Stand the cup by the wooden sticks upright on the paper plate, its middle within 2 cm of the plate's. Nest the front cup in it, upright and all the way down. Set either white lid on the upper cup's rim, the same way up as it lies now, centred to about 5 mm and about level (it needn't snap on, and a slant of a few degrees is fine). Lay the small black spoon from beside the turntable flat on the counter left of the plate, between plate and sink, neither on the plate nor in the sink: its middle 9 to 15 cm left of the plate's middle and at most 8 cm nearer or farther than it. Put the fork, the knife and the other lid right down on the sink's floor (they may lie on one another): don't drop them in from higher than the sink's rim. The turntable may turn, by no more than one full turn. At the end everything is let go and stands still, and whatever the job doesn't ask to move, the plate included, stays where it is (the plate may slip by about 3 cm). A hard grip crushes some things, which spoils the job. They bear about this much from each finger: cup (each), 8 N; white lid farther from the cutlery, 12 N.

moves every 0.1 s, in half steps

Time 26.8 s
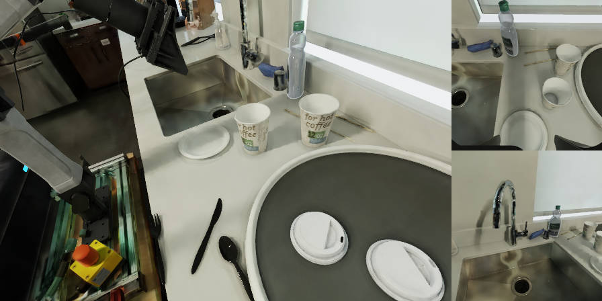C542 R472546369569565531540501408074

R507514472503514503460
R513526447508526504460
R510532448506526506460
R506550443507530514481
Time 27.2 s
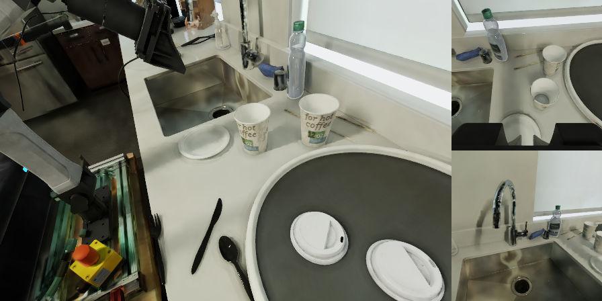C542 R474545362574562526530503405017

R510562437508534516500
R509560446507530514500
R508560442508532516500
R508558436509536514500
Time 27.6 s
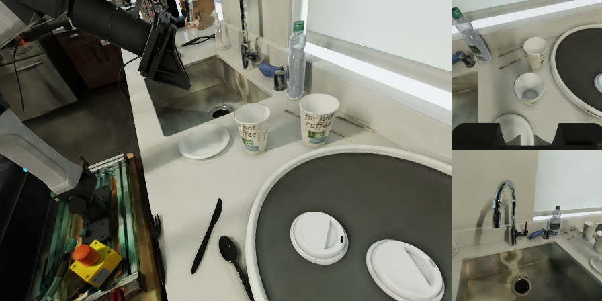C542 R477551353575564516514508401018

R506552445508530512500
R505558441509532514500
R508560436512536515500
R503556446509530514500
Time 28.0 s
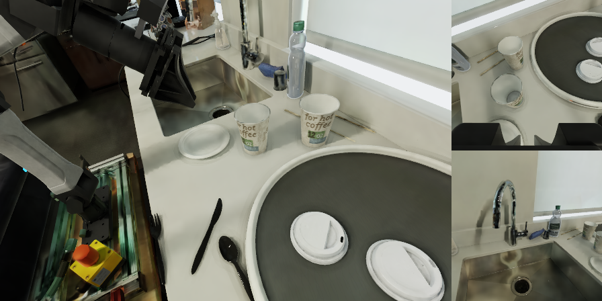C542 R480555342575565506497513401018

R506560443509532514500
R508564436510536516500
R505562446510532516500
R507568440510534518500
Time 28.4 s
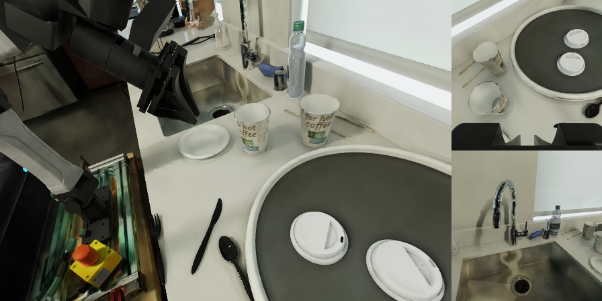C542 R481558333575566497481518404018

R512576437513536519500
R510576444511530520500
R512584441512534521500
R512586437512536521500
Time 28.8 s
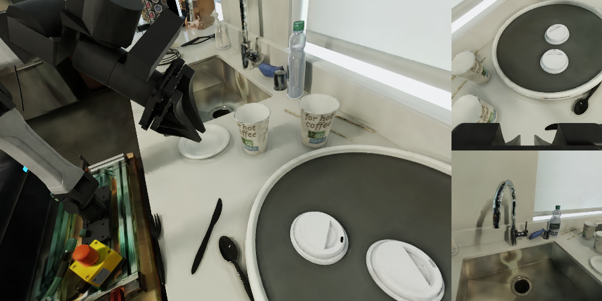C542 R484562324573568489465522409018

R510578444511532520500
R509584440512534521500
R510584435513536521500
R506578445513532519500
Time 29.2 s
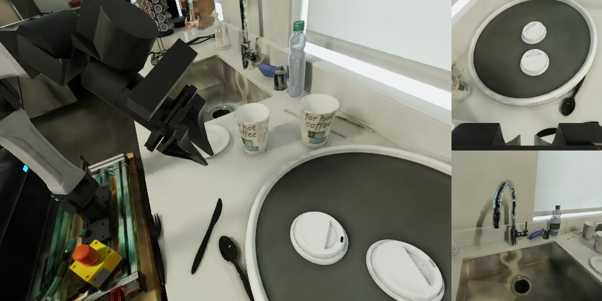C542 R486568313567572480449525417018

R509578440513534519500
R511574435514538516500
R510566444512532515500
R513562439511536513500
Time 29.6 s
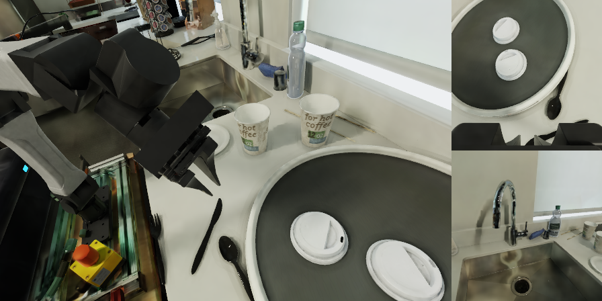C542 R487575305559577475436525427018

R517554433510538511500
R516544442509532508500
R515550438510534509500
R514550442510532509500
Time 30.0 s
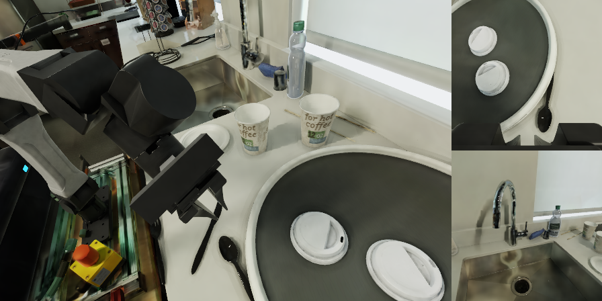C542 R489580295552579469424527441018

R516550442510532509500
R508546457508526510500
R505548471507520508500
R503548478505516509500
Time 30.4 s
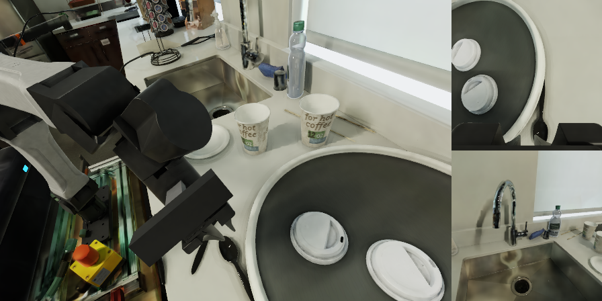C542 R491584289548581465417527451018

R502552480505514509500
R502556480505512509500
R499556484505510509500
R495558487506510511500
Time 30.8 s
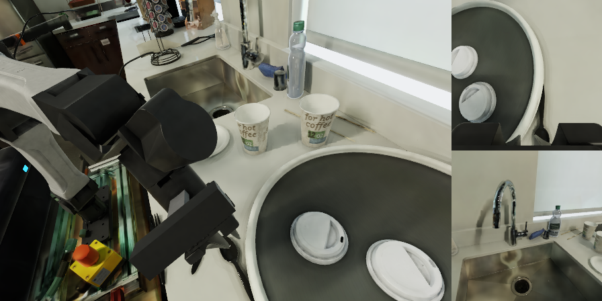C542 R493585287548580463416529454018

R492564488506510513500
R490570489507510514500
R489570491508508516500
R485568494508506516500
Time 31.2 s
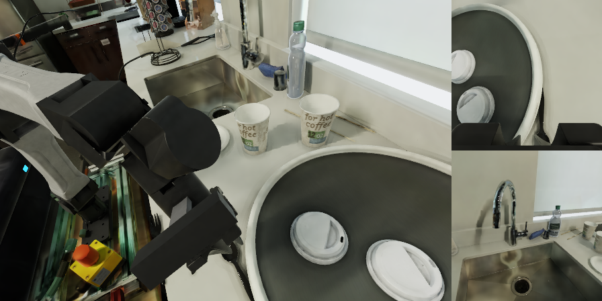C542 R494587285547580462415529456018

R486562496507506514500
R485558499507506514500
R485556499507504514500
R485556499507504514500
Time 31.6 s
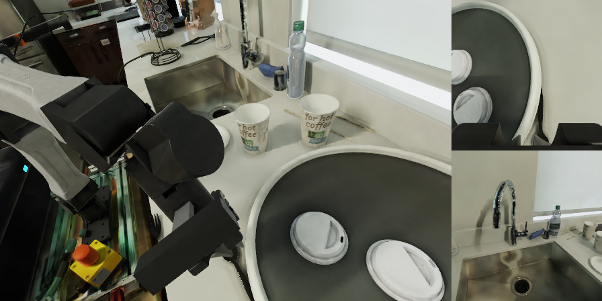C542 R493589285545581463414529458018

R485550501505504513500
R490534501503502509500
R496512501
hold
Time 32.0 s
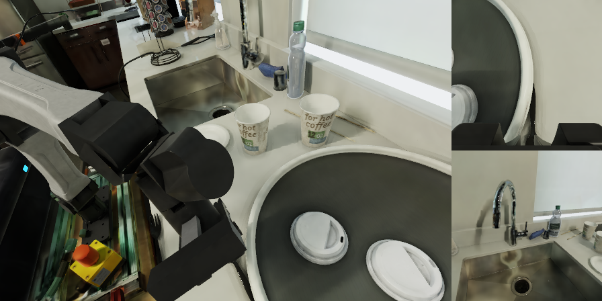C542 R492594285541584464412525459018

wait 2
R497510499
R497522497
R494526496
R492524496
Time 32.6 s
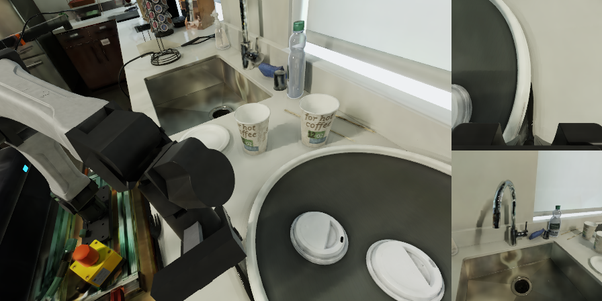C542 R491598284540584464412525460018

R497518497
R498516501
R500514500
R500516500
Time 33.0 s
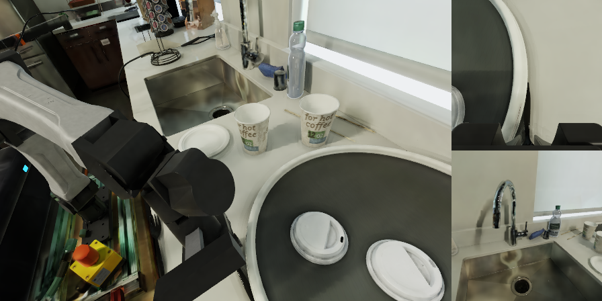C542 R491601284540584463412525460018

R500516500
R498512501
R498506501
hold
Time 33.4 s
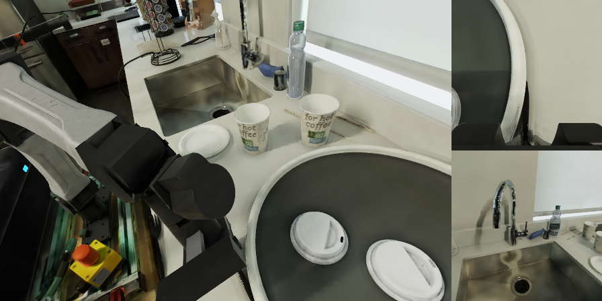C542 R491602284540584464412525460018

hold
hold
R502502499499498498482
R500502500499498498482
R498500501500498500491
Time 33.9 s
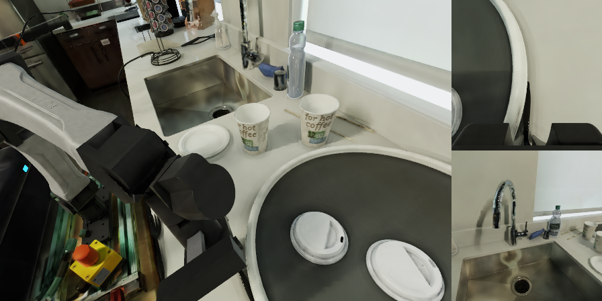C542 R492602284541583463412526460009

R497500503503498501491
R485476499503498501491
R475452494
R478418493
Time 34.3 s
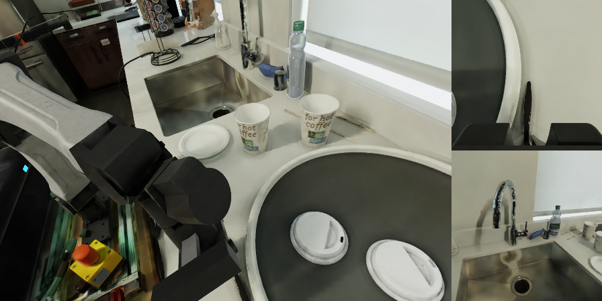C542 R487602284537586466411522461009

R496386493496498495491
R520390491490496484492
R530410490488498479492
R518442496493498486492
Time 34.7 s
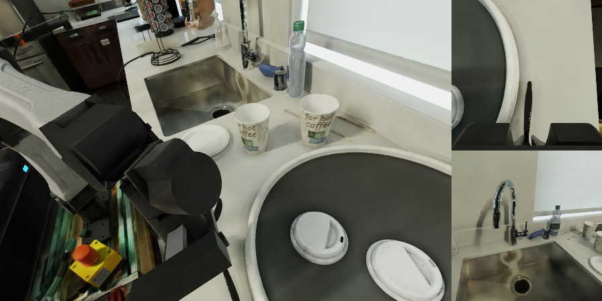C542 R486595283536587465411521461008

R516448499494498487492
R516448499494498487492
R516448499495498487492
R514454497496500489492
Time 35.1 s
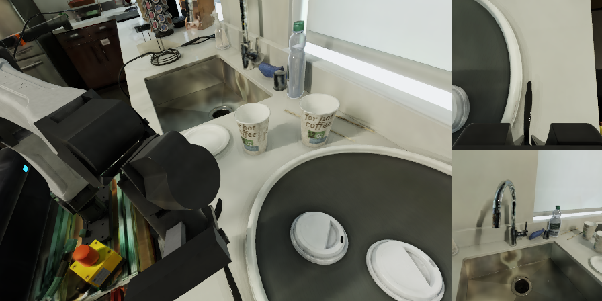C542 R487592282538585464411523460008

R506466500497500491492
R503480503498500494492
R501492502
hold
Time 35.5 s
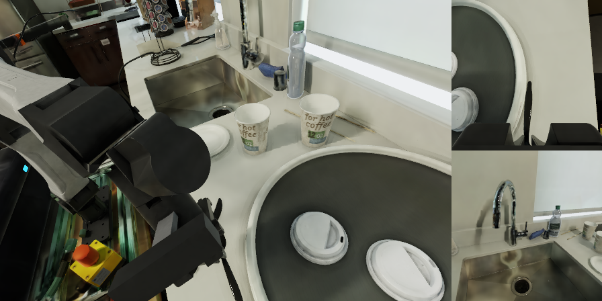C542 R488588282541583463412525460008

R503504501
R503504501
R503504501
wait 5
R501504502
R489506529500488500492
R480506558500476500492
R470508572501470502492
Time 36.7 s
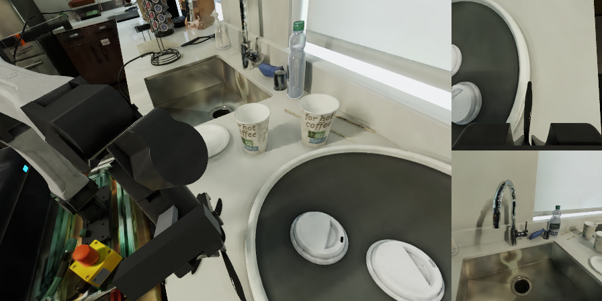C542 R487588286543583465414526455008

R461508583501464504492
R459510584499462503492
R459516578499462504492
R458518582499462504492
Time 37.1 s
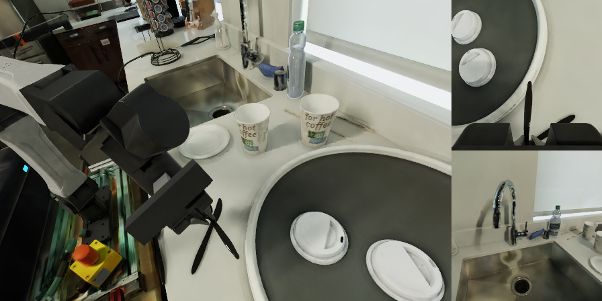C542 R483587297549583473423526443008

R458518582499460504492
R459520578499462504492
R459518578499462503492
R456520581499462504492
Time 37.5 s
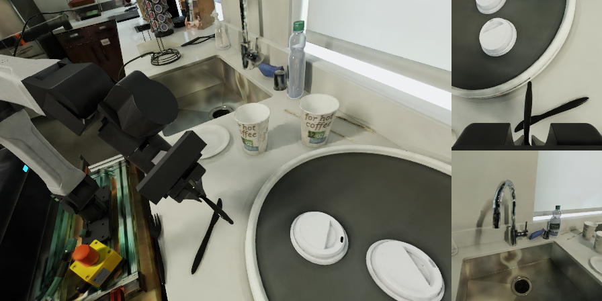C542 R478587311554583483436527428008

R456522576498464505492
R457522578498462505492
R453524579498462505492
R454524575500464506492
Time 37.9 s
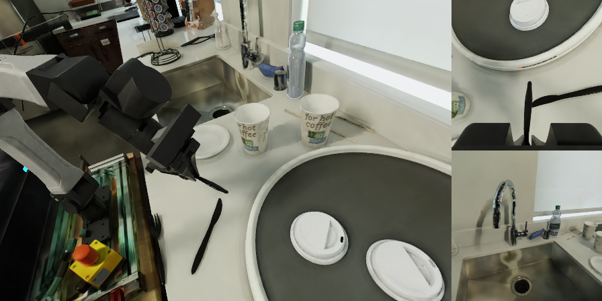C542 R474586324557582493452527417008

R452524576500464506492
R448526577498464507492
R449528573499466509492
R449528573498466507492
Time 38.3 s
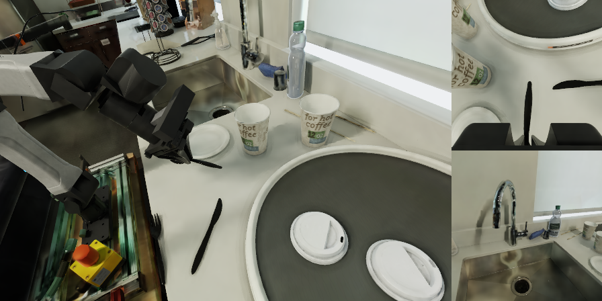C542 R469586337558582504468527409008

R449530574498464507492
R448530571496466508492
R450528570496466508492
R448528571496466508492
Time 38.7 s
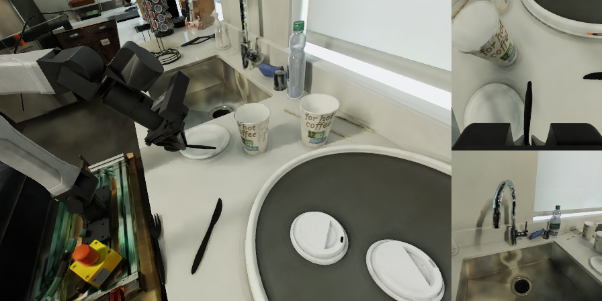C542 R464587350556581514486527405008

R450530564496468508492
R448530564496468508492
R446530565496466508492
R447530562496468508492
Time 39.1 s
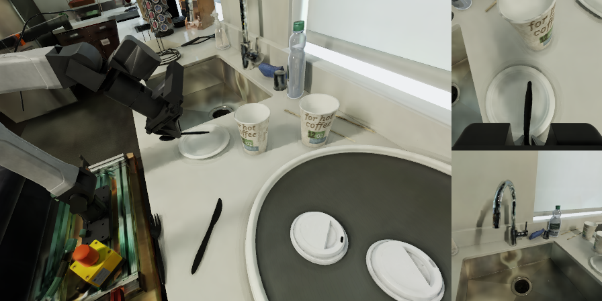C542 R459587363553581525504527404008

R449530562494468508492
R448530564494466508492
R452530559494468506492
R455538560494466506492
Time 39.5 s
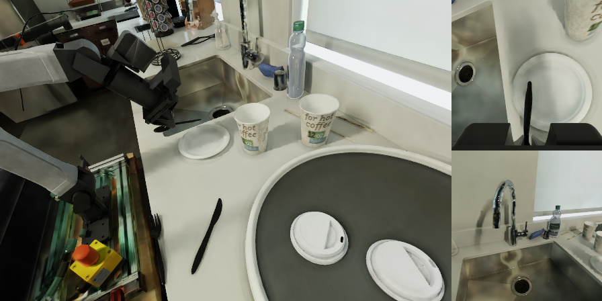C542 R452587375547581534522527406008

R461544558494466506492
R467548552494468506492
R472562531492478509492
R479570513492488507492
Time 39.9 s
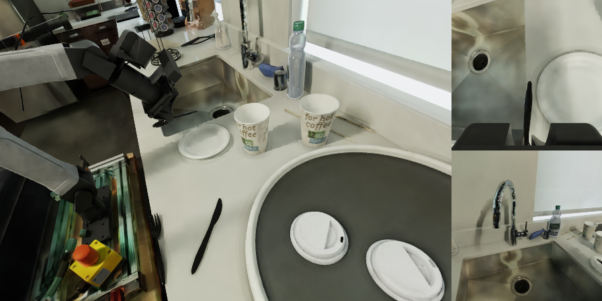C542 R449589385543580542535528411008

R480574503491492510492
R480570498489494510492
R484564497490496508492
R484560495492496507492
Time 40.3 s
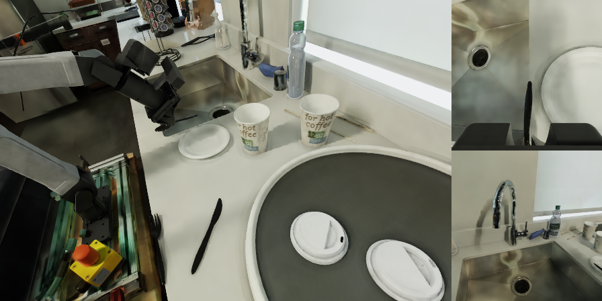C542 R448594387541581542538527411008

R483558493490498508492
R483556493490498508492
R485556494490498508492
R486554490490500508492
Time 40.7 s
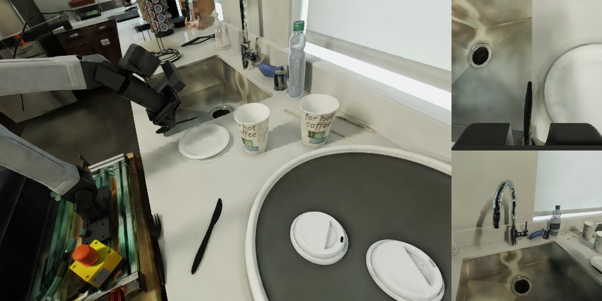C542 R447596388541581543539527412008

R487550487490500508492
R487544486490500508492
R489540487492500507492
R489540487492500507492
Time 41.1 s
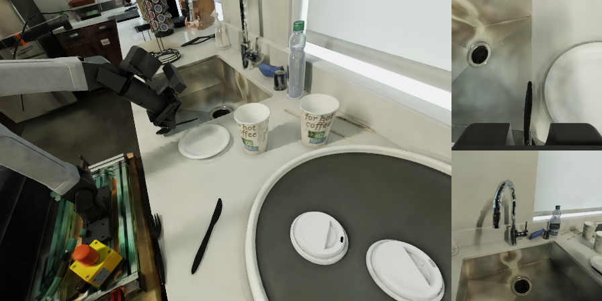C542 R447597388540581543539527412008

R489540487492500507492
R489534487491500505492
R495518491494500502492
R501506496
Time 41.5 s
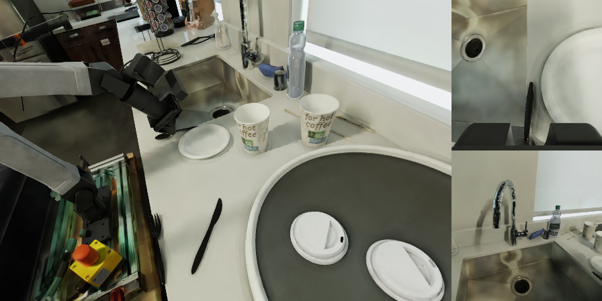C542 R445602386537583541538526411008

hold
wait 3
R499502498498500501518
R499502498498500501518
R501464485498504501516
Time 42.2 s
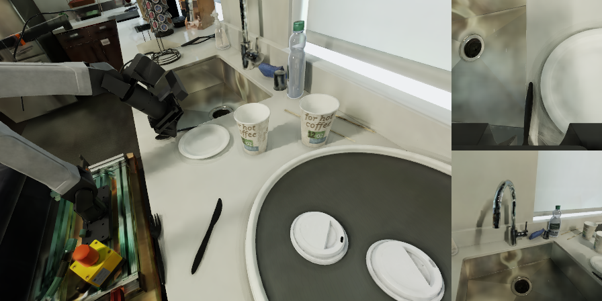C542 R445602386537584539538525411027

R502426474499506503500
R510416456504520505500
R530412452511534501500
R529430437511542502500
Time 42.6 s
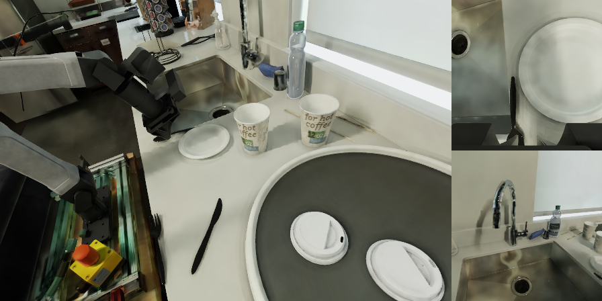C542 R444597376533589530526522406025

R525446430510544505500
R520454453511534501500
R518454454513532500500
R519454445513536502500
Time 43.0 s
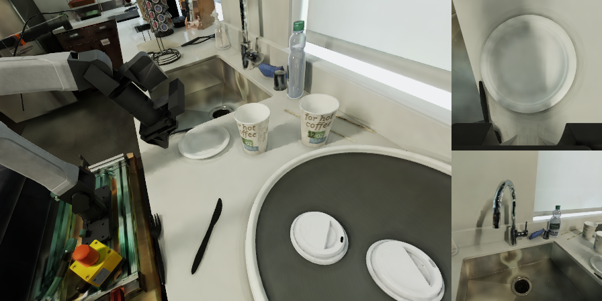C542 R446597364532592522505522403025

R518454454513530500500
R520454453513532500500
R518454447511534502500
R517458458510530499500
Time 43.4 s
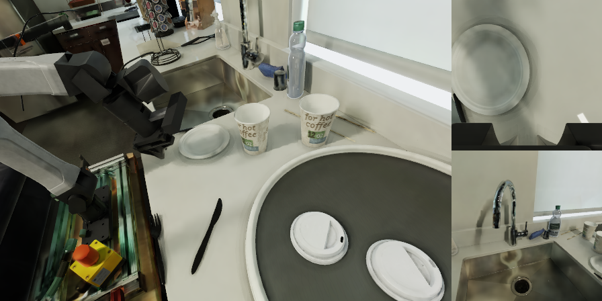C542 R447595353530594516485521403025

R520462455510530499500
R518464443510534503500
R520466453510530503500
R523468450508530504500
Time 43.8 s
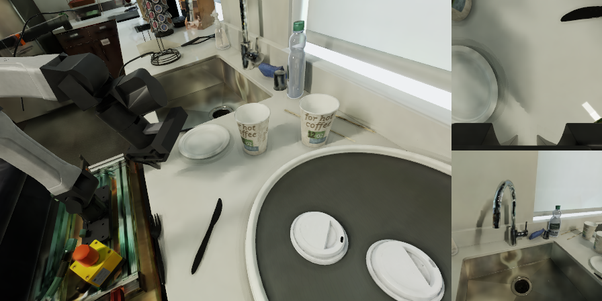C542 R447594343527596512468521408025

R520470442506534506500
R521470450507528502500
R522472446504530501500
R520472436503534503500
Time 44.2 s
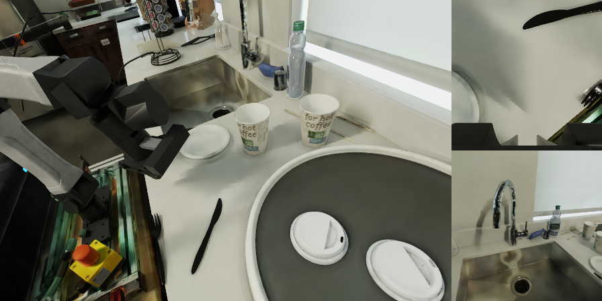C542 R448594334522597509452518414025

R520472447503530501500
R522474440503532503500
R520472430502538506500
R522474442501532502500
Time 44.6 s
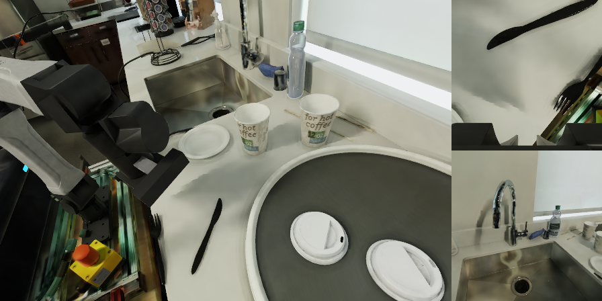C542 R449593324516598506437515424025

R520476436499534503500
R520474428498538505500
R519476438499534503500
R519478432497536503500
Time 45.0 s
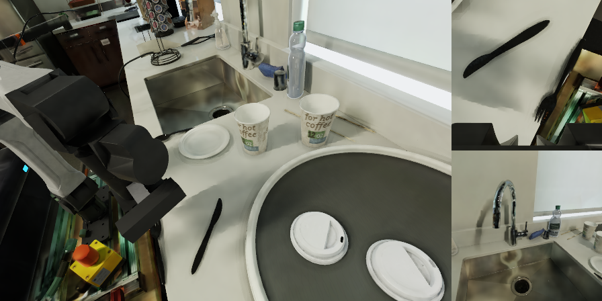C542 R451593314511599504425511435025

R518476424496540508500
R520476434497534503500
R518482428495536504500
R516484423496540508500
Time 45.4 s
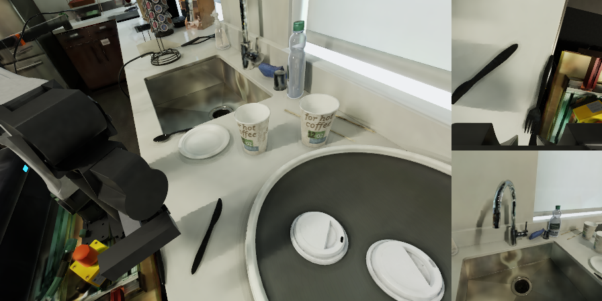C542 R452593304505600503415505448025

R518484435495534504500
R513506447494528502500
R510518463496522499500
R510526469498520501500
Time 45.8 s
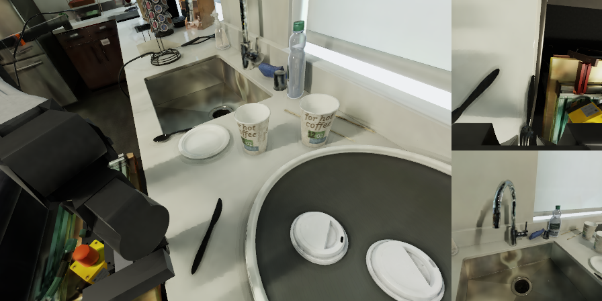C542 R453595297501600501409501458025

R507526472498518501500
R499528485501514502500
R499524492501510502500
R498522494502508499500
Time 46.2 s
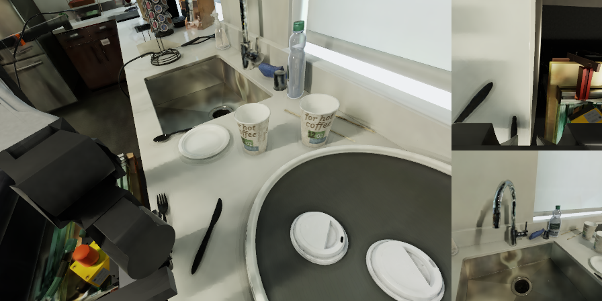C542 R454600295500600500408500461025

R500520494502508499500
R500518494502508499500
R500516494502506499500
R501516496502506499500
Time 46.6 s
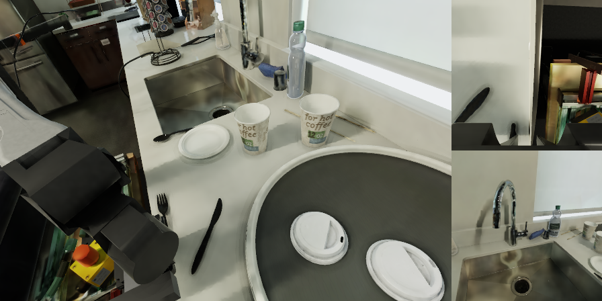C542 R454602295500600500408500462025

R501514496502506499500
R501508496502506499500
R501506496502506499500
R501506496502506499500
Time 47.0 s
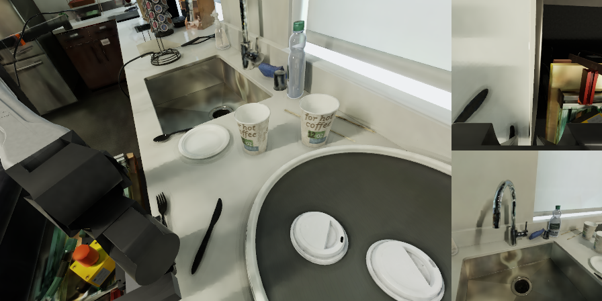C542 R453604295500600500408500462025

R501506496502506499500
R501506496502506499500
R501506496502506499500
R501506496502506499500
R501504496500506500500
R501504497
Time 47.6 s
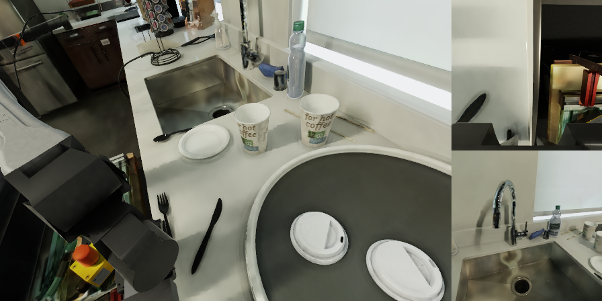C542 R454605294501600500407501464025

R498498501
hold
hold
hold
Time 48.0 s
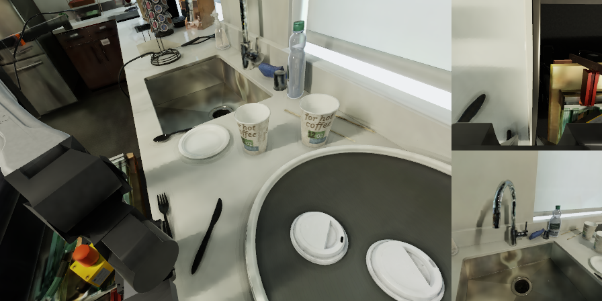C542 R454605294501600500407501464025

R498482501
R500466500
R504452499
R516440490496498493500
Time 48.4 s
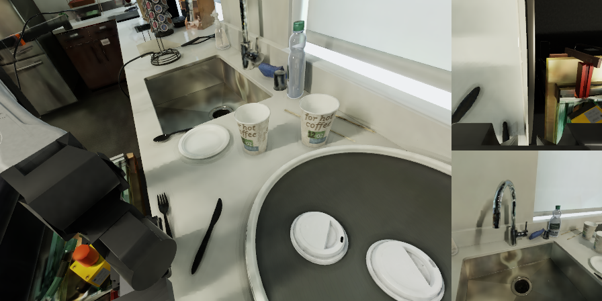C542 R452602295497600503406498465025

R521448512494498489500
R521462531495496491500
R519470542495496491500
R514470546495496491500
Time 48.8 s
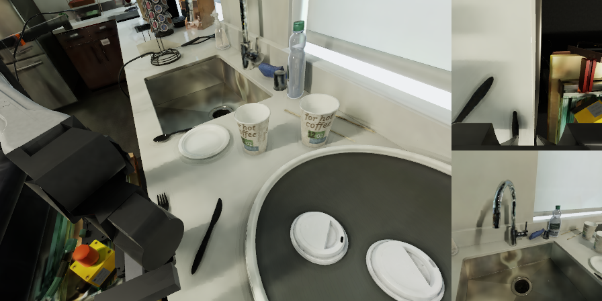C542 R454599299497600502407498464025

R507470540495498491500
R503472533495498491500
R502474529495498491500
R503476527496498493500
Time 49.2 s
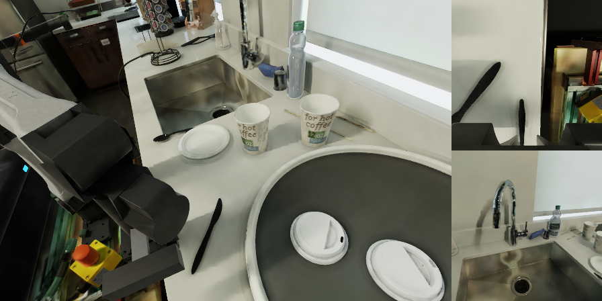C542 R455599303497600502407498465025

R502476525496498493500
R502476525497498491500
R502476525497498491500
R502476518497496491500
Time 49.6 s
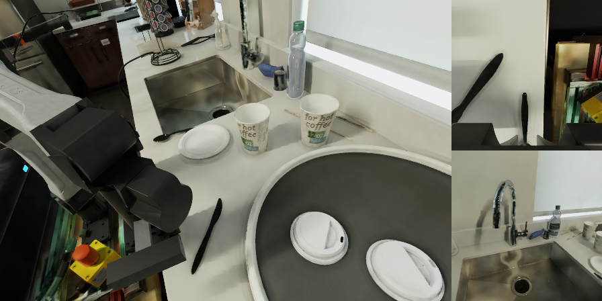C542 R455599306497600502406498465025

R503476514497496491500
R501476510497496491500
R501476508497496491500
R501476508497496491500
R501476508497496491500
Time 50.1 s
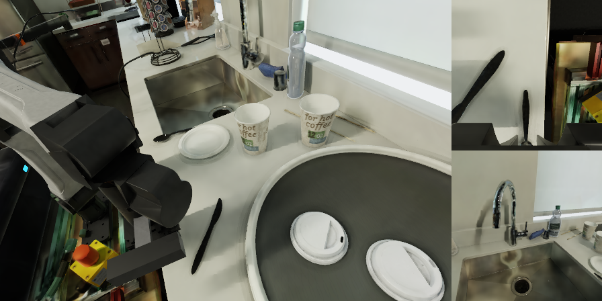C542 R455598307498600501406499465025

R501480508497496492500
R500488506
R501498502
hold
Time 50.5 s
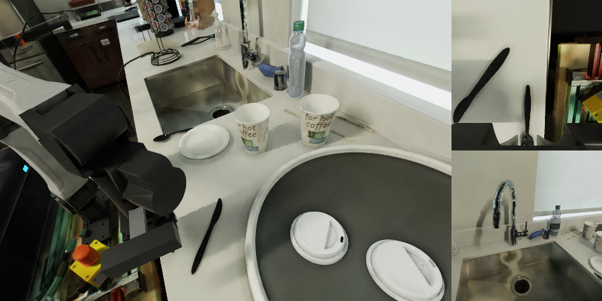C542 R455596308501600500407501464025

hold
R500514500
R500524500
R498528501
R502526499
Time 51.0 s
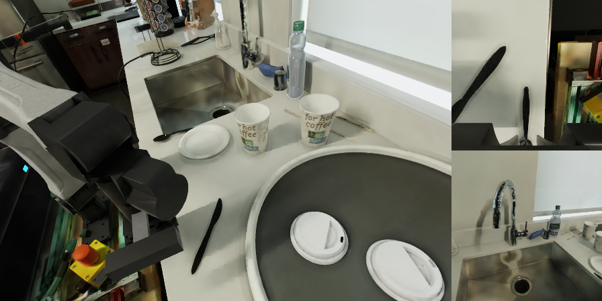C542 R454599308500600500407500464025

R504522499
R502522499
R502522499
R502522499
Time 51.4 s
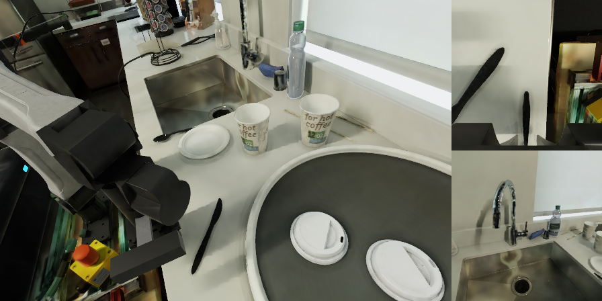C542 R454602308500600500407500464025

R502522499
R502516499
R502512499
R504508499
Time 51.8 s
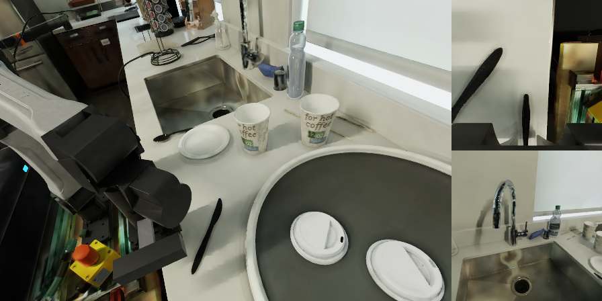C542 R454603308500600500407500464025

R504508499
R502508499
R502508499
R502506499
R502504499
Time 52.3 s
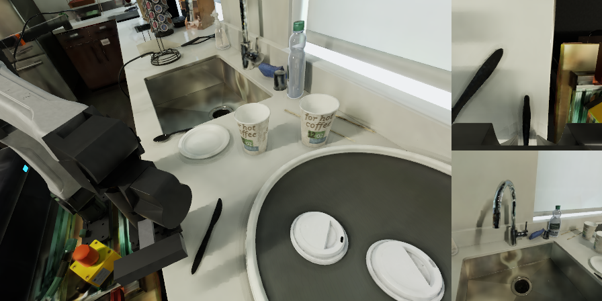C542 R455604308501600500407500464025

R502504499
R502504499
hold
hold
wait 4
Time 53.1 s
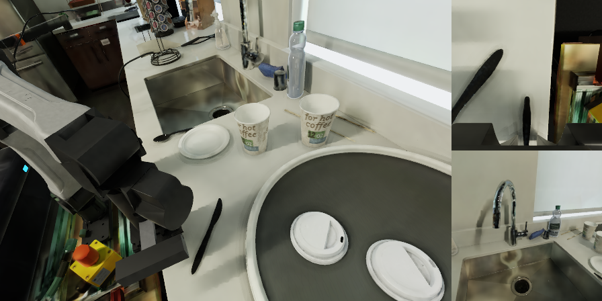C542 R455604308500600500407500464025

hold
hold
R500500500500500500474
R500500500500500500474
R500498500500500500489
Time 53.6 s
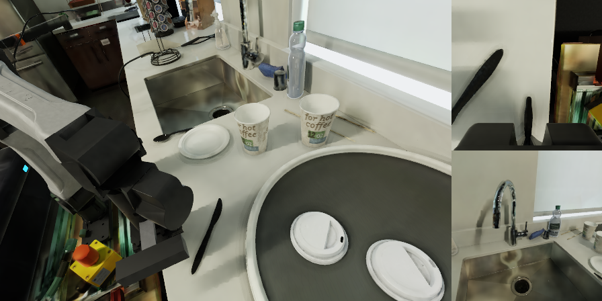C542 R455604308500600500407500464005

R500498500500500500495
R500498500500500500495
R500498500500500500495
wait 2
R500470500
R500442500
R508416497
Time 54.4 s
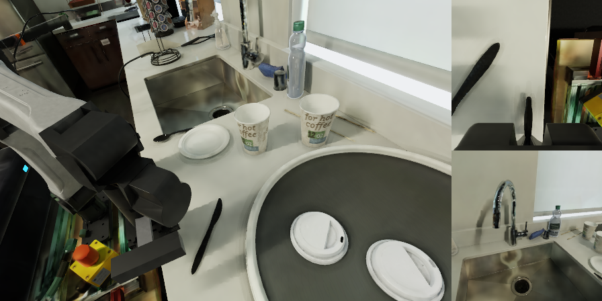C542 R453602309497600502407498464005

R516406492495500491495
R513436494495500491495
R511466494496500493495
R503486497
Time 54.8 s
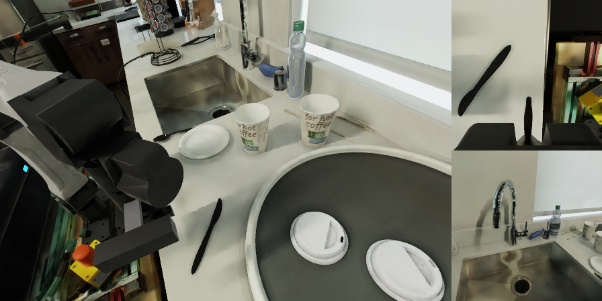C542 R455592308500600500407500463005

R503486497
R503486497
R503486497
R503490497
R501492497
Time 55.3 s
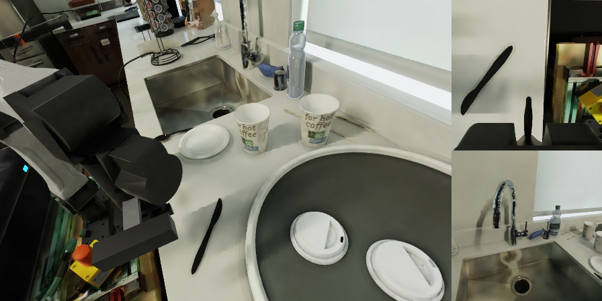C542 R455590308501600500407500463005

R500494500
R500496500
hold
hold
R498498530500490500495
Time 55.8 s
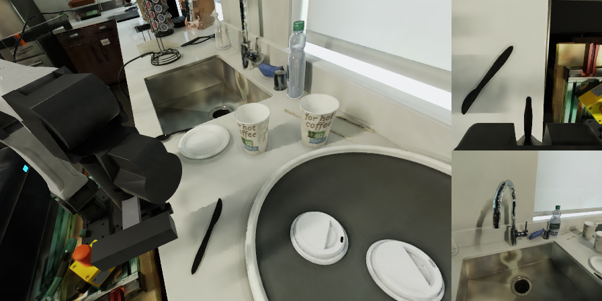C542 R455590308501600500407501463005

R495500561500480500495
R493500578502472499495
R483502586502472499495
R479506586501472502495
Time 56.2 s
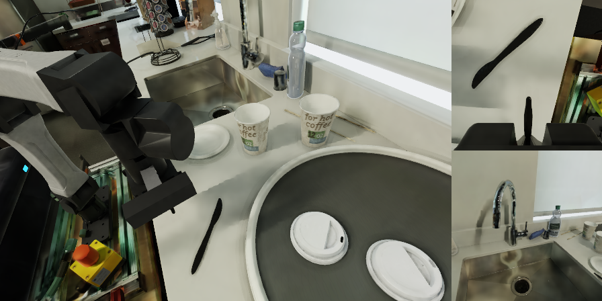C542 R456589320502600500415501448005

R478508584501472504495
R480508583501474504495
R480510583501474504495
R479510581501476502495
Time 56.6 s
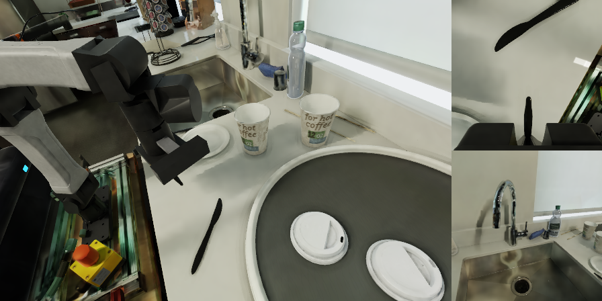C542 R455589335501600500427501432005

R477510582501476502495
R479508581501476502495
R482508578501476502495
R483510580501476502495
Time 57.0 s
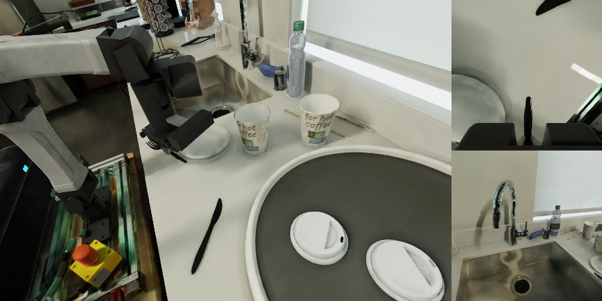C542 R453589348501600500439501421005

R487510580501476502495
R491510579501478502495
R496510580501478502495
R501510582501476502495
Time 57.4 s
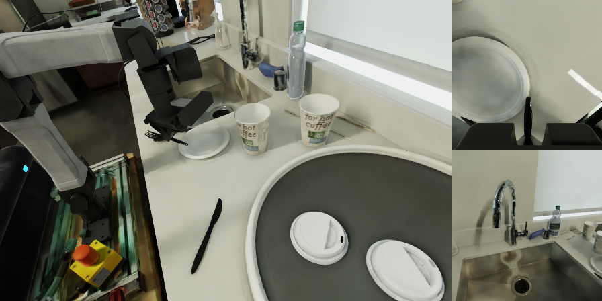C542 R450590363501600500455501411005

R501510582501476502495
R501510582501476502495
R499510583501476502495
R498510581501476502495
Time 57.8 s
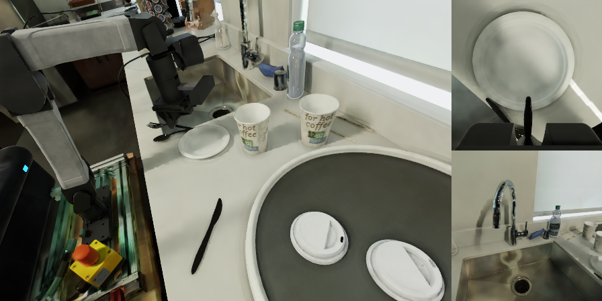C542 R450590378502600501471502404005

R499510583499474503495
R497510584499474503495
R496510582499474503495
R496512580499472503495
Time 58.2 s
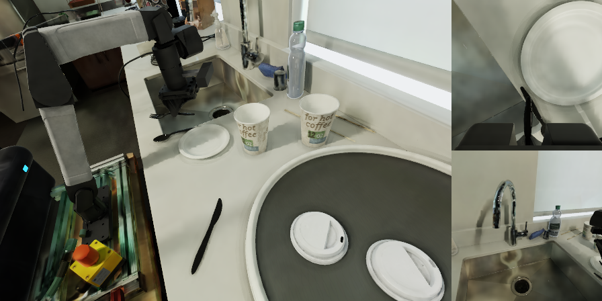C542 R449590392502600502487502401005

R498514581500470500495
R497518571500472500495
R496524569500468500495
R497528571500466500495
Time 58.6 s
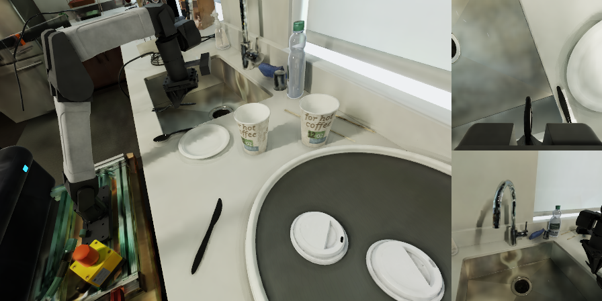C542 R449591406504600504504504400005

R499528558500470500495
R495536559498466501495
R496540563500462500495
R500536549500470500495
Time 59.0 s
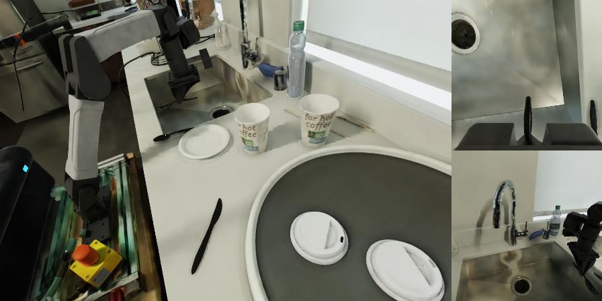C542 R448594417505600506522505403005

R497550546497470503495
R499556551496468501495
R499552540497474503495
R494566538493482504495
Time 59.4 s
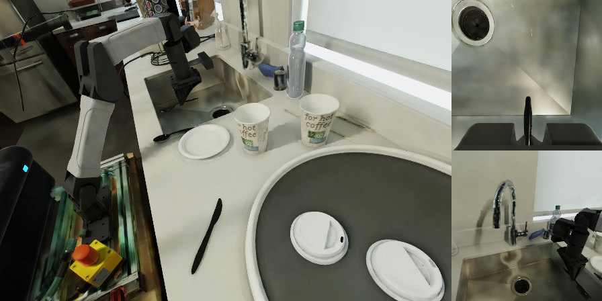C542 R447600424504600506536504407005

R498574539494492506495
R502584544494496506495
R500598538494498506495
R500602532494500506495
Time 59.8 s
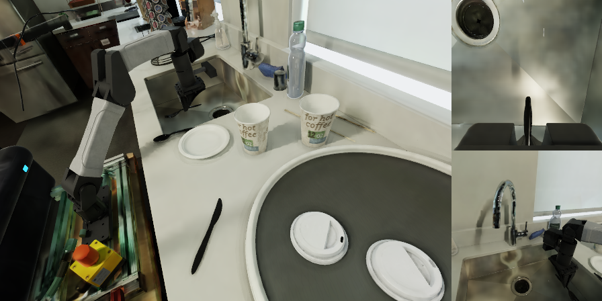C542 R447610430502600504539502408005

R497602522494502506495
R495608510492502507495
R492616501492504507495
R486618490488504508495
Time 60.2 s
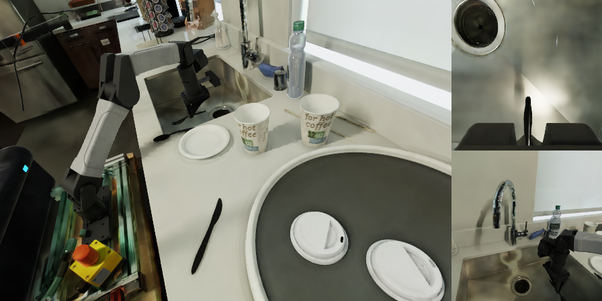C542 R449623435504600506540504409005

R483596482488504508495
R483586482488502508495
R487576486490502508495
R488576485492502507495
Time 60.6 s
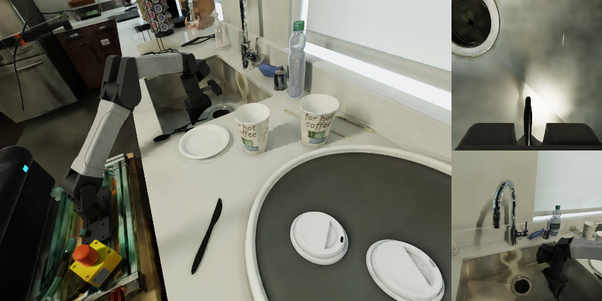C542 R449632436503600505540504408005

R487576481490502508495
R484570478488502508495
R487564479490502508495
R487560481492502507495
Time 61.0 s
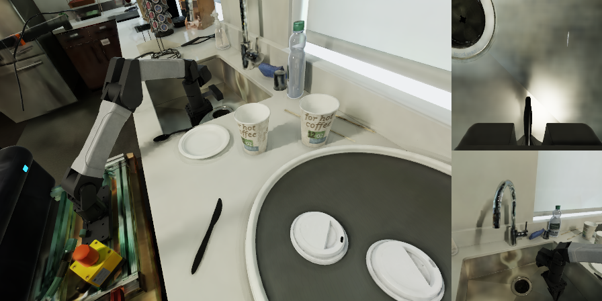C542 R448636435503600505540503408005

R487558481492502507495
R485560480490502508495
R485560480490502508495
R484554478490502508495
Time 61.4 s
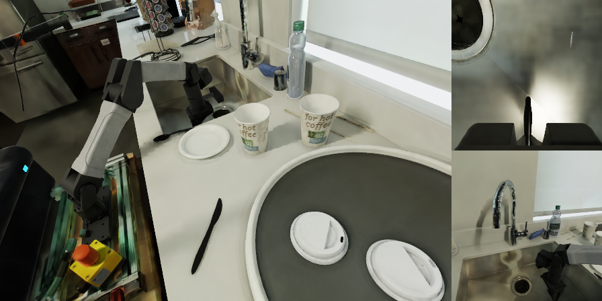C542 R449639436503600505540503408005

R484548478490502508495
R487544479490502508495
R487542481492502507495
R487542481492502507495
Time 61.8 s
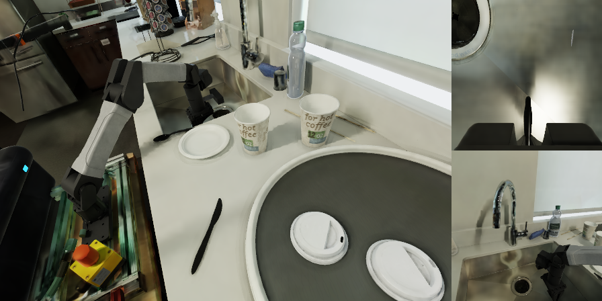C542 R448640435503600504540503408005

R487540481492502507495
R488534483492502507495
R492522490495502504495
R497508497
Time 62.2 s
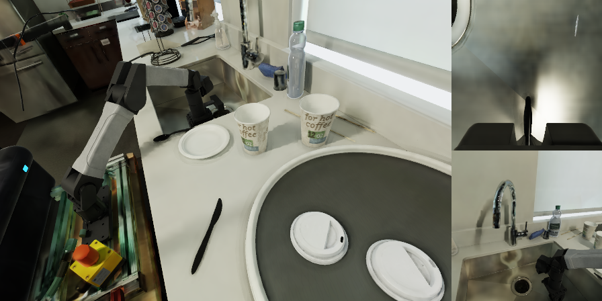C542 R447645433500600500540500408005

hold
R501496502
R501496502
R501494502
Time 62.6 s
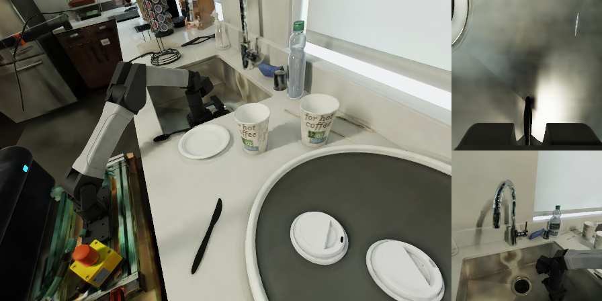C542 R447646433500600500539500408005

R501494502
R501494502
R501494502
R501494502
R501494502
R501494502502500499521
R501494504502500499521
R501492504502500499518
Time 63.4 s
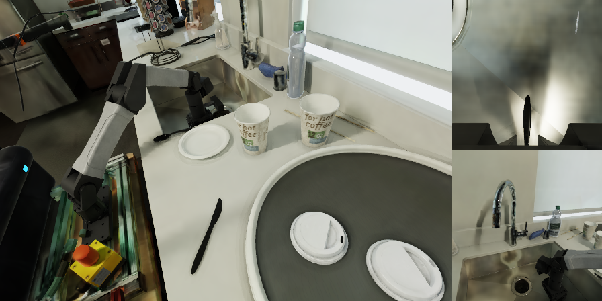C542 R446646433500600500539500408028

R501492504
R503492503
R503492503
R503492503
R503448503
R503402501
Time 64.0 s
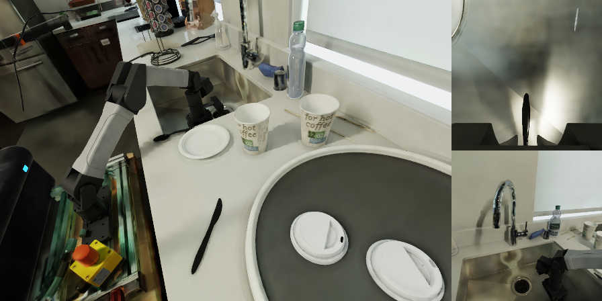C542 R445644431497600497539498408026

R507362508505500496500
R519336525514500491500
R525328517519500487500
R524340502519500487500
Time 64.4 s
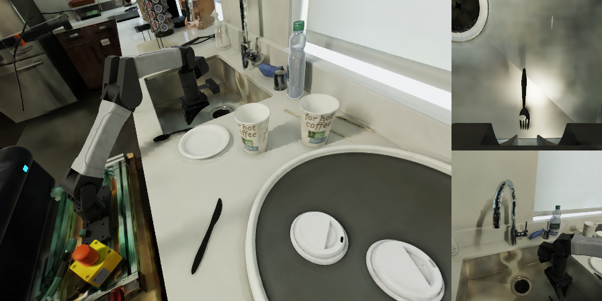C542 R445622431498600498539499408026

R524356473518500490500
R529366454519500487500
R533382423513490489500
R531400399506478492500
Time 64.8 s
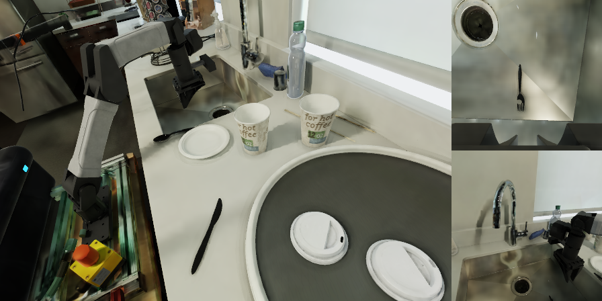C542 R449600424504600508539505408026

R525436394498470494500
R523464399493468498500
R519478402491470499500
R513488434494476500500
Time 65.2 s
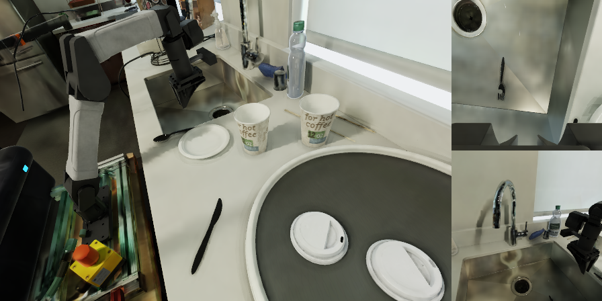C542 R453593409505600507549504413026

R515490432494478500500
R516490423492478501500
R518492409491476503500
R518490430494482500500
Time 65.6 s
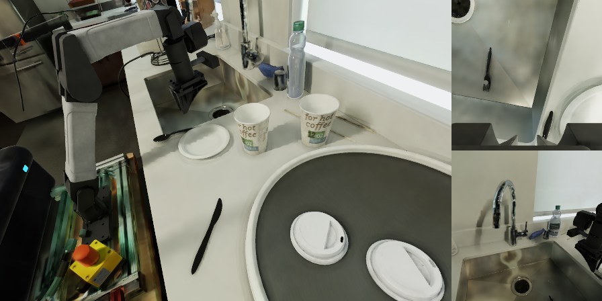C542 R455593400503600504556502417026

R518492428494480500500
R515494421492480503500
R515496408491476505500
R516496429494482502500
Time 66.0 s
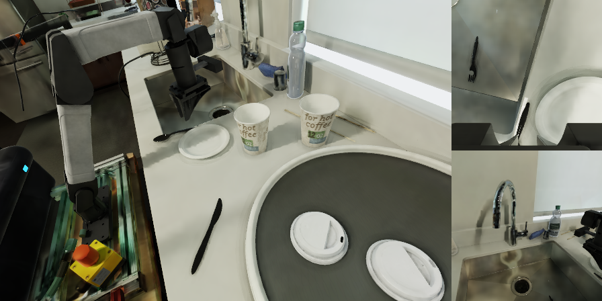C542 R458592387501600502562501421026

R516496429496480499500
R516496423496480499500
R518494409496476499500
R518494430497482497500
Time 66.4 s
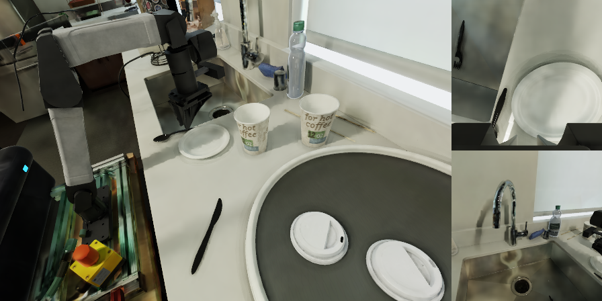C542 R460592375499600501567501426026

R521496432499480496500
R521498425499478496500
R521500413497476497500
R519498432497482499500
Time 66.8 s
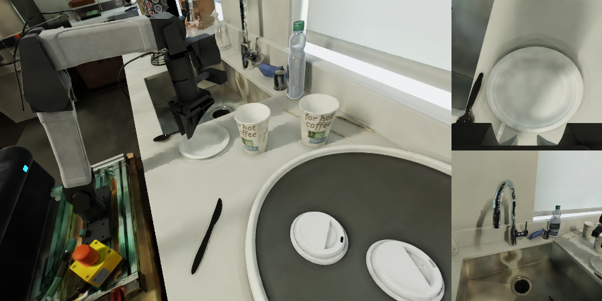C542 R463591364500600501572501430026

R517498433497480497500
R519498426497478499500
R521498413497476499500
R516496431497480497500
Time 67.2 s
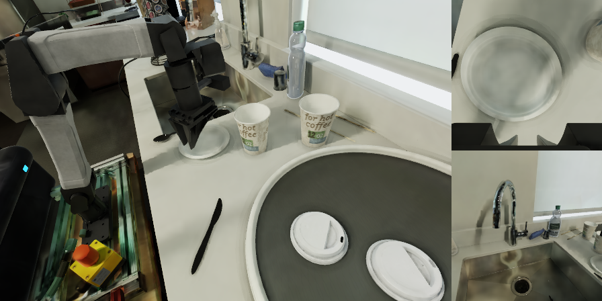C542 R465591353500600501576501435026

R515498433497478497500
R518498428497476499500
R521498413496476499500
R516500431496482499500
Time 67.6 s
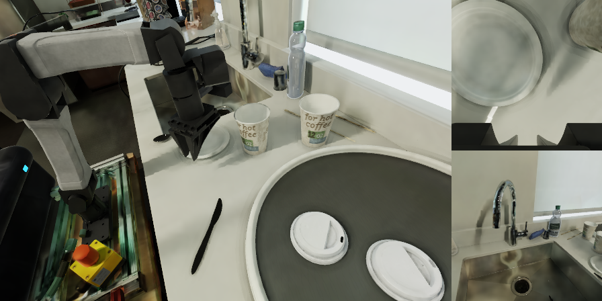C542 R468591342501600501581500441026

R515498433496478499500
R515498427496476499500
R518498411496476499500
R514498430497482499500
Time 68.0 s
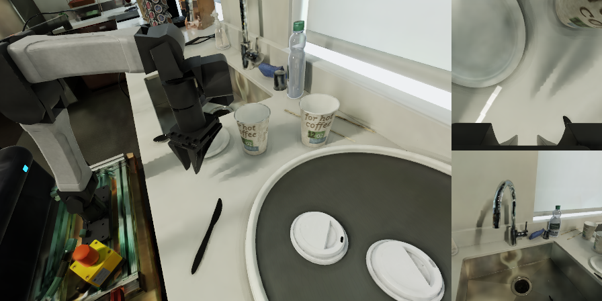C542 R470591333501600501584500446026

R517498433497480499500
R522498427496476499500
R526496415496474499500
R523496433497480499500
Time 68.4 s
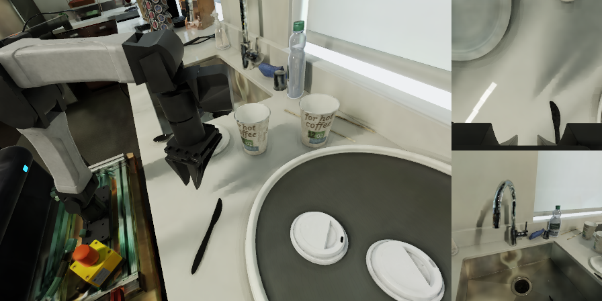C542 R472590320502600501588499453026

R528500433497480499500
R530506426496478501500
R532508415497476503500
R525510432497482503500
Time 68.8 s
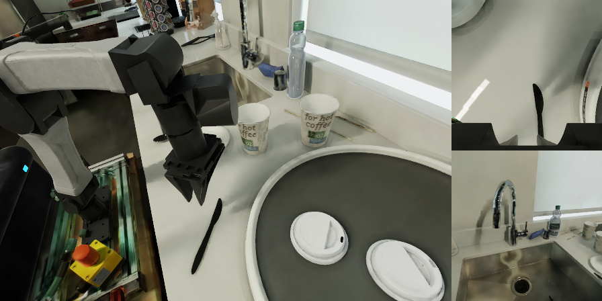C542 R475590309504600500591496459026

R522530448498482505500
R520546459498484505500
R519556462498484507500
R508562461499488511500
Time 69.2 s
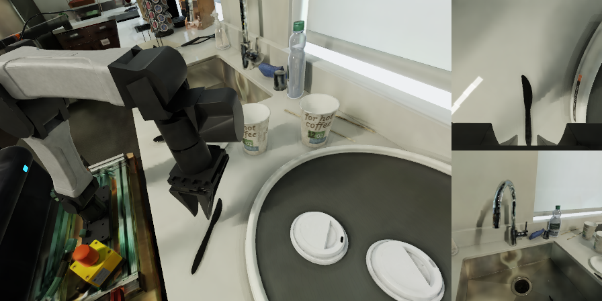C542 R478593303506600500593494465026

R499554473501490515500
R498552482500494513500
R499550490501494510500
R497550491501496510500
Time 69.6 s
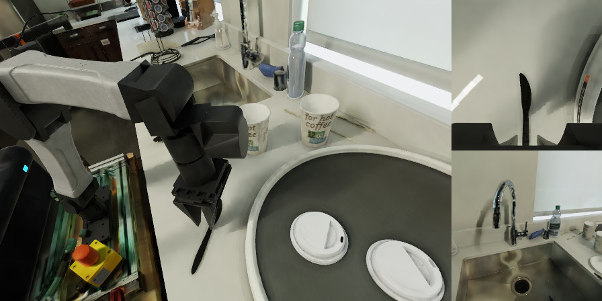C542 R479597301505600500594495467026

R495548491501498510500
R496548493501498510500
R494548494501498510500
R494546494501498510500
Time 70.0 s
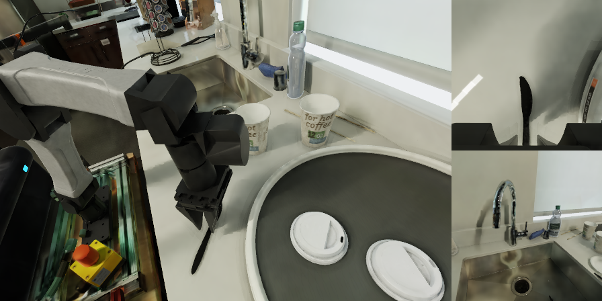C542 R479600301505600500594496467026

R496542493501498510500
R496536493501498510500
R496532493501498510500
R496532493501498510500
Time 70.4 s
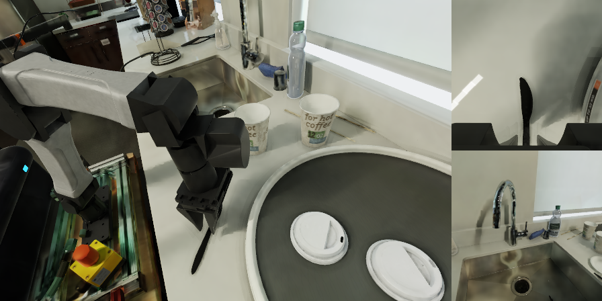C542 R479601301504600500594496468026

R496532493501498510500
R496526493501498508500
R496514495
R499504496
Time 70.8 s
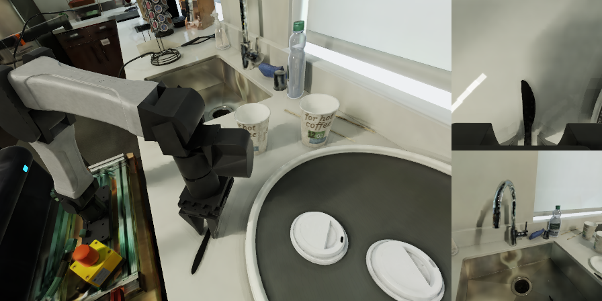C542 R478604301501600501595500468026

R499504496
R499504496
R499504496
R499504496
R499504496
R499504496
R499504496
R499504496
R499504496
R499504496498500501474
R499504496498500501474
R501502496498500501489
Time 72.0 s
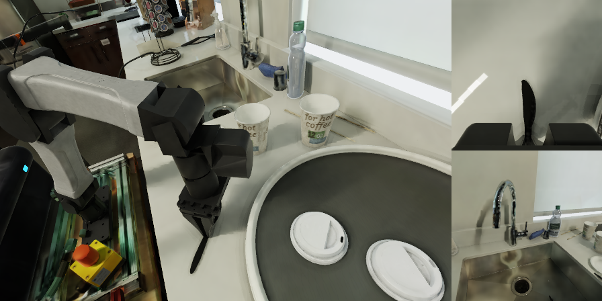C542 R478605301500600501595500468007

R503500497498500501493
R503472497497500499493
R503444497497500497493
R507416496496500495493
R516396492496500489493
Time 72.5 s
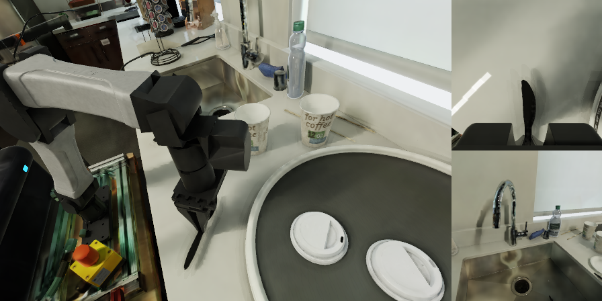C542 R476598301498600502595503468007

R519422494495500487493
R517456494496500489493
R507478496
R507478496
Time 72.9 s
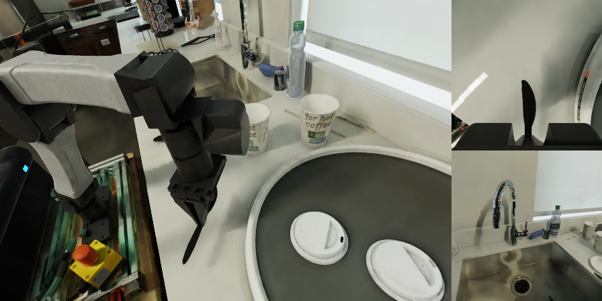C542 R478593301501600501595500468007

R507478496
R507482496
R503488497
R499492498
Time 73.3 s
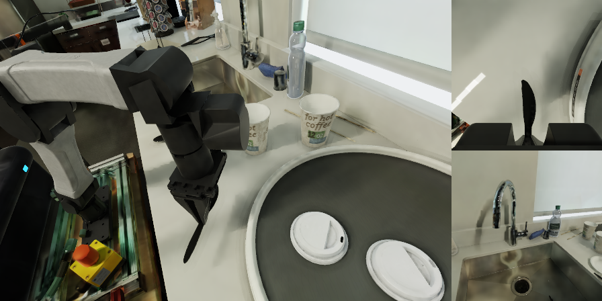C542 R478591301503600500595498468007

R500494500
R500494500
R500496500
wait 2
R493498530500506500493
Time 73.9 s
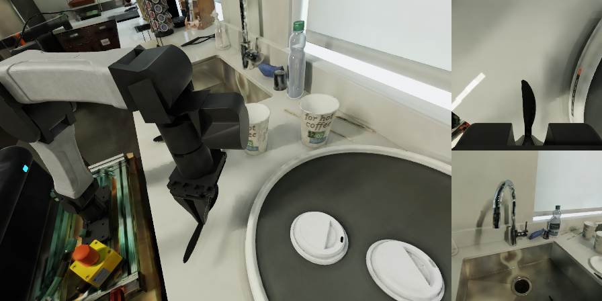C542 R478591301503600500595497468007

R486498558500512500493
R477500582500516500493
R467500596501520502493
R467498594500524500493
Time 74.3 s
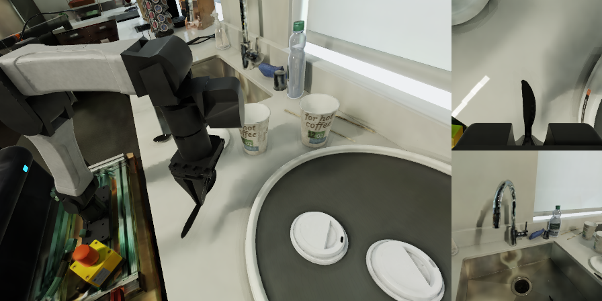C542 R476591313501600501593499464007

R467500589500528500493
R467502589500528500493
R467504589500528500493
R467504589500528500493
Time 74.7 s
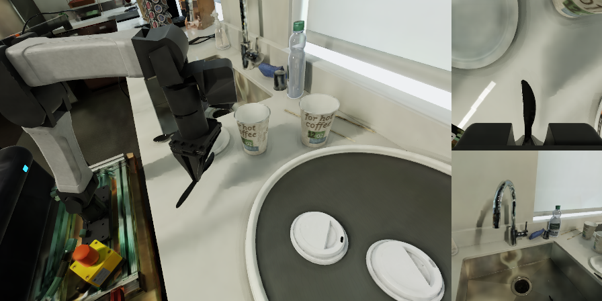C542 R473590327501600501589500455007

R465504588500528500493
R465504588500530500493
R465504588500530500493
R465504588500530500493
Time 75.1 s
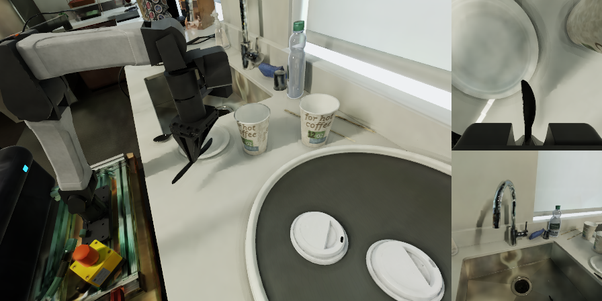C542 R469590342500600501584500446007

R464504586500530500493
R466504586500530500493
R467504588500530500493
R469504589500528500493
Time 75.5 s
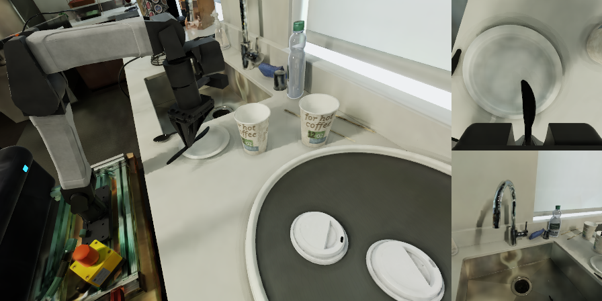C542 R465590356500600501578501438007

R474504589500528500493
R478506590500528500493
R479510592498530501493
R477514593497530503493
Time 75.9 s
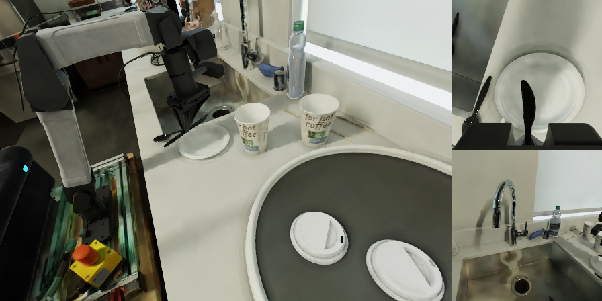C542 R461590371502600502571500430007

R476514591498528505493
R477512588497528503493
R477512588499528503493
R476512591500528500493
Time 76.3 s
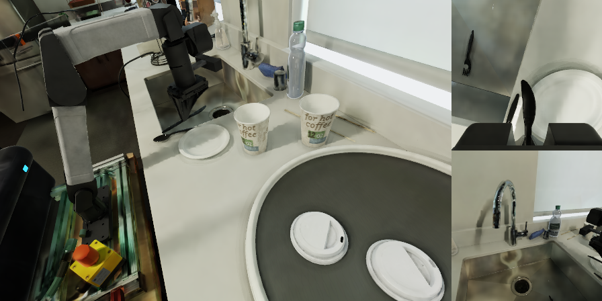C542 R458590385502600503564501423007

R477514593502528499493
R474514591502528499493
R474522591503530501493
R474528589503530503493
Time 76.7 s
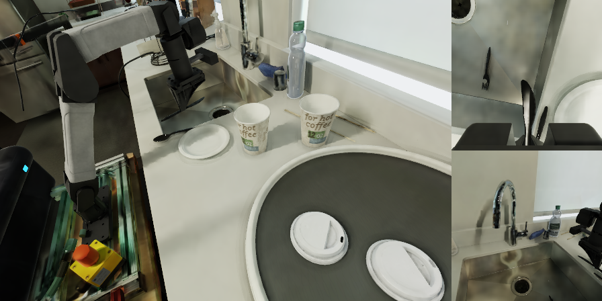C542 R454590399504600505555502417007

R475534589501530504493
R475548582498528507493
R476562578494526508493
R477570569491524510493
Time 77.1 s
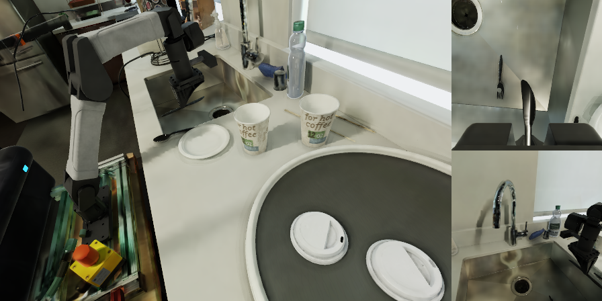C542 R451596411503600504545503411007

R483582556492518509493
R486590545496512506493
R487594536497508503493
R480606515490506508493
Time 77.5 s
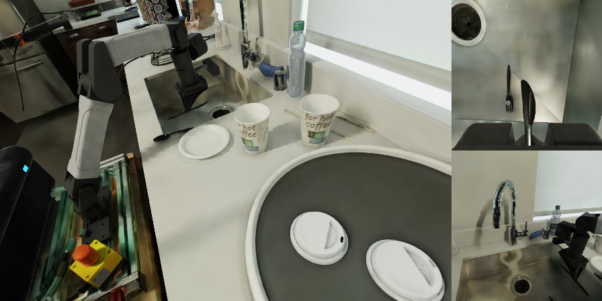C542 R452604419504600506541504409007

R478618503489504510493
R478624497489502510493
R478622491489502510493
R477620489488502508493
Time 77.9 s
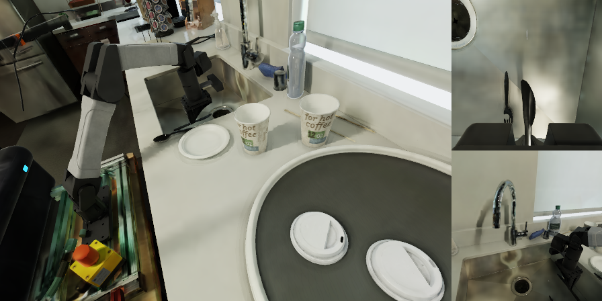C542 R452619421503600505540504408007

R476614487488502508493
R476590487488500508493
R474580486490500508493
R477574489492500507493
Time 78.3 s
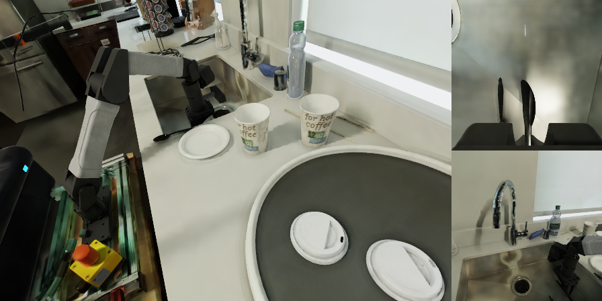C542 R452631421503600505539503408007

R477572489492500507493
R474570486490500508493
R474566486490500508493
R474560486490500508493
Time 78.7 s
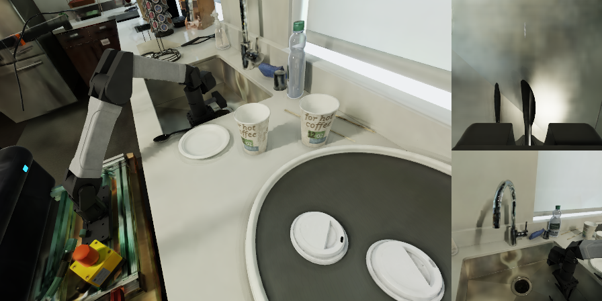C542 R452637421502600504539503408007

R475556488492500507493
R474554486492500507493
R474554486492500507493
R474554486492500507493
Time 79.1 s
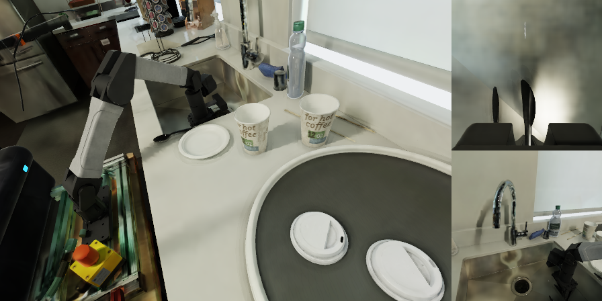C542 R452639421503600505539503408007

R473550484490500508493
R473544484490500508493
R474540486492500507493
R474536486492500507493
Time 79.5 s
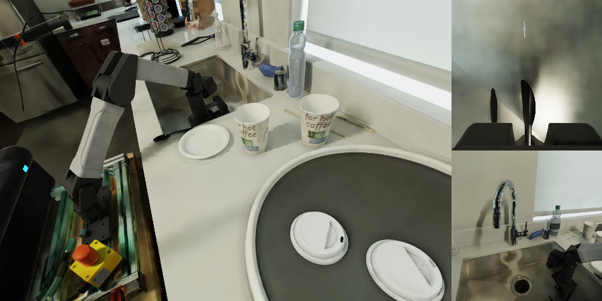C542 R452641421502600504539503408007

R474536486492500507493
R474536486492500507493
R479530488494500506493
R487518492
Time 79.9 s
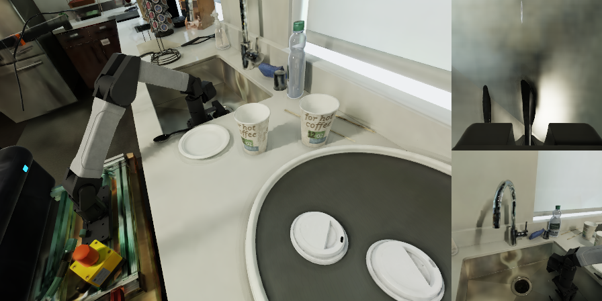C542 R449645419500600501540501408007

R496506499
hold
hold
hold
hold
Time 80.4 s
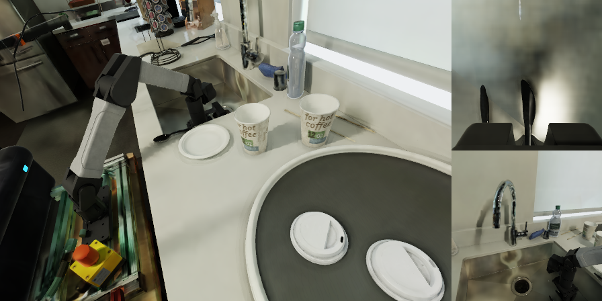C542 R449646419500600501539501408007

R501498502500500500540
R500498500500500500540
R501498502500500500540
R500498500500500500538
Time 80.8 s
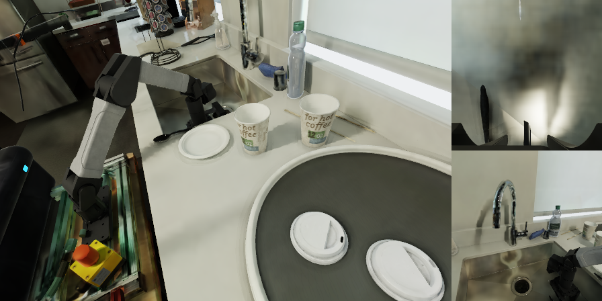C542 R449646419500600501539501408059

R501498502500500500520
R501498502500500500508
hold
hold
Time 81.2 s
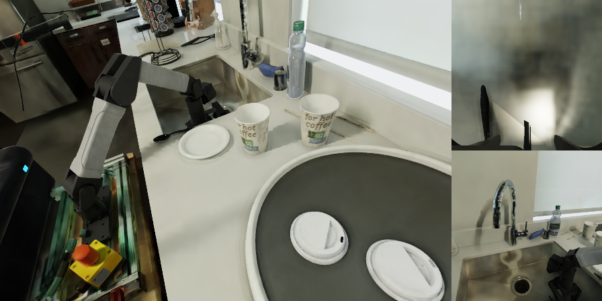C542 R449646419500600501539501408074

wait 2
R503454501
R503410501
R508370510505500496500
R519342523511500490500
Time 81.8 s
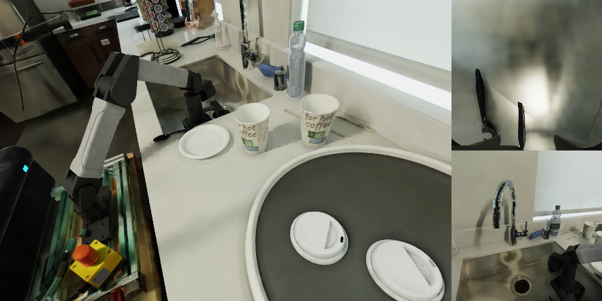C542 R446638416494600493539496408074

R524322528516500486500
R524362528520500485500
R520368521518500485500
R513368495511500490500
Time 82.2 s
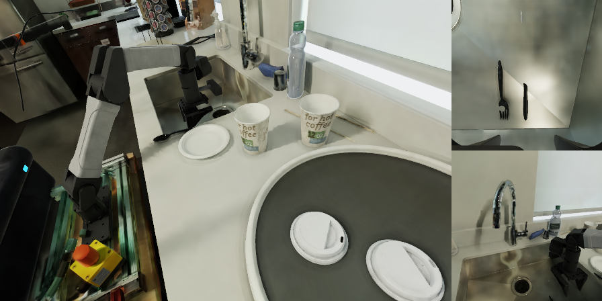C542 R448618418496600496539498408074

R518352483509500490500
R533352461515504482500
R545358440518508473500
R552388417514512472500
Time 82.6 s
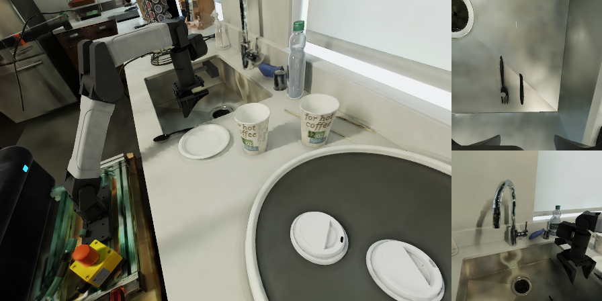C542 R449603415499600500537500407074

R545416402505514473500
R536446401499514477500
R535468404497512480500
R534476402499512479500
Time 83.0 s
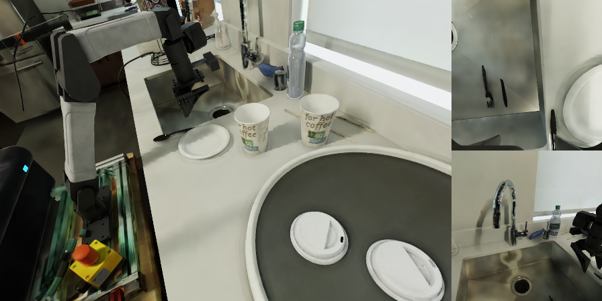C542 R456594400510599501527498404074

R535474399500510477500
R535470397500510477500
R533470398500510477500
R531474399499510477500
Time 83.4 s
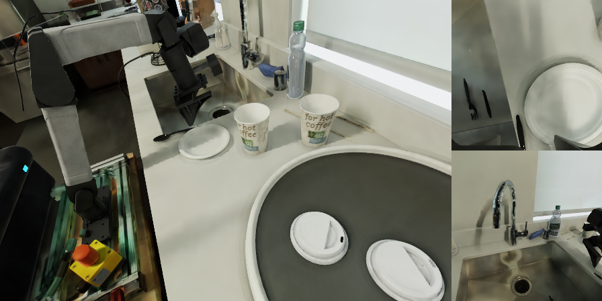C542 R462592386520598501519497402074

R531476399497508478500
R529478399497508478500
R529478399497508480500
R529478399497508480500
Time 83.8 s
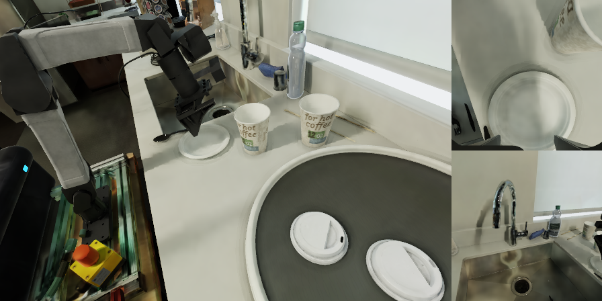C542 R468591372529596499512496401074

R530478401497508480500
R528480402497508480500
R528480402497508480500
R528480404497508480500
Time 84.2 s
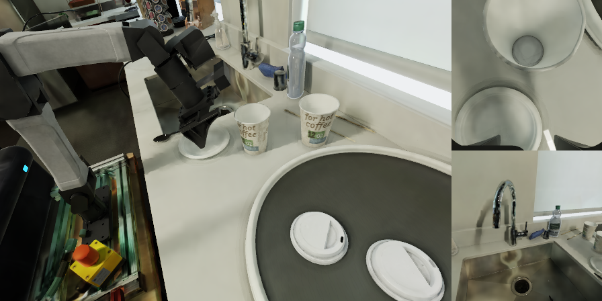C542 R475590358538593497503495400074

R527480406497508480500
R525480407497508480500
R524482409498508482500
R525482413498506482500
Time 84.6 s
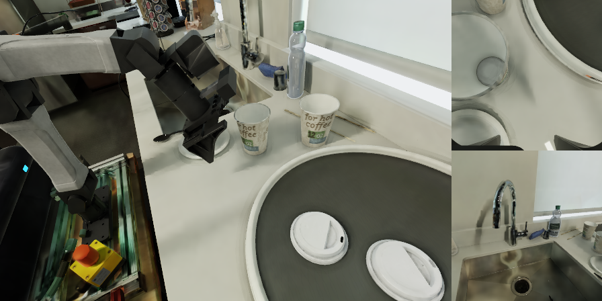C542 R482589345545589493496494400074

R526482415498506482500
R525482418500506481500
R525482419500506483500
R526484421500506483500
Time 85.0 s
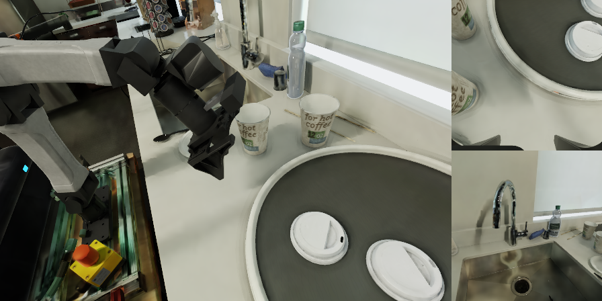C542 R489588329554583488487495401074

R531486424500506483500
R534490425501506485500
R536494426502506487500
R542496426502506487500
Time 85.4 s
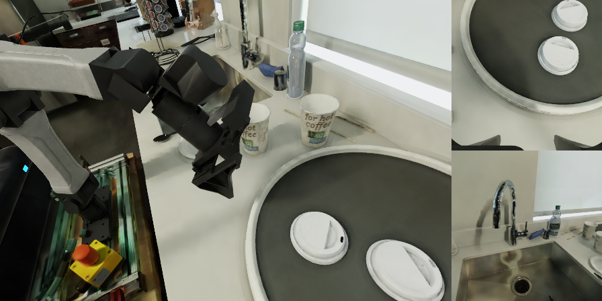C542 R495588316559579484479496402074

R546488431501504485500
R538478449499502485500
R534476457499500485500
R531476462499500485500
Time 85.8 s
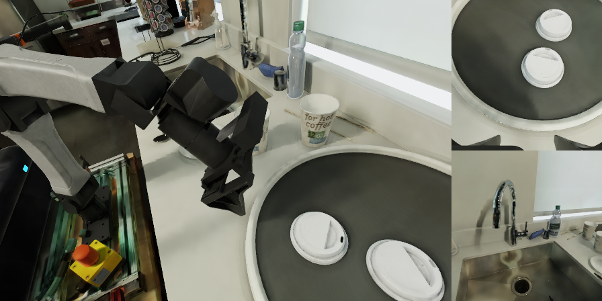C542 R500588308563576482475498403074

R531478462499502485500
R526480464500502487500
R522480467499500490500
R520480472499500490500
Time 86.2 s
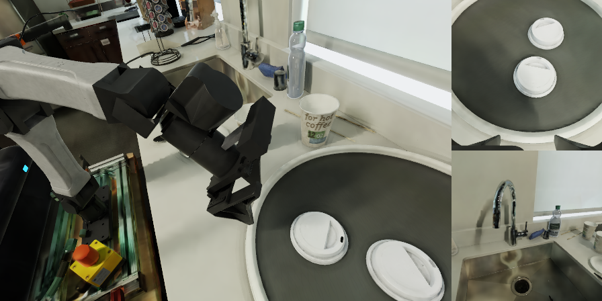C542 R503588304565574481473499404074

R519480475499500490500
R517480475499500490500
R519480475499500492500
R519480475499500492500
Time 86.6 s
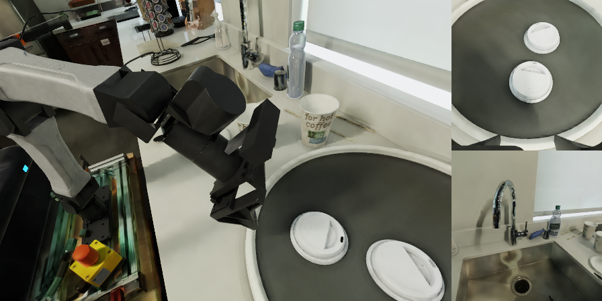C542 R505587301566573480472500404074

R514480480499500492500
R510482486499498492500
R509480489497498492500
R507482489498498494500
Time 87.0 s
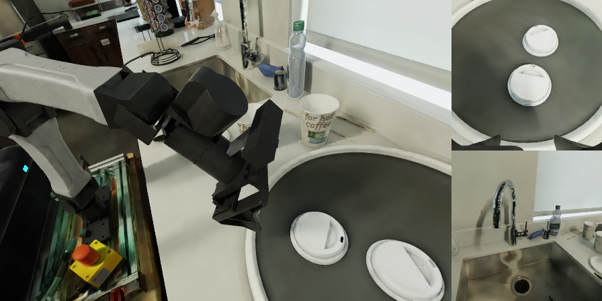C542 R506587301567572480471500404074

R505482490
R507482489498498494500
R505484490
R504488492
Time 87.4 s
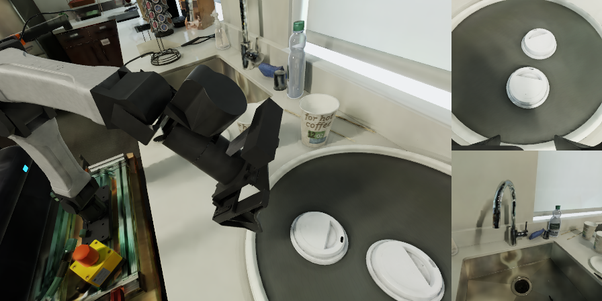C542 R506586299568571480472500404074

R501492497
R502494499
R502494499
R500496500
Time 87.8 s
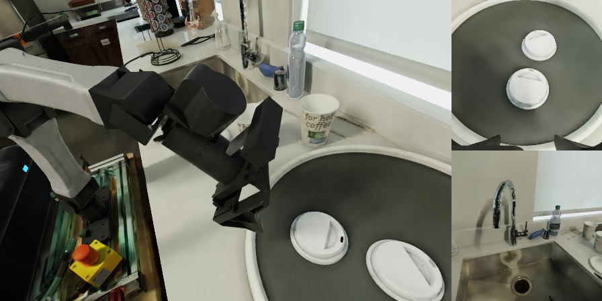C542 R507586299568571481473500404074

hold
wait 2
R525512492
R548526486
R563538480
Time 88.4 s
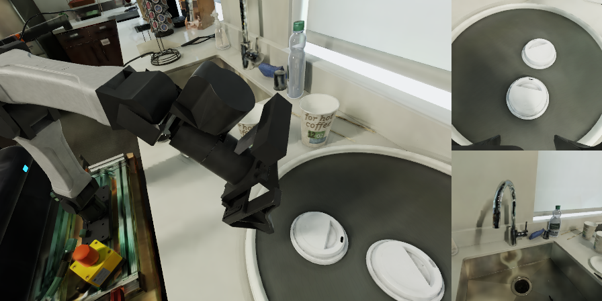C542 R511584298570568480473500404074

R542546486502500506500
R532542489502500506500
R532530489
R534522488
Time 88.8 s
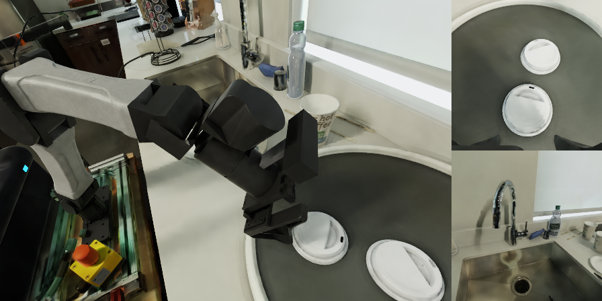C542 R517590296569570480472500404074

R528524490
R523528492
R519528494
R517526494
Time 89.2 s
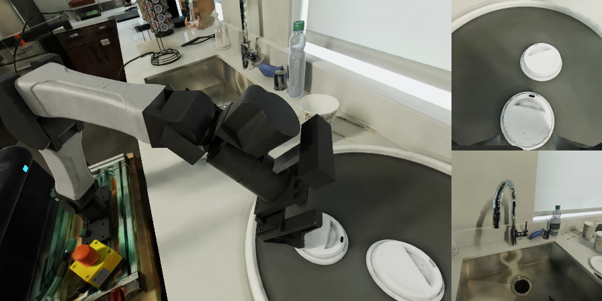C542 R522592295569569480472500404074

R517524494
R517524494
R515524495
R509524497
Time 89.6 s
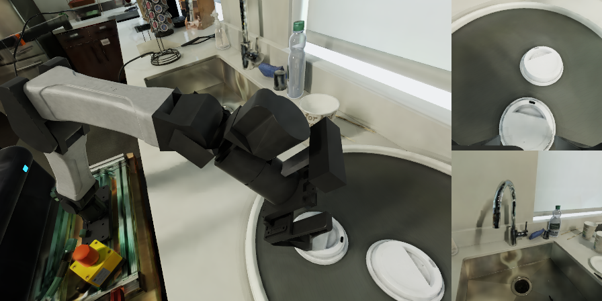C542 R524593294570569480472500404074

R504522499
R500520500
R500518500
R500518500
R500518500
R499516498
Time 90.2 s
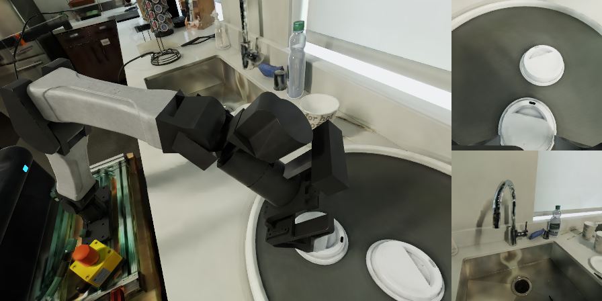C542 R525594294569569480472500404074

R500512500
R500506500
hold
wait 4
R500500500498500501494
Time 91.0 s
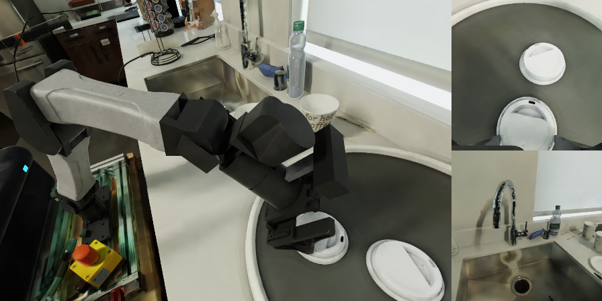C542 R525595294569570480473500404071

R500500500498500501494
hold
hold
R494476502
R491450503
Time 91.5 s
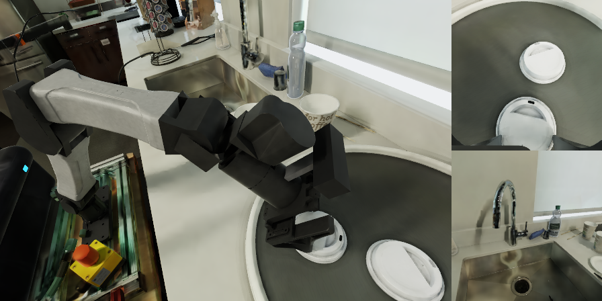C542 R524594294567571481473500404069

R479434505
R471424508
R471440508
R482436504497502491500
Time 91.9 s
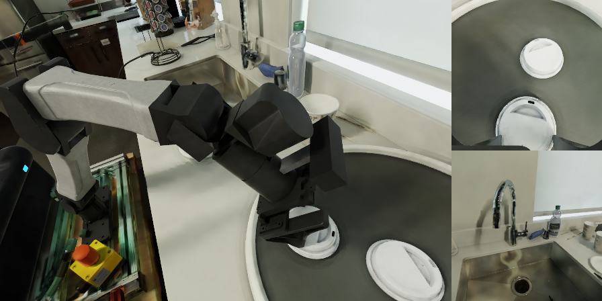C542 R521591295565574482473500404069

R488438502496502489500
R490446501497502491500
R490450501497502491500
R492448501497502491500
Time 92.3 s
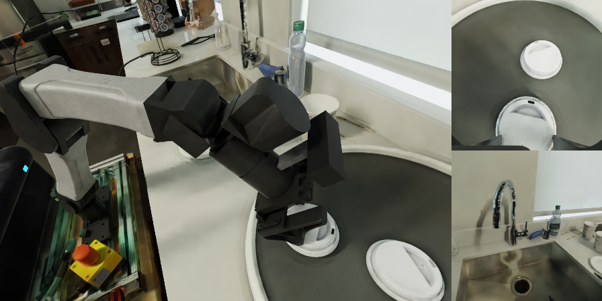C542 R521589295566573481473500404069

R492452501497502491500
R494468502498502494500
R496490501
R499508498
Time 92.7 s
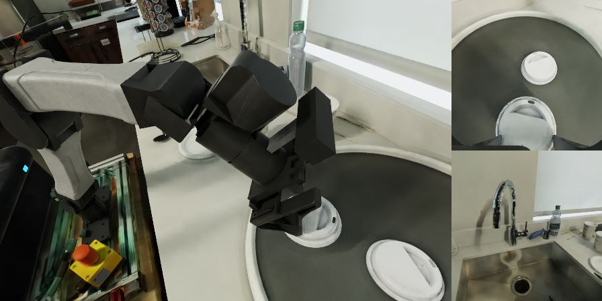C542 R520582295569569480473500404069

R499514498
R499514498
R502512499
R500512500
R502512499
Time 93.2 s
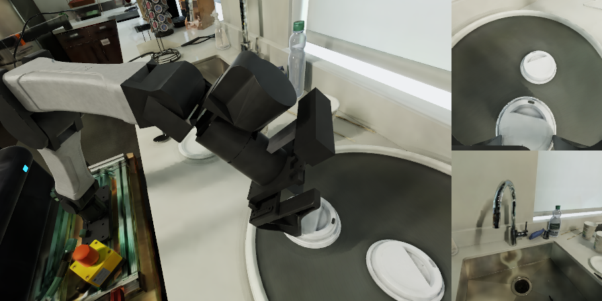C542 R520583295569570480472500404069

R501512497
R502512499
R502512499
R484500522501492502500
R466490543501486502500
R447480562501482502500
R456470557499482498500
R457450566498478494500
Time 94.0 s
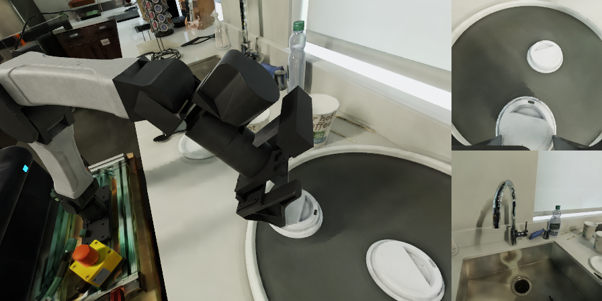C542 R514583300568571482476499403069

R448452571499476496500
R439458580499474498500
R454470564501478497500
R454470564501478497500
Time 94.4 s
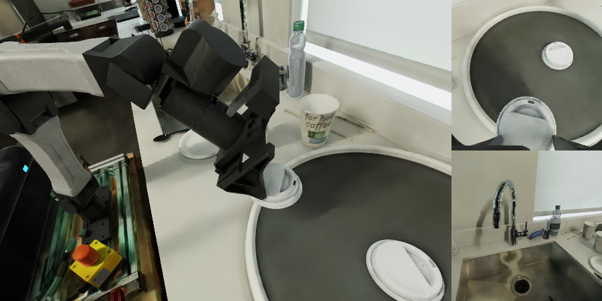C542 R508577309570570487483499401069

R447474567502476499500
R436472579501472502500
R452472565501476497500
R453470567501476496500
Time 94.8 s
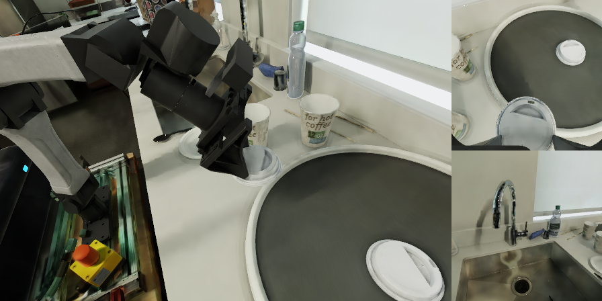C542 R502573317570571493491499400069

R447476569502476499500
R439478582503474501500
R454480564502478499500
R455480566501478497500
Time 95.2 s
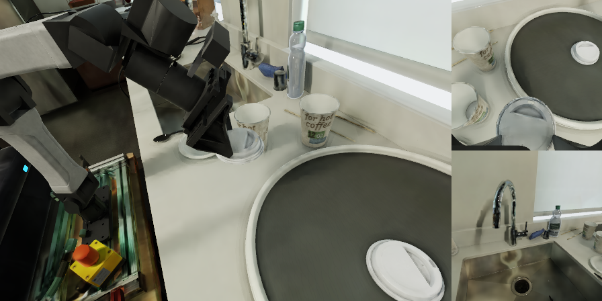C542 R495568327571570500501499400069

R451486572502476499500
R443488585501472502500
R454490564502478499500
R459490565501480497500
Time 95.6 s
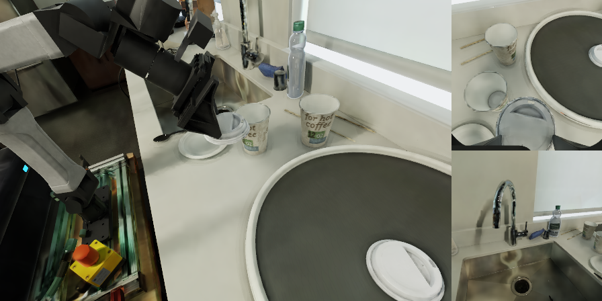C542 R489565338571570507511499401069

R456498570500478500500
R451500586501474502500
R458500563501482502500
R462502562502484499500
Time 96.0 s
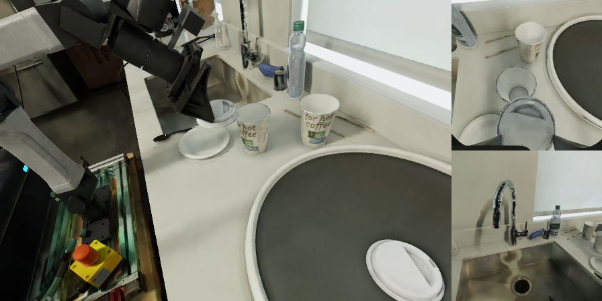C542 R485564350569570516523499403069

R461506566500484500500
R458508582500480500500
R470506559500486500500
R473508556500488500500
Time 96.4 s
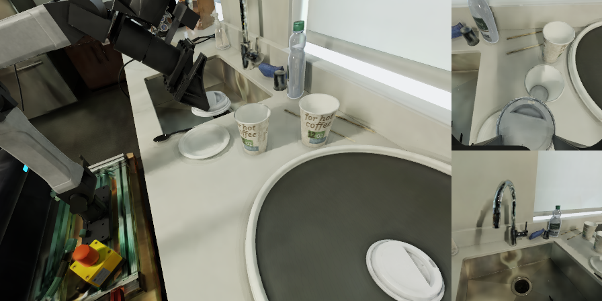C542 R481565362567571523533499406069

R475512562500488500500
R472516579502482499500
R480516560502486499500
R483524556501488502500
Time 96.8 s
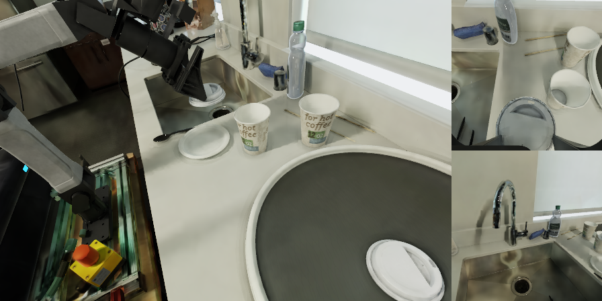C542 R478565373566570529541500409069

R487530566499486503500
R486538583497482503500
R490540563498488505500
R493542560498488505500
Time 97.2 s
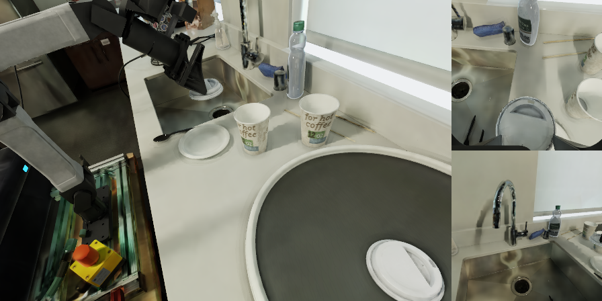C542 R476567384563569535548500412069

R496538563499488503500
R494544580497482503500
R492540562498486505500
R494534561497486503500
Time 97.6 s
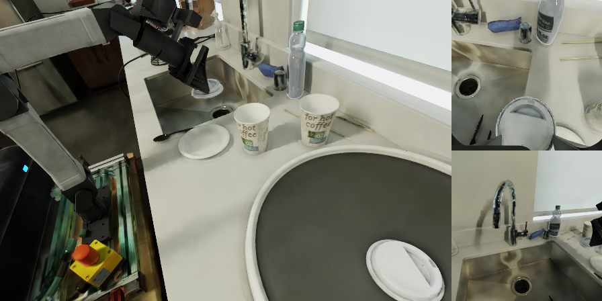C542 R475573395559571539555500417069

R496524569500486500500
R496524588502482499500
R498516568502486499500
R500510568503486497500
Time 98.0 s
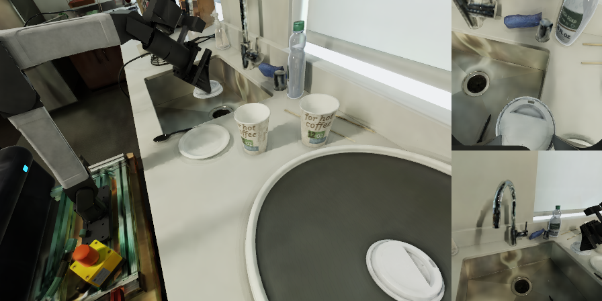C542 R474578405555573542562499421069

R503508575505484496500
R500512593505480496500
R497512571501484497500
R496522567501482497500
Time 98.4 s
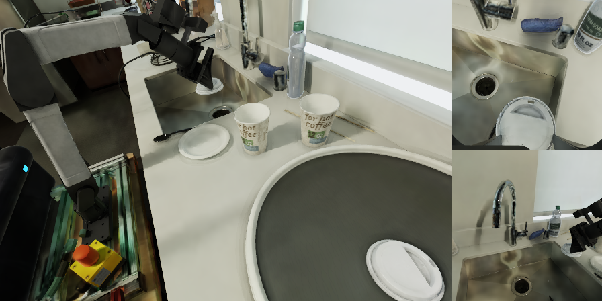C542 R474581416552572546567499426069

R497524573503480497500
R498532585503476497500
R493528566502478499500
R491538560502478499500
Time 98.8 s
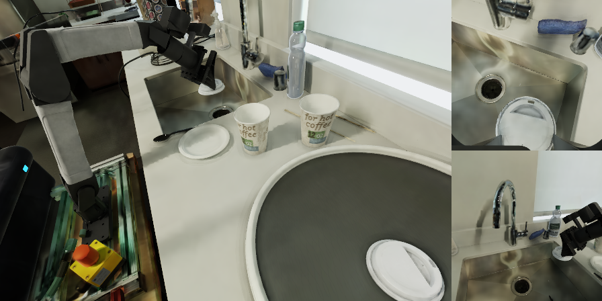C542 R475587426549572550572499430069

R494544561504480499500
R492558568504478499500
R484554552499480503500
R482568540497484503500
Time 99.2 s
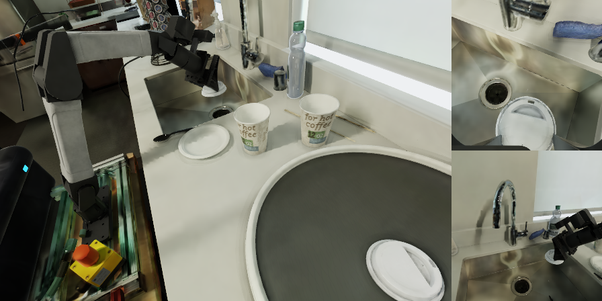C542 R475593434547570554576499435069

R486574534499488503500
R486594532499490503500
R476594517494492506500
R474608505491492510500
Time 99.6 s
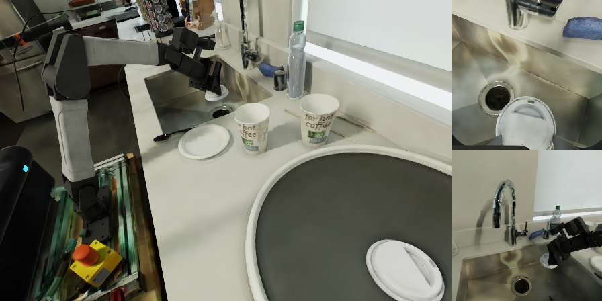C542 R476600439548567556577499436069

R478606503494494506500
R482612504494494506500
R478598497492494507500
R475602494492494507500
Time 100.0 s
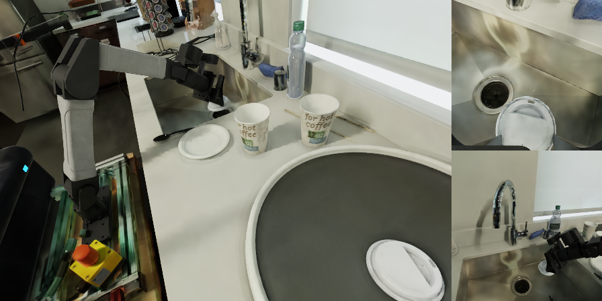C542 R476612440547568556577499437069

R478602497494494506500
R478608497494494506500
R474600492492494507500
R473594488492494507500
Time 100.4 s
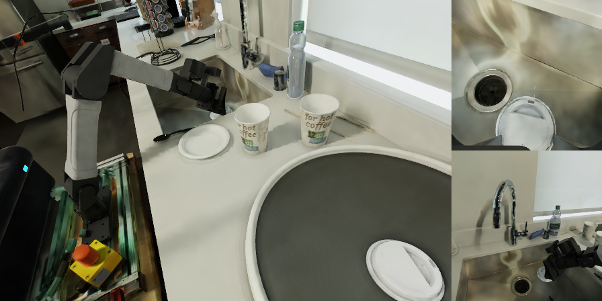C542 R477625440547568556577499437069

R476578491494496506500
R477570495496494506500
R477568493494494506500
R476564491494496506500
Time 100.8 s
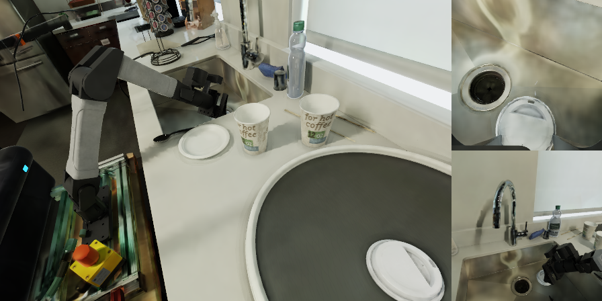C542 R477631440547568556577499437069

R476558491494496506500
R476552491496494506500
R474550492496494506500
R474552492496494506500
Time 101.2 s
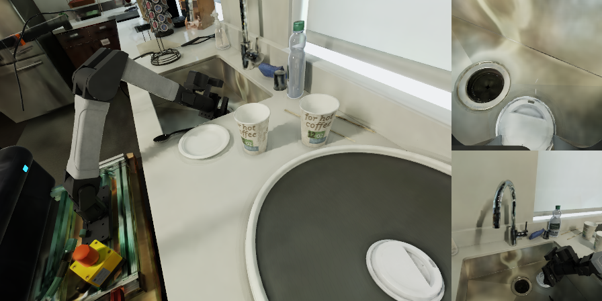C542 R477634440547568556577499437069

R474552492494496506500
R473548490494494506500
R474542492494494506500
R477534493496496506500
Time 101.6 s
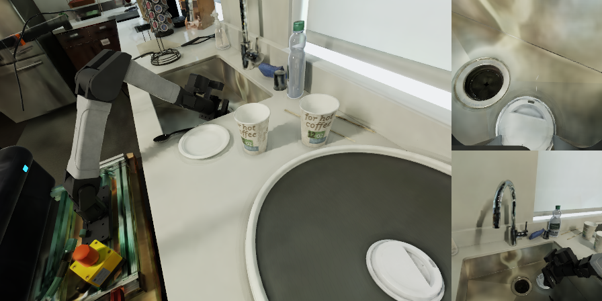C542 R476637440547569556577499437069

R477532493495496504500
R477530493495496504500
R477532493496494506500
R478528493496496506500
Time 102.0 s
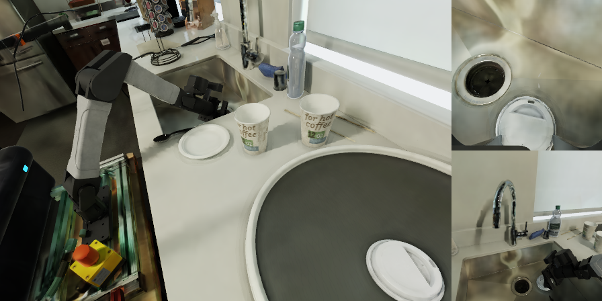C542 R475639440545570555578499437069

R487520494
R494506500
R497498503
R499496504
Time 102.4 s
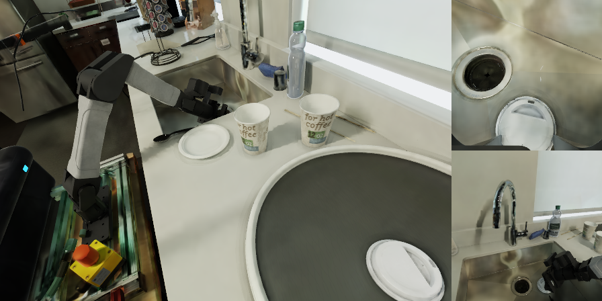C542 R474641439544571554578499438069

R499496503
hold
hold
hold
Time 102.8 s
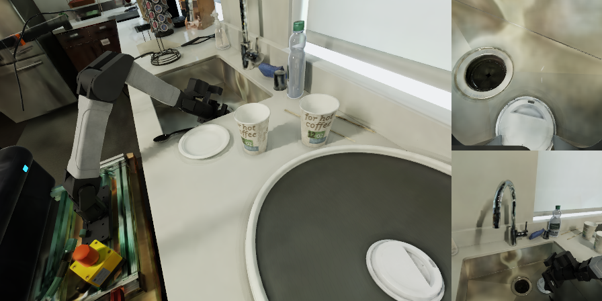C542 R473641439544571555579500438069

R500498500501500497505
R500498500501500497505
R500498500
R503494501
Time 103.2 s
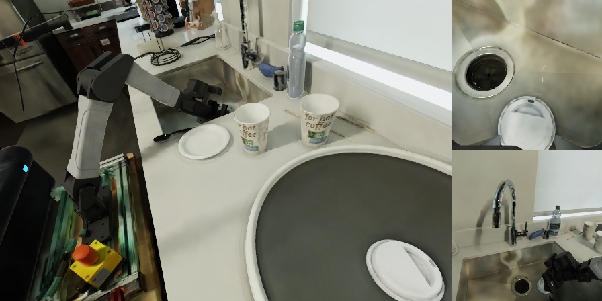C542 R473642439544571555579500438074

R504494501
R504494501
R504494501
R504494501
R497452491
R489408480501504497500
R493364486502510493500
R508326504510514486500
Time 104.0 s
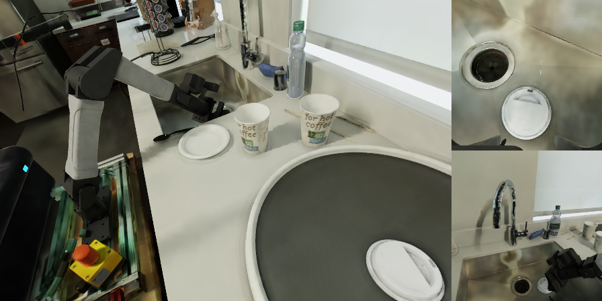C542 R469633435542574552578499438074

R515316514511518482500
R521360518511516483500
R523358518513518483500
R520352508510522486500
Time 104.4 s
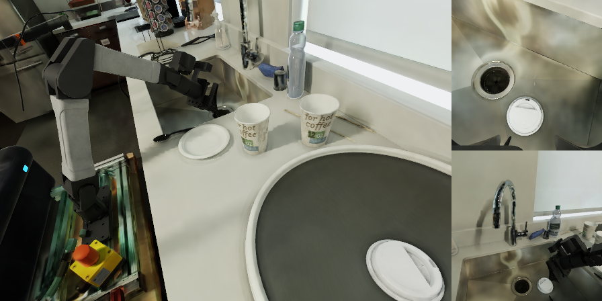C542 R469616435548573549575495434074

R521330506509524484500
R526348514515520482500
R532338506518520479500
R531342485512524481500
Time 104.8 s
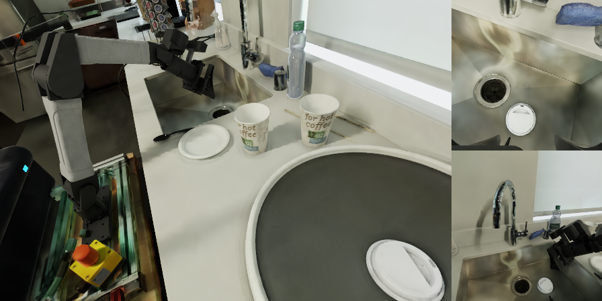C542 R471601436554570546570493429074

R542340462511528482500
R542366473512522481500
R548362460514524480500
R556384443511524483500
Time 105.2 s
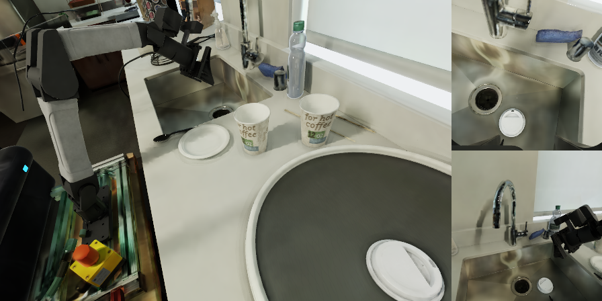C542 R474585431561568541563489423074

R564394427509526484500
R567398424511524482500
R563408424509520482500
R560418422509518482500
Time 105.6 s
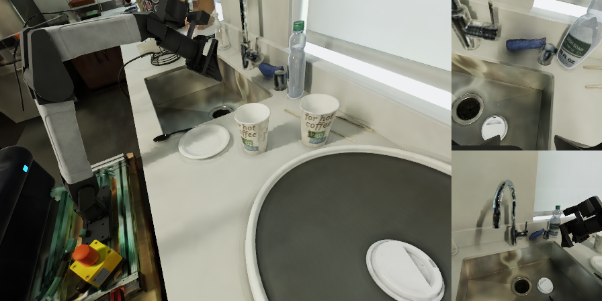C542 R484578421568565535554488416074

R561424420507516483500
R541436441506512485500
R541446441506510485500
R544452436504510486500
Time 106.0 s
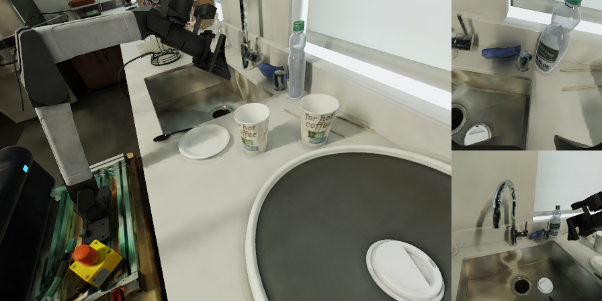C542 R491574412573561531548487413074

R549458426504510488500
R535468435503508490500
R534474438502506493500
R533476436502506493500
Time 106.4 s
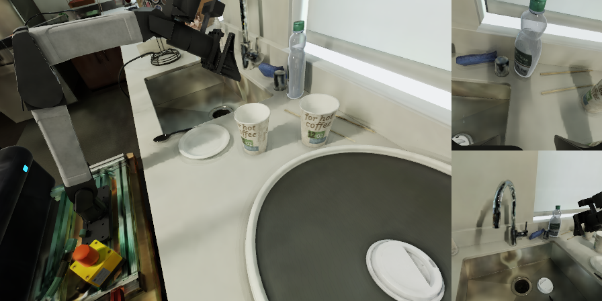C542 R500571401578558525541485410074

R542474431503506490500
R531476443502506493500
R530474439502506493500
R534472438502506493500
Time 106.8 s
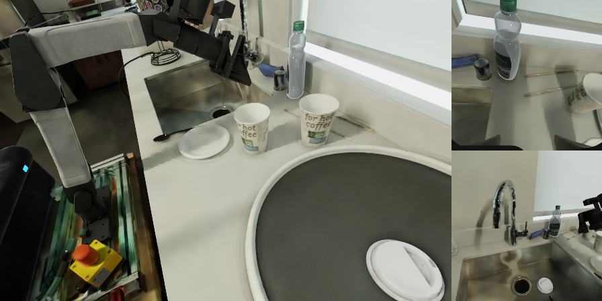C542 R506571392580556521536484408074

R540470431503506490500
R532472445504506492500
R534474444501506491500
R537476441501506491500
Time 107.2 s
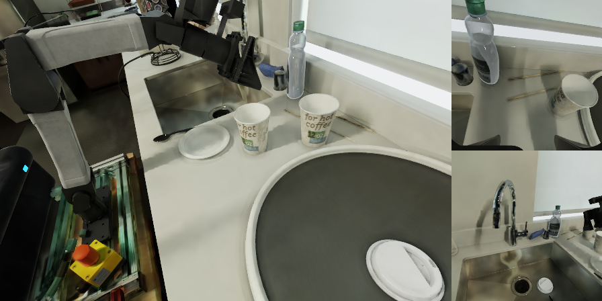C542 R512569382583554517531483406074

R542476439501506491500
R537482447502506493500
R536482456502504495500
R534484465502502495500
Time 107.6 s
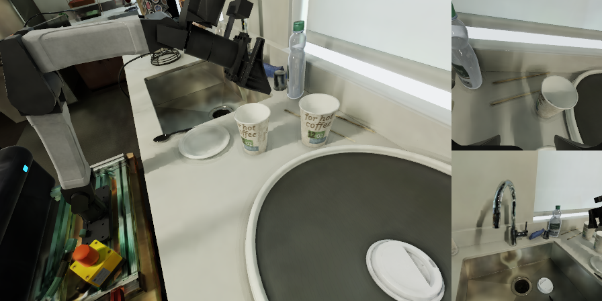C542 R517568373584552514526482405074

R535484471502502495500
R535484473502502493500
R532484476502502493500
R529482480502502493500
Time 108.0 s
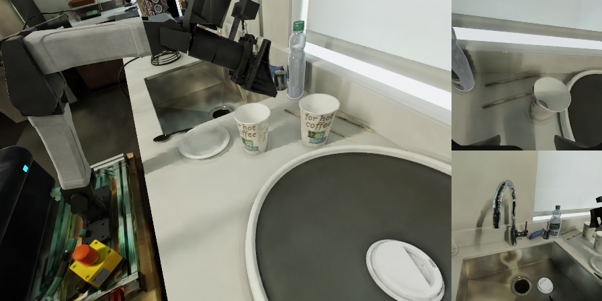C542 R520568369585551512525482405074

R528482482
R528482484502502495500
R528482482
R528482482
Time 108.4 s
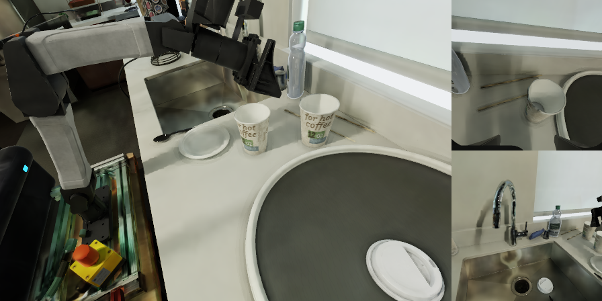C542 R522568367586550512524482405074

R523484486
R518486492
R513490495
R513490495
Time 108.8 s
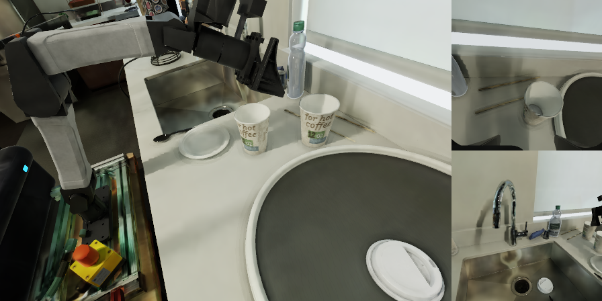C542 R523567366586550512524482404074

R509492495
R505494496
hold
hold
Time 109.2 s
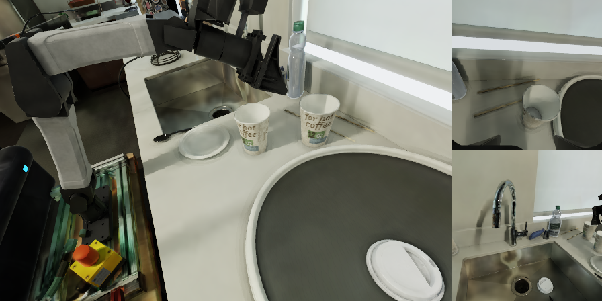C542 R524566366587549512523482404074

hold
hold
hold
hold
hold
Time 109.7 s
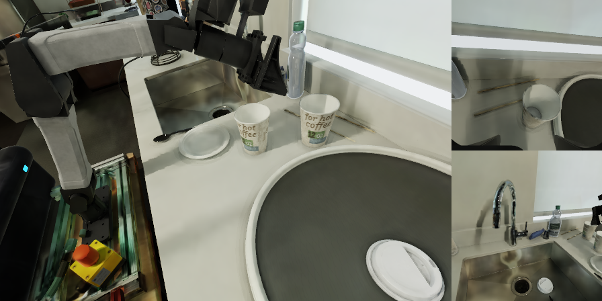C542 R524566366586549512524482404074

R523506505499500498460
R544512510499500498460
R560520513500500500465
R563524512500502500487
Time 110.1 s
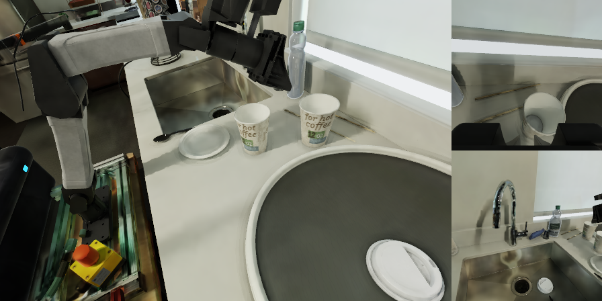C542 R532568368587548512524482404021

R561524511500502500505
R554518511
R538512506
R529514505
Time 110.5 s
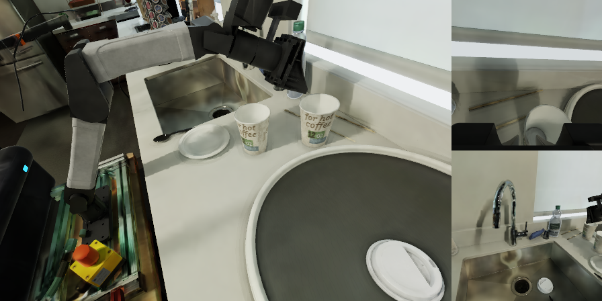C542 R540572370587549512523482404023

R524516502
R522518501
R517520500
R517518500
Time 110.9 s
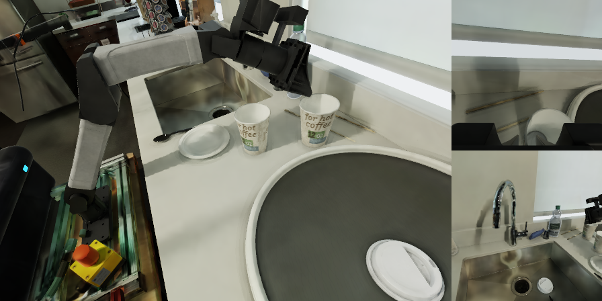C542 R543575370586549512523482404023

R518514502
R518510502
R518510502
R515506501
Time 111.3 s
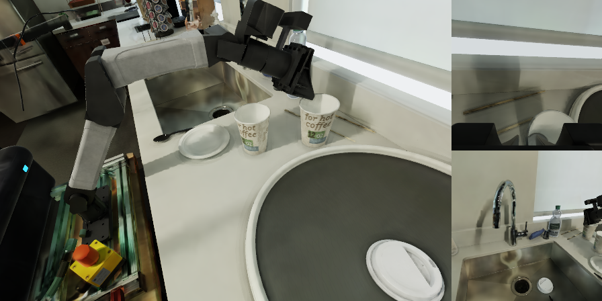C542 R544577371586550512523482404023

R511502501
R508498499
R508496499
R508496499
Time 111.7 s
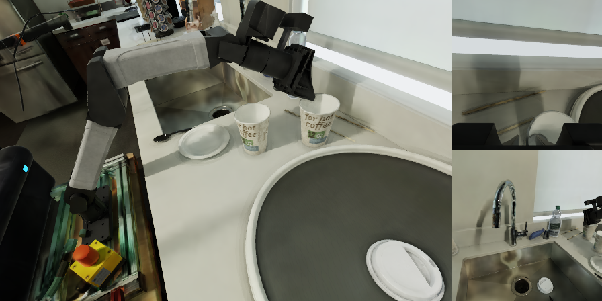C542 R545578371586550512523482404023

R506496500
R504500501
hold
hold
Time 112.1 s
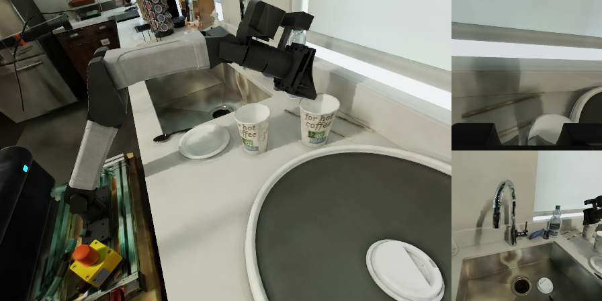C542 R546577371587549512523482404023

hold
hold
hold
hold
R500498500500500500483
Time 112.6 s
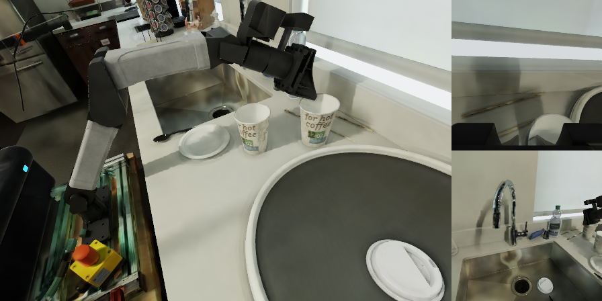C542 R546578371587549512523482404017

R500498500500500500483
hold
hold
hold
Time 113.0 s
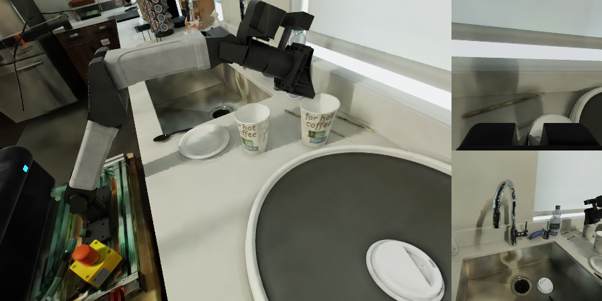C542 R546577371587548512523482404003

hold
R499484498
R499466498
R497452499
R499444498
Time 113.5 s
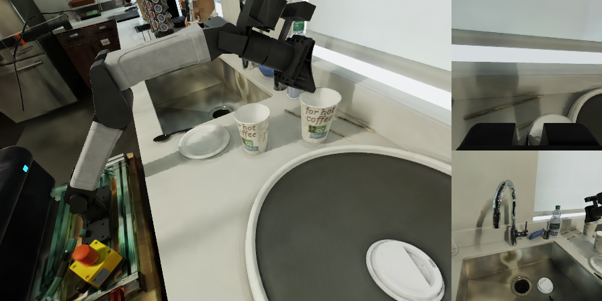C542 R546572371586549512523482404003

R499462498
R502484499
R499508498
R497518499
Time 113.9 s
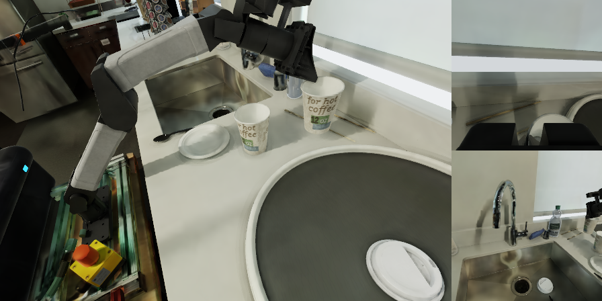C542 R546567371588547512523482404003

R497516499
R497514497
R497512499
R497508499
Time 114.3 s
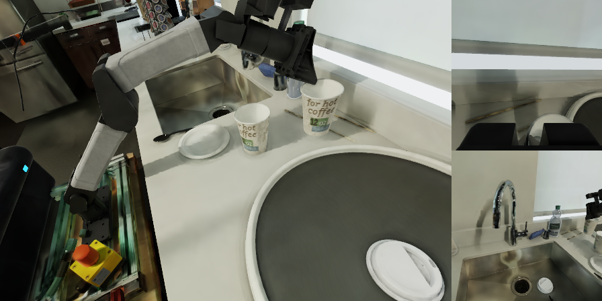C542 R546568371587548512523482404003

R497504499
R497504499
R498506501
R498504501
R498504501
R498504501
R498504501
R498504501
hold
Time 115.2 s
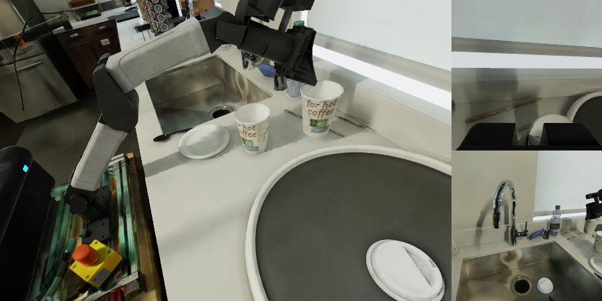C542 R546569371587548512523482404003

hold
hold
R475500519500494500500
R452498540500490500500
R436484547499488498500
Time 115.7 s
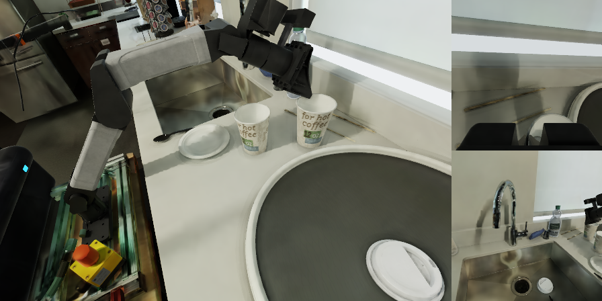C542 R543578372583554512525482405004

R428440567504484488500
R425426570506482485500
R428428563506484485500
R430434560504484488500
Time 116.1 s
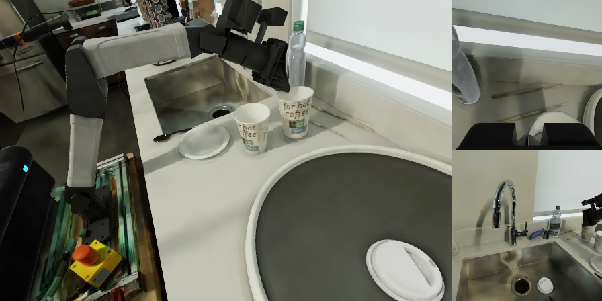C542 R532576382582554519533482407004

R428442561504484488500
R430444560506484487500
R424444556506484487500
R419442549506486487500
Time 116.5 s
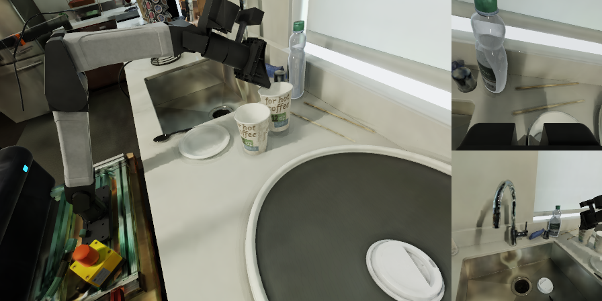C542 R522576390580554525540482410004

R421442542506486487500
R417442530506488487500
R414446521507488489500
R415448512507488489500
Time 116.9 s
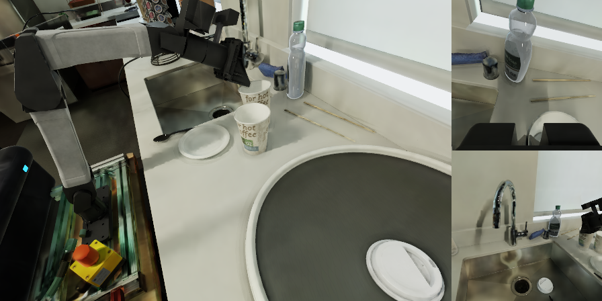C542 R507575395578554532548482414004

R416448501507492489500
R415450491507494489500
R419452486507496489500
R421454479509498489500
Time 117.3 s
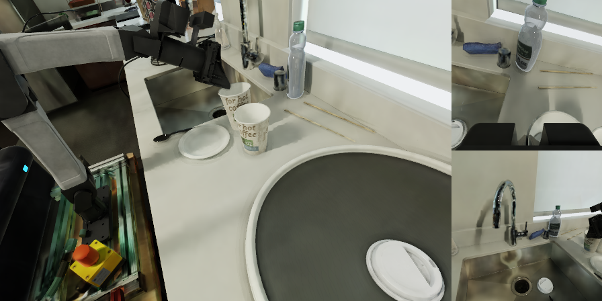C542 R493574392577554535551482416004

R423456473507498489500
R426460470507500489500
R426462468507500489500
R425468466506502492500
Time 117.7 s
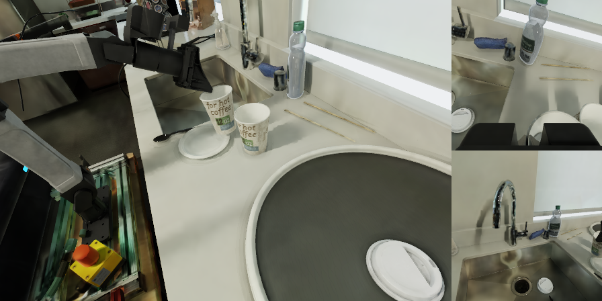C542 R481572387577552537552482417004

R430470469506502492500
R450472477506502492500
R464488483504502494500
R473502488503504497500
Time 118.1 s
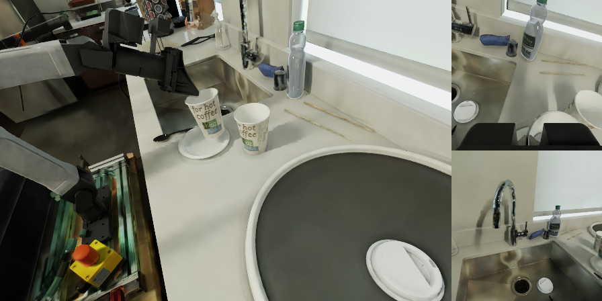C542 R473571383577551538553482417004

R476510491
R481504494504504494500
R487492494508504491500
R490486495508502491500
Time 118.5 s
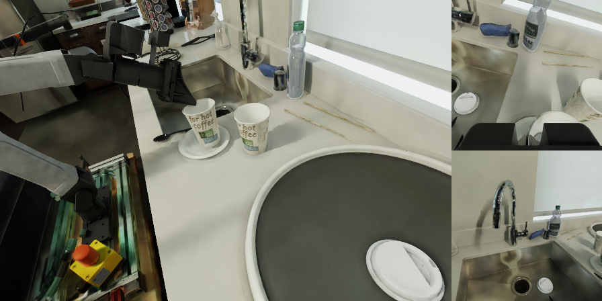C542 R470577382576553537553482417004

R490484497508502491500
R490486497508502491500
R489488498506502492500
R491484499506502492500
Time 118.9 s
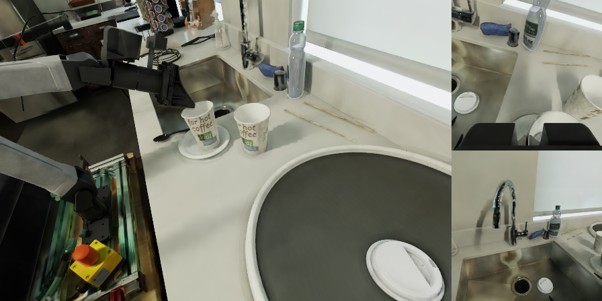C542 R469578381577552538553482417004

R494484500504502494500
R496484501504504494500
R496484501504504494500
R496484501504504494500
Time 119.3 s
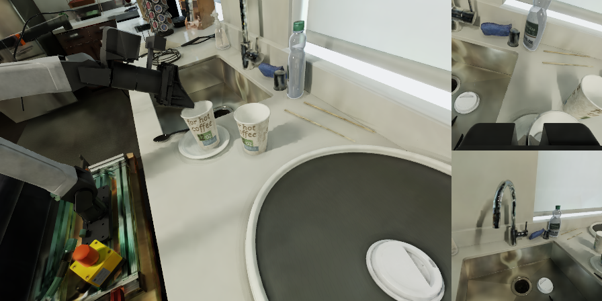C542 R469578381577551538553481417004

R498484501504502494500
R498484501504502494500
R500484500505502496500
R500488500
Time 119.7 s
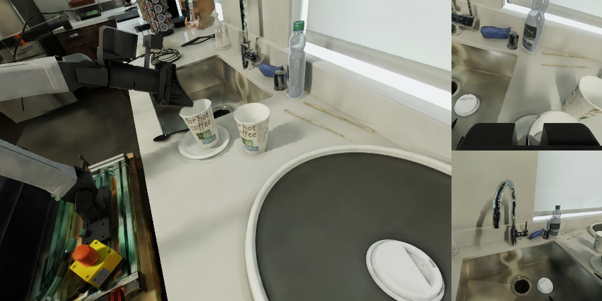C542 R468577381578549538552482416004

R500494500
R502496499
R502496499
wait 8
R501498502499498498520
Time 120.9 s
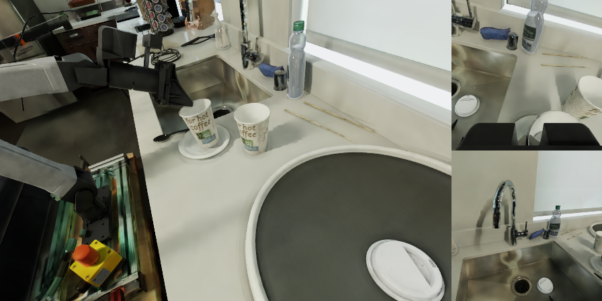C542 R468576381579549538551482416009

R501498502499498498520
R499498503500498500509
hold
R503464497
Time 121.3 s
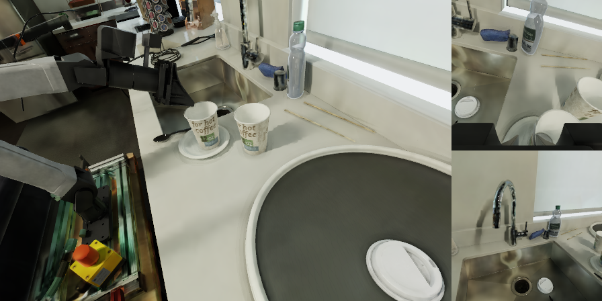C542 R468576381579549538551482416024

R508426491
R530420477498510505500
R553436465497520510500
R560484454492526520500
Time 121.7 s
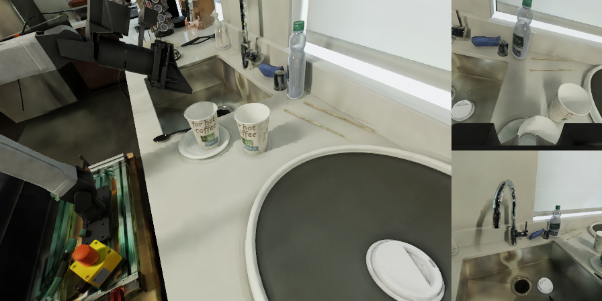C542 R472565375579553531546482413024

R555512456489524523500
R549510464494522519500
R533500480497514510500
R530496481498514507500
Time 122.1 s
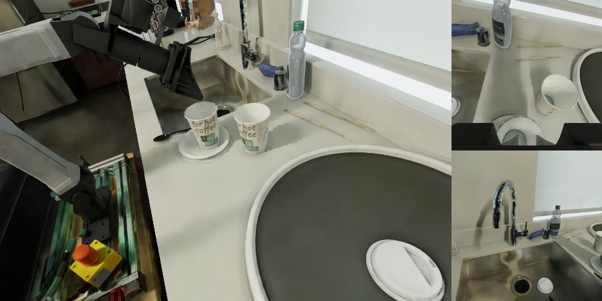C542 R478566370576561522540482410024

R525500481497512510500
R531502479497514510500
R528504482498514507500
R525504485498512507500
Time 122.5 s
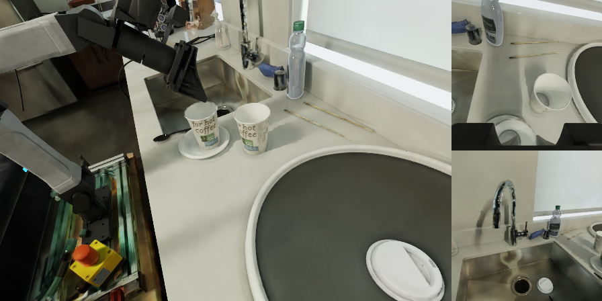C542 R480566367575564517536483408024

R522502484498512507500
R524502483496512508500
R524502483496512508500
R521504487498510505500
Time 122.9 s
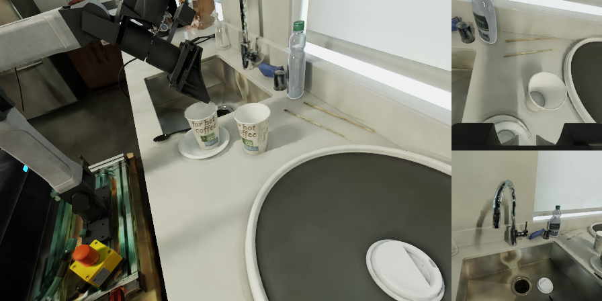C542 R482566365573567514534483407024

R516504490499508503500
R513504494499506503500
R511504496499506503500
R511504496499506503500
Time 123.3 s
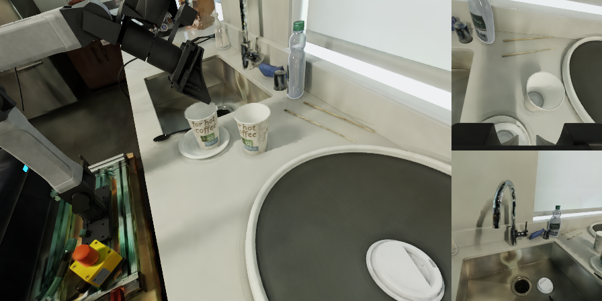C542 R483566364573567513533483407024

R511504496499506503500
R509504497
R506502498
hold
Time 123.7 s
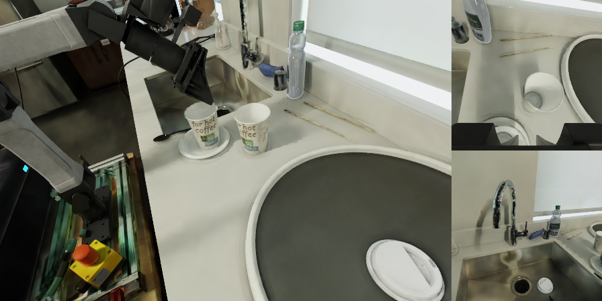C542 R484567364573568511531483407024

hold
hold
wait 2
R521508506
R542512513
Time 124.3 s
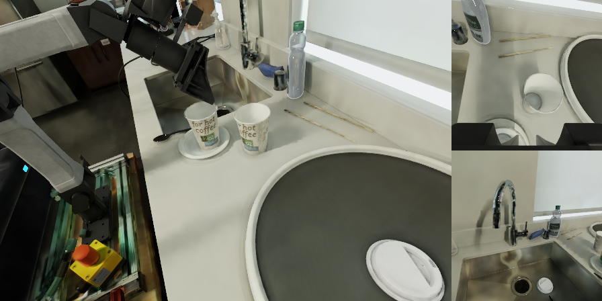C542 R486567364572568511530482406024

R559520518
R566520520
R564518520
R558514520
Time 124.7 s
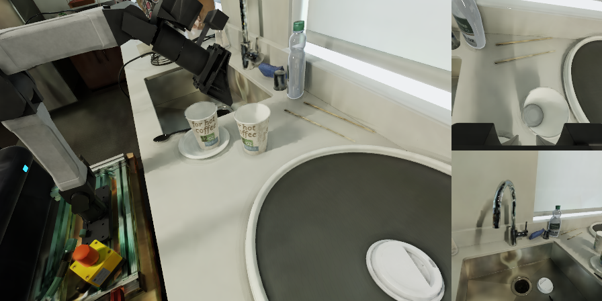C542 R496571367572569509529482406024

R542508517
R532512514
R527512512503496497500
R525516511
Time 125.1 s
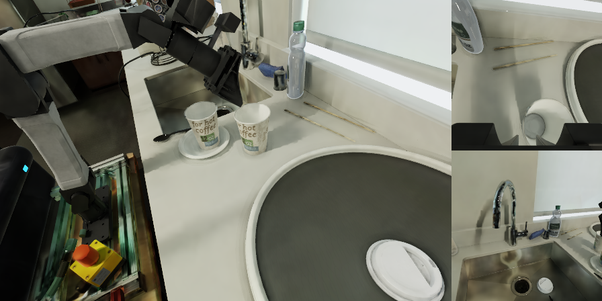C542 R501574368572569509529482406024

R520516510
R518516511
R517514511
R517514511
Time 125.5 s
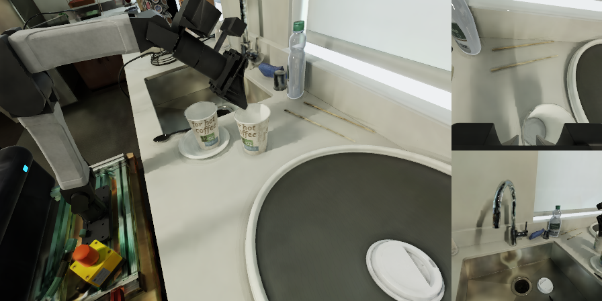C542 R504576369572569509528482406024

R517514511
R514512510
R510506509
R507502508
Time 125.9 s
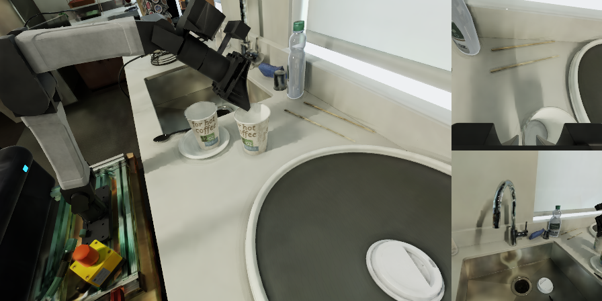C542 R505578369572568509528482406024

R505502509
R505502509
R505502509
R503502508
R502504506
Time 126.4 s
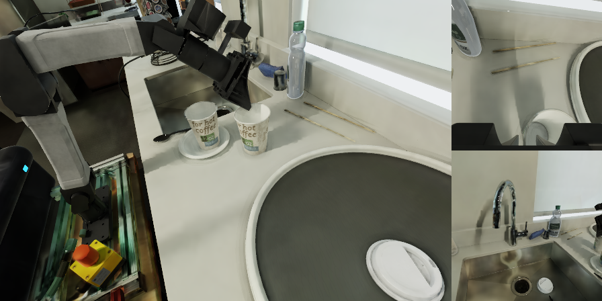C542 R506578370573568510529483406024

R501502504
hold
hold
hold
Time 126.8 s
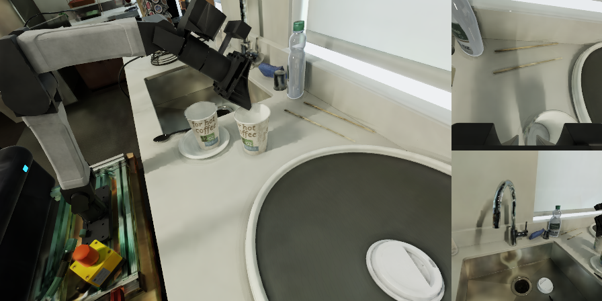C542 R506578370572568511530483406024

hold
R499500498500500500483
R499500498500500500483
hold
hold
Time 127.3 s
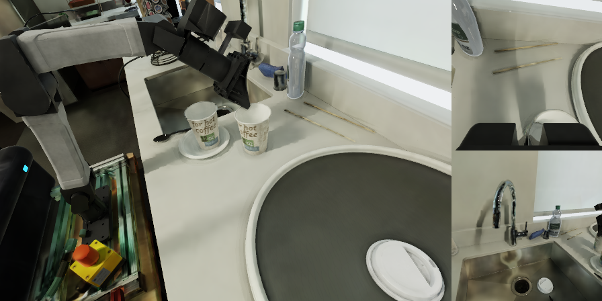C542 R506578370572568511530483406004

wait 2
R498484501
R498466501
R500448500
R503440501
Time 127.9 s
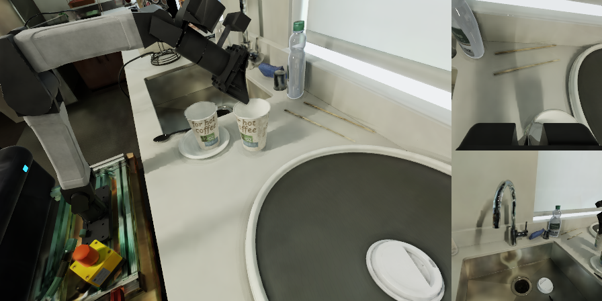C542 R506573370572568511530483406004

R501460502
R500484500
hold
R496506499
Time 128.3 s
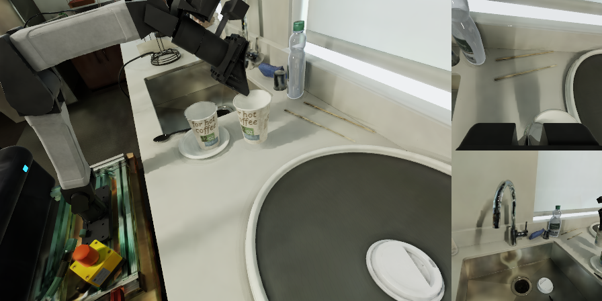C542 R506569370574567512530483406004

R496504499
R496502499
hold
hold
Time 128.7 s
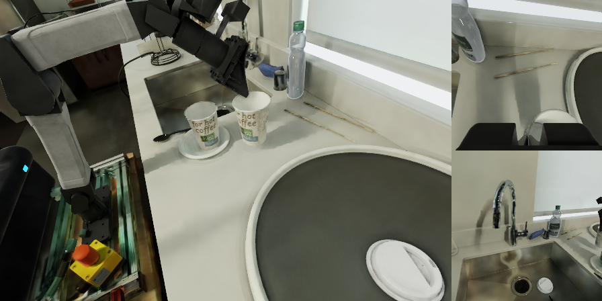C542 R506569370572568511530483406004

hold
hold
hold
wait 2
R487460505
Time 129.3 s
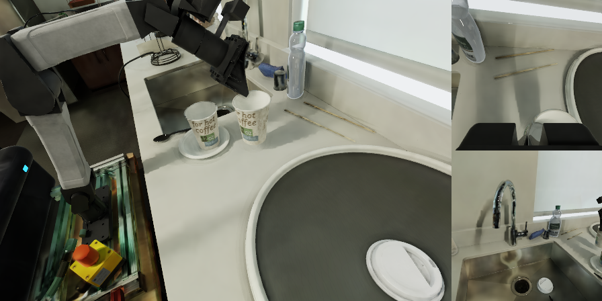C542 R506569370573568511530483406004

R474420509500498500500
R470384512502496493500
R469370521503494490500
R446396529502490493500
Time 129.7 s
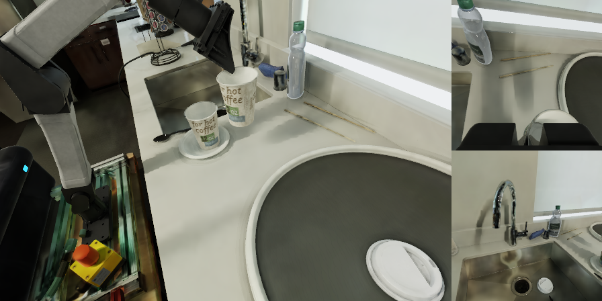C542 R500553370571570512532483407004

R434424535502486495500
R419466536499484498500
R416480531501484496500
R412484522501486496500
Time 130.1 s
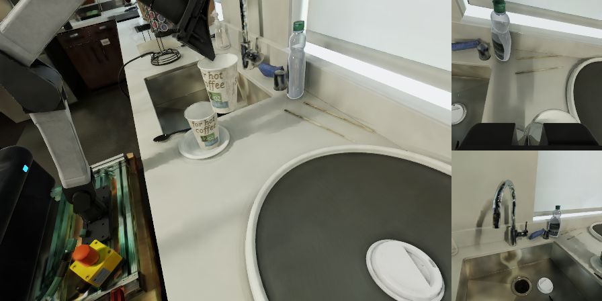C542 R488547377569570519542483411004

R433484508502492495500
R447488506502494495500
R453498505501496497500
R454504507499494498500
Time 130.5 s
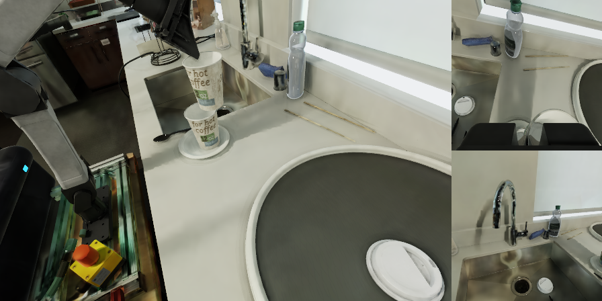C542 R481545378569569523546483413004

R458500506
R462496500501498497500
R465494497
R469496496501500496500
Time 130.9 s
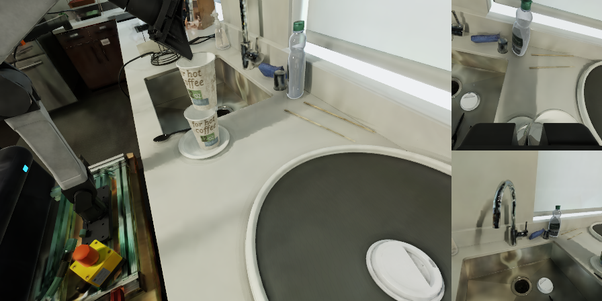C542 R476546381567569526550483415004

R469498496
R472498497501500496500
R473498496
R479498494
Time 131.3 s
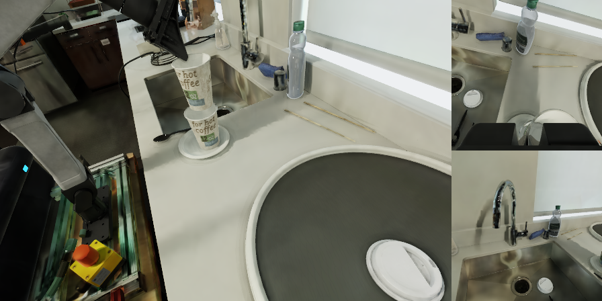C542 R473546382567569527551483416004

R484496491
R489496491
R489496491
R489496491
R489496491
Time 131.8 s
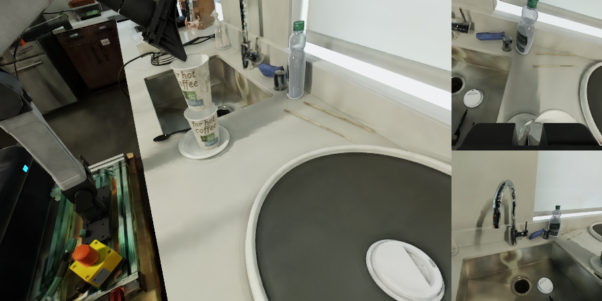C542 R472546381567569527551483416004

R489496493
R494496494
hold
hold
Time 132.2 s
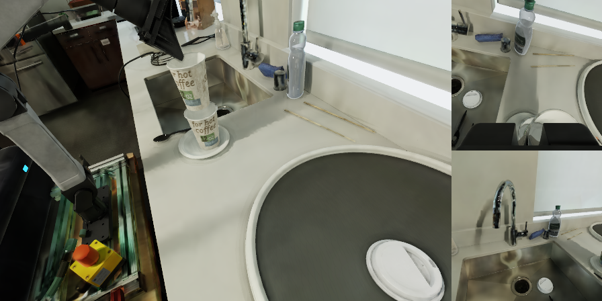C542 R471545380569568526549482415004

R501504502
hold
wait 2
R502532499
R506562498
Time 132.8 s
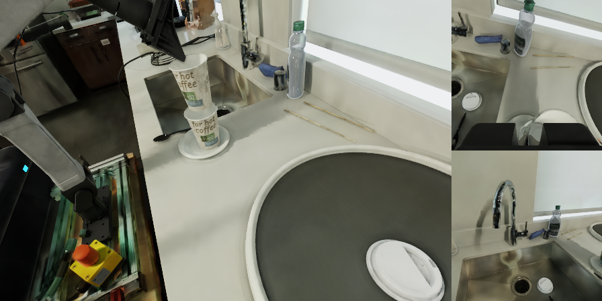C542 R472548381570566527549483415004

R502586493498502505500
R499562492498502505500
R497556492
R500546494
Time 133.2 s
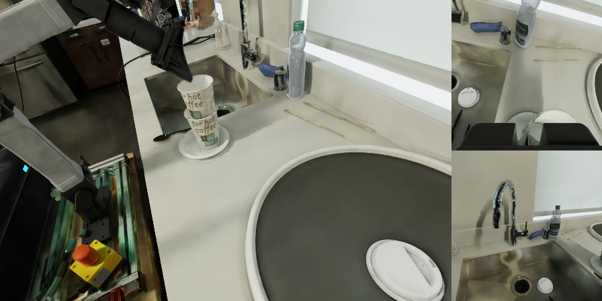C542 R472560381569568526549482415004

R497550491
R497546491
R499540492
R499524492
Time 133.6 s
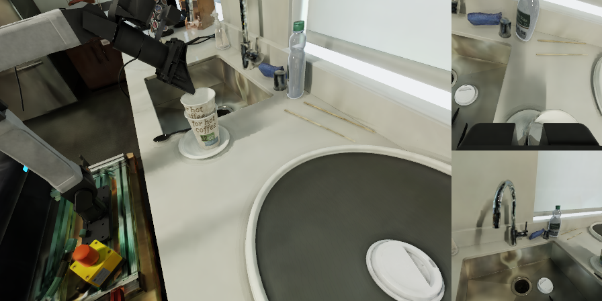C542 R472568381568568525549482415004

R499518492
R500514494
R500514494
R500516494
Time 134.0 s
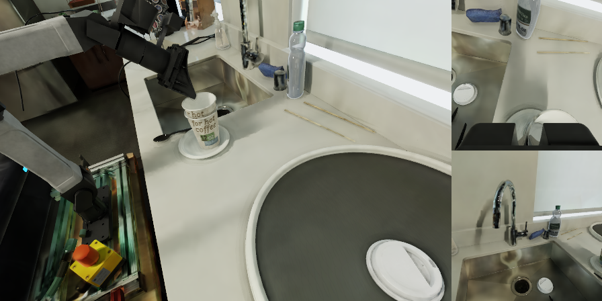C542 R472571381569568526549482415004

R502516493
R502514493
R502510493
R500504494
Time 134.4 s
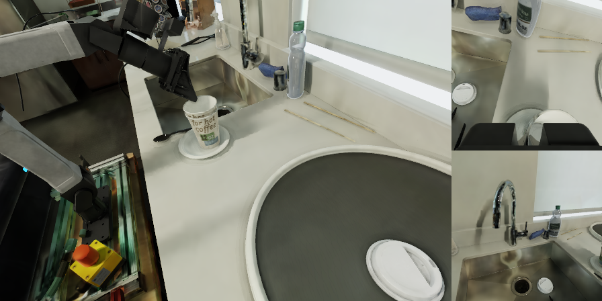C542 R472574381569568526549482415004

R500504494
R500504494
R500504494
R502504493
R501504496
R499502496
R499502498
R501502497
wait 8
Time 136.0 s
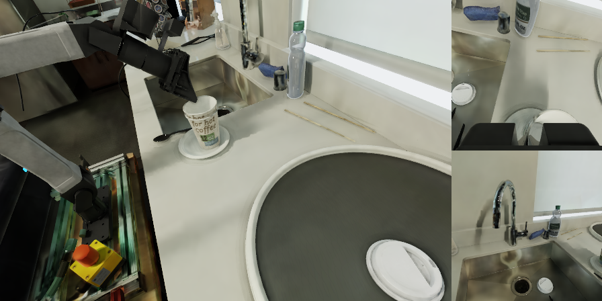C542 R472574380569568525549482414004

R498502501501498502540
R498502501500498500540
R498502501500498500540
R499500503500498500534
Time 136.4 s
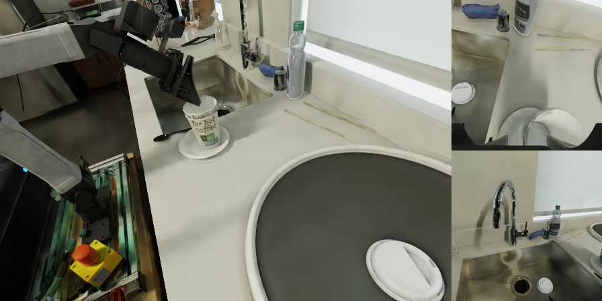C542 R472574380569568525549482414061

R506456492502500499520
R512416481502504499500
R538410464506510492500
R563426455511512483500
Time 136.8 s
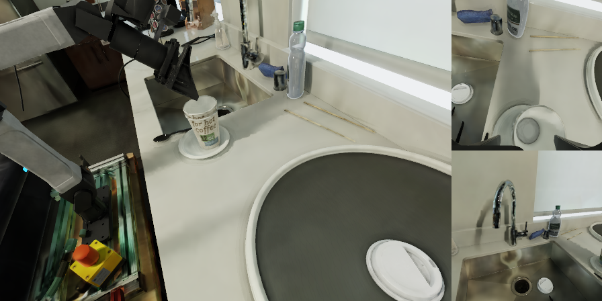C542 R473566374569569522545484412074

R560468439505514490500
R542482462504508492500
R543480466503506490500
R551482457503508490500
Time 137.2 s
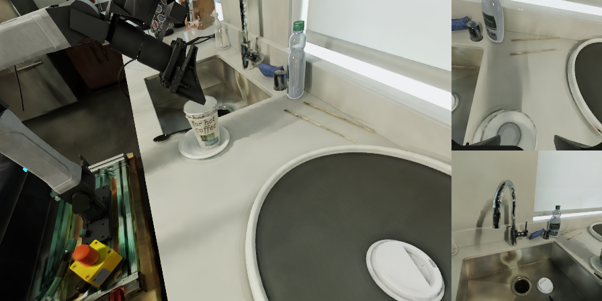C542 R479564364573566518537484408074

R558482442504512492500
R545486459502508495500
R548482462504508492500
R555474456506510487500
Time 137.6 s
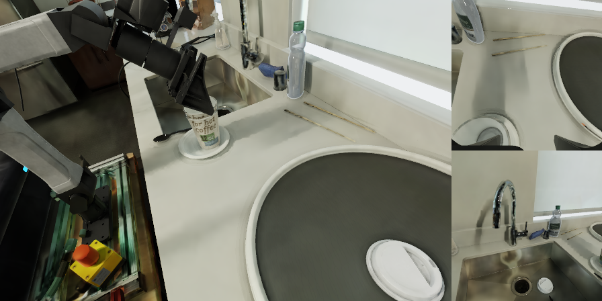C542 R485565355574566512529485405074

R563472443506514485500
R549476458502508489500
R550480460503508490500
R556482453505510490500
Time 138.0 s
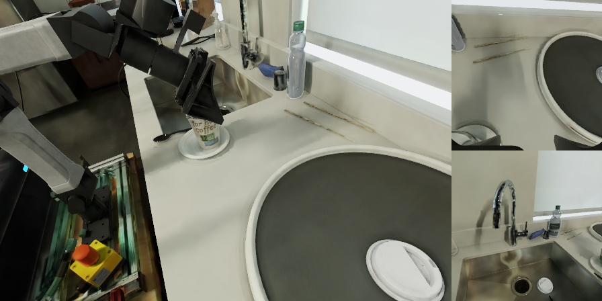C542 R490565347576564508521486403074

R564482440506514487500
R549482458503510490500
R549486458503508490500
R557486451504510488500
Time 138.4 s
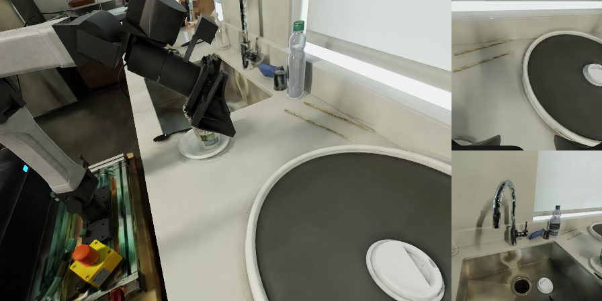C542 R497566336579562503512489401074

R565488437504514486500
R548490454501510491500
R546494457501510491500
R555492450502512489500
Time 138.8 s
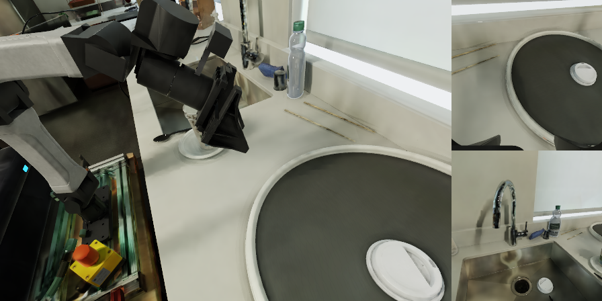C542 R503568327580560497504489401074

R565496437504514488500
R549496452504512492500
R548500454504510492500
R555496450504512488500
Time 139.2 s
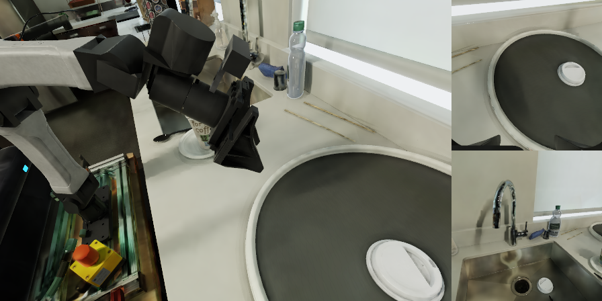C542 R508572319580559492497490400074

R566500439506514487500
R549500452504512492500
R549506452504512492500
R554502448504512488500
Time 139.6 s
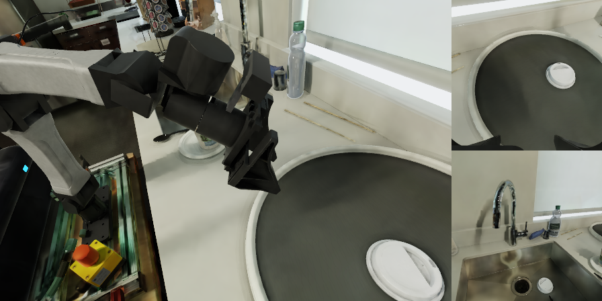C542 R515575309581557487490493401074

R563506438504514486500
R546504450504512492500
R546510450504512492500
R555508445505514490500
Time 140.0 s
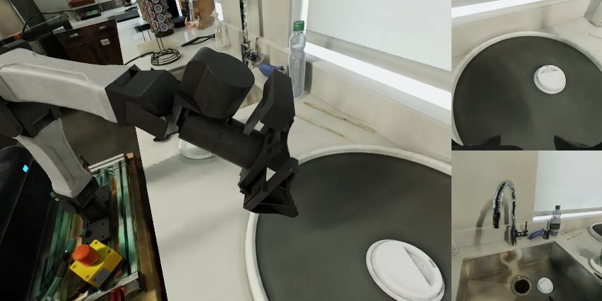C542 R520579300581556483483495402074

R560510441504516488500
R546508450503514490500
R540508457504512492500
R541498460501512491500
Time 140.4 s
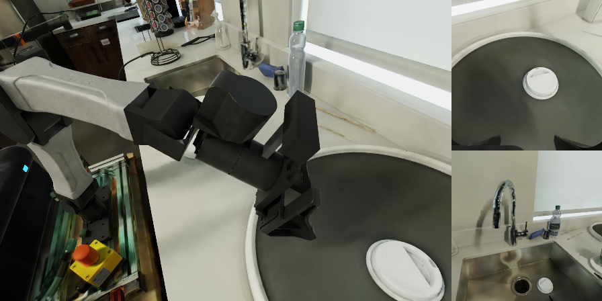C542 R524583294581555479477497403074

R543494460501512489500
R538496462501512491500
R533498467500510494500
R532498470500508494500
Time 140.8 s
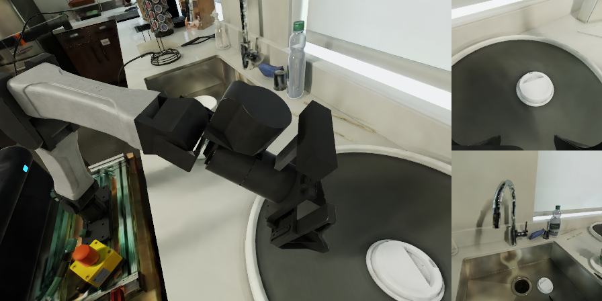C542 R528584290581554477473499404074

R529496473499508492500
R529496473499508492500
R528496471500508494500
R529498473498508494500
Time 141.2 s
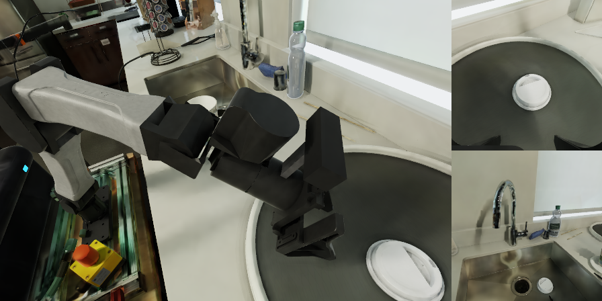C542 R530585287581553476472500404074

R524496477498508494500
R519494483498506494500
R520490485498506494500
R518490483498506494500
R518490483498506494500
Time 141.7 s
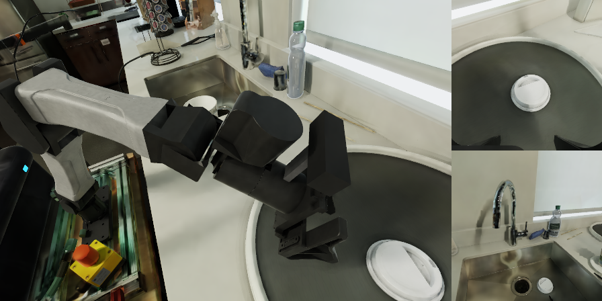C542 R531586287581553476471501404074

R518492485496506495500
R514494487497506497500
R508496491
R505498496
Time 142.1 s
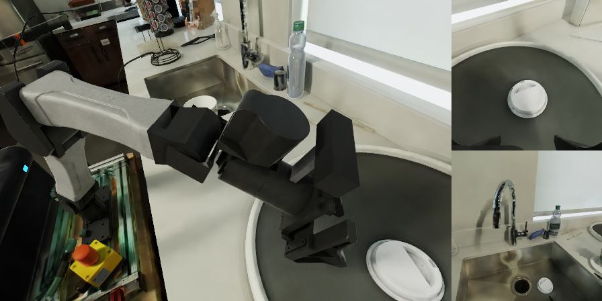C542 R533585285582551473469500405074

hold
hold
hold
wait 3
R525514493
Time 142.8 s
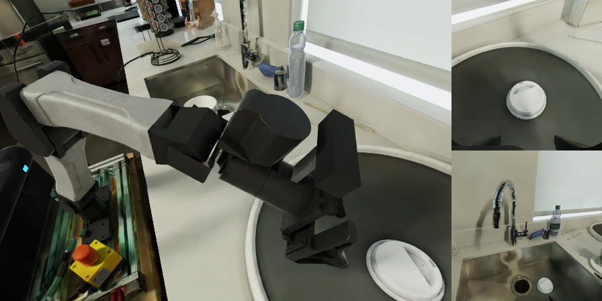C542 R534584284582550472468500405074

R547528484
R555542481
R534542488
R529532492
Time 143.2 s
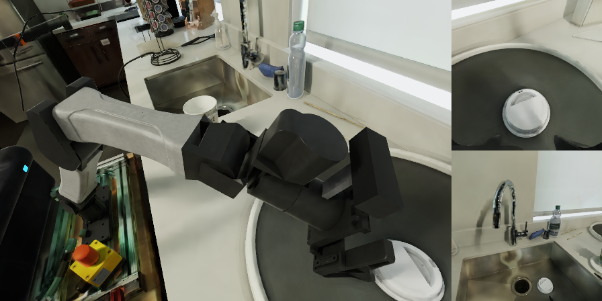C542 R542591281581551472468500405074

R529516492
R531508492
R525512492
R517518494
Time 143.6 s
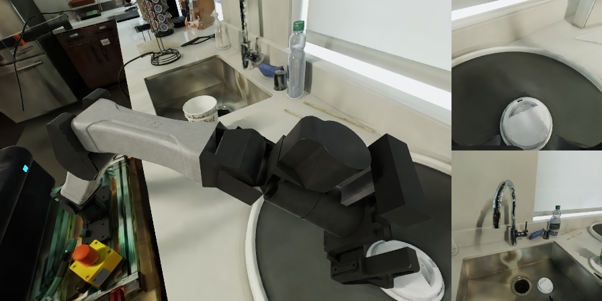C542 R547592280582550472468500405074

R513518495
R512516498
R513514495
R513512495
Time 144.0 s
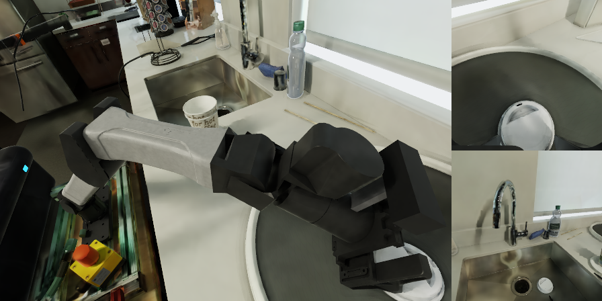C542 R550593279582550472468500405074

R509514497
R504512501
R501510502
R498508501
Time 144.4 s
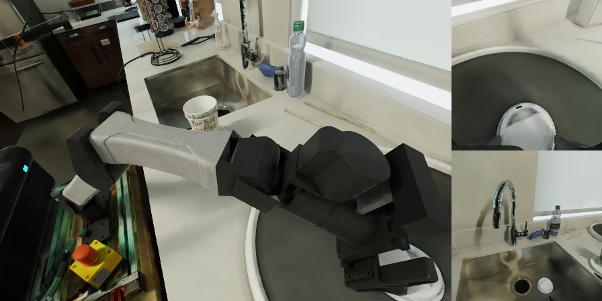C542 R551594278582550472468500405074

R498506501
R498508501
R498508501
R498506501
R500504500
R501502502
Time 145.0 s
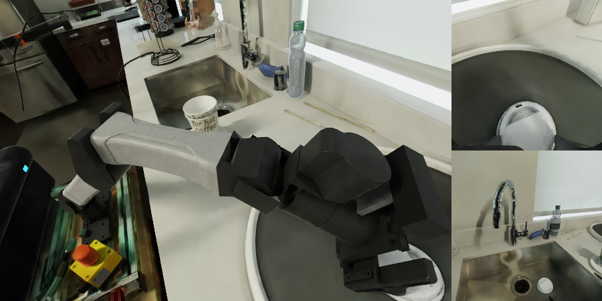C542 R550595278581551472468500405074

hold
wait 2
R500500500500498500493
R500500500500498500493
hold
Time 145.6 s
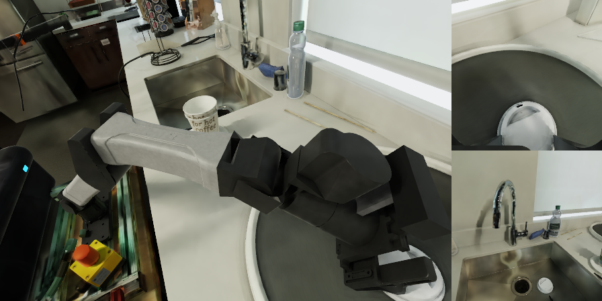C542 R551595278581551472468500405069

hold
R496476501
R491450503
R481432506
R472424512498500494500
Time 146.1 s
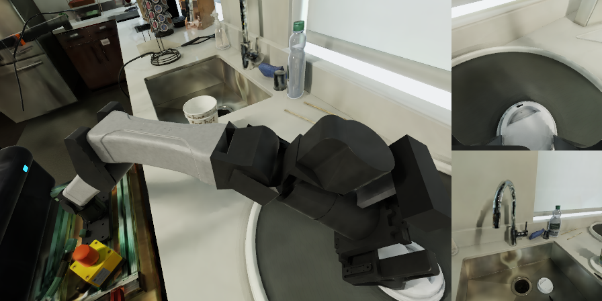C542 R549592279580553473468500405069

R472440512
R475438508498500494500
R483440506497500492500
R483450506498498494500
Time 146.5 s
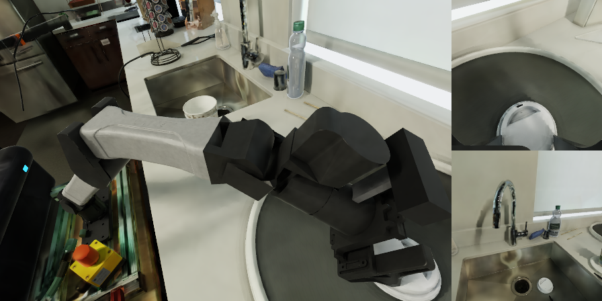C542 R548590279580553473468500405069

R485458505
R485458505
R489456506498500494500
R493460504498498494500
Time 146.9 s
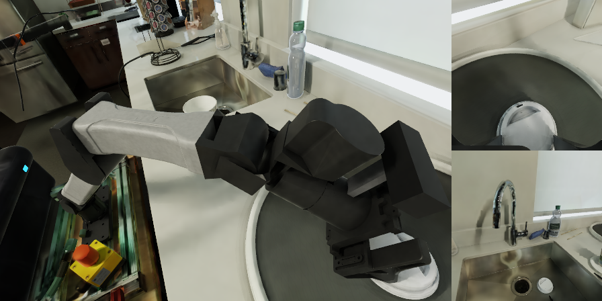C542 R546586280581552473468500405069

R496476501
hold
R501514502
R501518504
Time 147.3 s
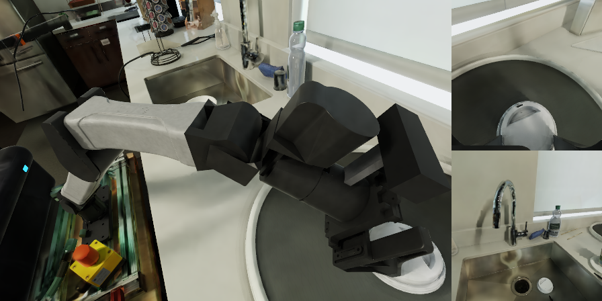C542 R546583280582550472468500405069

R501516502
R503510501
R502506499
R502506499
R502506499
R502506499
R502506499
R484498522500496500500
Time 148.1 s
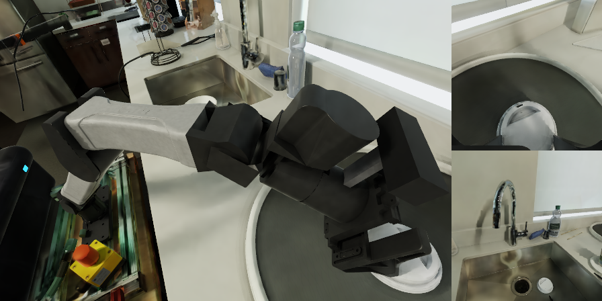C542 R545584280582551473469500405069

R466490543500492500500
R448476558500490500500
R449442573498486494500
R451420580496484489500
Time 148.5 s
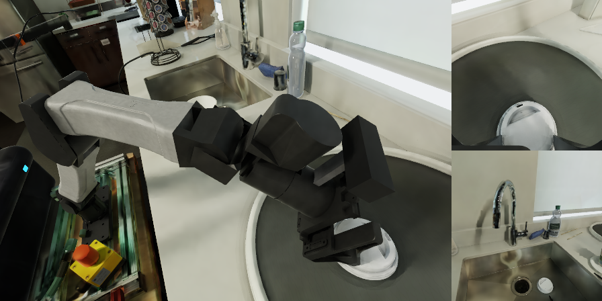C542 R537587288580555477473500404069

R454420581498482488500
R451434578499484490500
R448452575498484494500
R447460573499484496500
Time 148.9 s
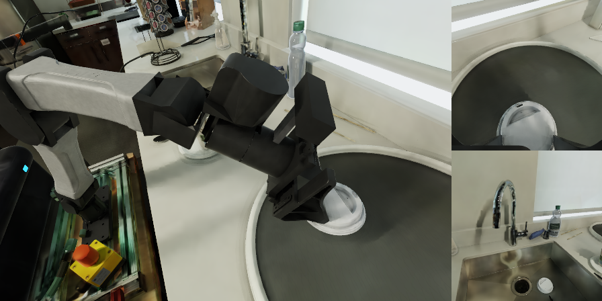C542 R528579299583553484481500402069

R448460575499484496500
R448456575498484494500
R448454575498484494500
R446454576500484494500
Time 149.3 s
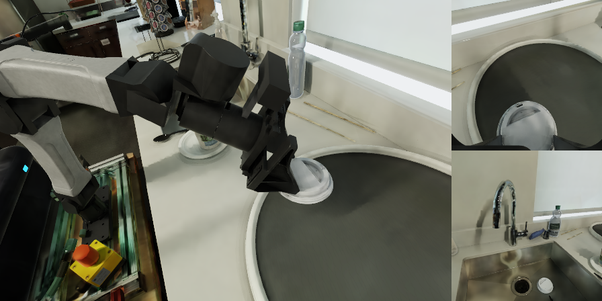C542 R520574310585552490489500401069

R445458574501484496500
R442464573499486498500
R442468573499486498500
R441470573499486498500
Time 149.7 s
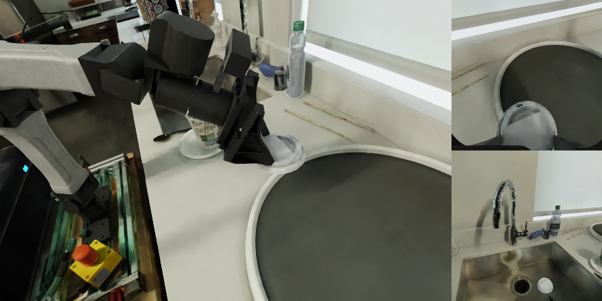C542 R511569322586551498497500400069

R440470571499486498500
R441470569499488498500
R440470567499488498500
R440472565500490500500
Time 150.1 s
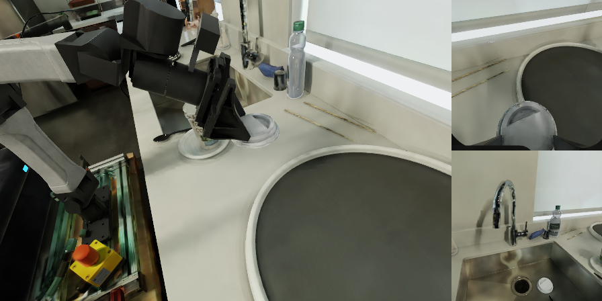C542 R502564334586551506507500400069

R439476563500490500500
R442478564500492500500
R441482562500494500500
R440486561500492500500
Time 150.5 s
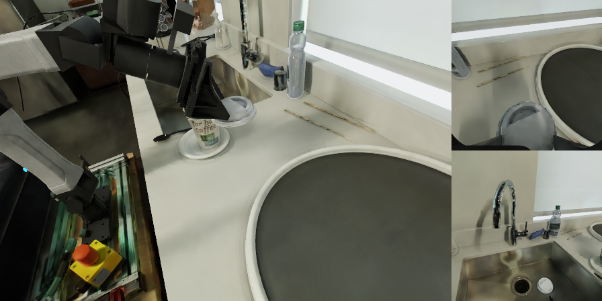C542 R493561346585551514517500401069

R440490559500490500500
R440492559500488500500
R440496561500486500500
R442500558500484500500
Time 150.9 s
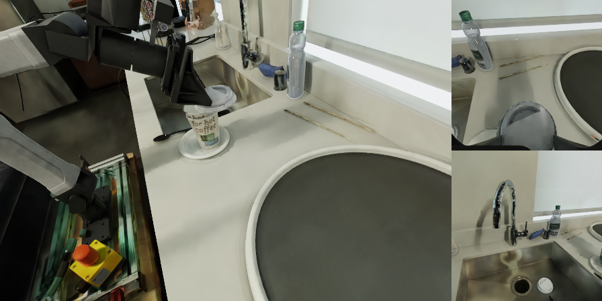C542 R483559358583550524528500404069

R447504550501484502500
R460504537501490502500
R467514528501492502500
R472522524501494502500
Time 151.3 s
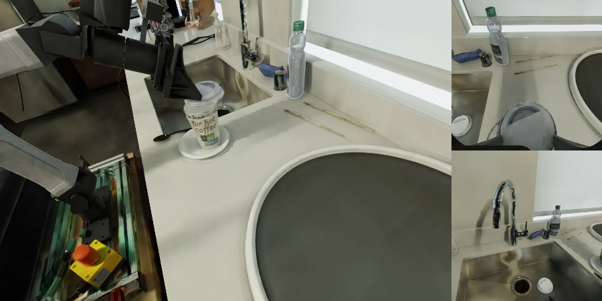C542 R477560365580551531536500407069

R477526519
R483518518502498499500
R486510513501498497500
R489506510
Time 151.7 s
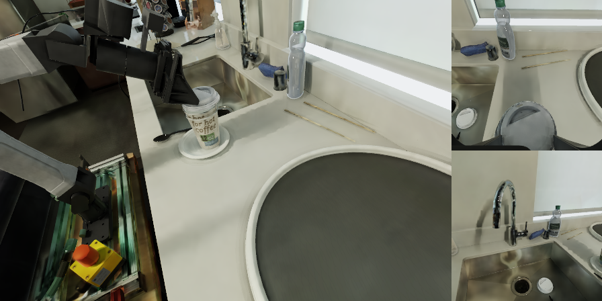C542 R474564368578552534540500408069

R491506510501500497500
R491508510
R490510508502500499500
R491506505
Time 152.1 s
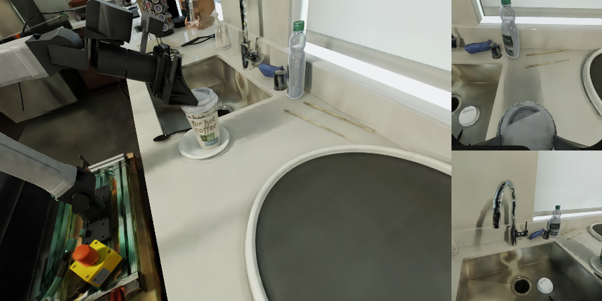C542 R473565369578552536542500409069

R494500502
R496498501
R498496501
hold
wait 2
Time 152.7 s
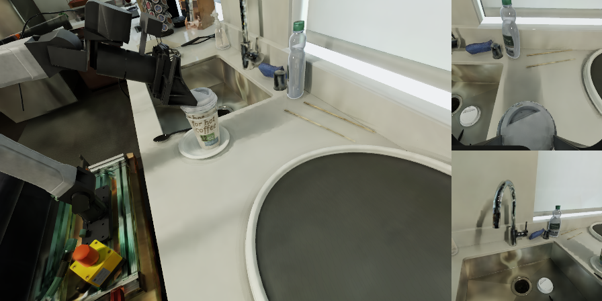C542 R472565370578551536542501409069

hold
hold
hold
hold
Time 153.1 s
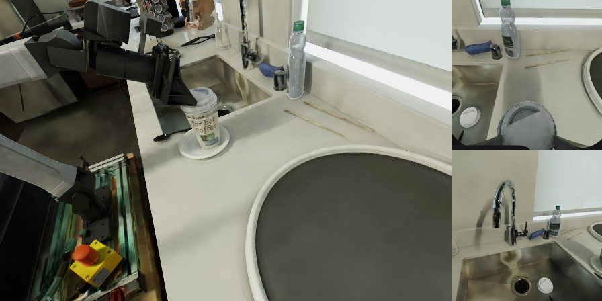C542 R472565369578551535541501409069

hold
hold
hold
R499506503
R499512503
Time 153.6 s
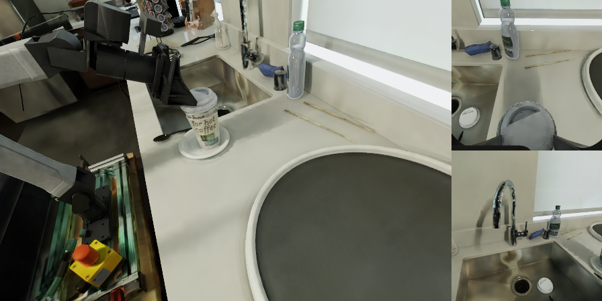C542 R472566370579551535541501409069

R499518503
R500518500
R500514500
R498512501
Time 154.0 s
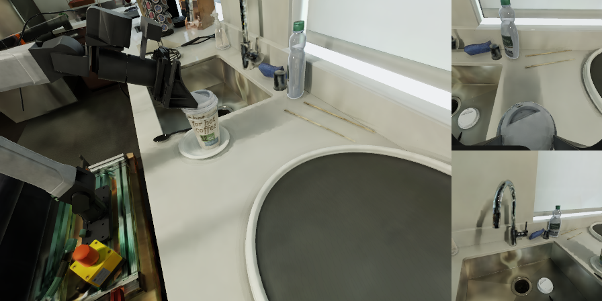C542 R472567370579550535541500409069

R498512501
R498512501
R498512501
R498512501
R498512501
R498510501
R498510501
R498510501
R498510501
R498510501
R498510501
R500508500
R500508500
R500508500
R500508500
R500506500
R500506500
R500506500
R500506500
R500506500
R500506500
R500506500
R500506500
R500504500
R500504500
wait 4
R500502500498500501505
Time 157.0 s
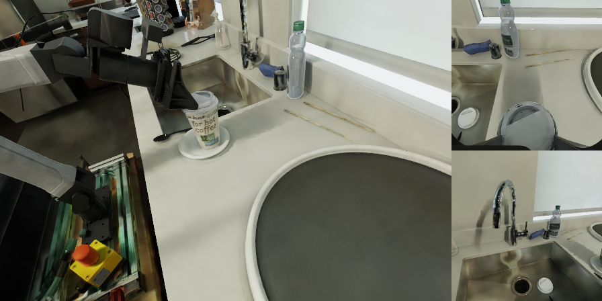C542 R472568370579550535540501409069

R500502500498500501505
hold
hold
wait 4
R487470494
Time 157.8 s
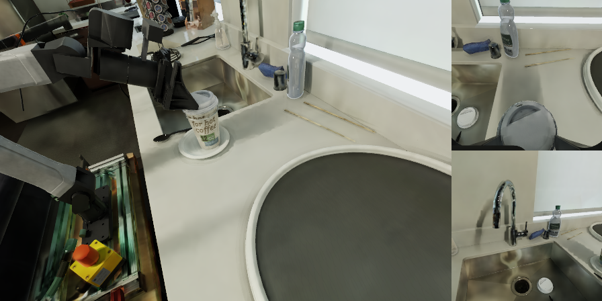C542 R472568370579551535540500408073

R475440489
R460416482
R453398480504500488500
R450376479508500480500
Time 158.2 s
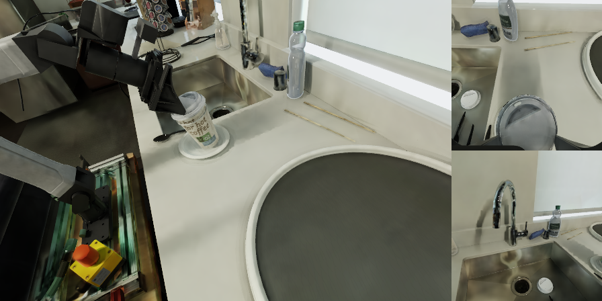C542 R463568366571563531540500408073

R448354478512500473500
R473354488516500465500
R490374495517500463500
R500402500514500468500
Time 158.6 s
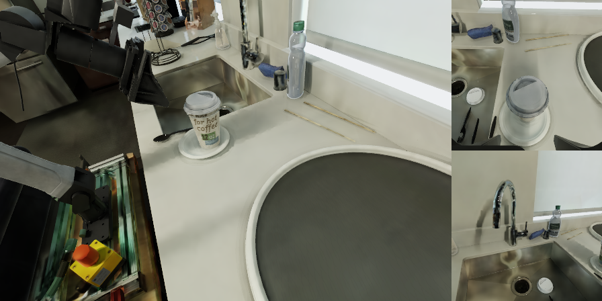C542 R458560364572561532541500409073

R502418499512500473500
R502418499512500475500
R503418501512500475500
R502424499511500475500
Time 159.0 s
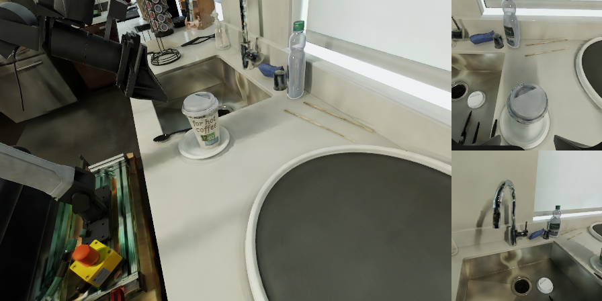C542 R458555364575557533541500409073

R499444498508502480500
R502472499505502490500
R503496501
R505504502
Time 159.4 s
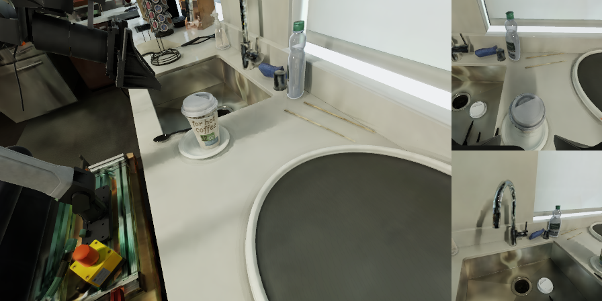C542 R458549364579550535540500408073

R504504501
R504504501
R503506501
R503504501
R502504499
R502504499
hold
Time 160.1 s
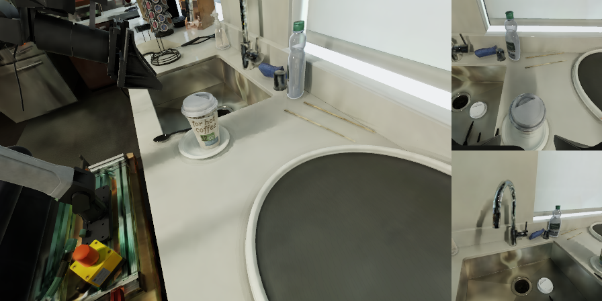C542 R458550364579551535540500408073

hold
hold
hold
hold
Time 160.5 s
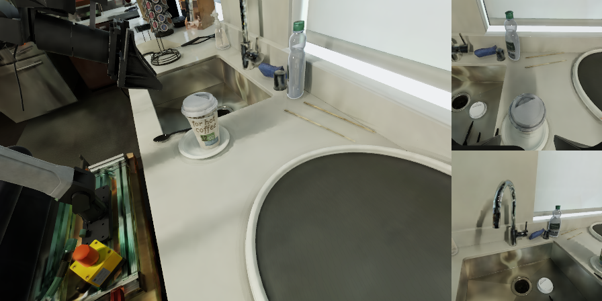C542 R458550364579551535540500408073

hold
hold
hold
hold
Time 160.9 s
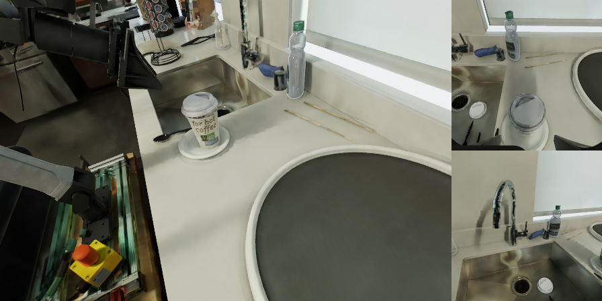C542 R458550364579551535540500408073

hold
hold
hold
hold
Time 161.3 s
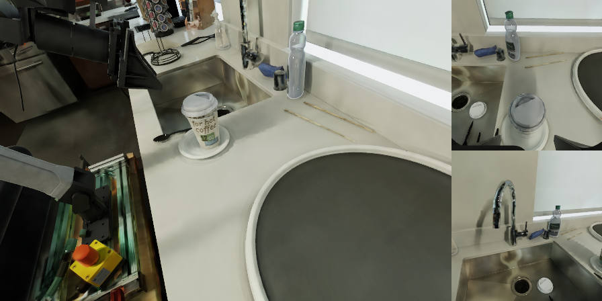C542 R458550364579551535540500408073

done
